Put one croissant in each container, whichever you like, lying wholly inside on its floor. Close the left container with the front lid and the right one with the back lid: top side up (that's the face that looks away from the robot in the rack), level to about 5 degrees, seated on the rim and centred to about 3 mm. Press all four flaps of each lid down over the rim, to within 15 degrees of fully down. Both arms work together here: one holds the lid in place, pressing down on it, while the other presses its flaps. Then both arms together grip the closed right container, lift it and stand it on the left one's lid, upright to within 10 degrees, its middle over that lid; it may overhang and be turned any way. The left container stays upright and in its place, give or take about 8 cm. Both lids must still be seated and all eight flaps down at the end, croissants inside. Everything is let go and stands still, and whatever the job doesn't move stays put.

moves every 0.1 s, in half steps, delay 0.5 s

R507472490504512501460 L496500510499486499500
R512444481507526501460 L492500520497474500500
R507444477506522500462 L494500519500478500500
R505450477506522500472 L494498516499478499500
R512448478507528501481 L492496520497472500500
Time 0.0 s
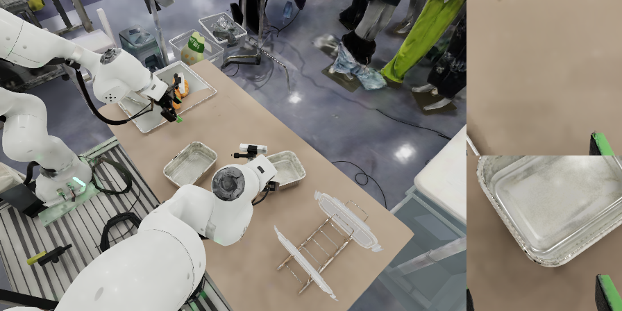C555 R521694355524586545597482482080e459585237 L450698439546587517512513402081e329585395

R513450480504522498490 L491496519500476500500
R508448480504522501500 L495496517500476500500
R513446477509528502500 L491498519497472500500
R512450478506522500500 L492498520499478501500
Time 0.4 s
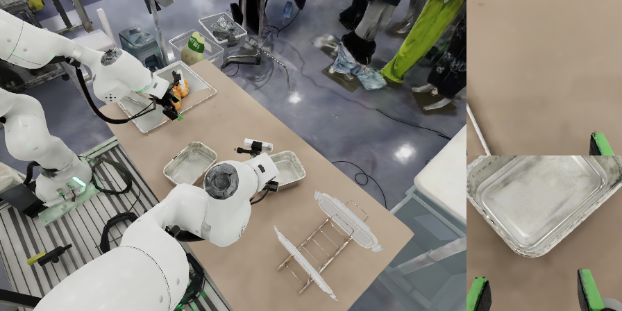C555 R523684352530584545593484467054e452586231 L449698442543587522527510404081e330585393

R510454471506524500500 L494496519499476499500
R520456467509532502500 L491498522497468497500
R517464472504522501500 L492498517500480500500
R507474477504520504500 L495496517499478501500
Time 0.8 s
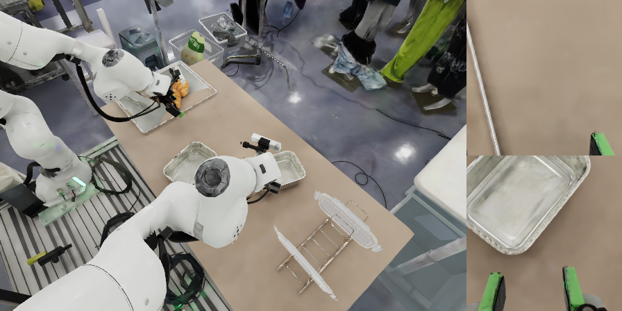C555 R526672347538582543584488447040e442589225 L447698447538588529548508413081e331586389

R514478472508530510500 L491498522497466500500
R520474464508534512500 L489496530499464501500
R513478468508532512500 L491496527499464499500
R514486470509532514500 L490500526496464499500
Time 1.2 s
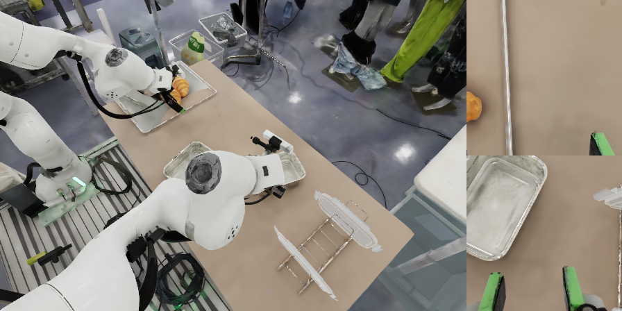C555 R529664341545580540574491434040e434592222 L445698450534588533562506422081e333586387

R517486467509534514500 L491500527497464500500
R517486467508532515500 L493498529497464500500
R517490467508532515500 L493498529497464500500
R520494464509534514500 L491498527496464499500
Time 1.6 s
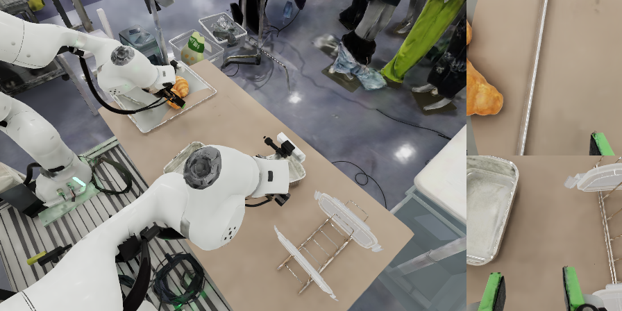C555 R532659335547581535559501419040e429595221 L443697455525589538579504439081e335586386

R519492461508532512500 L491498527496464499500
R517492461508532512500 L491498527497464500500
R518492462508532515500 L491498527497464500500
R518494462509532514500 L493498526497464500500
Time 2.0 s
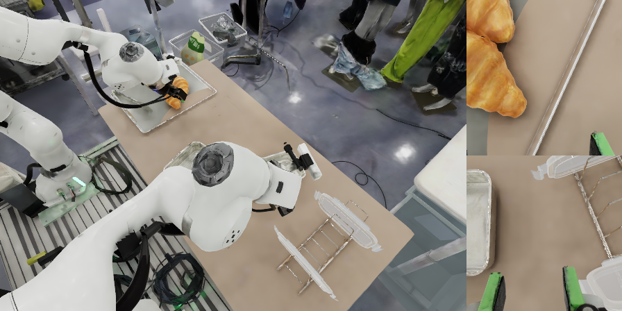C555 R535656329546584529536512408040e425596223 L440697461515590541593502463081e338586386

R518492462511532515500 L491498527497464500500
R518492462509532514500 L491498527497464500500
R519492461508532515500 L491498527496464499500
R518492462508534515500 L491498527496464499500
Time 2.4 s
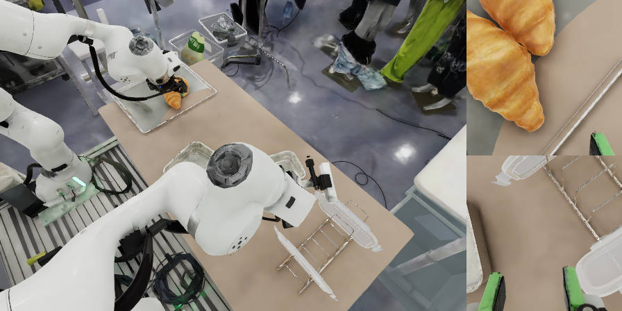C555 R540655321543587523511521403040e423597226 L438697466504591540599500490081e341586390

R518494465509532517500 L491498527497464500500
R521494465509532514500 L493498526496464502500
R520494464509532514500 L491498527496464502500
R518494465509532514500 L496498516497480500500
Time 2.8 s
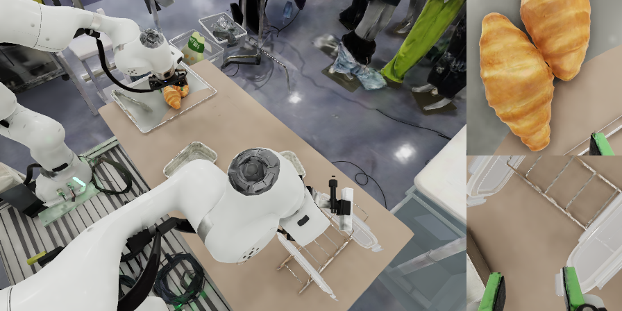C555 R544654312539590520484528405040e422597229 L436697472494593538598499518081e345587396

R518492465509532517500 L500498506
R520492467508530515500
R516494474506524511500
R510496480506518508500
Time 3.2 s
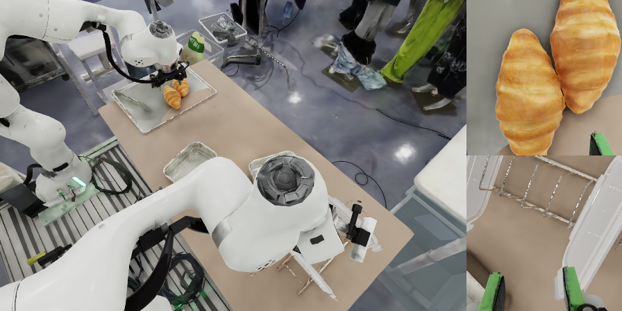C555 R548653304534593517458531415040e423596233 L433697477485594531590500544081e347587403

R504498490503510506500
R507496490503508506500
R507496490503510506500
R508496485503512506500
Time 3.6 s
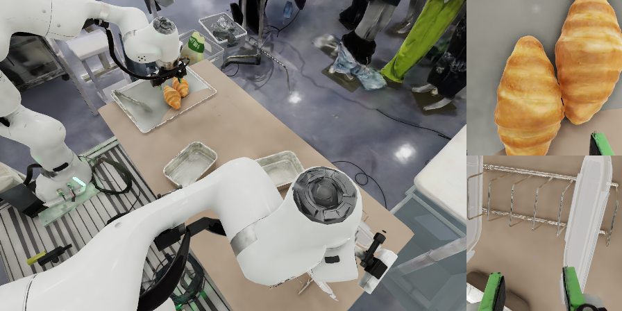C555 R552652297528595515436530429040e425594236 L433696479483594530587500549081e348588405

R507496490503512506500
R505498491503510506500
R507498490504510504500
R504498493501506501500
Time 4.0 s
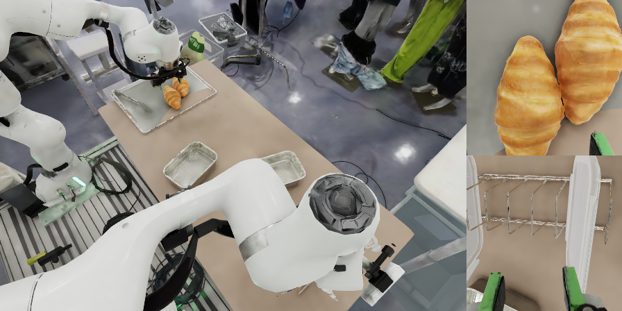C555 R554651294525596516429529436040e426594237 L433696479483594530587500549081e348588405

hold
hold
hold
hold
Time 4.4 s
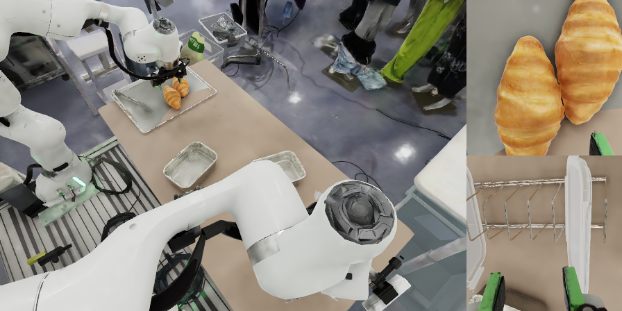C555 R555651291523596516422528444040e428593238 L433696479483594530587500549081e348588405

L504528487500510500500
L505552477500520500500
L505554477501518499500
L503540497501508499500
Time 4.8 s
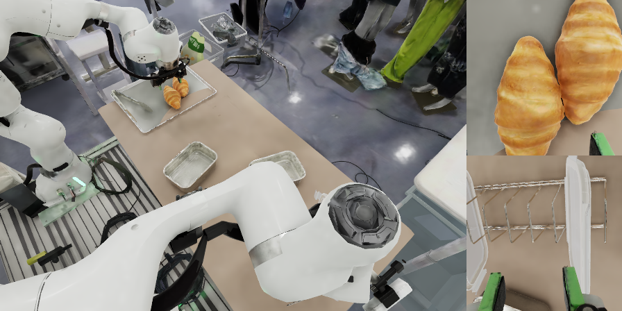C555 R555651291523596516422528444040e428593238 L433696479483594530587500549081e348588405

L500532508500504500500
L500536506
L500530506500502500500
L502520504
L501512501
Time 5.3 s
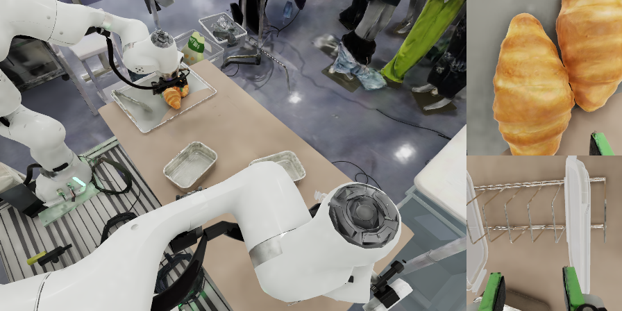C555 R555651291523596516422528444040e428593239 L433705475487594532592500539081e348588406

L500512503
L500510506
L500514506
L502516504
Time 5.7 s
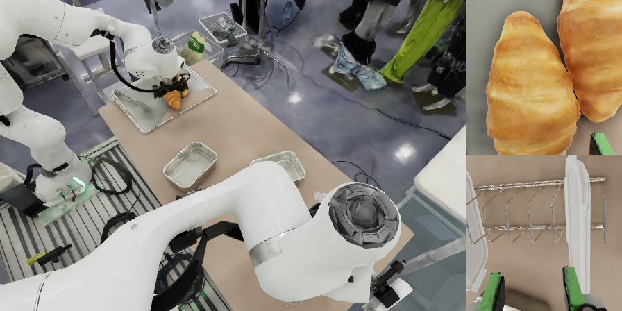C555 R555651291523596516422528444040e428593239 L433712476487594532593500538081e350589410

L500514506
L502510504
L501504501
hold
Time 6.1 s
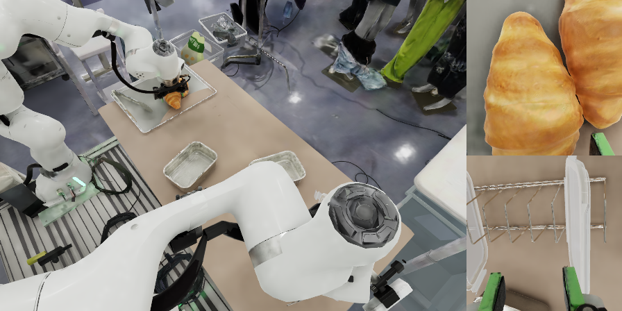C555 R555651291523596516422528444040e428593239 L433714477487594532593500538081e350589412

hold
hold
hold
L501500501500502500460
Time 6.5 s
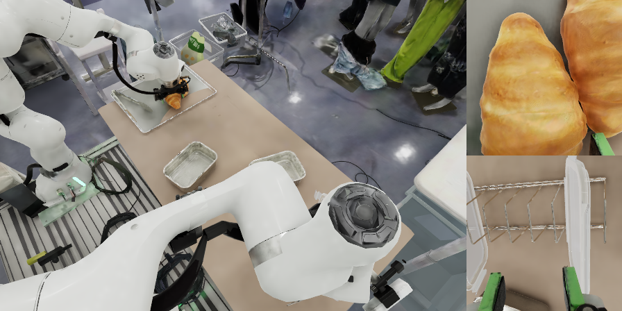C555 R555651291523596516422528444040e428593239 L432716478487594532593500538081e351590414

L501500501500502500460
L500500500500500500460
L500500500500500500460
L500500500500500500460
L500500500500500500460
L500500500500500500460
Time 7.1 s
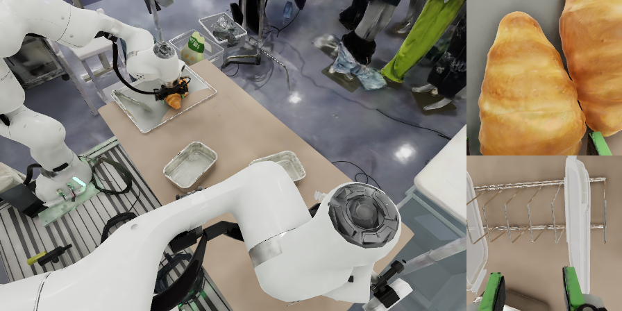C555 R555651291523596516422528444040e428593239 L433716478487594532593500537068e351590414

hold
hold
hold
hold
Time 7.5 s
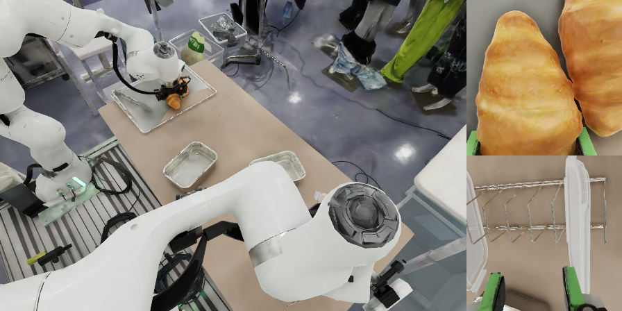C555 R555651291523596516422528444040e428593239 L433716478487594532593500537060e351590413

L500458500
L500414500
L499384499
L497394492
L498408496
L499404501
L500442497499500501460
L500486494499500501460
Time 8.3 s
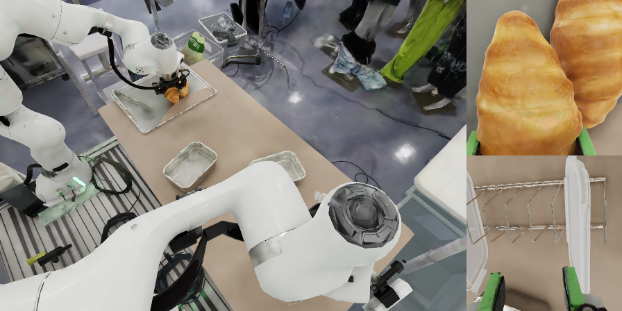C555 R555651291523596516422528444040e428593239 L433704478488594533593499537060e348588407

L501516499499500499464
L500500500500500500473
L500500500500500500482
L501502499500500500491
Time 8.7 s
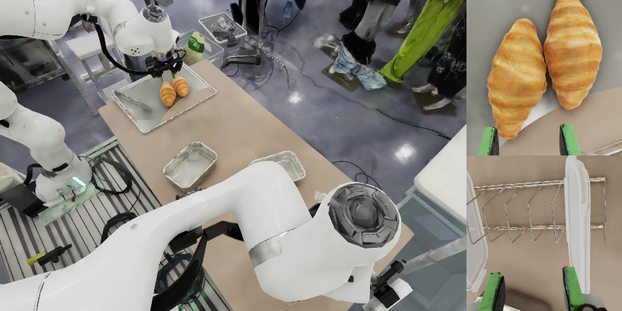C555 R555651291523596516422528444040e428593239 L433682478487594533593500537036e344586397

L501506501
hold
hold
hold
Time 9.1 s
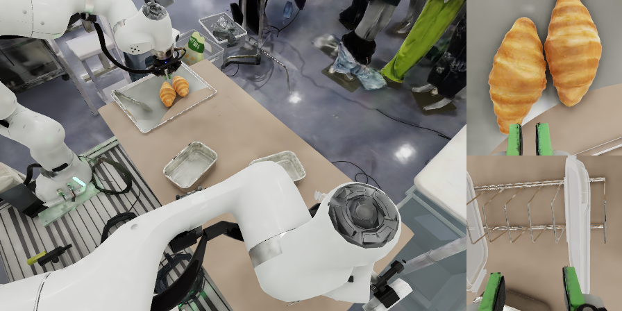C555 R555651291523596516422528444040e428593239 L433683477487594532593500537000e344586396

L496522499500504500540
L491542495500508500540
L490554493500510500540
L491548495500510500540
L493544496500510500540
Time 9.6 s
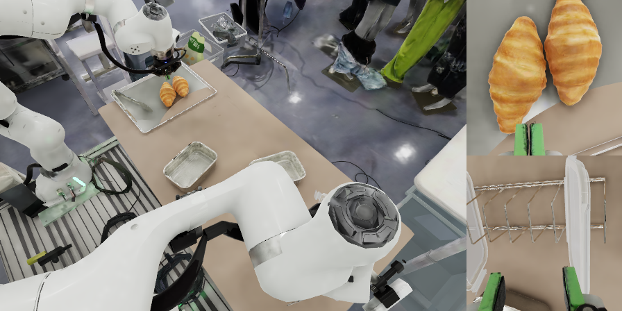C555 R555651291523596516422528444040e428593239 L433684477487594532593500537000e344586396

L491548495500510497540
L491550495500510497540
L491548495500510500534
L494550503500508500526
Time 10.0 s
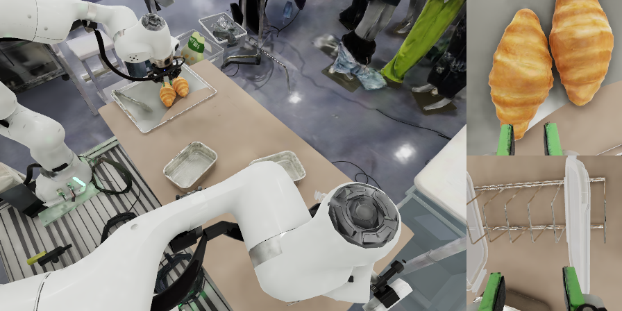C555 R555651291523596516422528444040e428593239 L431693476489594533595501531029e344586397

L496554510500504500517
L495558517500502500509
L497552519
L499536516
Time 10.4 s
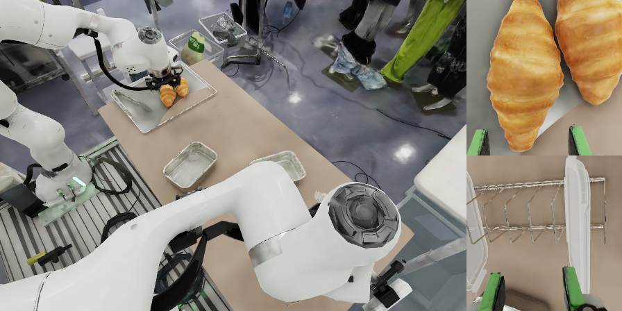C555 R555651291523596516422528444040e428593239 L429702475492594533597500525059e344587398

L498514520
L497500524
L498496517
L498502514
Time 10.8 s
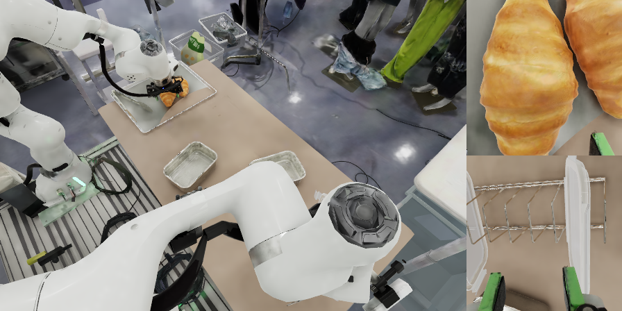C555 R555651291523596516422528444040e428593239 L428713477492594533598500522081e347588405

L501502514
L498500520
L499500510
L500500508
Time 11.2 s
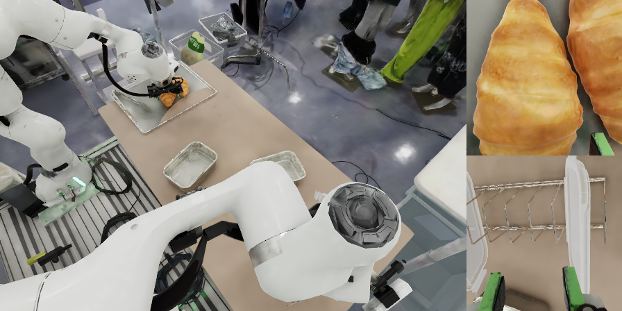C555 R555651291523596516422528444040e428593239 L427716481493594534598500522081e348589410

L499500510
L498500517
L498502514
L500502508
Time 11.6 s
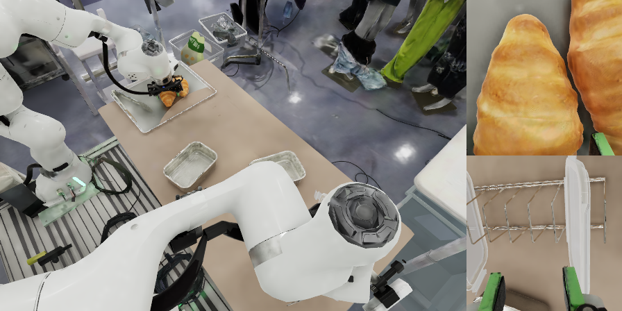C555 R555651291523596516422528444040e428593239 L426717484492594533598500522081e348589412

hold
hold
hold
L501500501500500500460
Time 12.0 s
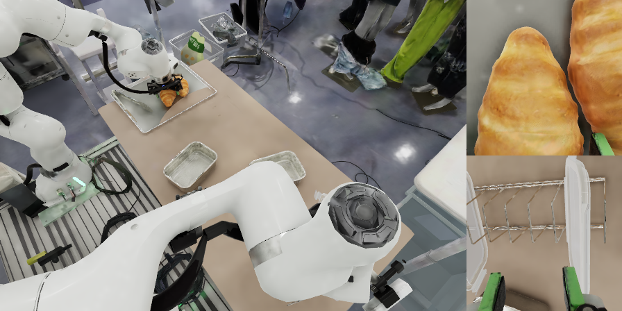C555 R555651291523596516422528444040e428593239 L426716486492594533598500522081e348589413

L501500501500500500460
L500500500500500500460
L500500500500500500460
L500500500500500500460
L499500499500500500460
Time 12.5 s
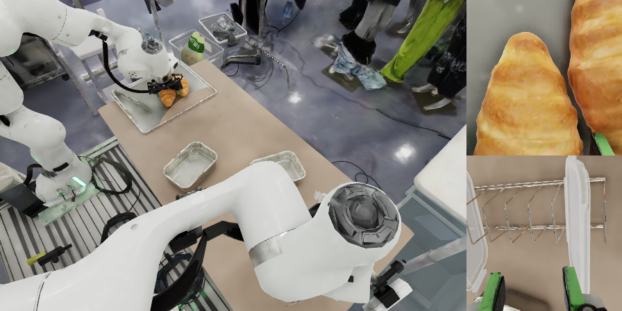C555 R555651291523596516422528444040e428593239 L426717486493594533598500522079e348589413

L500500500500500500460
hold
hold
hold
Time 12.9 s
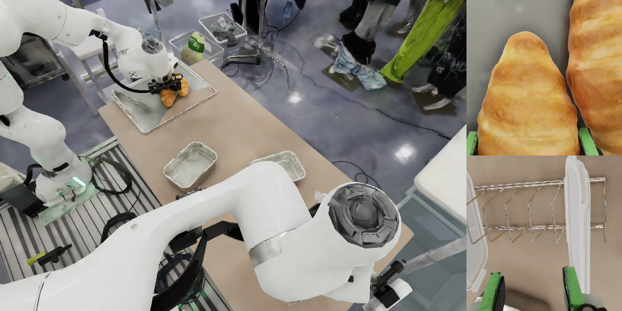C555 R555651291523596516422528444040e428593239 L426717486493594534598500522063e348589413

hold
L500456500
L500412500
L497382497
L497390492
L500404497
L499400501
L500440497
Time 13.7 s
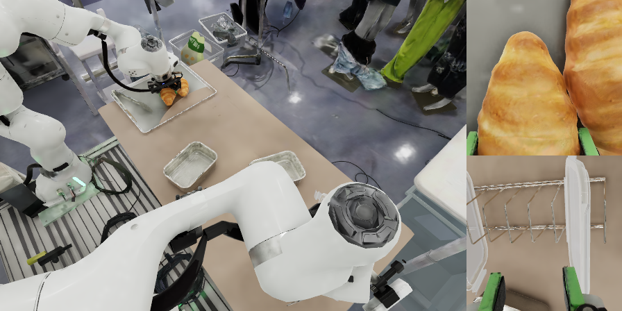C555 R555651291523596516422528444040e428593239 L426708487493594534598499522063e347588409

L500484494
L501514499
L501504501
L500494500
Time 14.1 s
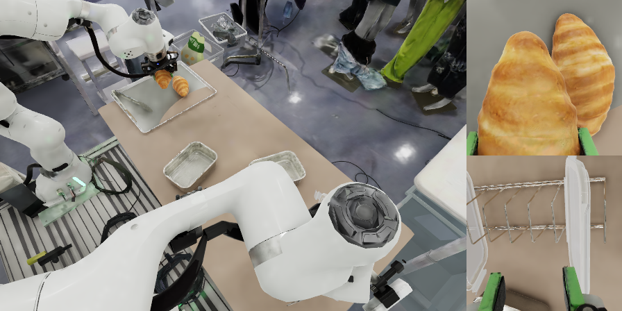C555 R555651291523596516422528444040e428593239 L426688487493594534598500522063e342586397

hold
hold
hold
hold
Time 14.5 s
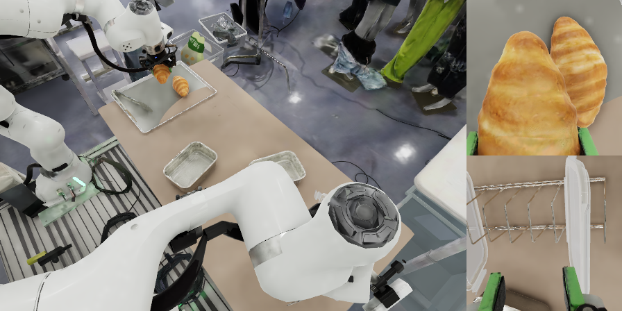C555 R555651291523596516422528444040e428593239 L426684487493594533598500522063e341586395

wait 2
L510498498499502499490e500500503
L532494491497508497490e505500513
L566486481496518496490e510502525
L598480470494526495490e517504537
L620476461493532493490e526506546
L636476449491538495490e539510549
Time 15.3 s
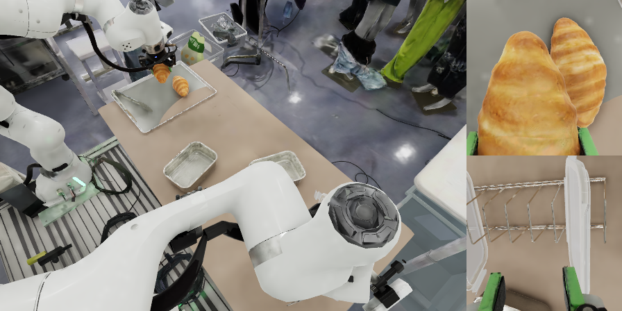C555 R555651291523596516422528444040e428593239 L426683486493594533598500521063e341586395

L650476434493542496490e552516547
L661478419493544496490e566522541
L664484403494548497490e576528532
L662494385496550499490e587536517
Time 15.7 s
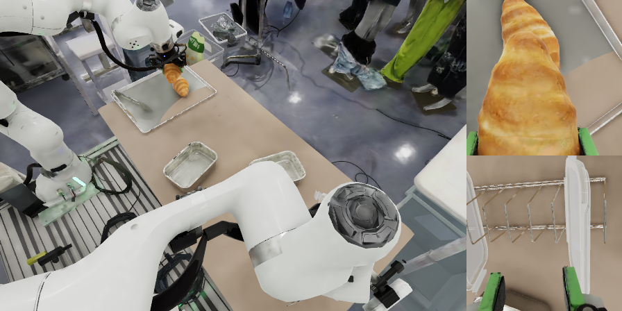C555 R555651291523596516422528444040e428593239 L442680481502595531600496506063e344587400

L656500371499550499490e593542501
L648504359501550499490e596548484
L636510345504550501490e593552469
L621514335507550501490e589556454
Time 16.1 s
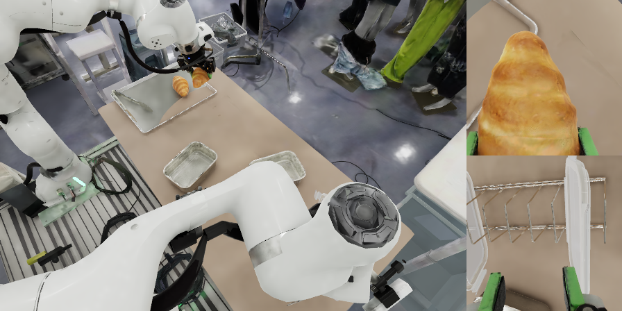C555 R555651291523596516422528444040e428593239 L480676462516596522594491468063e358592408

L603514331508548500490e578558441
L583514335508544500490e564554436
L565514343510540501490e554552435
L549512358511534499490e543548439
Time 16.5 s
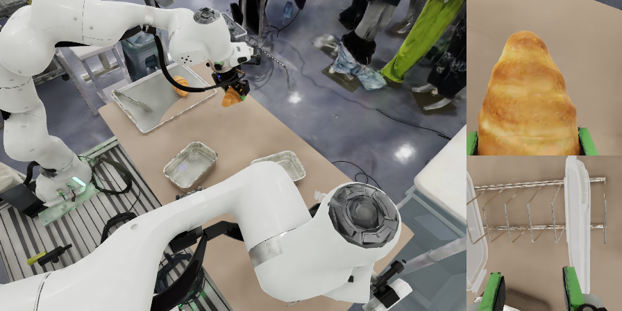C555 R555651291523596516422528444040e428593239 L512677430525596515575491434063e376601406

L534510382510528498490e527538446
L520504416507520498490e517526461
L512502454503512500490e509516478
L504500487e504506493
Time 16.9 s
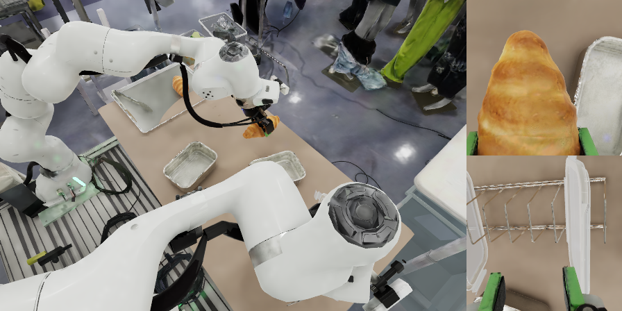C555 R555651291523596516422528444040e428593239 L528681398529595512551495414063e389610396

L499498504
L499496501
L497498497
hold
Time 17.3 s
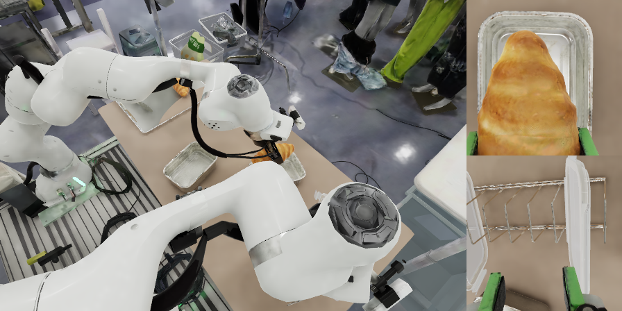C555 R555651291523596516422528444040e428593239 L535683374532594511534499406063e395618386

hold
hold
hold
hold
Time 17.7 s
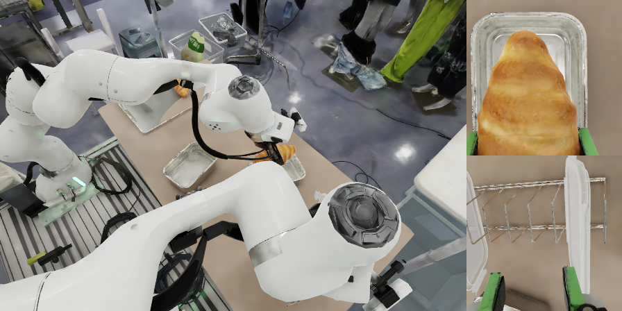C555 R555651291523596516422528444040e428593239 L535683374532594511533500406063e396619386

hold
L511528502
L522554506
L531566507
L524562506
L514558502
L508546500
L507552501
L503558503
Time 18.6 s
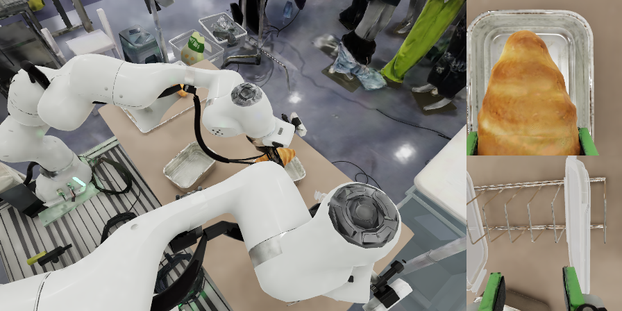C555 R555651291523596516422528444040e428593239 L537690375532594511533500406063e398622385

L501548501
L504530501
L501514501
L501514501
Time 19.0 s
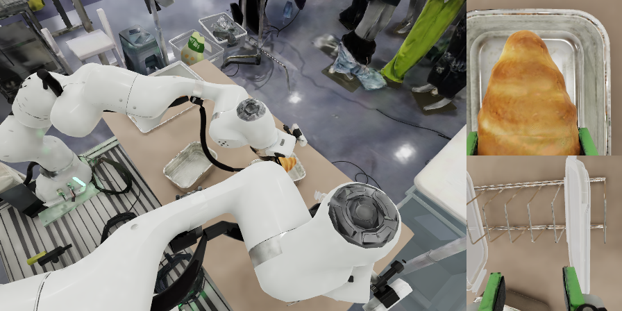C555 R555651291523596516422528444040e428593239 L540703375532594511533500406063e401628385

L503516500
L503506500501500499514
L501500501501498499512
L501500501501498499512
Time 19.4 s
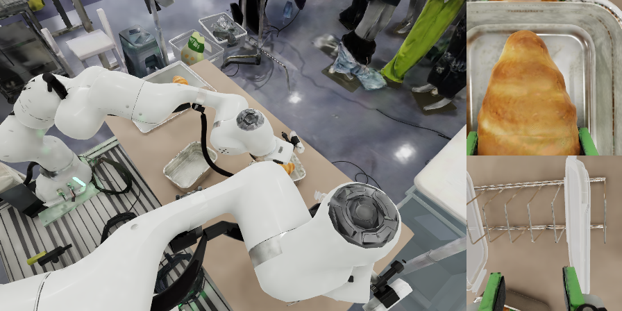C555 R555651291523596516422528444040e428593239 L540711375532594511533500405063e403630385

L501500501500500500506
hold
hold
hold
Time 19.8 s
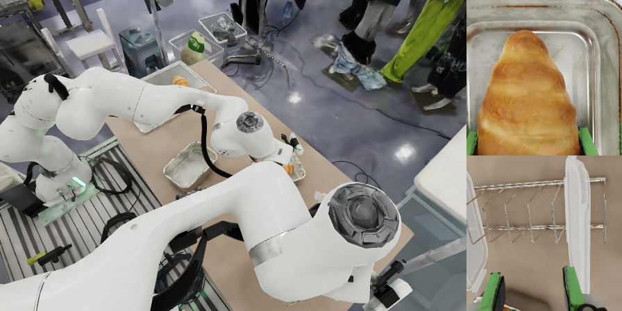C555 R555651291523596516422528444040e428593239 L540713375532594511533500406068e403630385

hold
hold
hold
hold
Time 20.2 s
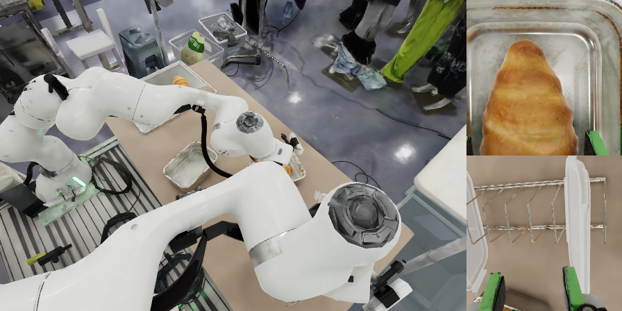C555 R555651291523596516422528444040e428593239 L540713376532594511533500406075e403630385

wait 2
L500458500
L500414500
L487388496500500500506
L477398493500500500506
L468416487500500500505
L463414488
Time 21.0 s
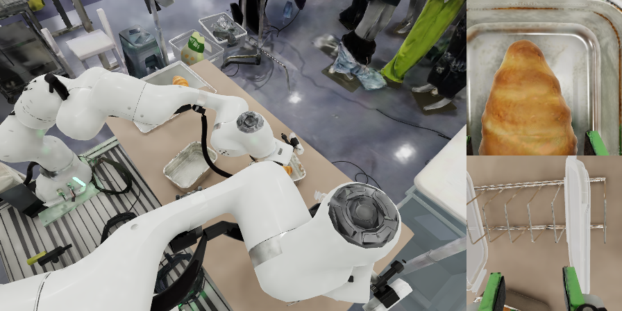C555 R555651291523596516422528444040e428593239 L540712375532594511533500406075e402630385

L474448493
L490488499
L504518501
L503508500
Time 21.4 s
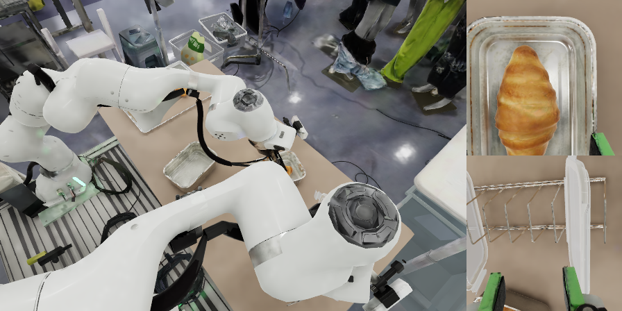C555 R555651291523596516422528444040e428593239 L537688374533594511533500406081e398622385

L497490500
L494494500
L500506500
L501506499
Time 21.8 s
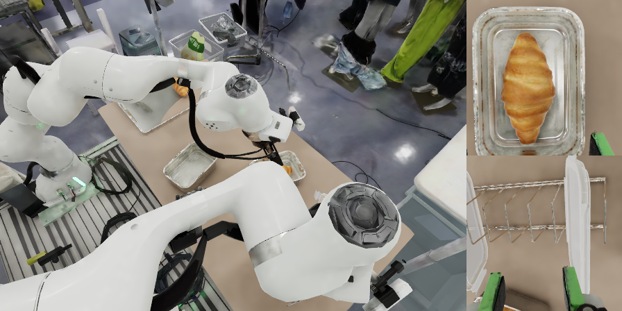C555 R555651291523596516422528444040e428593239 L534682373533594511533500406081e394617385

hold
hold
hold
hold
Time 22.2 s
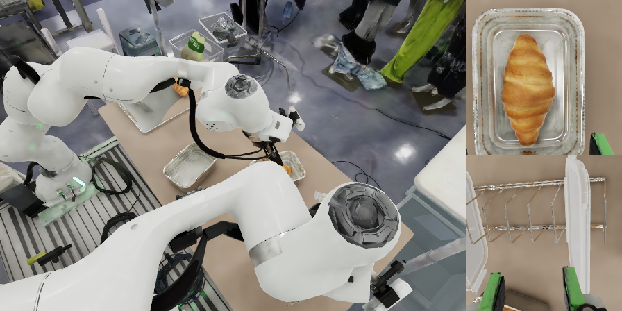C555 R555651291523596516422528444040e428593239 L534682373533594511533500406081e394617385

hold
hold
L498500520499496501500e502500507
L489504574496482504500e495490526
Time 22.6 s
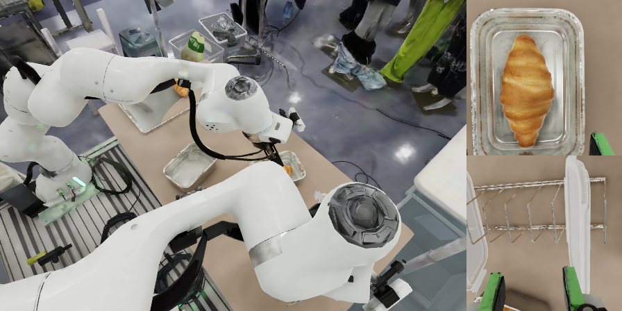C555 R555651291523596516422528444040e428593239 L534682373533594511533500406081e394617386

L474508647492464506500e488478551
L450514709488450508500e475464572
L420518741485438508500e460454582
L388520758482428508500e447452584
L356522761482422508500e434450584
L324524749482418508500e423450576
L302526720483418506500e415452563
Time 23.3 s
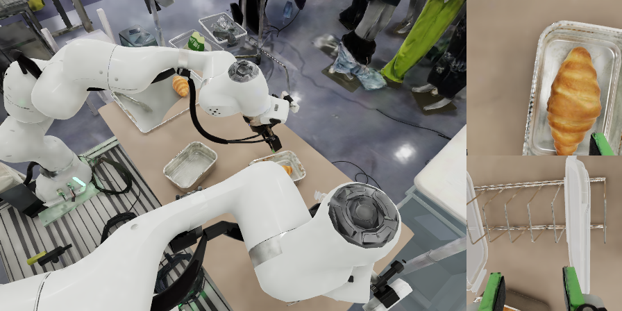C555 R555651291523596516422528444040e428593239 L530683395527595514552498415081e392614392

L293526685483420506500e411456546
L297524648485426505500e417462532
L315522610487434505500e426470519
L343518574490446502500e437474507
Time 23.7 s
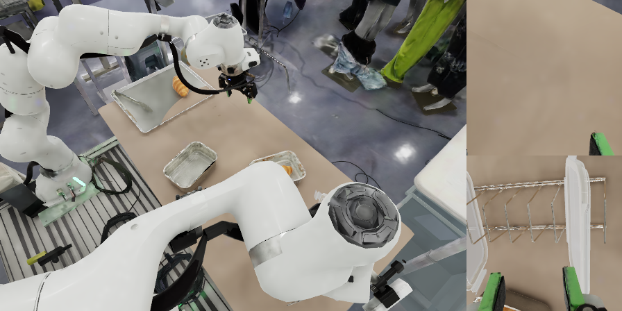C555 R555651291523596516422528444040e428593239 L499688459511599512594494466081e379604411

L384514543493460502500e453482501
L436508520496476502500e474490498
L483504504500492500500e493498499
L504500496
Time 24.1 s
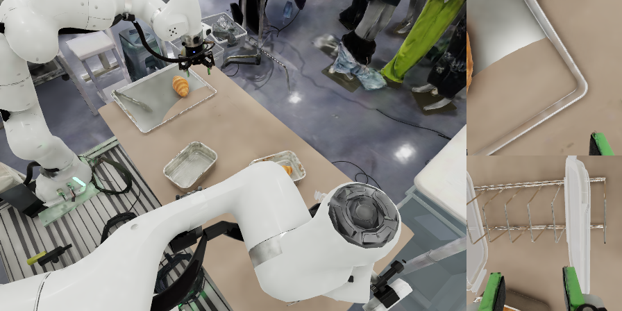C555 R555651291523596516422528444040e428593239 L455693495501600504597498524081e364596420

hold
hold
hold
hold
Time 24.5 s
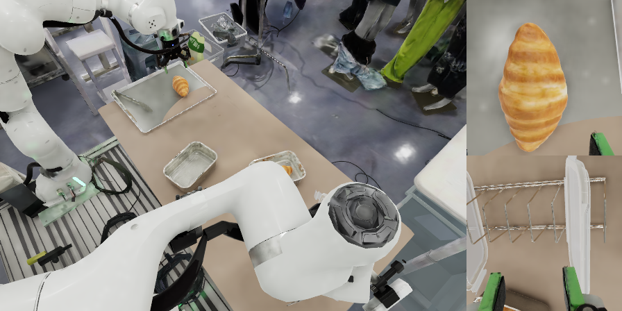C555 R555651291523596516422528444040e428593239 L438695501500600500590500543081e356593421

hold
R480524501500498500500 L501526501
R462546500 L500550503
R455554502501496499500 L503562506
R460550502 L504556504
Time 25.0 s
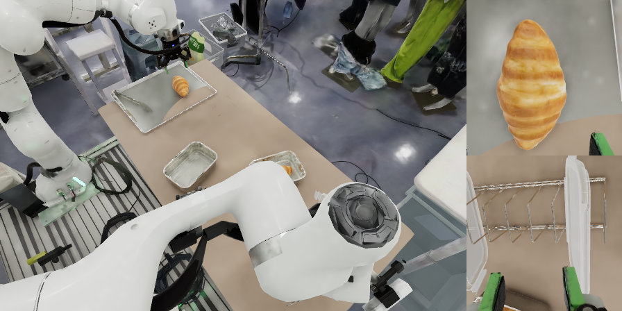C555 R555651291523596516422528444040e427593238 L438695501500600500590500543081e356594421

R468550503503496500500 L503548503
R473548503 L501546501
R483526504 L501528501
R496520504 L501516501
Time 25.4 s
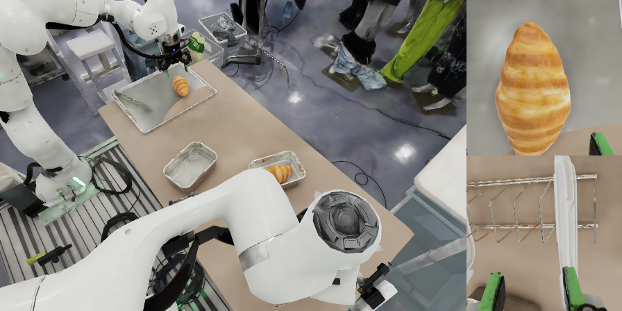C555 R549658291523596516423528442040e423595237 L438703501500600501590500543081e358595422

R505524507 L500514500
R506530508 L500520500
R506522508 L501518501
R503514506 L503510503
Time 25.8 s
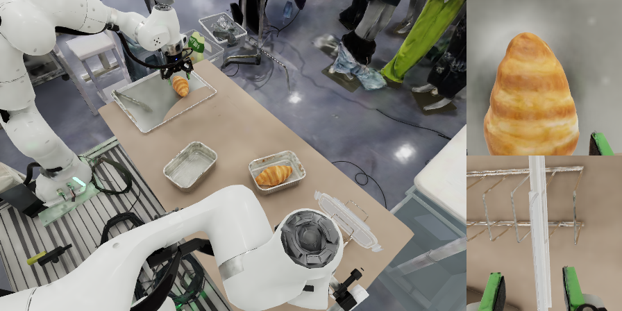C555 R544667291522596517424528441040e419598234 L439712501500600501590500543081e360597425

R503514506 L501504501
R503516506
R505514507
R504514504
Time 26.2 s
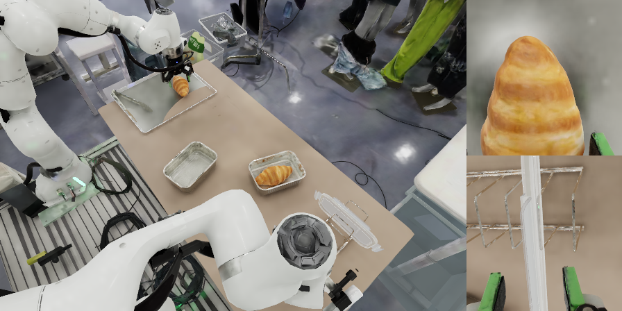C555 R544672292523596517424528441040e419598234 L439715501500600501590500543081e361597426

R503508506
R502504504
R500500503
hold
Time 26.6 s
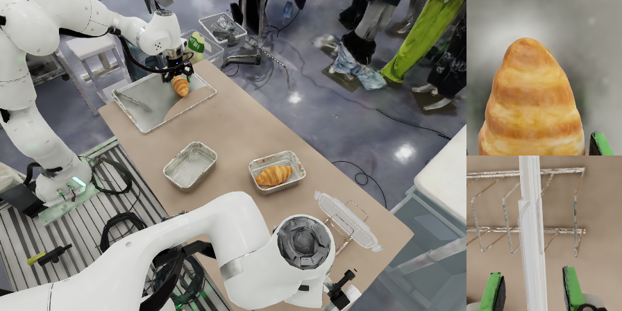C555 R545675292523596517424528442040e420597235 L439716501500600501590500543081e362598426

hold
hold
hold
R500500503500498500460 L500500500499500501460
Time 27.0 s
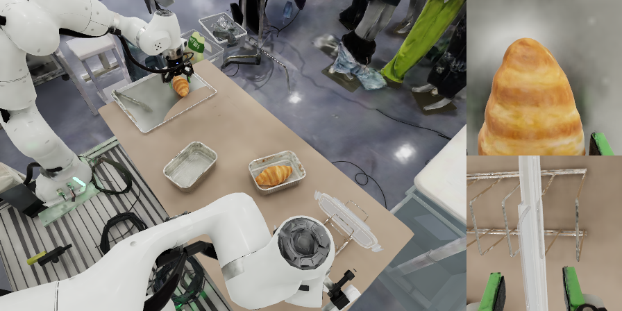C555 R545676293523596517424528441040e421597235 L439716501500600501590500543081e362598426

R501500501500498500460 L500500500499500501460
R500500500500500500463 L500500500500500500460
R500500500500500500472 L500500500500500500460
R500500500499500499482 L499500499500500500460
R500500500500500500491 L499500499500500500460
R500500500500500500493 L499500499500500500460
R500500500500500500493
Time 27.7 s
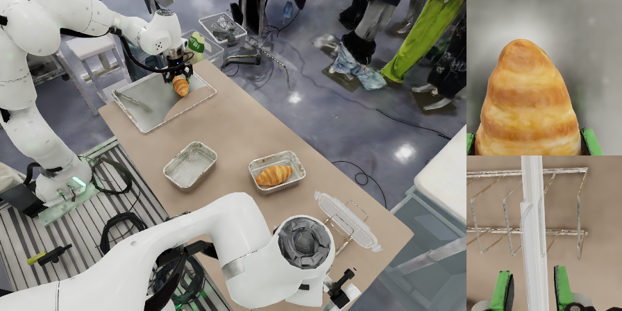C555 R545676293522596518425529441023e422596235 L439716501500600500590500543065e362598426

R500500500500500500493
hold
hold
hold
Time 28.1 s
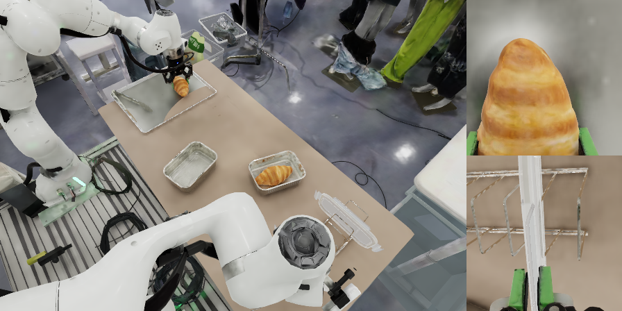C555 R545676293523596518425529441007e421597235 L439716501500600500590500543062e362598426

hold
R494476495 L500456500
R488450489 L500412500
R484428488 L499384499
R485430489 L499394499
R493428493 L501408501
R495418493 L501402501
R497432494 L500438500
R498460496 L500484500
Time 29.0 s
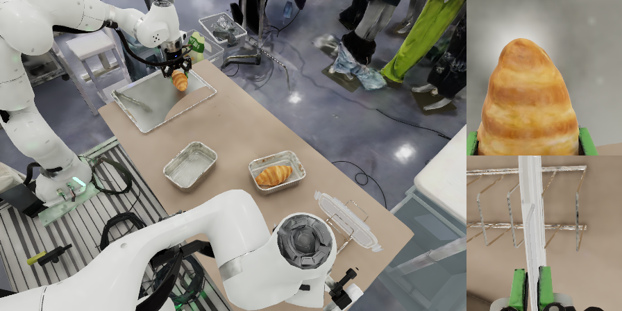C555 R544669292523596518425529441006e419598234 L439704501500600501590499543062e359595423

R500480497 L501516501
R501480499 L503506503
R500480497 L500494500
R500484497
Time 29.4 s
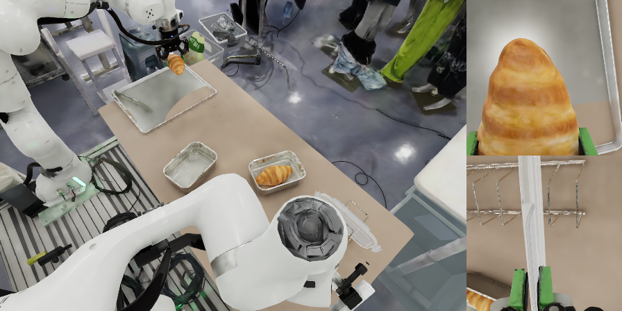C555 R542652291523596518425529441006e417600233 L439681501500600501590500543062e354592419

R500486500
R500484500
R501484499
R500490497
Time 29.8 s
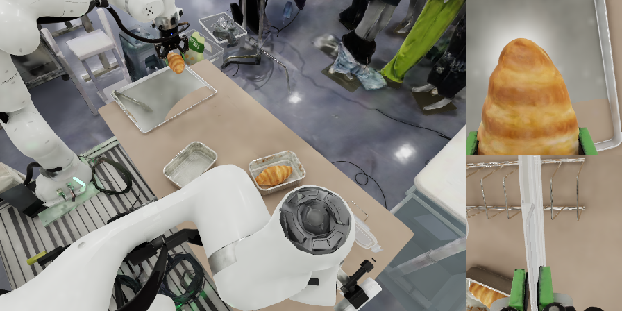C555 R542648291523596518425529441006e417600233 L439683501500600501590500543062e354592419

R500496497
hold
hold
hold
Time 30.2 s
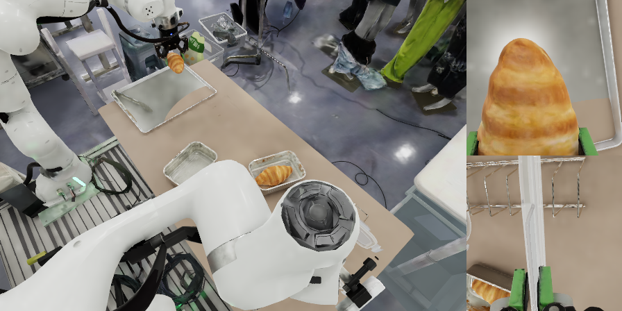C555 R542645291523596518425529441006e417599233 L439683501500600500590500543062e354592419

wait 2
L511500485500504500490e501500496
L540500444500516500490e504496484
L574500386500532500490e507494469
L594498332500544500490e503490452
L594498296500552500490e497488443
L582500268500560500490e490486442
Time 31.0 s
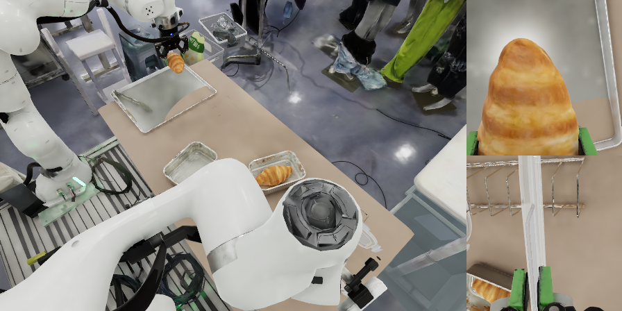C555 R542645290523596518425529441006e417599233 L439683501500600500591500542062e354592418

L564504249501564499490e483486444
L535504248501564499490e475488447
L509504262501562499490e471488455
L489502287500556500490e470492465
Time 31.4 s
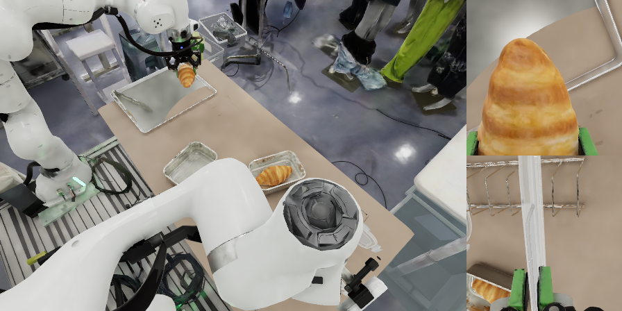C555 R542644290523596518425529441006e417599233 L456683473500600500599500515062e356591412

L477502324500546500490e473494473
L473502372500534500490e478494483
L480502430501520499490e485496492
L492502479500506500490e493498499
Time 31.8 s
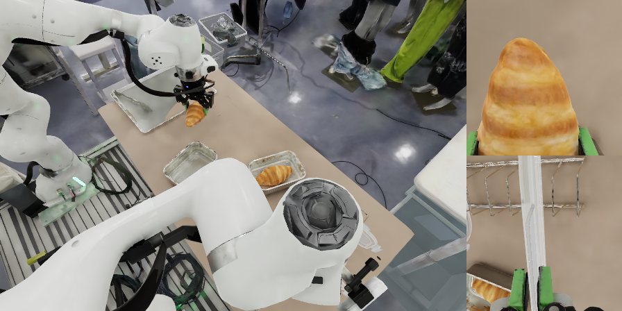C555 R542644290523596518425529441006e417599233 L468683419500600500594500466062e353589400

L499502504
L500500506
hold
hold
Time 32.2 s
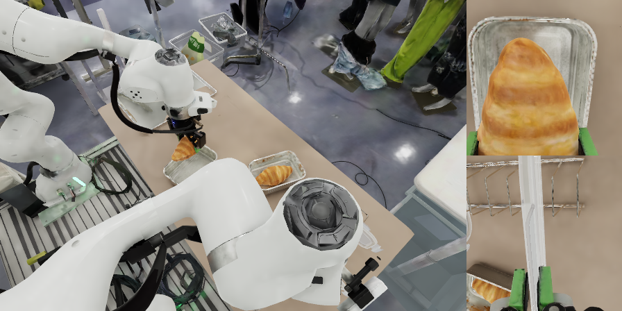C555 R542644290523596518425529441006e417599233 L464684383500600500578500438062e348587395

hold
hold
hold
L497530497
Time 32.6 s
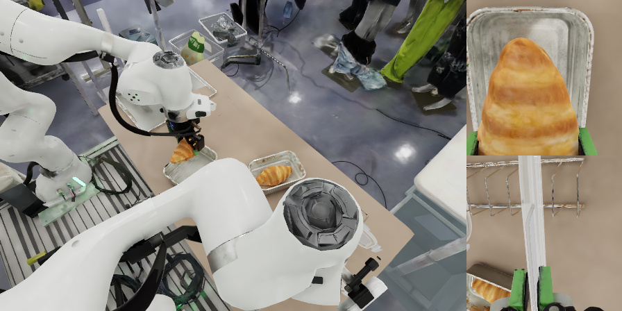C555 R542644290523596518425529441006e417599233 L464684384500600500578500438062e348587394

L497560494
L498572493
L501566496
L499560499
L500550500
L503554500
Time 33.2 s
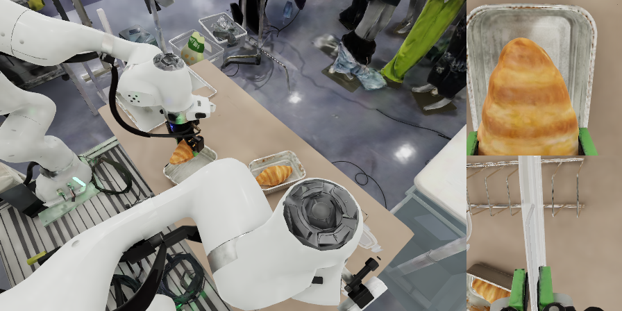C555 R542644290523596518425529441006e417599233 L463689383499600500578500438062e349588394

L503558500
L500548500
L501532499
L501514499
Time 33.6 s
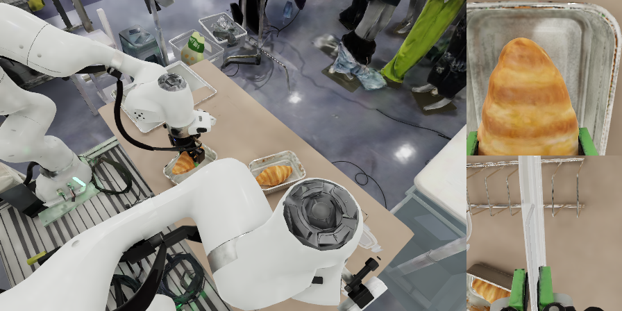C555 R542644290523596518425529441006e417599233 L462703382499600500578500438062e354589394

L500516500
L501516501
L501506501501500499514
L501500501501500499512
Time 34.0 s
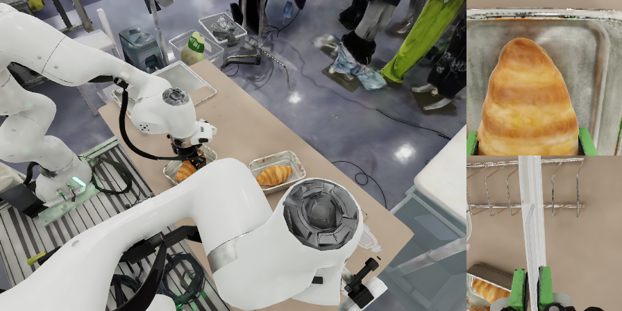C555 R542644290523596518425529441006e417599233 L463712382500600500578500438062e359590394

L499500501501500499512
L499500501500500500506
L497502500
L500502500
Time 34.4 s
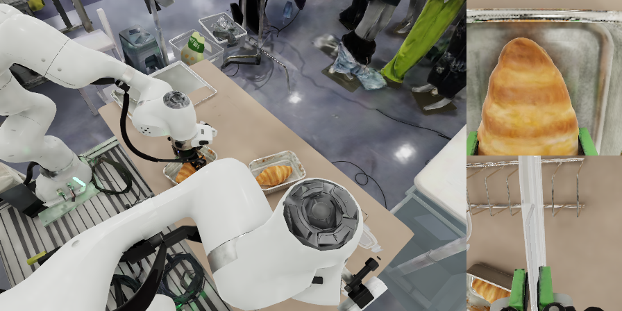C555 R542644290523596518425529441006e417599233 L463714382500600500578500438062e360591394

hold
hold
hold
hold
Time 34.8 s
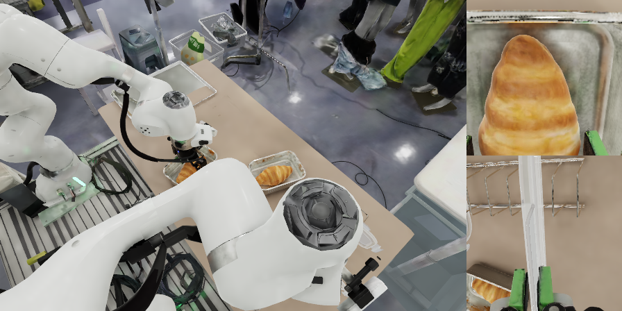C555 R542644290523596518425529441006e417599233 L463714382500600500578500438074e358590394

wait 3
L501470499
L500440500
L497418500
L494452500
L496462507500504500460
L496452516500508497460
L496446516498506496460
R483508525503486500493 L493470510498516493460
R464514548508470500493 L499500504497528489460
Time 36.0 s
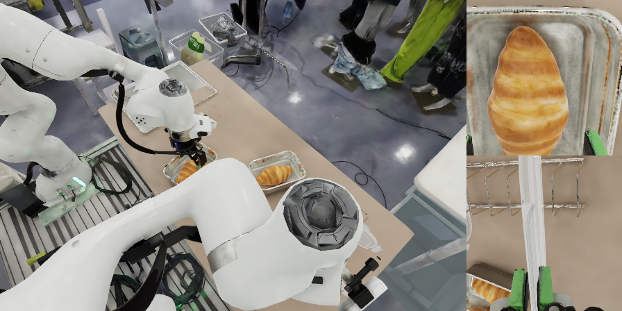C555 R542644290523596518425529441006e417599233 L463703382500600500578500438074e354589394

R469512540508478500493 L499502504495518490460
R473510532510480498493 L493490510495518490466
R465514544511472499493 L496488510498528487475
R471512538508480500493 L497496506498518490484
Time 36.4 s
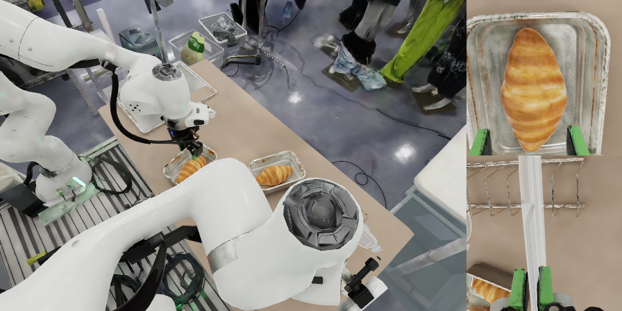C555 R541645292522596519427529438006e417599232 L463693385504600499573497431043e348587395

R472512534508480500493 L495498509495518490494
R465512544508472500493 L500492508495528487500
R471512538508480500493 L496494510495520490500
R475510537508480500493 L493496507497520492500
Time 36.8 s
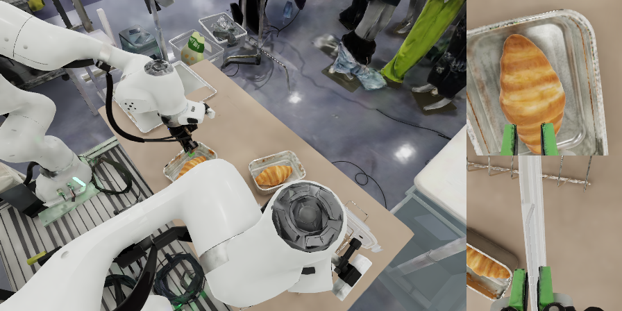C555 R535647300517595528439532428006e417600228 L463693386510599496561490421011e344587395

R465512544511470499493 L499494507497528489500
R471512538507478501493 L498494509495518490500
R475512537508480500493 L493496510495518490500
R468512544511472499493 L497494506497528486500
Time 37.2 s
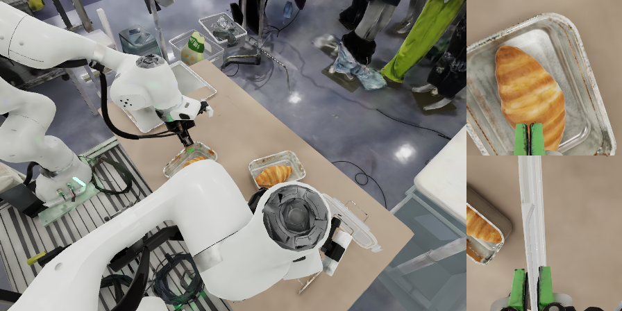C555 R527650310511592536453537420006e419600221 L462691389518598491545483412000e340586396

R472512539510480501493 L498498509497520489500
R475514537507480501493 L493496510497520492500
R467512545508472500493 L497492506497528489500
R471510538507480501493 L498494509495518490500
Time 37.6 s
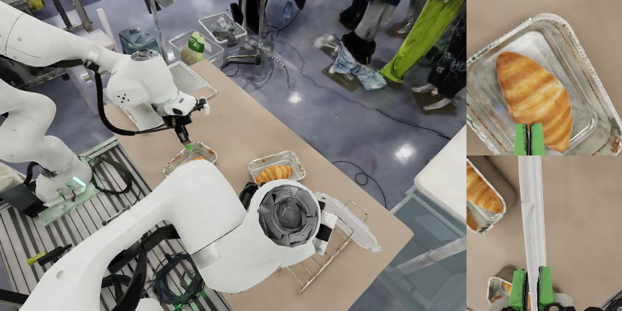C555 R522651316505591542467541415006e422600218 L463690391522596486530479407000e337586397

R475510537508480500493 L496496510495518490500
R464512543511470499493 L497494506497528486500
R471512538509480502493 L498496509495520490500
R479512538508482500493 L495496509495520490500
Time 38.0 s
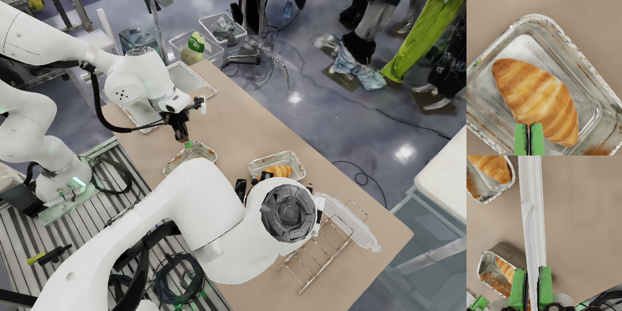C555 R515654324496588548483547413006e426598215 L462690392527594480511476404000e335586398

R465510544511472499493 L497494506495528487500
R468510538509478502493 L498494509494520492500
R476512538507480501493 L496494510497520492500
R468508544511472499493 L499490504498528487500
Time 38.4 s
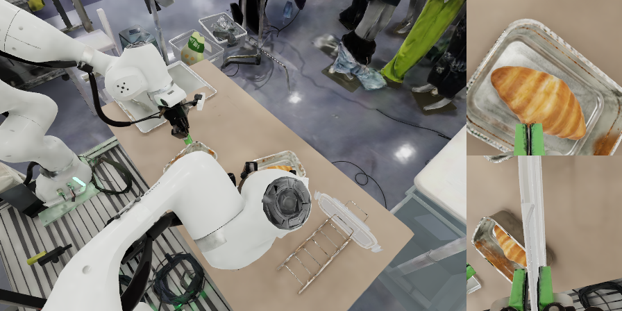C555 R508657334486584552500552415006e434595214 L462689396531591472492473404000e334586400

R468508538507480501493 L498496509495518490500
R476512538507480501493 L496496510494520492500
R464510543511470499493 L500492506495530487500
R469510540507478501493 L500494508495520493500
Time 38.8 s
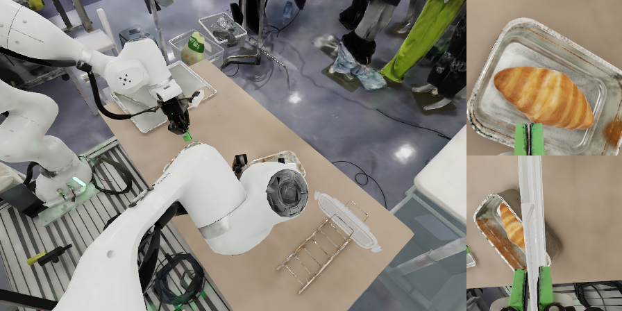C555 R503659341477581554515557419006e441592215 L462688397532588465474473407000e333586402

R478512539507480501493 L499496510497520492500
R465506541511472499493 L497494506497528486500
R468508535507480501493 L499494510494518492500
R476512538507480501493 L501496511495520493500
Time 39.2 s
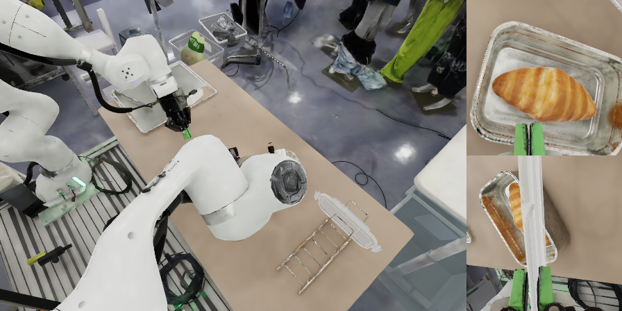C555 R496660348468578553528562426006e446590218 L461687399533585458458473413000e333586403

R465508544511470499493 L500494506498530487500
R471508538506480503493 L499496510495520490500
R478512536504482501493 L496494510495516493500
R473504530508478500493 L499494504497520492500
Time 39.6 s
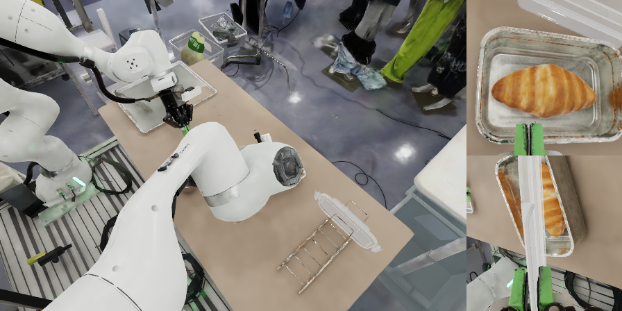C555 R489663357458575551540566436006e454587225 L461686402532581450442475422000e335586404

R468508535507478501493 L499494510497520492500
R487508523504490501493 L500498506497512494500
R496500504 L497496506497518492500
R498496496 L498494511495530487500
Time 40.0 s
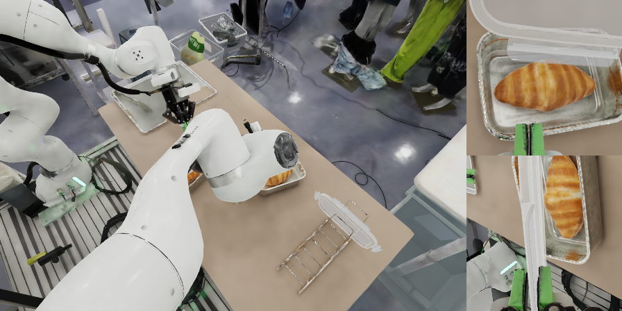C555 R483665365450573547550569447006e460585234 L461685404529578444429478433000e338586405

R496498496 L498492520494534486500
R496500499 L499492518494534486500
R496500499 L498492511495530487500
L498492511495528487500
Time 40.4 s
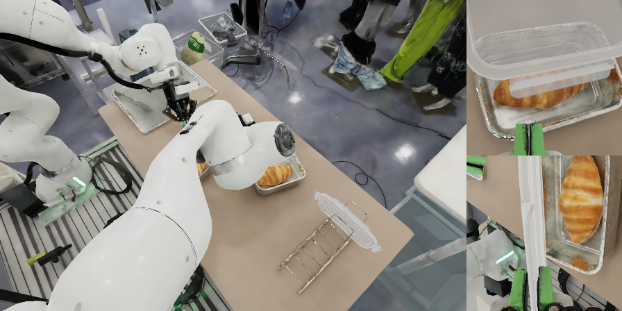C555 R480667370445571544555571456006e463585240 L460684405526575439418483445000e343587405

L499494510495522490500
L498494511497520492500
L498494511497524489500
L496492510497522492500
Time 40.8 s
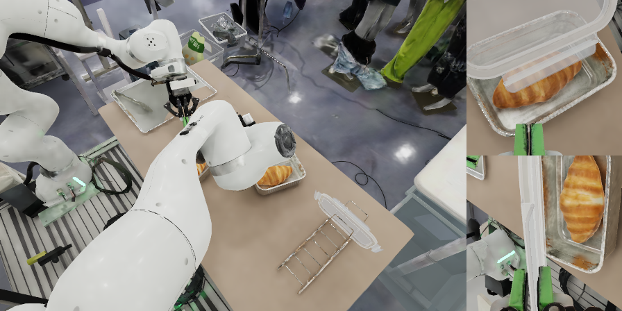C555 R479667370445570544555571456006e463585239 L460683408518571432407490465000e349588405

L499498507497510497500
hold
hold
hold
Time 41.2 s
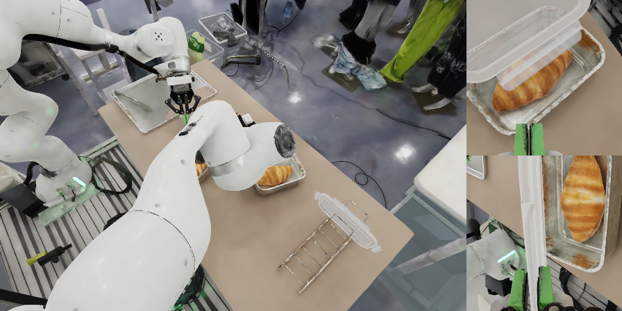C555 R479666370445570544555571456006e463585239 L460682411512568427402498482000e355590405

hold
hold
hold
hold
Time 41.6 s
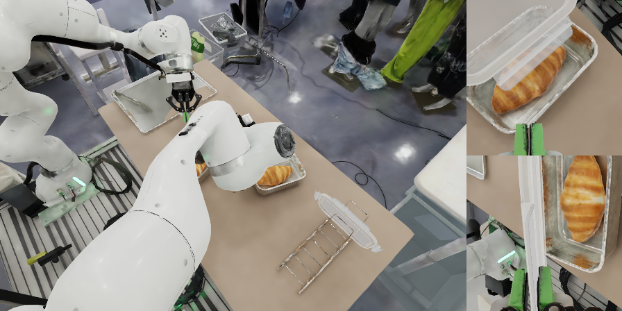C555 R479667370445570544555571456006e463585239 L460681412508566426401500489000e359591405

hold
R480514516
R458526532
R465526530
R469522528500498500493
R463522531
R465522530
R487530518
R504530501
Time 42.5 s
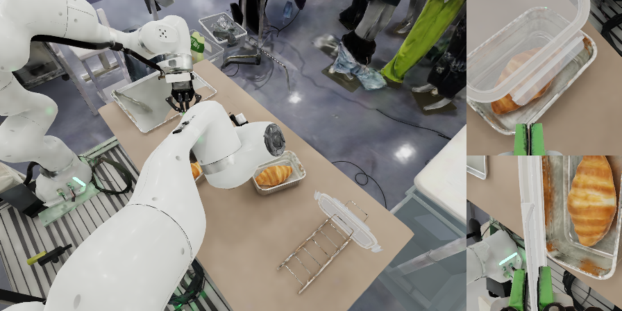C555 R473670373445571544555571456006e463585241 L459681412508566426401500489000e358591405

R512540492
R521540486
R527536482
R526542480
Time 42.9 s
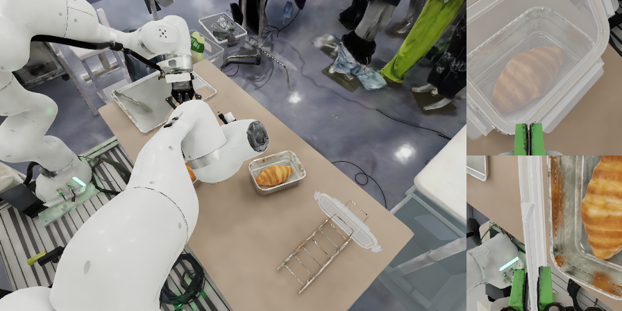C555 R467675378444571544556571457006e464585246 L459681412508566426401500489000e358591405

R520546484
R518548486
R514548491
R511544494
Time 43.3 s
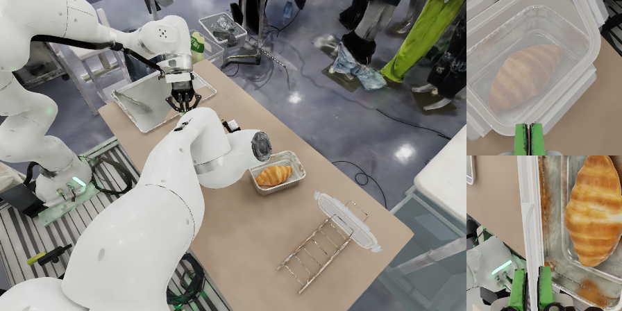C555 R470682376444570544555571457006e465585248 L459681412508566426401500489000e358591405

R507530498
R504524498
R504522498
R504524498
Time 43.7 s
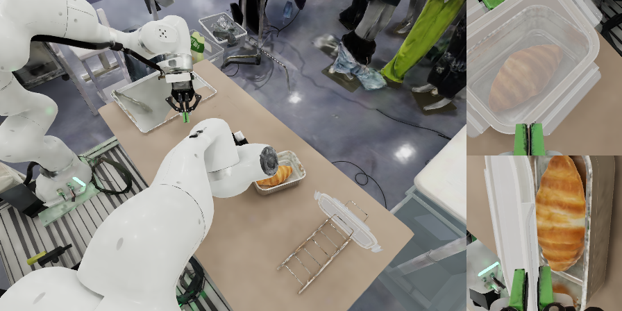C555 R474691373444570544555571457006e467586250 L459681412508566426401500489000e358591405

R504520498
R503512500
R503512500
R501516501
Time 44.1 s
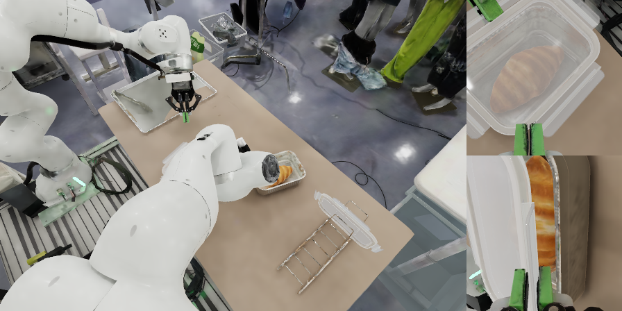C555 R475697372444570544555571457006e468586253 L459681412508566426401500489000e358591405

R503518500
R501518501
R501510501
R501506501
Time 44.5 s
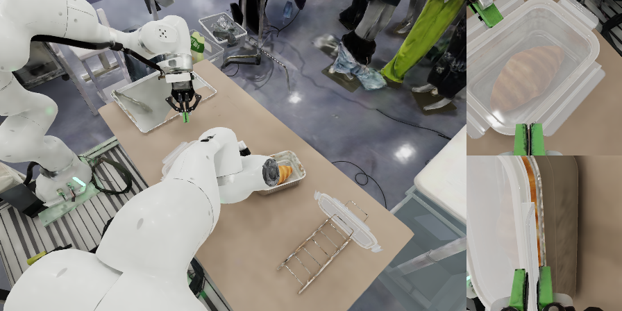C555 R476700371444570544555571457006e469587255 L459681412508566426401500489000e358591405

hold
hold
hold
hold
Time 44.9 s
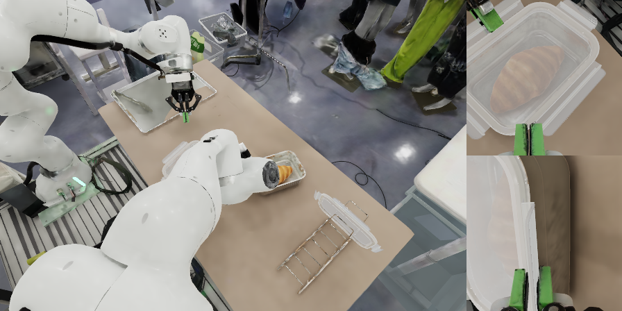C555 R476702371444570544555571457006e469587257 L459681412508566426401500489000e358591405

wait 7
R501502499500500500514 L502514474507500501500
R501504499500500500513 L506530449511500502500
R500504497500500500513 L508526450510500501500
R497498500 L505526459510500501500
R496494502 L504528457513500501500
R499494501 L505524453510498501500
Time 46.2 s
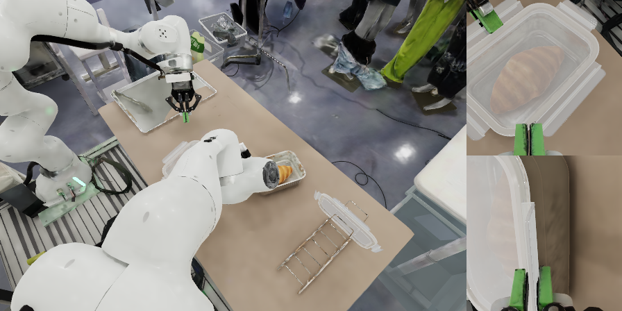C555 R476702372444570544555571457006e469587257 L459682411508567426401500489000e358591405

R505488494 L508528453510498501500
R512482490 L505528456510500501500
R512484487 L505524456510500501500
R515472487498502485500 L505528480
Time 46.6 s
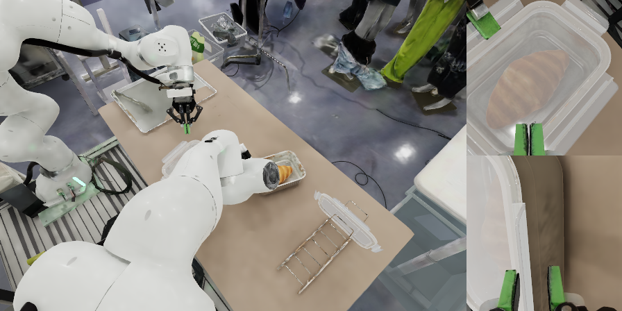C555 R476703371444570544556571457019e470587257 L461688400507574433401500489000e355589402

R516460485494506468500 L499530507
R503464494494508462500 L500530506
R489490501494508465500 L504522496
R493512510493508466481 L504512498
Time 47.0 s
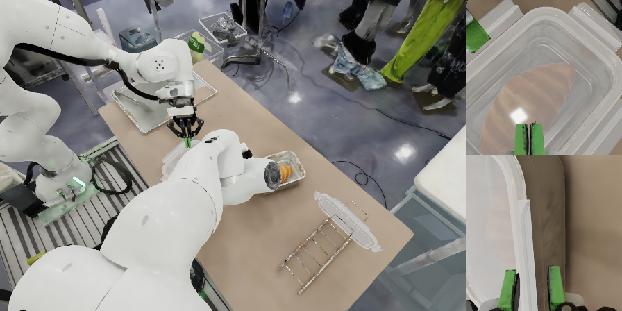C555 R478701371444570544555571457019e469587255 L462693391507578438401500489000e354589401

R492502512494508465481 L501510501
R492494509494510465484 L501510501
R493498505494510465493 L503510500
R495500506494508465500 L503512500
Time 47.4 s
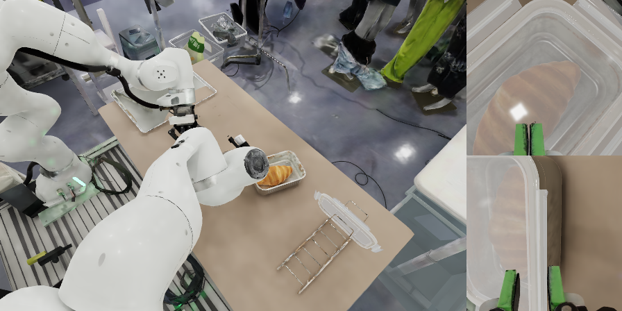C555 R479694369462581544567557453019e463585245 L462699390507579439401499489000e356590399

R496498507494510465500 L503514500
R504514501496506478500 L501514501
R510530495498502493500 L500514500
R528538485 L500514500
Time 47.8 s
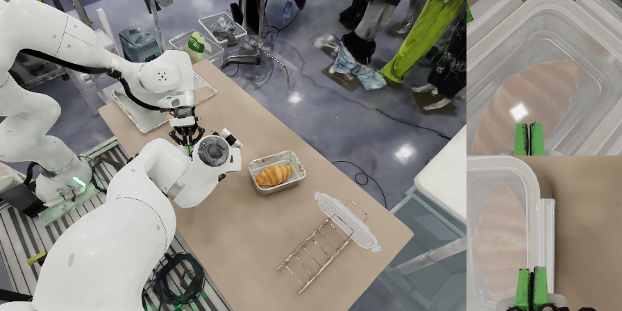C555 R477695372487589543577537447000e459585244 L462700390507579439401500488000e357590399

R534536477 L500514500
R519536482 L500514500
R501540496 L499514501
R482526514 L499514501
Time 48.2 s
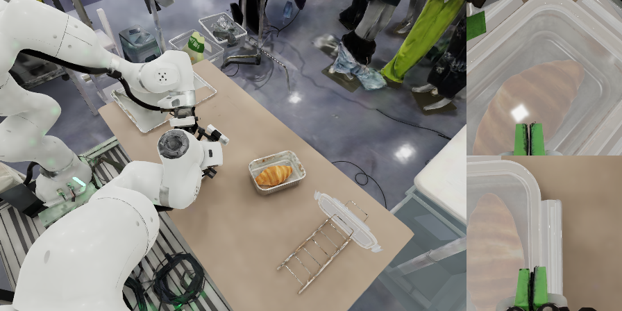C555 R477697372506591540579520443000e456585246 L462700390507578438401500488000e357590399

R484514515 L499514501
R482500516 L499514501
R481498515 L499514501
R488500510 L500514500
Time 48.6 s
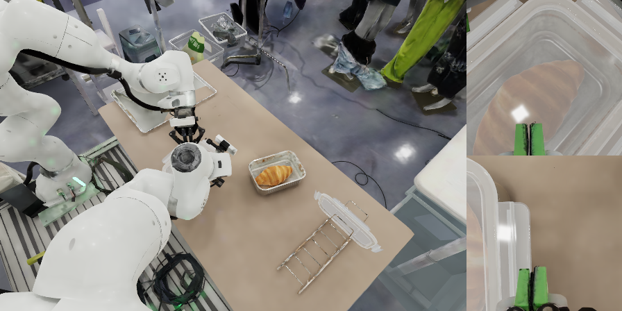C555 R480705370506591541580521443000e458586248 L462700390507578438401500488000e357590399

R492498509 L500514500
R506488500 L500514500
R517476491 L500514500
R499456483 L500514500
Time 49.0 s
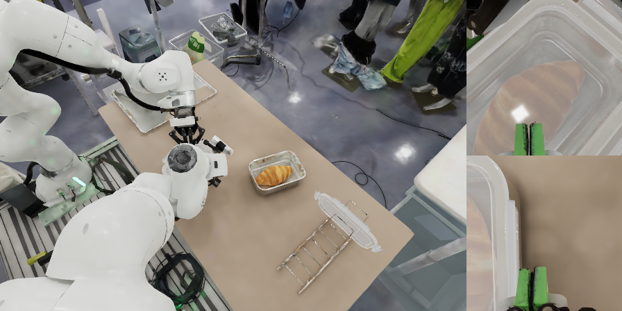C555 R478706371506591540579520443000e459586252 L462700390507578438401500488000e357590399

R474444481 L500514500
R468458487 L500514500
R463486485 L500514500
R448508483 L500514500
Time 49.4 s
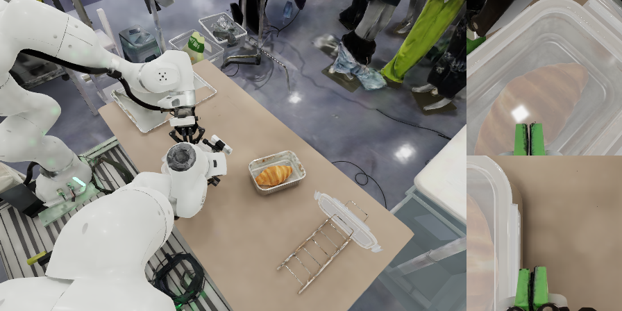C555 R478705372506591541579521443000e458586250 L462701390507578438401500488000e357590399

R431504483 L500514500
R435498479 L500514500
R440502480 L500514500
R438504482 L500514500
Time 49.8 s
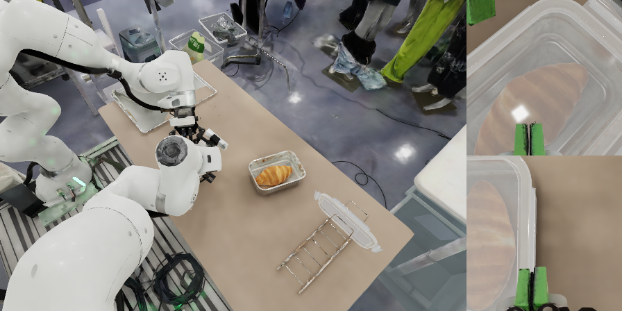C555 R474696368506591540579520443000e453586240 L462701390507578438401500488000e357590399

R437502483 L500514500
R437500480 L500514500
R437502480 L500514500
R465520485 L500514500
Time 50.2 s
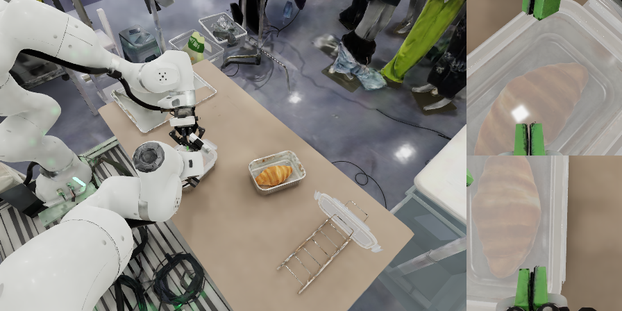C555 R461697365505591541580521443000e449586237 L462701390507578438401500488000e357590399

R490540491 L500514500
R507548501 L500514500
R505542507 L500514500
R510524512 L500514500
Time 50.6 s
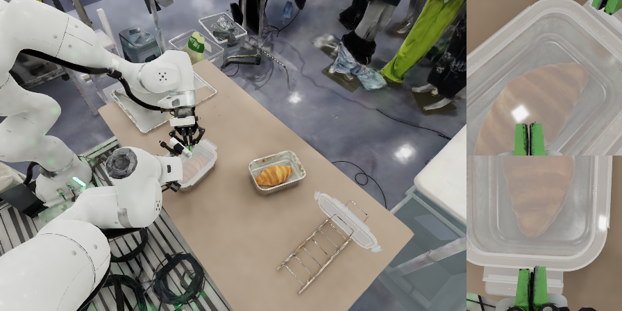C555 R447697362505591541580521443000e446587234 L462701390507578438401500488000e357590399

R515512516 L500514500
R514504518 L500514500
R514500518 L500514500
R509496514 L499514499
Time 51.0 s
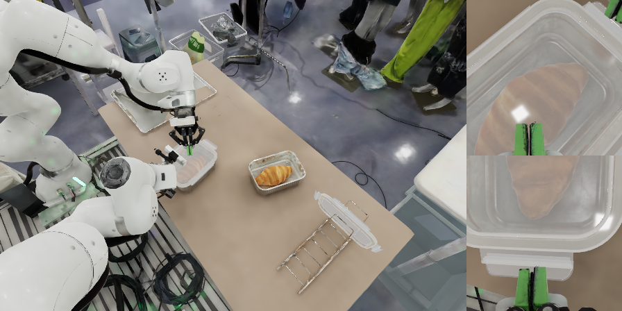C555 R444704360505591541580521443000e446587236 L462701390507578438401500488000e357590399

R506496508 L499514499
R496486499 L506486505
R490476491 L516458515
R489478485 L519452515
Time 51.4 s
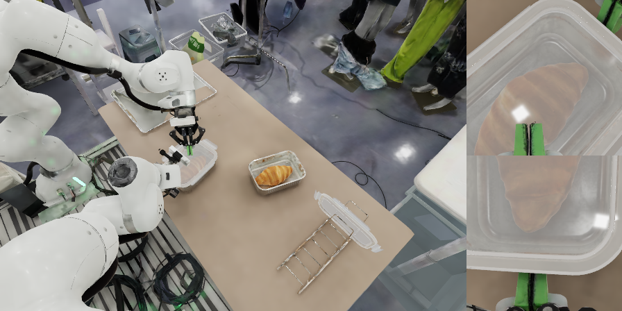C555 R446707362505592540579520443000e447587241 L462701390507578438401500488000e358590399

R502468491 L531470528
R516452506 L546498539
R517444511 L556502543
R528470520 L556494540
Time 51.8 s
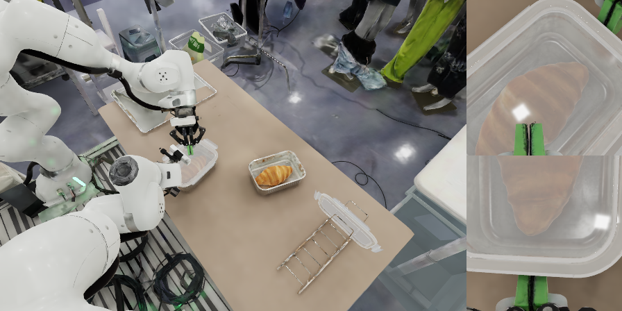C555 R446706363505591541579521443000e447587241 L463699391507579439401500488000e358590399

R545496533 L551490539
R554504541 L548492539
R531500528 L531494523
R519498518 L512494505
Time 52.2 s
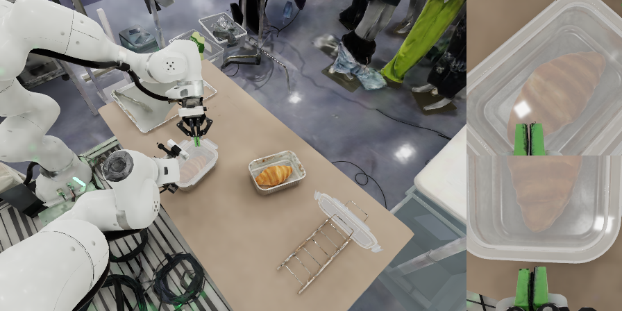C555 R447698363506591541579521443000e446587235 L471696397507579439401500488000e363592399

R522498515 L500492497
R528500520 L500492500
R522502517 L500494500
R515500513 L500494500
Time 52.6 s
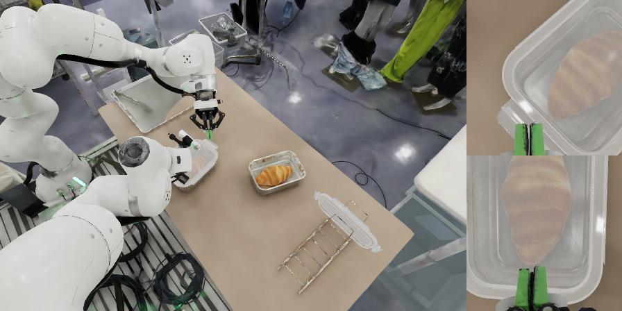C555 R455696369505591540579521443000e449586239 L480696405507579439401499488000e373598400

R515498511 L500496500
R515500511
R513502509
R513500509
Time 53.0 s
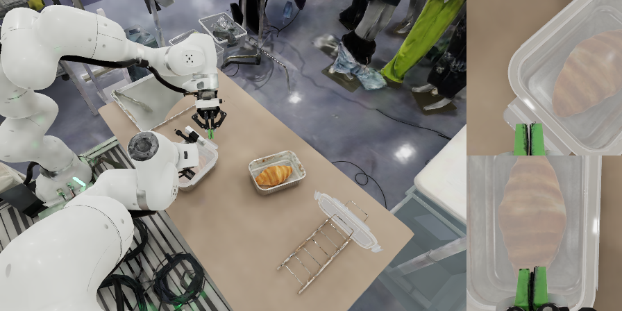C555 R459695372505591540579521443000e450586242 L481695405506579439401499489000e375598400

R510500509
R506500505
hold
hold
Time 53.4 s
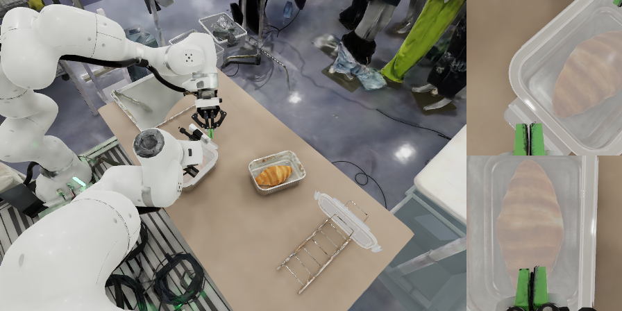C555 R462695374506591540579521443000e452586245 L481695405507579439401500488000e375598400

hold
hold
R502512504 L501502501
R499526510 L501504501500502500500
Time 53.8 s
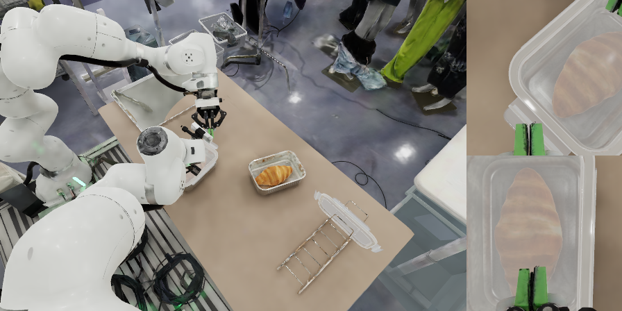C555 R463695375505591540579521443000e453586246 L481695405507579439401500489000e375598400

R499528510 L503506503
R500520506 L503508503500504500500
R500510500 L503506503
R497510500 L503506503
R499510501 L503504503
R501510501
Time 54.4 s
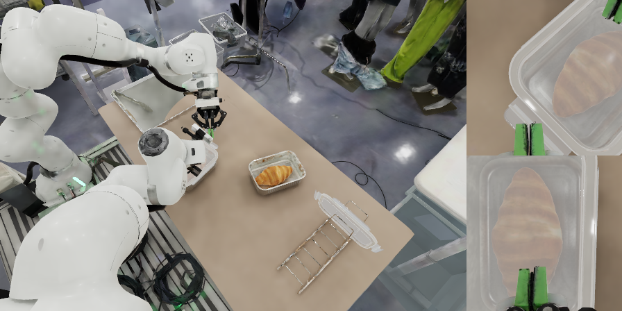C555 R463699376505591540579520443000e454586248 L481695405506579439401499489000e375599400

R500514497
R500516497
R500516497 L503526503
R500516494 L505552507
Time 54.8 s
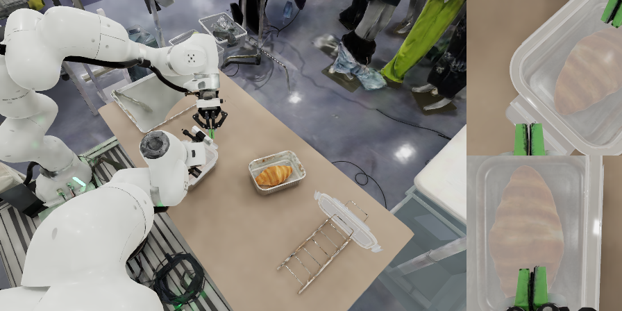C555 R463701377506591541580520443000e456586251 L482696406505579438400499490000e376599400

R500514494 L503560503
R498514493 L498544496
R498514493 L490520488
R498514493 L485510484
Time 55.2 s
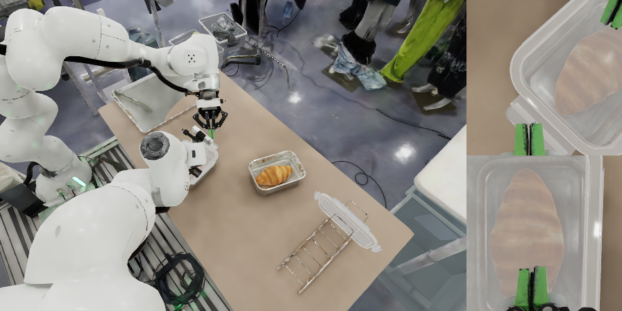C555 R463701377506591541580521443000e456586251 L482697406505579438400499491000e378600400

R498514493 L484504482
R498514493 L485500484
R500514494 L488500486
R500514494 L492498490
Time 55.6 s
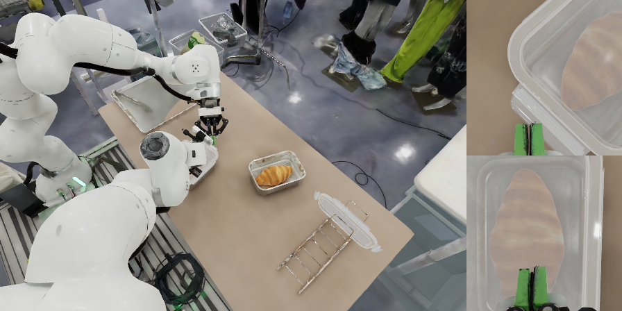C555 R463701377506591541580521443000e456586252 L482707406505578438400499491000e380602400

R500514494 L501488501
R500514494 L510476512
R500514494 L499452510
R500514494 L480440507
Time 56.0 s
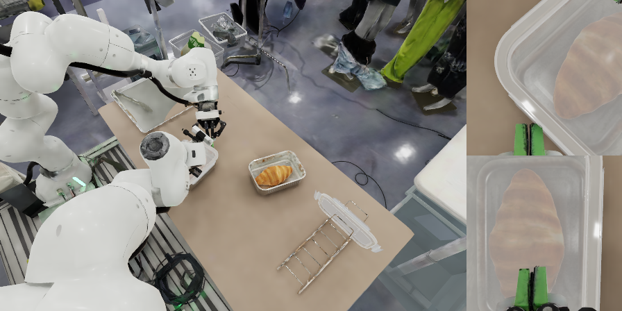C555 R463701377506591541580521443000e456586252 L480708404506579439401500490000e379601400

R500514494 L474448495
R500514494 L456478492
R500514494 L439506487
R500514494 L426510484
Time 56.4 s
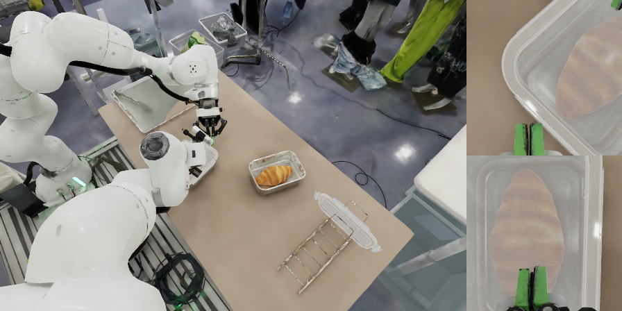C555 R463701377506591541580521443000e456586252 L481704405506578438400500490000e378600400

R500514494 L427500485
R500514494 L429502486
R500514494 L430506485
R500514494 L428504483
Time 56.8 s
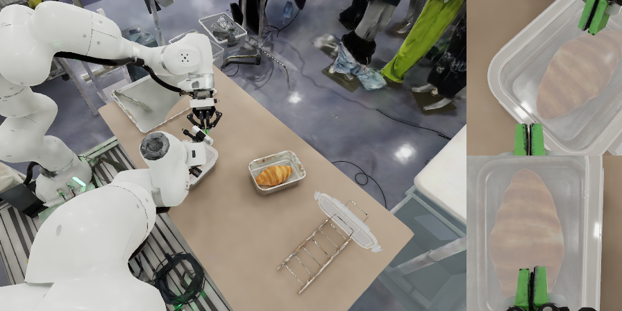C555 R463701377506591541580521443000e456586252 L473696404505578438400499491000e369595401

R500514494 L427504485
R500514494 L429504486
R500514494 L456526495
R500514494 L482550502
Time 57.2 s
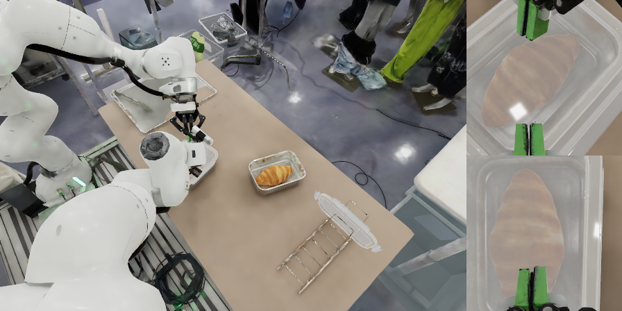C555 R463701377506591541580521443000e456586252 L458696400505578438400499491000e355590402

R500514494 L503558503
R500514494 L507546495
R500514494 L512522490
R500514494 L516510485
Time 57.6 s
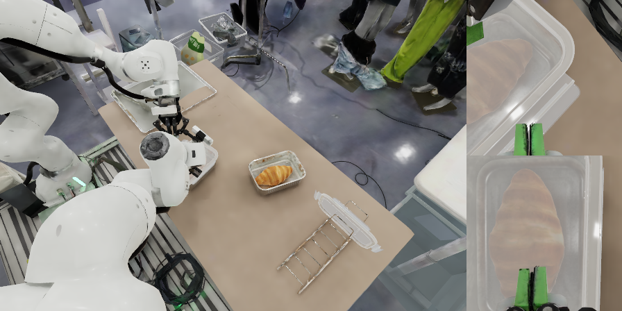C555 R463701377506591541580521443000e456586252 L445697398506578438400500490000e345587403

R500514494 L519504485
R498514493 L518502486
R497514494 L512498490
R497514494 L507498493
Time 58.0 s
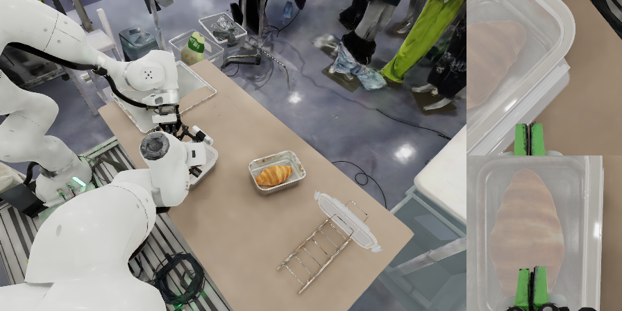C555 R463701377506591541580521443000e456586252 L446707398505578438400499490000e349588403

R495484490497500500540 L499490499
R492456488499500501540 L490482505
R492428488499500501537 L482478511
R495454490499500501528 L483490509
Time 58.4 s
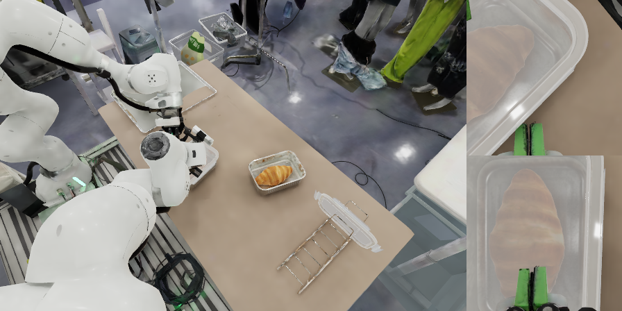C555 R464701377506591541579521443000e456586251 L448708396505579439400499491000e351588402

R493450480497500500520 L498456509497502500500
R489426471500500500511 L508418512
R482390457 L530404541489500501500
R480394454 L547430562482500499500
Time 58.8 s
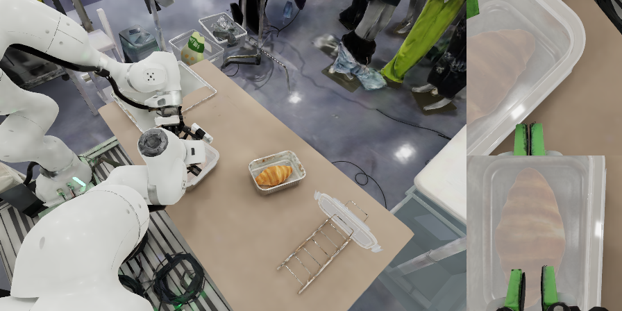C555 R463695376506591541579521443015e453586247 L448705397506578438400500490000e350588402

R493450478 L549470553483502501500
R500490497 L535482527492502500500
R502510504 L518478513496500499500
R500502503 L509482517494500500500
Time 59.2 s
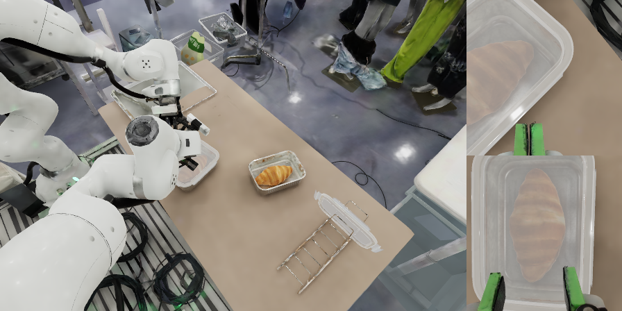C555 R460677371507591541579520442040e448587234 L449690401507576435400501490000e348588404

L511488515494502500500
L513494509
L509494508497500500500
L505492510
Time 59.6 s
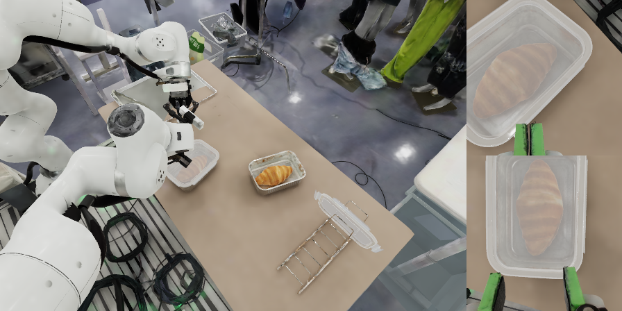C555 R460671368506591540579520442040e444588226 L457684409507570429400500491000e356590405

L506492511497500500500
L509492508496500499500
L506496505
L502502504
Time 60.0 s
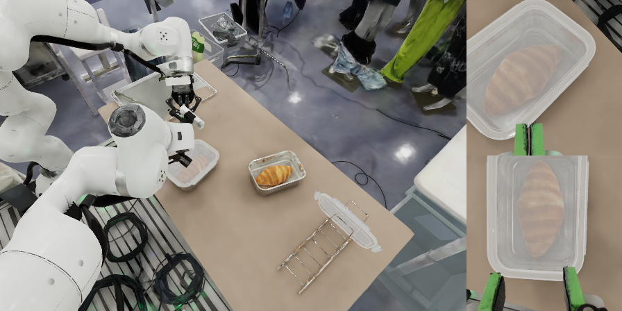C555 R460671368506591541579520442040e445588226 L459682411506568427400500492000e359591405

hold
hold
hold
R516494504500506503500e503498506
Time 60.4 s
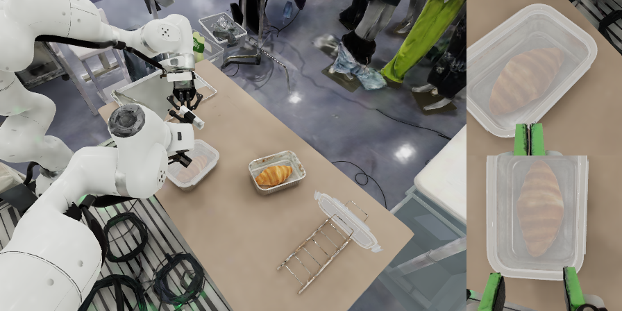C555 R460671368506591541579520442040e445588226 L460681413506566425400500491000e360592406

R557482514499522510500e511494521
R622464527498544517500e523488543
R685452531495564523500e540484566
R738448515495580526500e556486575
R778448480497590527500e568490571
R804452437495598526500e578494563
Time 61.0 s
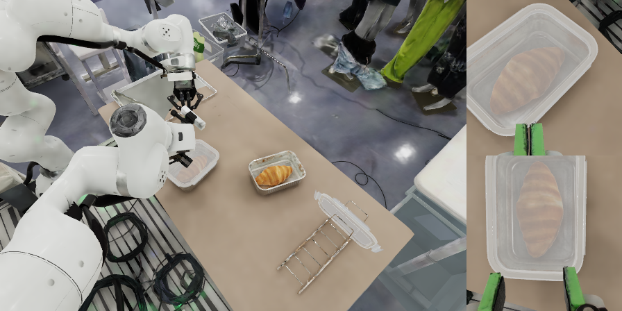C555 R464669368506591541574523436040e446588229 L460681413506566425400500492000e361592406

R809462393494600524500e585500556
R789470355494598522500e587504544
R750478333494590516500e581508528
R698484334493578510500e567510515
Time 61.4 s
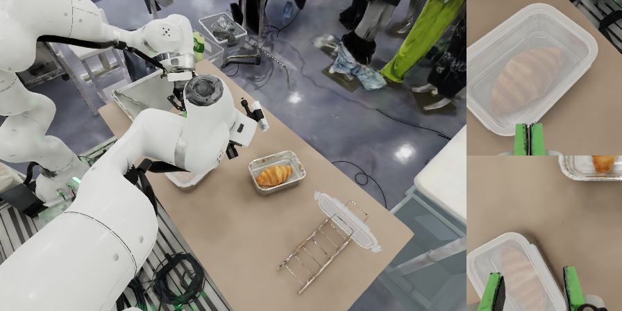C555 R513658370510593535520532407040e456586240 L460681413506566425400500492000e361592406

R638490364493560507500e553510510
R577496416496534504500e531506507
R527498473499512501500e514504505
hold
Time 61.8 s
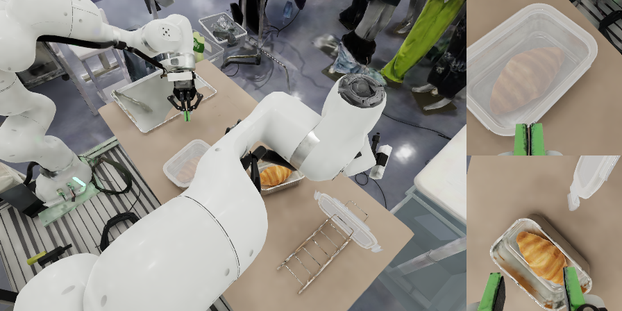C555 R569652344515596524454528416040e470586248 L460681413506566425400500492000e361592406

hold
R504502496
R504502496
hold
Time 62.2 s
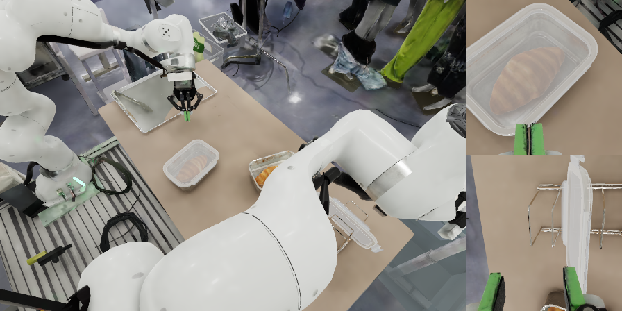C555 R595650320518597515425523438040e479587249 L460681413506566425400500491000e361592406

hold
hold
hold
hold
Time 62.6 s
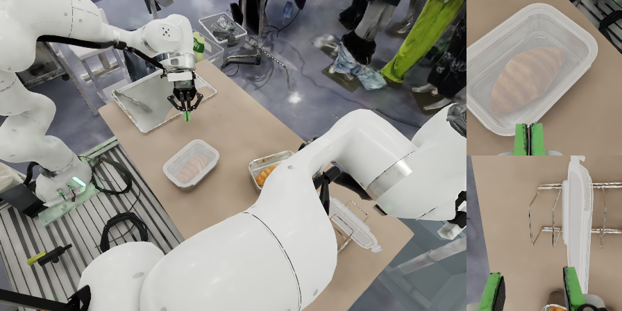C555 R594650320518597515425523438040e479587249 L460681413506566425400500491000e361592406

R479520502
R458542505
R446552505497500500500
R450548501
R458546502
R463546502
R475528501
R493522502
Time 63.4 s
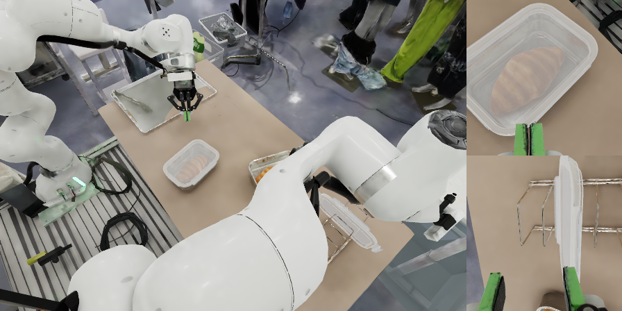C555 R588658321517598514425522438040e476586248 L460681413506566425400500491000e361592406

R500524503
R502530504
R502524504
R500516503
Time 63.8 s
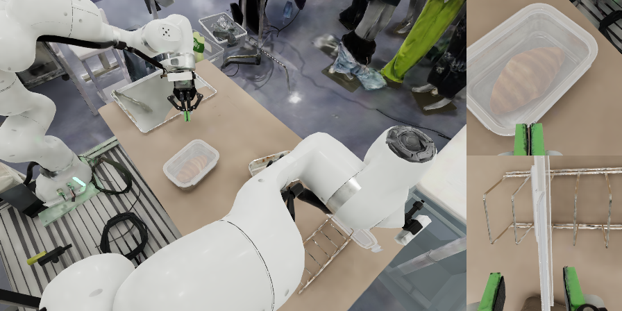C555 R581666321517598513424521438040e472586246 L460681413506566425400500491000e361592406

R500514503
R500516503
R500516503
R501514501
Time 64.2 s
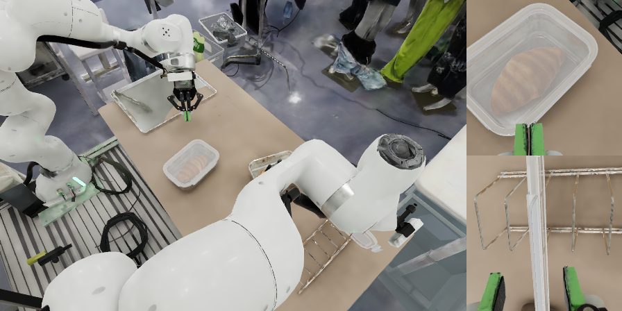C555 R581671322517598513425522438040e473586247 L460681413506566425400500491000e361592406

R501510501
R500504503
hold
hold
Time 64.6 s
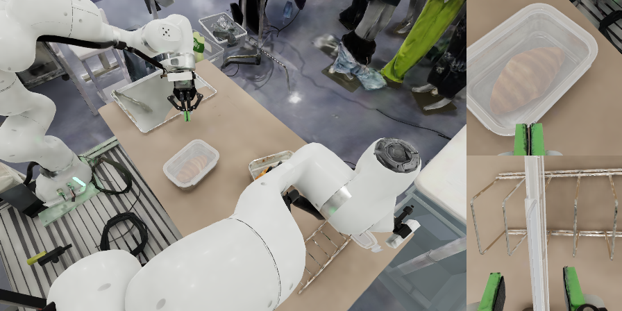C555 R582674322517598513425522438040e474586247 L460681413506566425400500491000e361592406

hold
R500500500501502501460
R500500500501502501460
R500500500500500500462
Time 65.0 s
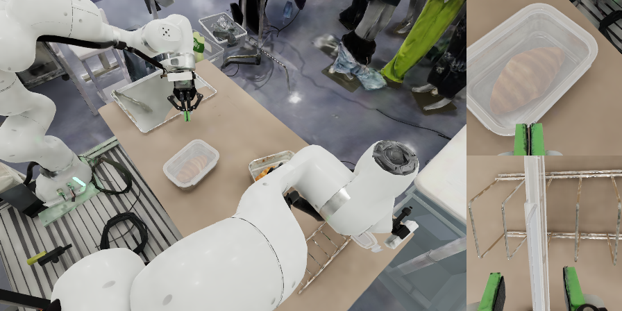C555 R582676322517598513425522438040e474586248 L460681413506566425400500491000e361592406

R499500499500498500472
R499500499500500500481
R500500500500500500490
R499500499500500500493
R499500499500500500493
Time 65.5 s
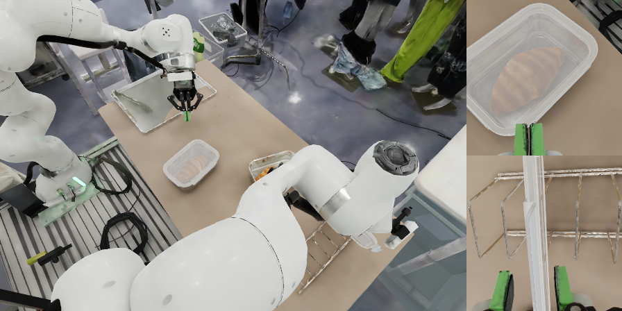C555 R582676322517598513424522439023e474586248 L460681413506566425400500491000e361592406

R499500499500500500493
hold
hold
hold
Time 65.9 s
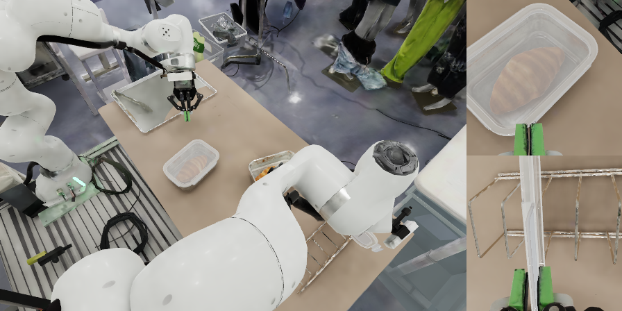C555 R582676322517598513424522438006e474586247 L460681413506566425400500491000e361592406

hold
R496470496 L526498486503486503500
R491442492 L553494475507474504500
R491444492 L546496474506480503500
R494450495 L536498479503482503500
R499448499 L539498487503478503500
R499430499 L548496477506478503500
R490428502 L548496471504476504500
R488436510500498500494 L550498478504474504500
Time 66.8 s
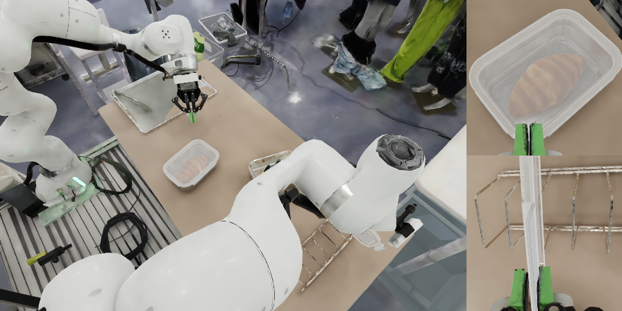C555 R580668321517598514424522439006e472586246 L467680410513569429402499480000e360591405

R489444515500496500494 L543496480506478503500
R484468518506484500494 L550494472506476503500
R481492523510472498494 L557496473504472504500
R487502518510480498494 L543498480504480504500
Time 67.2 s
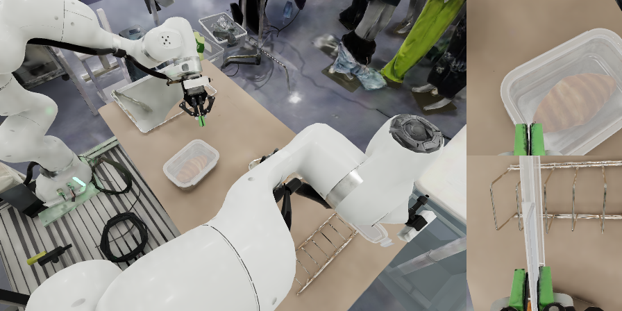C555 R579656321517598514424522438006e469585244 L476680406523571433406497465000e358591403

R484506521510480498494 L546498480506480503500
R476512532511470497494 L554496482506472505500
R480512525510480498494 L544498478506480503500
R478512524508480497494 L546500477506482503500
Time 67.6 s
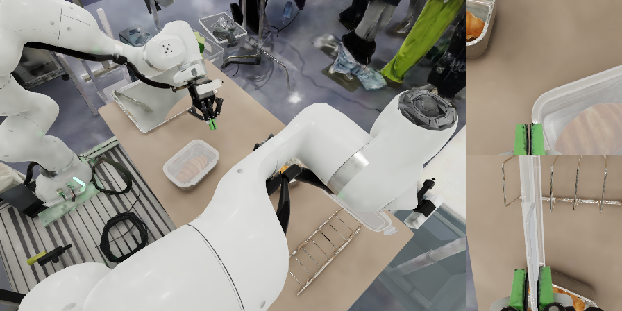C555 R576647325516597519433525430006e467585243 L488678400534574443416496445000e359591400

R474512531511472497494 L553496483506472505500
R480514528510480498494 L544494478506480503500
R481514523510480498494 L547500472506480503500
R476512532511472497494 L552498485505472507500
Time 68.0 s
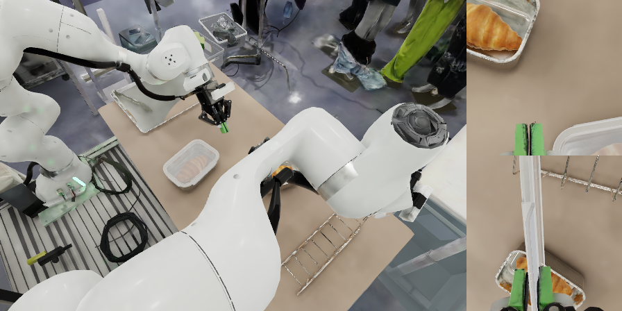C555 R572649330514595528444531423006e466585241 L498678394541577451426497433000e361591397

R477510528510480498494 L546494480506480505500
R481512523508480497494 L548498474506480503500
R474512531511470497494 L553498486506472503500
R480512528510480498494 L544496481506480503500
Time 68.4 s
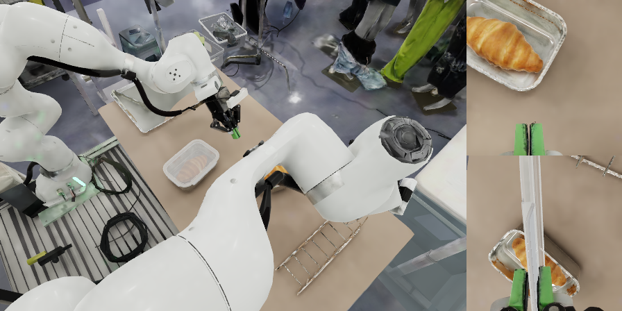C555 R568652334510593535458536417006e465585240 L506677391546579460437498422000e365593394

R483514528510480498494 L521502486503494503500
R473514535511468497494 L499502513
R465522544515464498494 L496496507
R471520544515466498494
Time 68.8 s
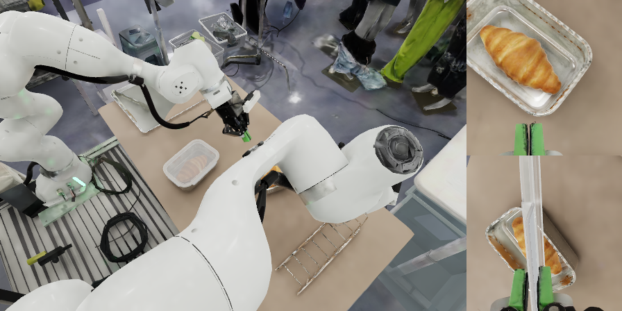C555 R562654340505590543474542413006e465585239 L515676387550582471452499412000e370596390

R484510526510482498494
R485508522507484498494
R481508523508478497494
R477512528508478500494
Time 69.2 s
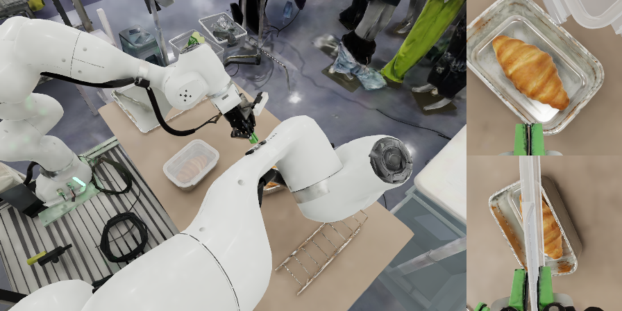C555 R555658348496586551496551414006e466585240 L519676385551582476457500410000e373598388

R494508516506488500494
R494502513506490500494
R491502513504488498494
R488506516503490500494
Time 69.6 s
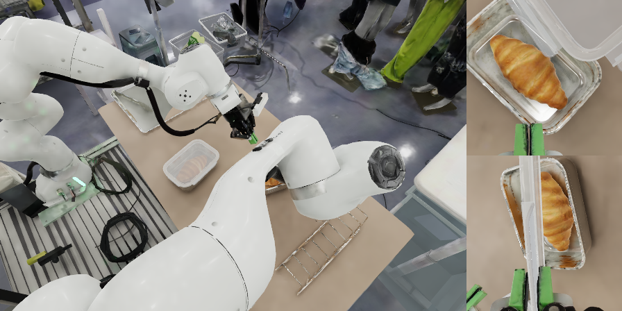C555 R552661352490583555509556417006e468585241 L519676385551583476457500410000e373597388

R494504516503492500494
R494502513506490500494
R494502513506490500494
R492504515503490500494
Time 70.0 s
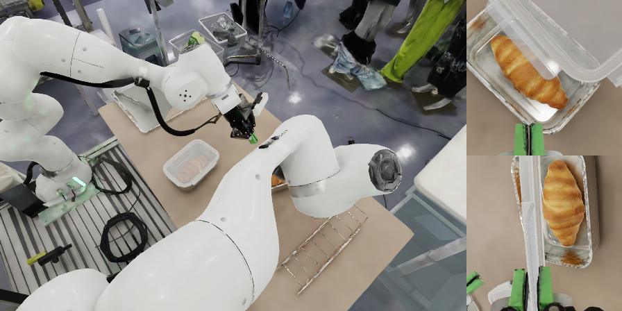C555 R548663356484581557520559422006e469585243 L519676385551583476457500410000e373597388

R496502510
R500498506
hold
hold
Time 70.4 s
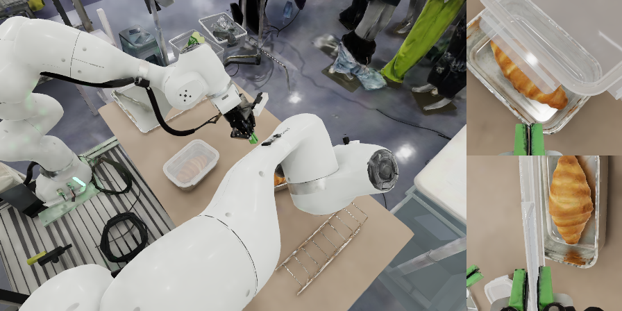C555 R547664358481579558524561424006e470585244 L519676385551583476457500410000e373597388

hold
hold
hold
R490514526
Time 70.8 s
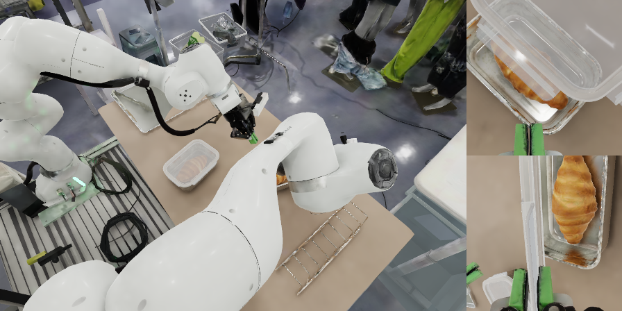C555 R546664359480579558527561426006e471586245 L519676385551583476457500410000e373597388

R481528550
R486524544
R490520540
R486518544
R485520540
R497528521
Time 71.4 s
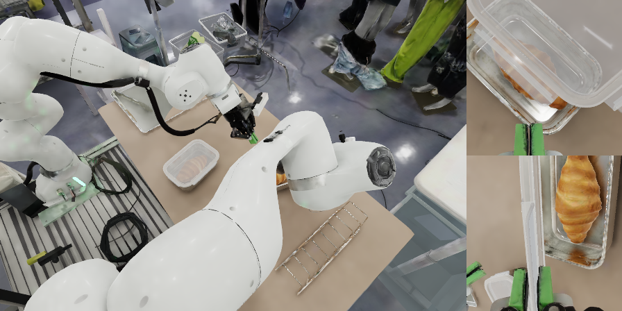C555 R544666362479579558527562426006e472586246 L519676385551583476457500410000e373597388

R503526500
R505534486
R510536474
R514530464
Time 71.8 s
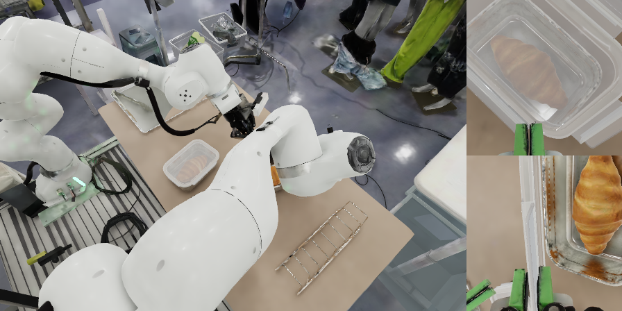C555 R540672373479579557527561426006e474587252 L519676385551583476457500410000e373597388

R511534461
R507542469
R506542473
R508542480
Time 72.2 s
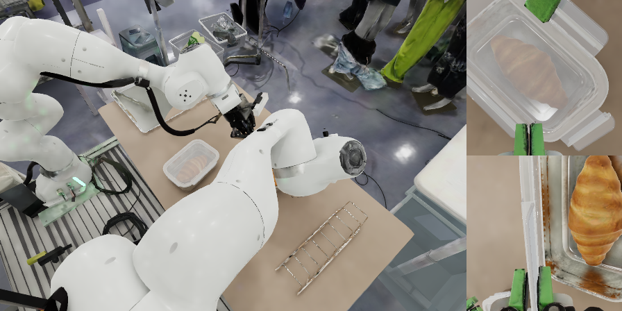C555 R541677372479579558527561426006e476587255 L519676385551583476457500410000e373598388

R508544480
R506546484
R504542487
R502528491
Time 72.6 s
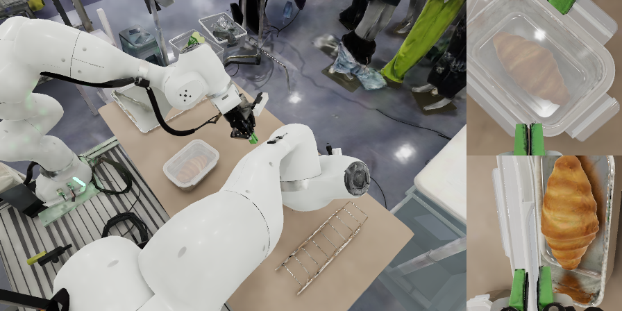C555 R544685364479579558527561426006e476587254 L519676385551583476457500410000e373598388

R503522494
R501520496
R503524494
R501520496
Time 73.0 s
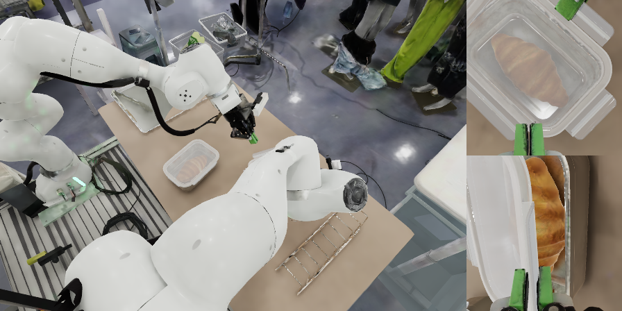C555 R545693361479579558527561426006e478588256 L519676385551583476457500410000e373598388

R501510499
R501510499
R501512499
R501516499
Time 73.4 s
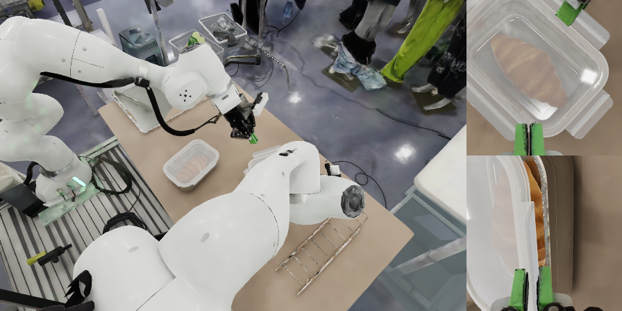C555 R546699360479579558527561426006e479589257 L519676385551583476457500410000e373598388

R500514497
R499508499
R499504499
hold
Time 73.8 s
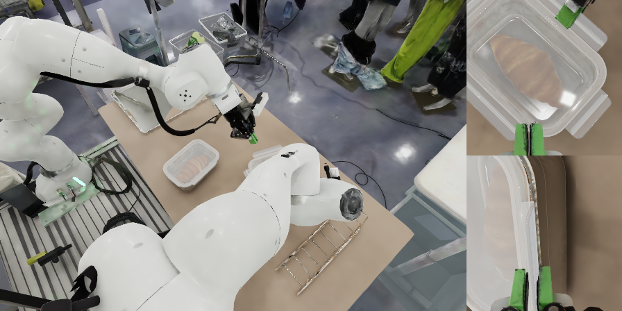C555 R546700359479579558527561426006e480589258 L519676385551583476457500410000e373598388

hold
hold
hold
hold
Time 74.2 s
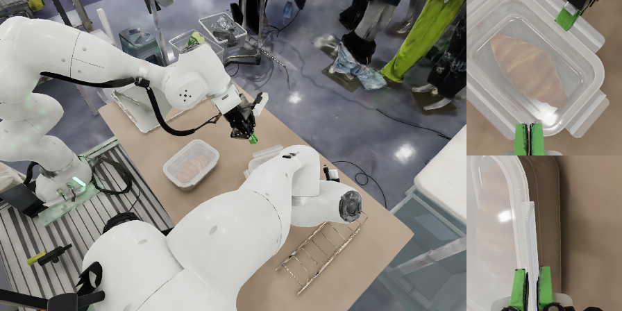C555 R546702359479579558527562426006e481589259 L519676385551583476457500410000e373598388

hold
hold
hold
hold
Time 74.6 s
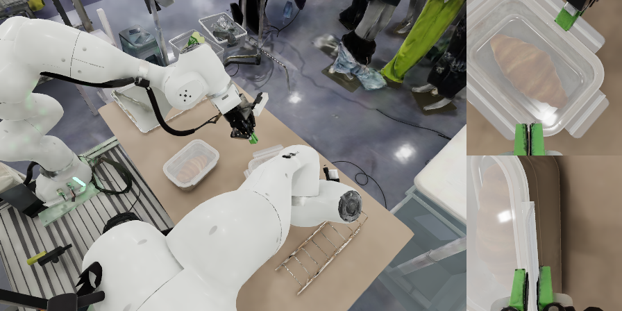C555 R546702359479579558527561426006e481589259 L519676385551583476457500410000e374598387

R500502500500500500514 L518522492503500506500
R500502500500500500513 L536546484506500511500
R500502500500500500513 L536540484505500510500
L535534486503500508500
R503494503 L531532487503500511500
R501496501 L529532489505500510500
R504488493 L536538484505500507500
R506480487 L535538483505500510500
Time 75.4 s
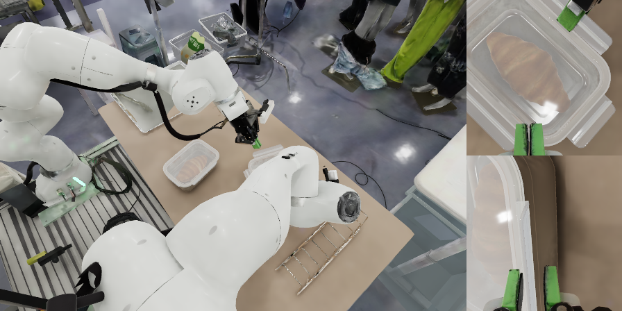C555 R545703359479579558527561426017e481589259 L523682383547586478457500410000e378602385

R504480487 L529530489505500510500
R501470484494484497500 L518528495
R502458480491470495500 L499524501
R505462488491466495500 L496524502
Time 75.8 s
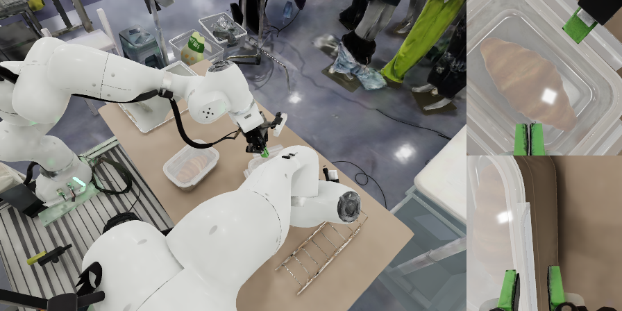C555 R546703359480579558527561426019e481589259 L530690380541589480457500410000e388610383

R501488496491466495500 L500520497
R496510507490466493481 L501510496
R500504508491466492481 L500508500
R500494503491466492484 L501508499
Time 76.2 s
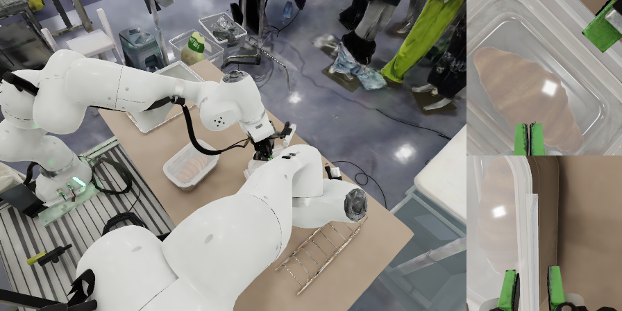C555 R547696356475581553537559428019e480589257 L534698379536592483457500410000e394617381

R499496501490466493493 L501510499
R500500506490466493500 L500514500
R502500507493466493500 L499516499
R500498506493466493500 L499516499
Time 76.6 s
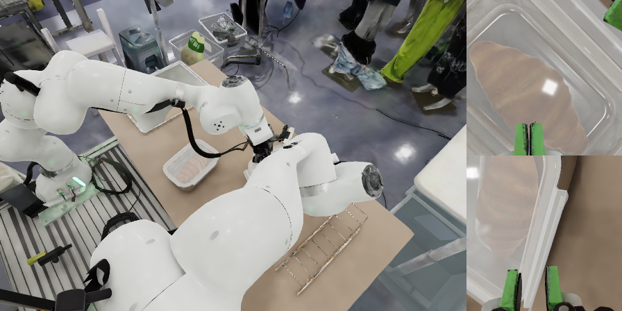C555 R546695356468585541558552437007e483590260 L534701379536592483457500410000e394618381

R500496503490466493500 L499516499
R503514497493482496500 L497516500
R504530493 L497516500
R510542477 L497516500
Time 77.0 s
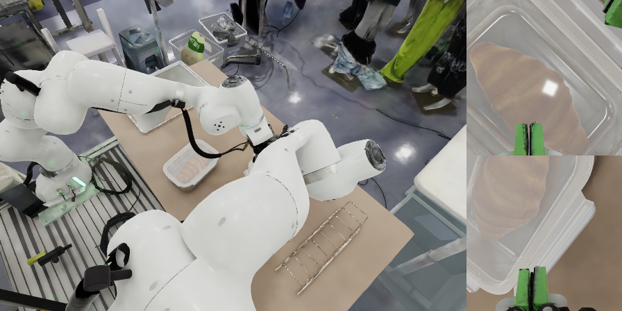C555 R546695357464589528573546449000e486592264 L534701379537591482457500410000e394618382

R516540471 L497516500
R509542484 L497516500
R501540501 L497516500
R492524520 L497516500
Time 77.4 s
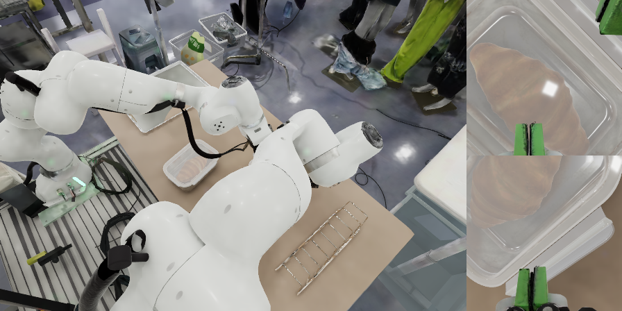C555 R546696357463591517582541461000e488594268 L534701379537591482457500410000e394618382

R491512524 L497516500
R492500520 L497516500
R494500519 L497516500
R495500514 L497516497
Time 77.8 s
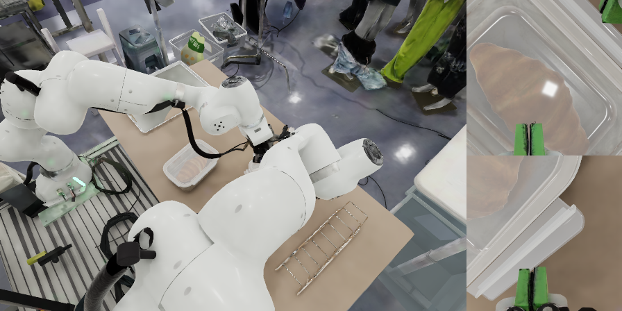C555 R548705353463591517582541461000e490595269 L534701379537591482457500410000e394618382

R496498510 L497516497
R503486494 L497516497
R508476480 L497516497
R515452492 L497516497
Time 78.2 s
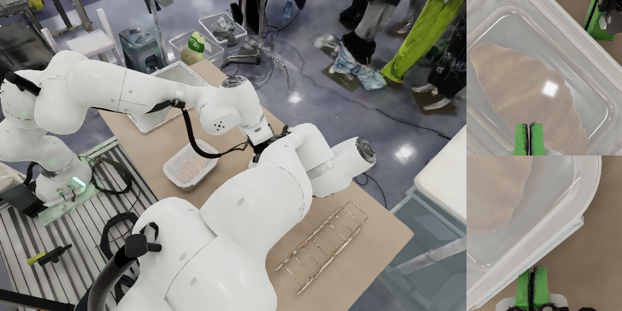C555 R547707357463591517583541461000e491596271 L534701379537591482457500410000e394618382

R520442513 L497516497
R515456525 L497516497
R523488534 L497516497
R533506547 L497516497
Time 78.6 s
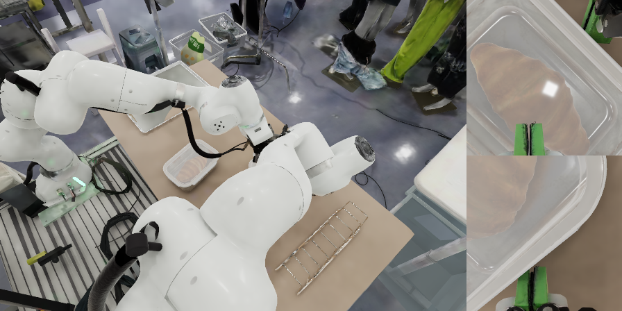C555 R547706357463591518582541461000e491596271 L534701379537591482457500410000e394618382

R541504559 L497516497
R538498559 L497516497
R539496558 L497516497
R538498559 L497516497
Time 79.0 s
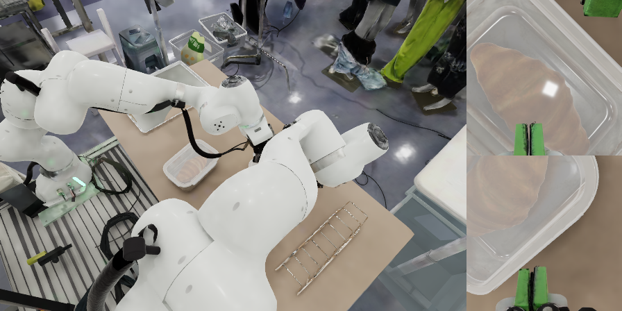C555 R551697360463591518583541461000e492598272 L534701379537591482457500410000e394618382

R539502558 L497516497
R539500558 L497516497
R538498556 L497516497
R526516534 L497516497
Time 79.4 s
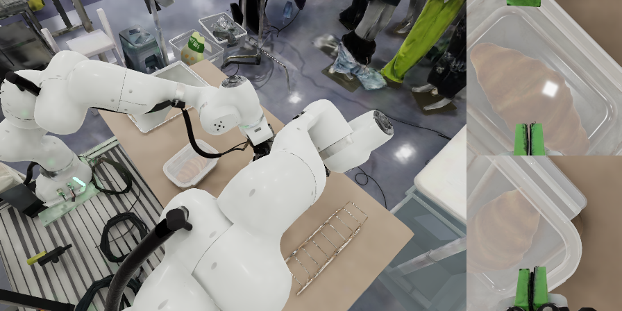C555 R559698372463591518583541461000e499606280 L534701379537591482457500410000e394618382

R515534511 L497516497
R503542497 L497516497
R497536497 L497516497
R486524495 L497516497
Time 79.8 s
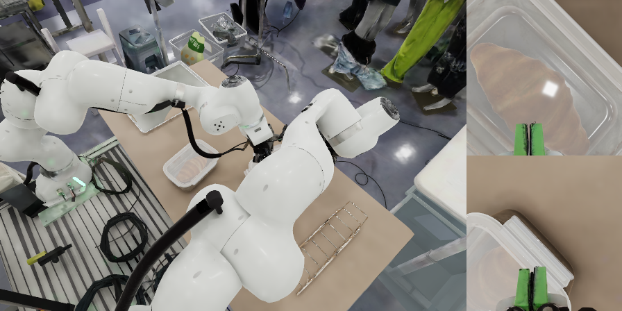C555 R566698383463591518582541461000e506616287 L534701379537591482457500410000e394618382

R478512491 L497516497
R477500490 L497516497
R478500491 L497516497
R486498495 L497516497
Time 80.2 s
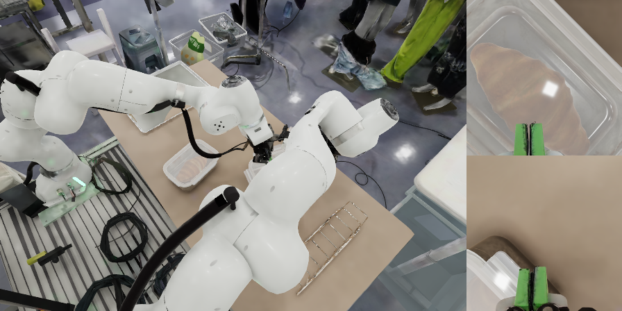C555 R568705386463591518582541461000e509623291 L534701379537591482457500410000e394618382

R489498498 L497516497
R499490501 L485488492
R510480507 L475462486
R517480508 L475454486
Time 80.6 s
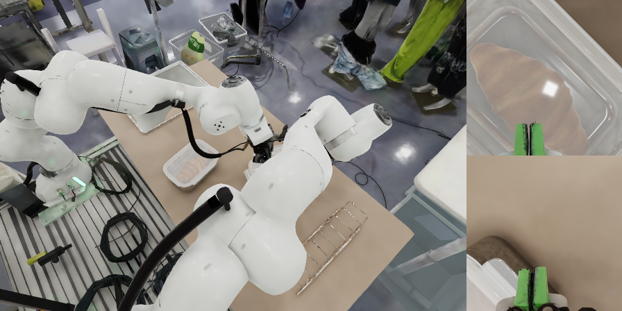C555 R566707385464591518582541461000e508620290 L534701379537591482457500410000e394618382

R504468496 L459474479
R485454489 L445506471
R478440488 L440508462
R462470473 L440496464
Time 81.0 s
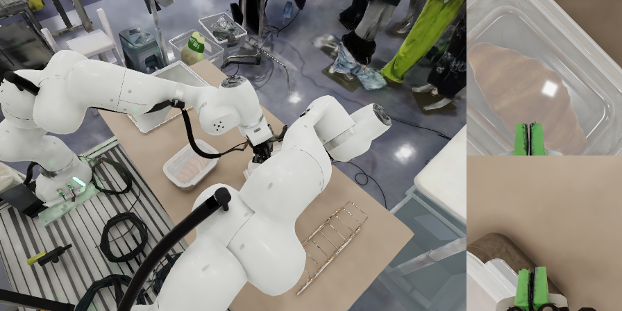C555 R566705385463591518582541461000e507619289 L532698377537591482457500410000e392616381

R450500463 L444498473
R445506463 L446502473
R466496477 L465502482
R477500481 L487500496
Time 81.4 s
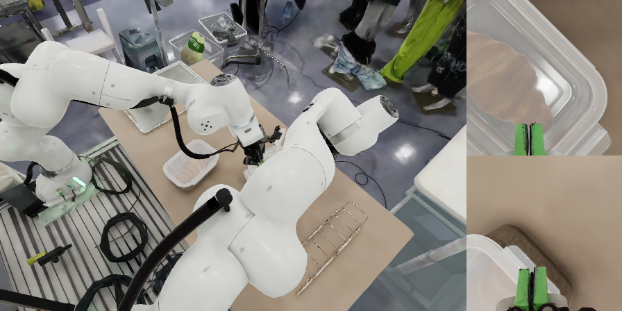C555 R566698385463591518582541461000e507618288 L524695372536592482457499410000e386609380

R478504483 L499500504
R474500481
R477496487
R484500488
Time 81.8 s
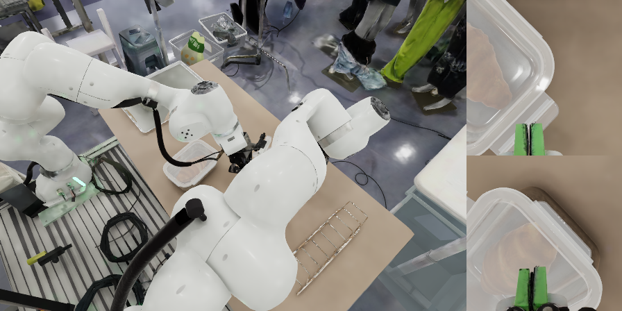C555 R555695378463591518582541461000e500607282 L513695365536591482457499410000e378602380

R487502491
R487498491
R487498491
R487500491
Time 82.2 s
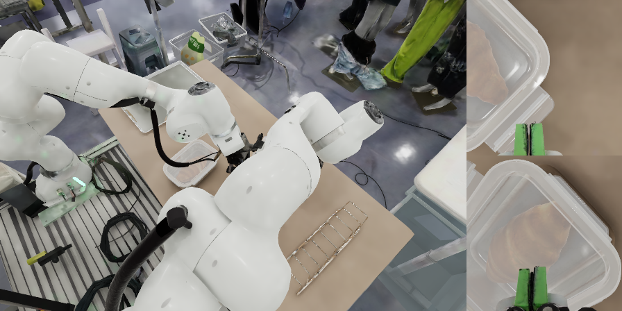C555 R551696375463591517582541461000e496603279 L513695365536591482457500410000e377602380

R490500493
R493498496
hold
hold
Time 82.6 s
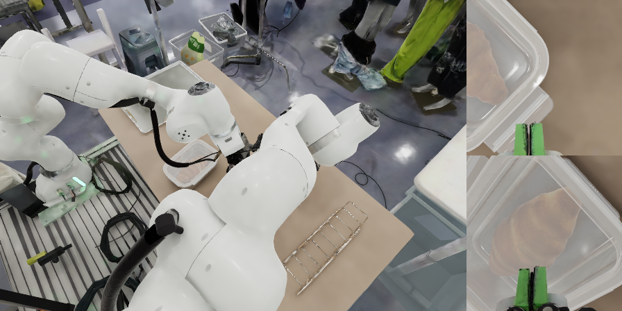C555 R549696373463591517582541461000e495601277 L513695365536591482457500410000e377602380

hold
R499512499 L500502500
R497522497 L499504501
R499526499 L497506500
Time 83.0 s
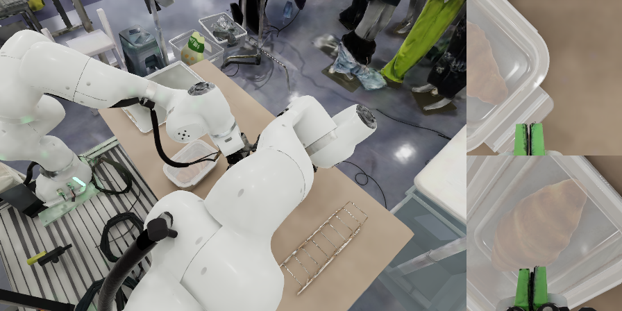C555 R547696372463591517582541461000e494600276 L513695365536591482457500410000e377602379

R500520500 L499506499
R501512501 L499504499
R501510501 L499504499499502499500
R501510501 L499504499
R500510500
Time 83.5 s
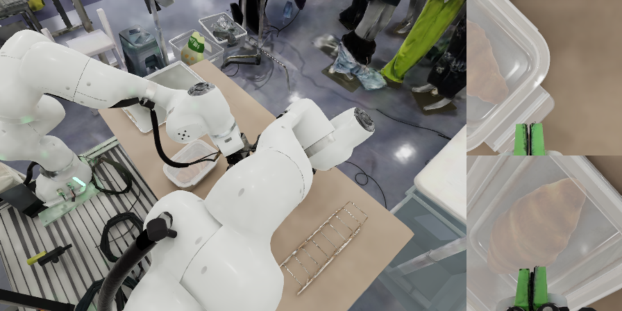C555 R547699372463591517582541461000e494600277 L513696366536592483457500410000e377602379

R500512500
R500516500
R500516500 L497522497
R500514500 L493544496
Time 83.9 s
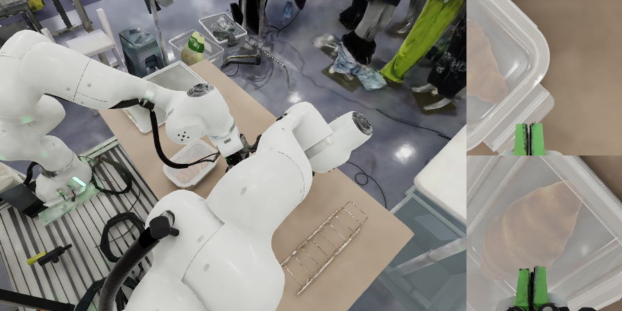C555 R547701372463591517582541461000e494601277 L512697366537591482456500410000e377602379

R500514500 L500552500
R500514500 L507542501
R500514500 L516520506
R500514500 L523510507
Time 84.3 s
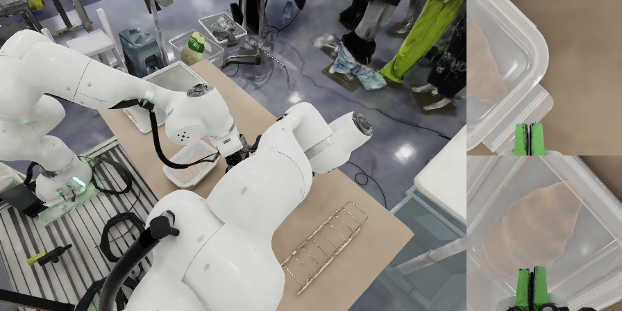C555 R547701372463591518582541461000e494601277 L512697365537591482456500410000e377602379

R500514500 L523502507
R499514499 L522500506
R497514500 L516498504
R497514500 L510498501
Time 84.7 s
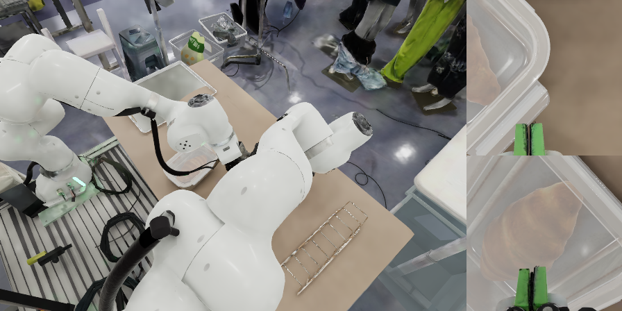C555 R547701372463591518582541461000e494601277 L512706366537591482456500410000e380604379

R496514499 L494488497
R496514499 L483476492
R496514499 L489454506
R496514499 L500442524
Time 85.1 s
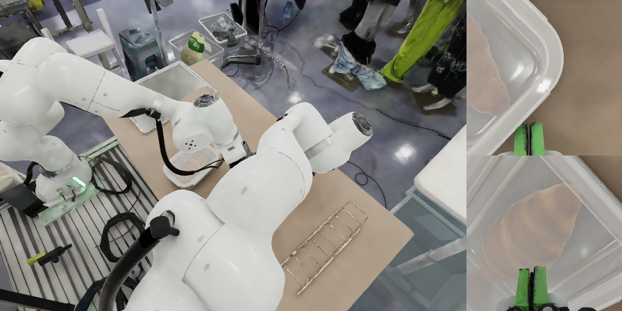C555 R547701372463591518582541461000e494601277 L515707366536591482456499410000e382606379

R496514499 L508458527
R497514497 L520486534
R497514497 L530508547
R497514497 L541508559
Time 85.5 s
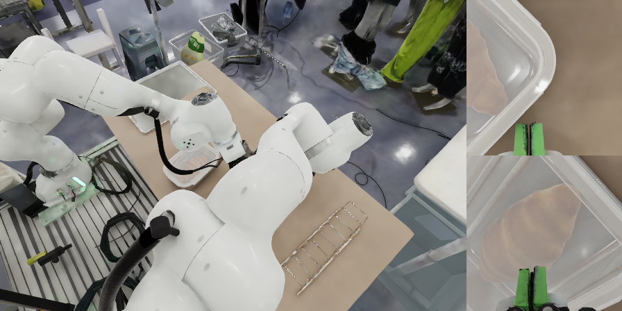C555 R547701372463591518582541461000e494601277 L514703366538591481456500410000e381605379

R497514497 L538502554
R497514497 L536500549
R497514497 L536504552
R497514497 L539504555
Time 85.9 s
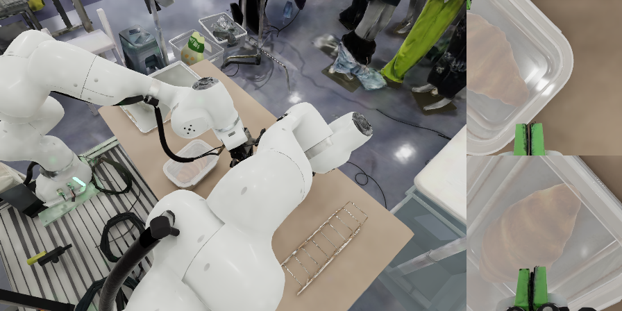C555 R547701372463591518582541461000e494601277 L517696373537591482456500410000e380604382

R497514497 L539502552
R497514497 L538502551
R497514497 L520522532
R497514497 L503540511
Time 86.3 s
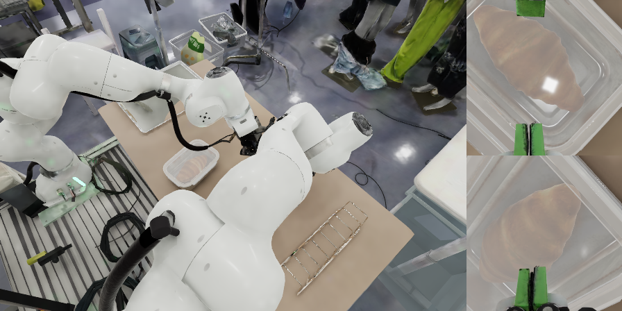C555 R547701372463591518582541461000e494601277 L525697385537591482457500410000e387609385

R497514497 L497548494
R496514499 L499542489
R497514497 L503526481
R497514497 L506512478
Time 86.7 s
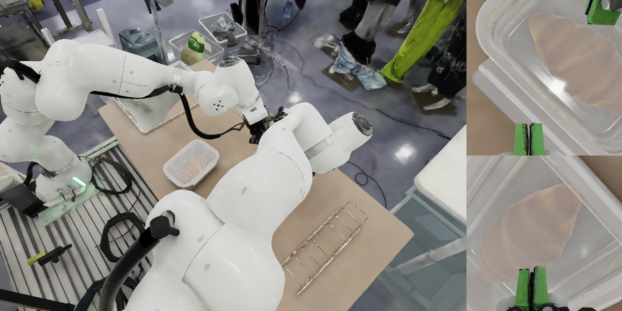C555 R547701372463591518582541461000e494601277 L533698397537591482456500410000e393615390

R497514497 L506502478
R496514499 L506500478
R496514499 L504500484
R497514500 L502500489
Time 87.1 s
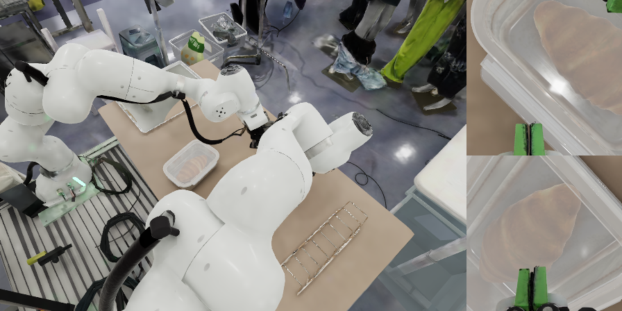C555 R547701372463591518582541461000e494601277 L533706396537591482456500410000e395618390

R497484494503496497540 L496488502
R497456489507492495540 L492478515
R499458489506496497540 L492482515
R499482483511490494540 L492466512499504501540
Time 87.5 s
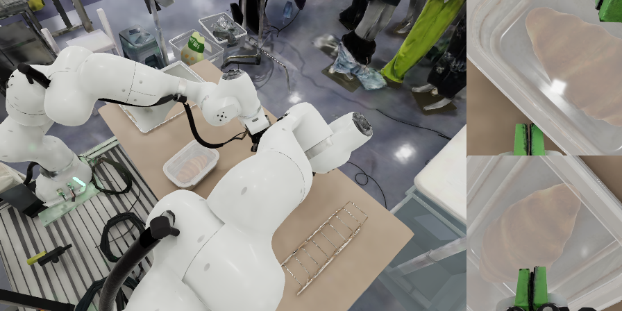C555 R547701372463591518582541461000e494601277 L534707394537591482456500410000e396619389

R502508483519484488540 L496446502500508500540
R499502486515490489540 L496448502499506501540
R498492479515488489534 L493480505494516497540
R501500482521480486525 L499510501491528492540
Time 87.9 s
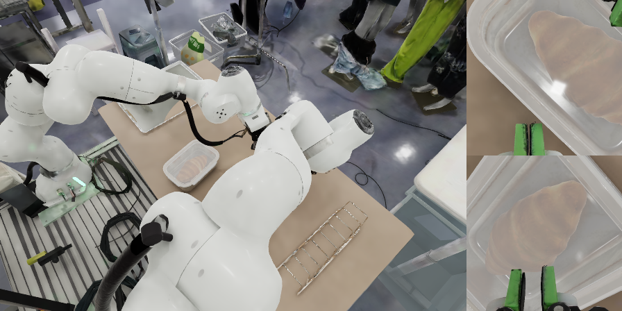C555 R547696371465591520584540465016e492599274 L534704395537591482456500410000e395618390

R502506472528480485517 L500508503488532489540
R500500470528480485508 L497498503488532492534
R499498475526480483500 L498494496488534492526
R499502475525480485500 L501498499488534492517
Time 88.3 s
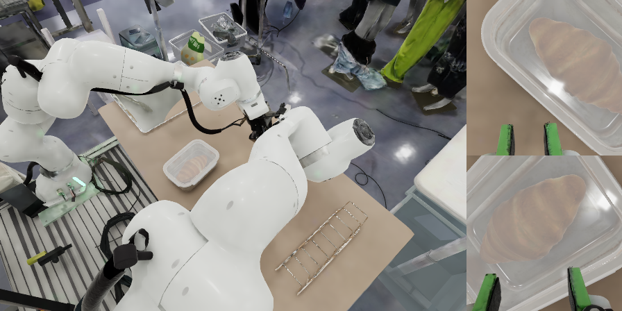C555 R547695368469591527590537477050e488595269 L533695396537590478451499413025e393615392

R499502475526480486500 L501502501488532492509
R500498473528480485500 L499500501490532493500
R500498476525482485500 L500500500490530493500
R498500482519486488500 L501498499491526495500
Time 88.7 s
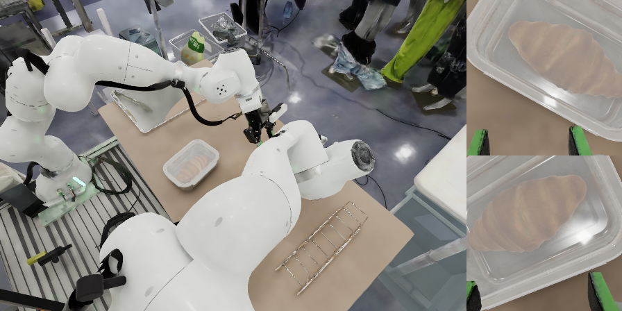C555 R548695363474588539596529498072e484591262 L533695397536586463432497427059e394616399

R499500486517488491500 L500500500494520495500
R501500493510494495500 L500500497497510497500
R501498490508494494500 L498500496496510499500
R500496492511490491500 L499500499494516497500
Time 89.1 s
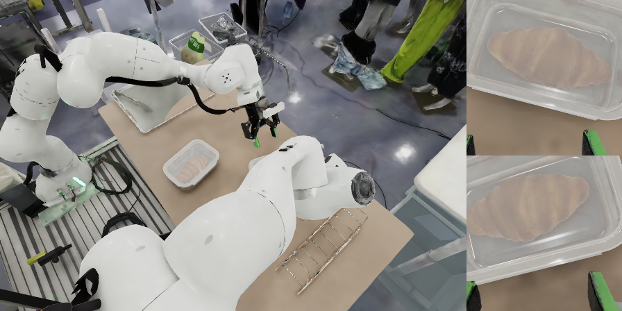C555 R548695357477583552597516517072e480589257 L532695398531580449416497445072e397621405

R499498486515490492500 L499500504493520496500
R501500484514490494500 L499500504496516496500
R501498493507494498500 L498500496499508499500
R499498499 L500500494
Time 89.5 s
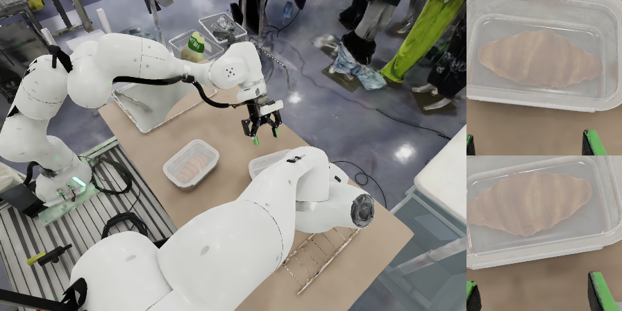C555 R548696355478578558596508526072e479588254 L533695398527577442410499456072e400625409

R497498503
hold
L497504500
hold
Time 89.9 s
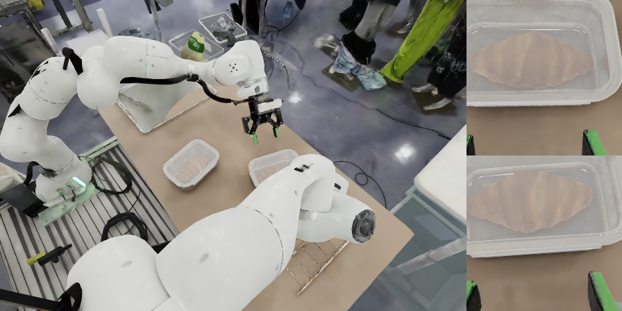C555 R548696352478574563595500532072e478587253 L533695399522574436406500467072e402630412

hold
hold
hold
R500528506 L504528493
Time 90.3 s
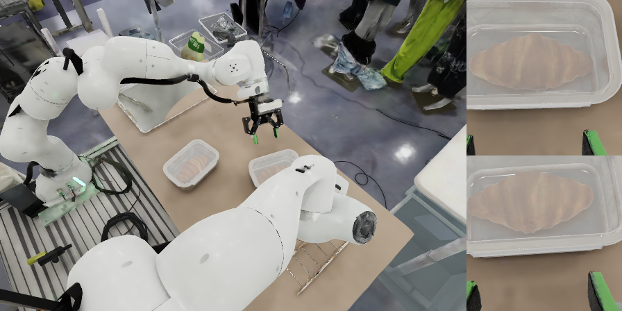C555 R548695352478574563594500533072e478587253 L532695398522574437405500467072e402631412

R501556514 L508558485
R502554515 L509552487
R502548518 L511546485
R499546518 L508542485
R495564520 L510560480
R497562524 L512560478
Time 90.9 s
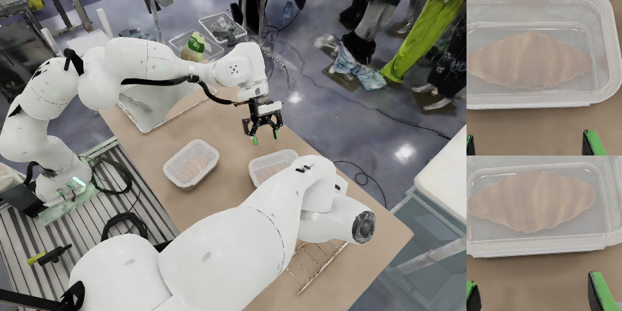C555 R548698353477574563594501533072e479588254 L532698397521574437405499468072e402632412

R498528523 L509528481
R497512519 L509508484
R495502517 L509500484
R496504516 L508502485
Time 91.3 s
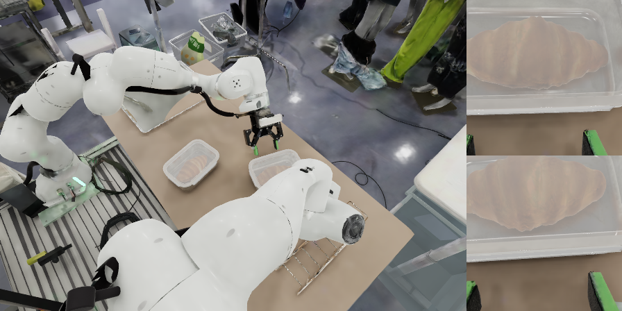C555 R547710356477574563594501533072e484590260 L534710394521575437405499468072e405636411

R499504513 L507502490
R501502511 L505498491
R498500514 L506498487
R496500516 L505498483
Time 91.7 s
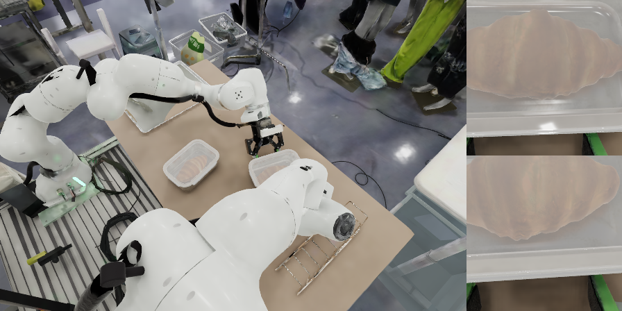C555 R546716360477574563594501533072e488593265 L535716390521574437405500468072e406640410

R495500514 L505498483
R495500514 L505498483
R495492514 L505490483
R495482514 L505480483
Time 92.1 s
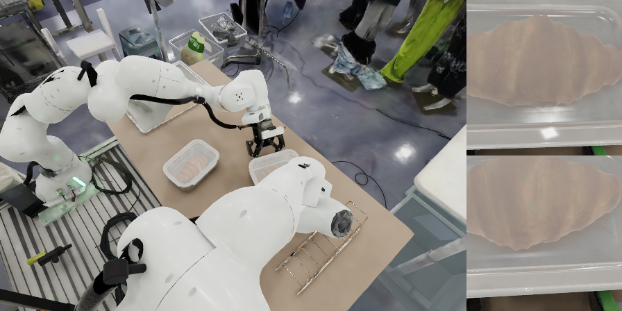C555 R546716362478574563594500533072e488593266 L536716389522575437405500468072e407640409

R489460515 L499458483
R484442515 L495442482
R477432514 L486432482
R474432514 L485432481
R474430514 L485430481
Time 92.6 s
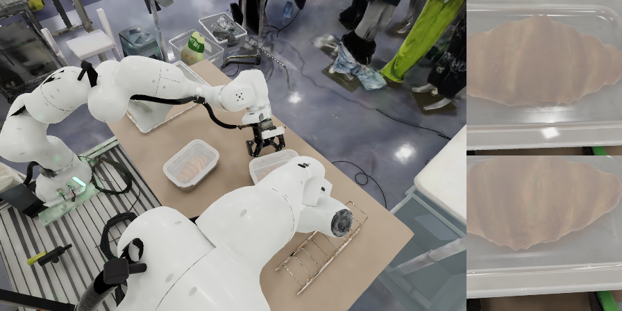C555 R546716362478575563594500533072e488593265 L536716389522575438405500467072e407640409

R474428514 L486428482
R481458512 L493458480
R489488512 L499488480
R495506512 L505506480
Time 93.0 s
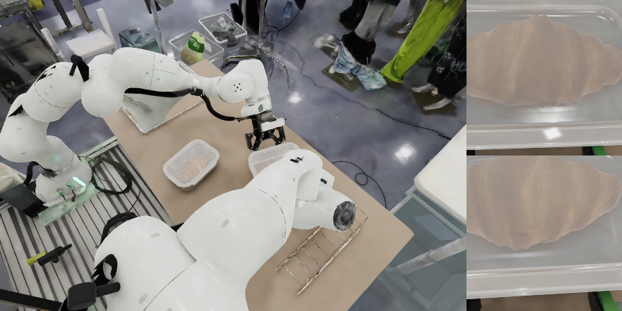C555 R544705362478575563594500533072e483590260 L535705390522575438405500467072e404634409

R495498514 L506496481
R495492514 L506490481
R494494513 L505492480
R494494513 L505494480
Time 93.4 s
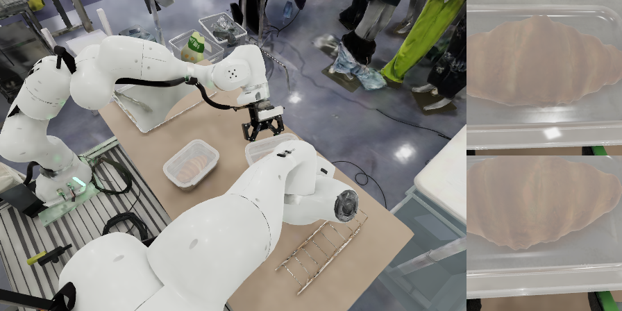C555 R541694362478575563594500533072e477588255 L532694390521575438405500468072e401627409

R494494513 L505494480
R494494513 L505494480
R494494513 L505494480
R494494513 L505494480
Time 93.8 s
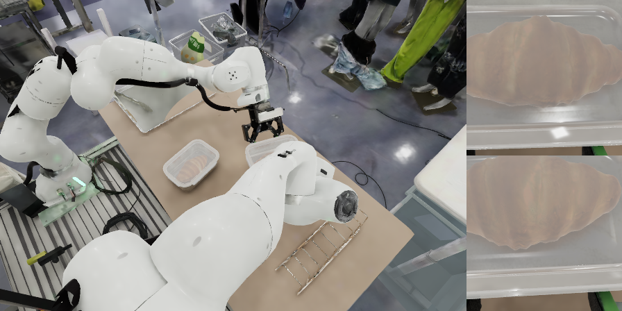C555 R541695362478575563594500533072e476587255 L532695390521575438405500467072e399625409

R494494513 L505494480
R494494513 L505494480
R464494516 L474494484
R433492520 L444492487
R424492520 L434490489
R427492517 L440490486
R430496517 L441498484
R431496519 L443498486
R429492519 L440492486
R427492517 L440492486
R433494517 L443494486
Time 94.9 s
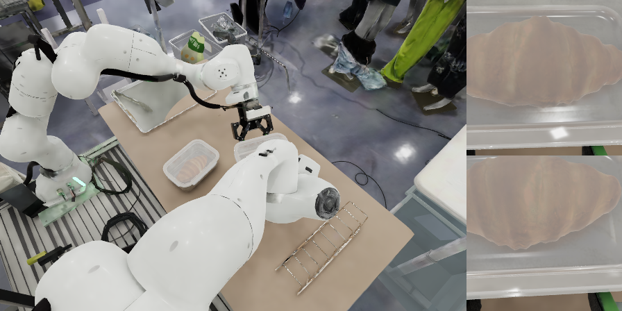C555 R530695364478575563594500533072e472586252 L521694391521576438405500468072e393616409

R431492519 L443492486
R427492517 L440494483
R430492517 L441494484
R429492519 L441492484
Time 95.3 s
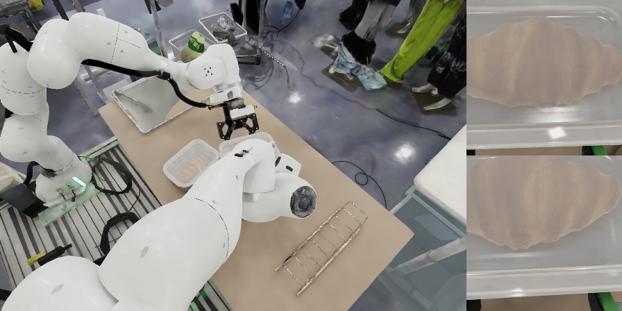C555 R517695365478575563594500533072e467586249 L508694393521575438405500468072e384606408

R429492519 L441492484
R433494517 L444494484
R430490517 L441492484
R427490517 L440494483
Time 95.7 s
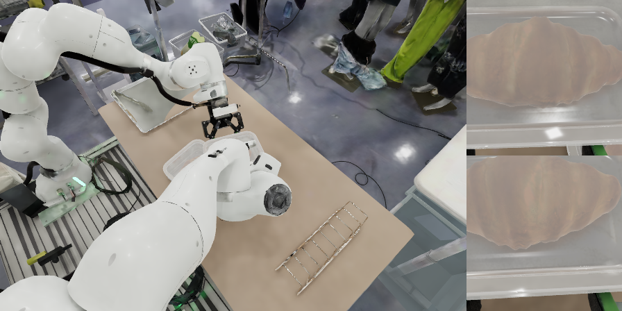C555 R502695367478575562594500533072e462585245 L493694394521575438405500468072e372598407

R430492517 L443494483
R433492517 L444494484
R440494518 L453496484
R443492518 L455496484
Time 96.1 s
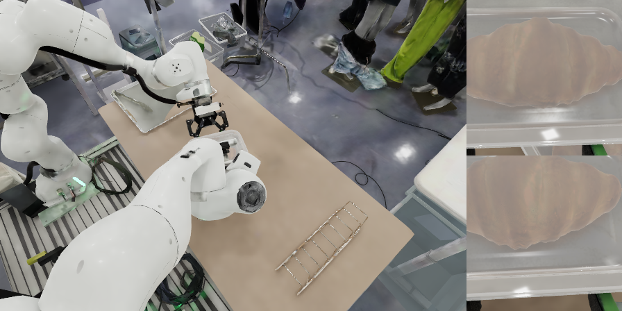C555 R491695368478575563594500533072e459585243 L481694395521575438405500467072e364593405

R455492516 L467494483
R468500514 L481504480
R475508512 L488510478
R479510514 L492514479
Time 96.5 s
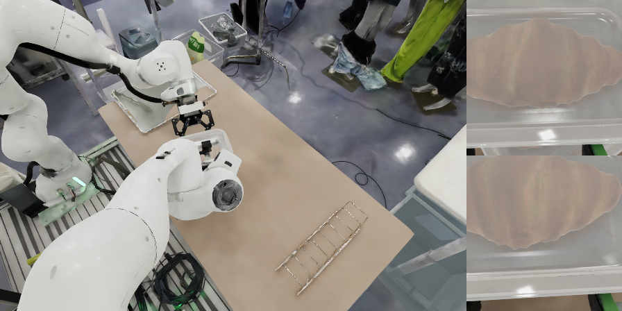C555 R477695369478575562594500533072e456585241 L467694397522575438405500467072e354589403

R482504516 L495508482
R484500518 L495504482
R485498516 L498502482
R489502515 L502504480
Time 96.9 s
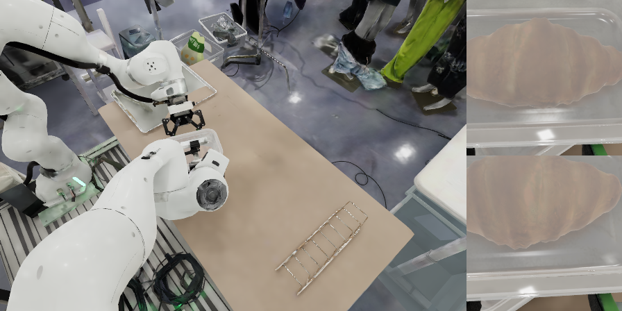C555 R471696370478575563594500533072e455585241 L461695397522575438405500467072e349588402

R494504513 L506506478
R494504513 L506508478
R494500513 L506504478
R494496513 L506498478
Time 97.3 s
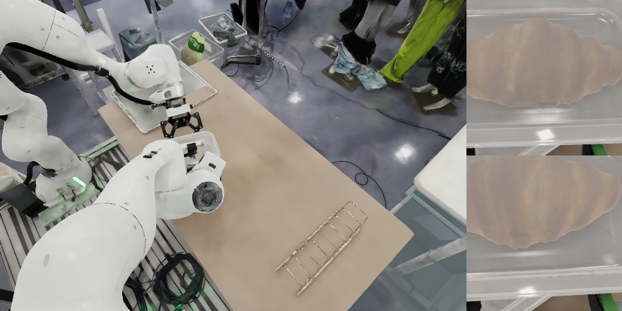C555 R468699370478575562594500533072e456585244 L459698398522575438405500467072e349588402

R494494513 L506496478
R494494513 L506496478
R494494513 L506496478
R494494513 L506496478
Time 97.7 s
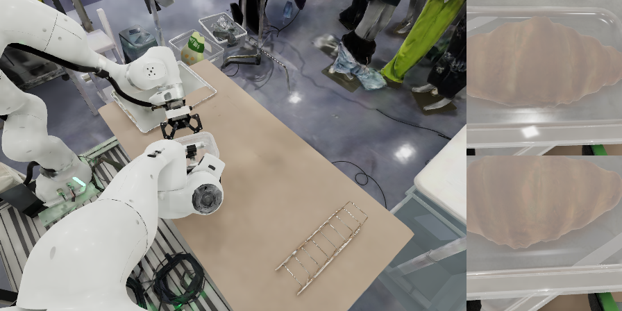C555 R468701370478575563594500533072e457585245 L459700398522575438405500467073e349588402

R494494513 L506496478
R494494513 L506496478
R494494513 L506496478
R494494513 L506496478
R494494513 L506496478
R494494513 L506496478
R494494513 L506496478
R496494504 L502496486
R498494496 L500496494
R507482471 L490482520
R517468448 L484468547
R515478454 L485474543
R507454469 L488452525
R509428478 L494426516
R511398467 L488396527
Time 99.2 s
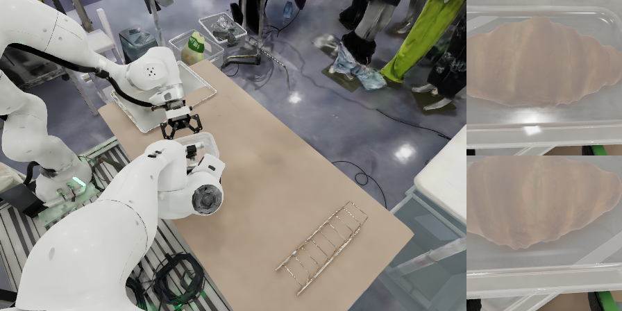C555 R468700369478574563594500533072e456585244 L459700398522575437406500467072e349588402

R507404460 L483400530
R508452480 L492452515
R507492495 L500490503
R503512503 L501510499
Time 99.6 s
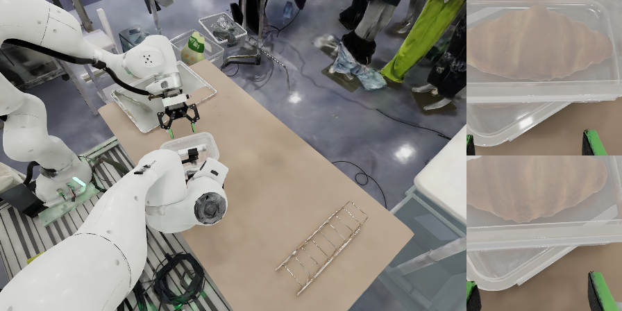C555 R471688362478574564594500533072e449588228 L456688406522574437406500467072e344587402

R503502503 L503504500
hold
hold
hold
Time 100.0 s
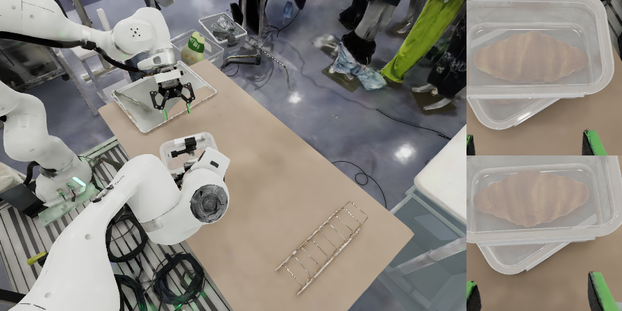C555 R472676357478574563594501533072e442592214 L454675410522574437405500467072e338586400

hold
hold
hold
hold
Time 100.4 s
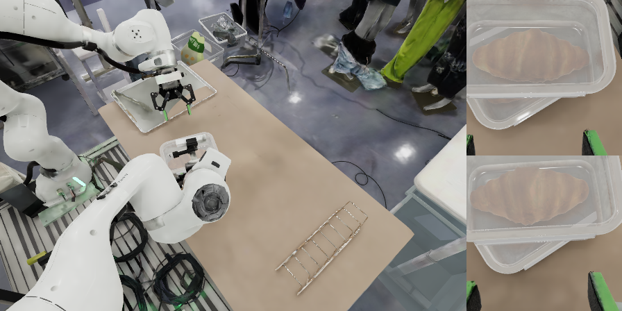C555 R472677357478574563594500533072e443591215 L454676410522574437405500467072e339586401

hold
hold
hold
hold
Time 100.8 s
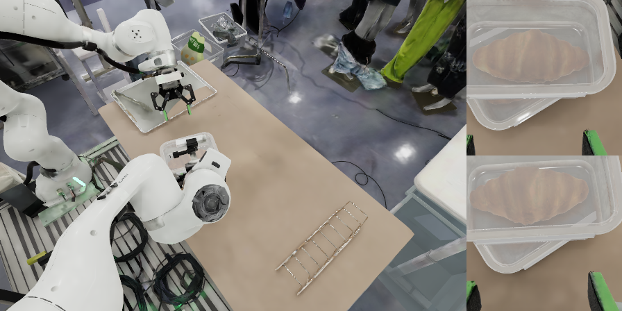C555 R473676357478574563594500533072e443591215 L454676410522574437405500467072e339586401

hold
hold
hold
hold
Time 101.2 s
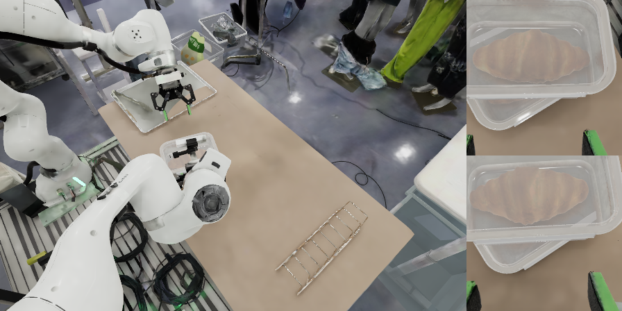C555 R472676357478574563594500533072e443591215 L454676410522574437405500467072e339586401

done
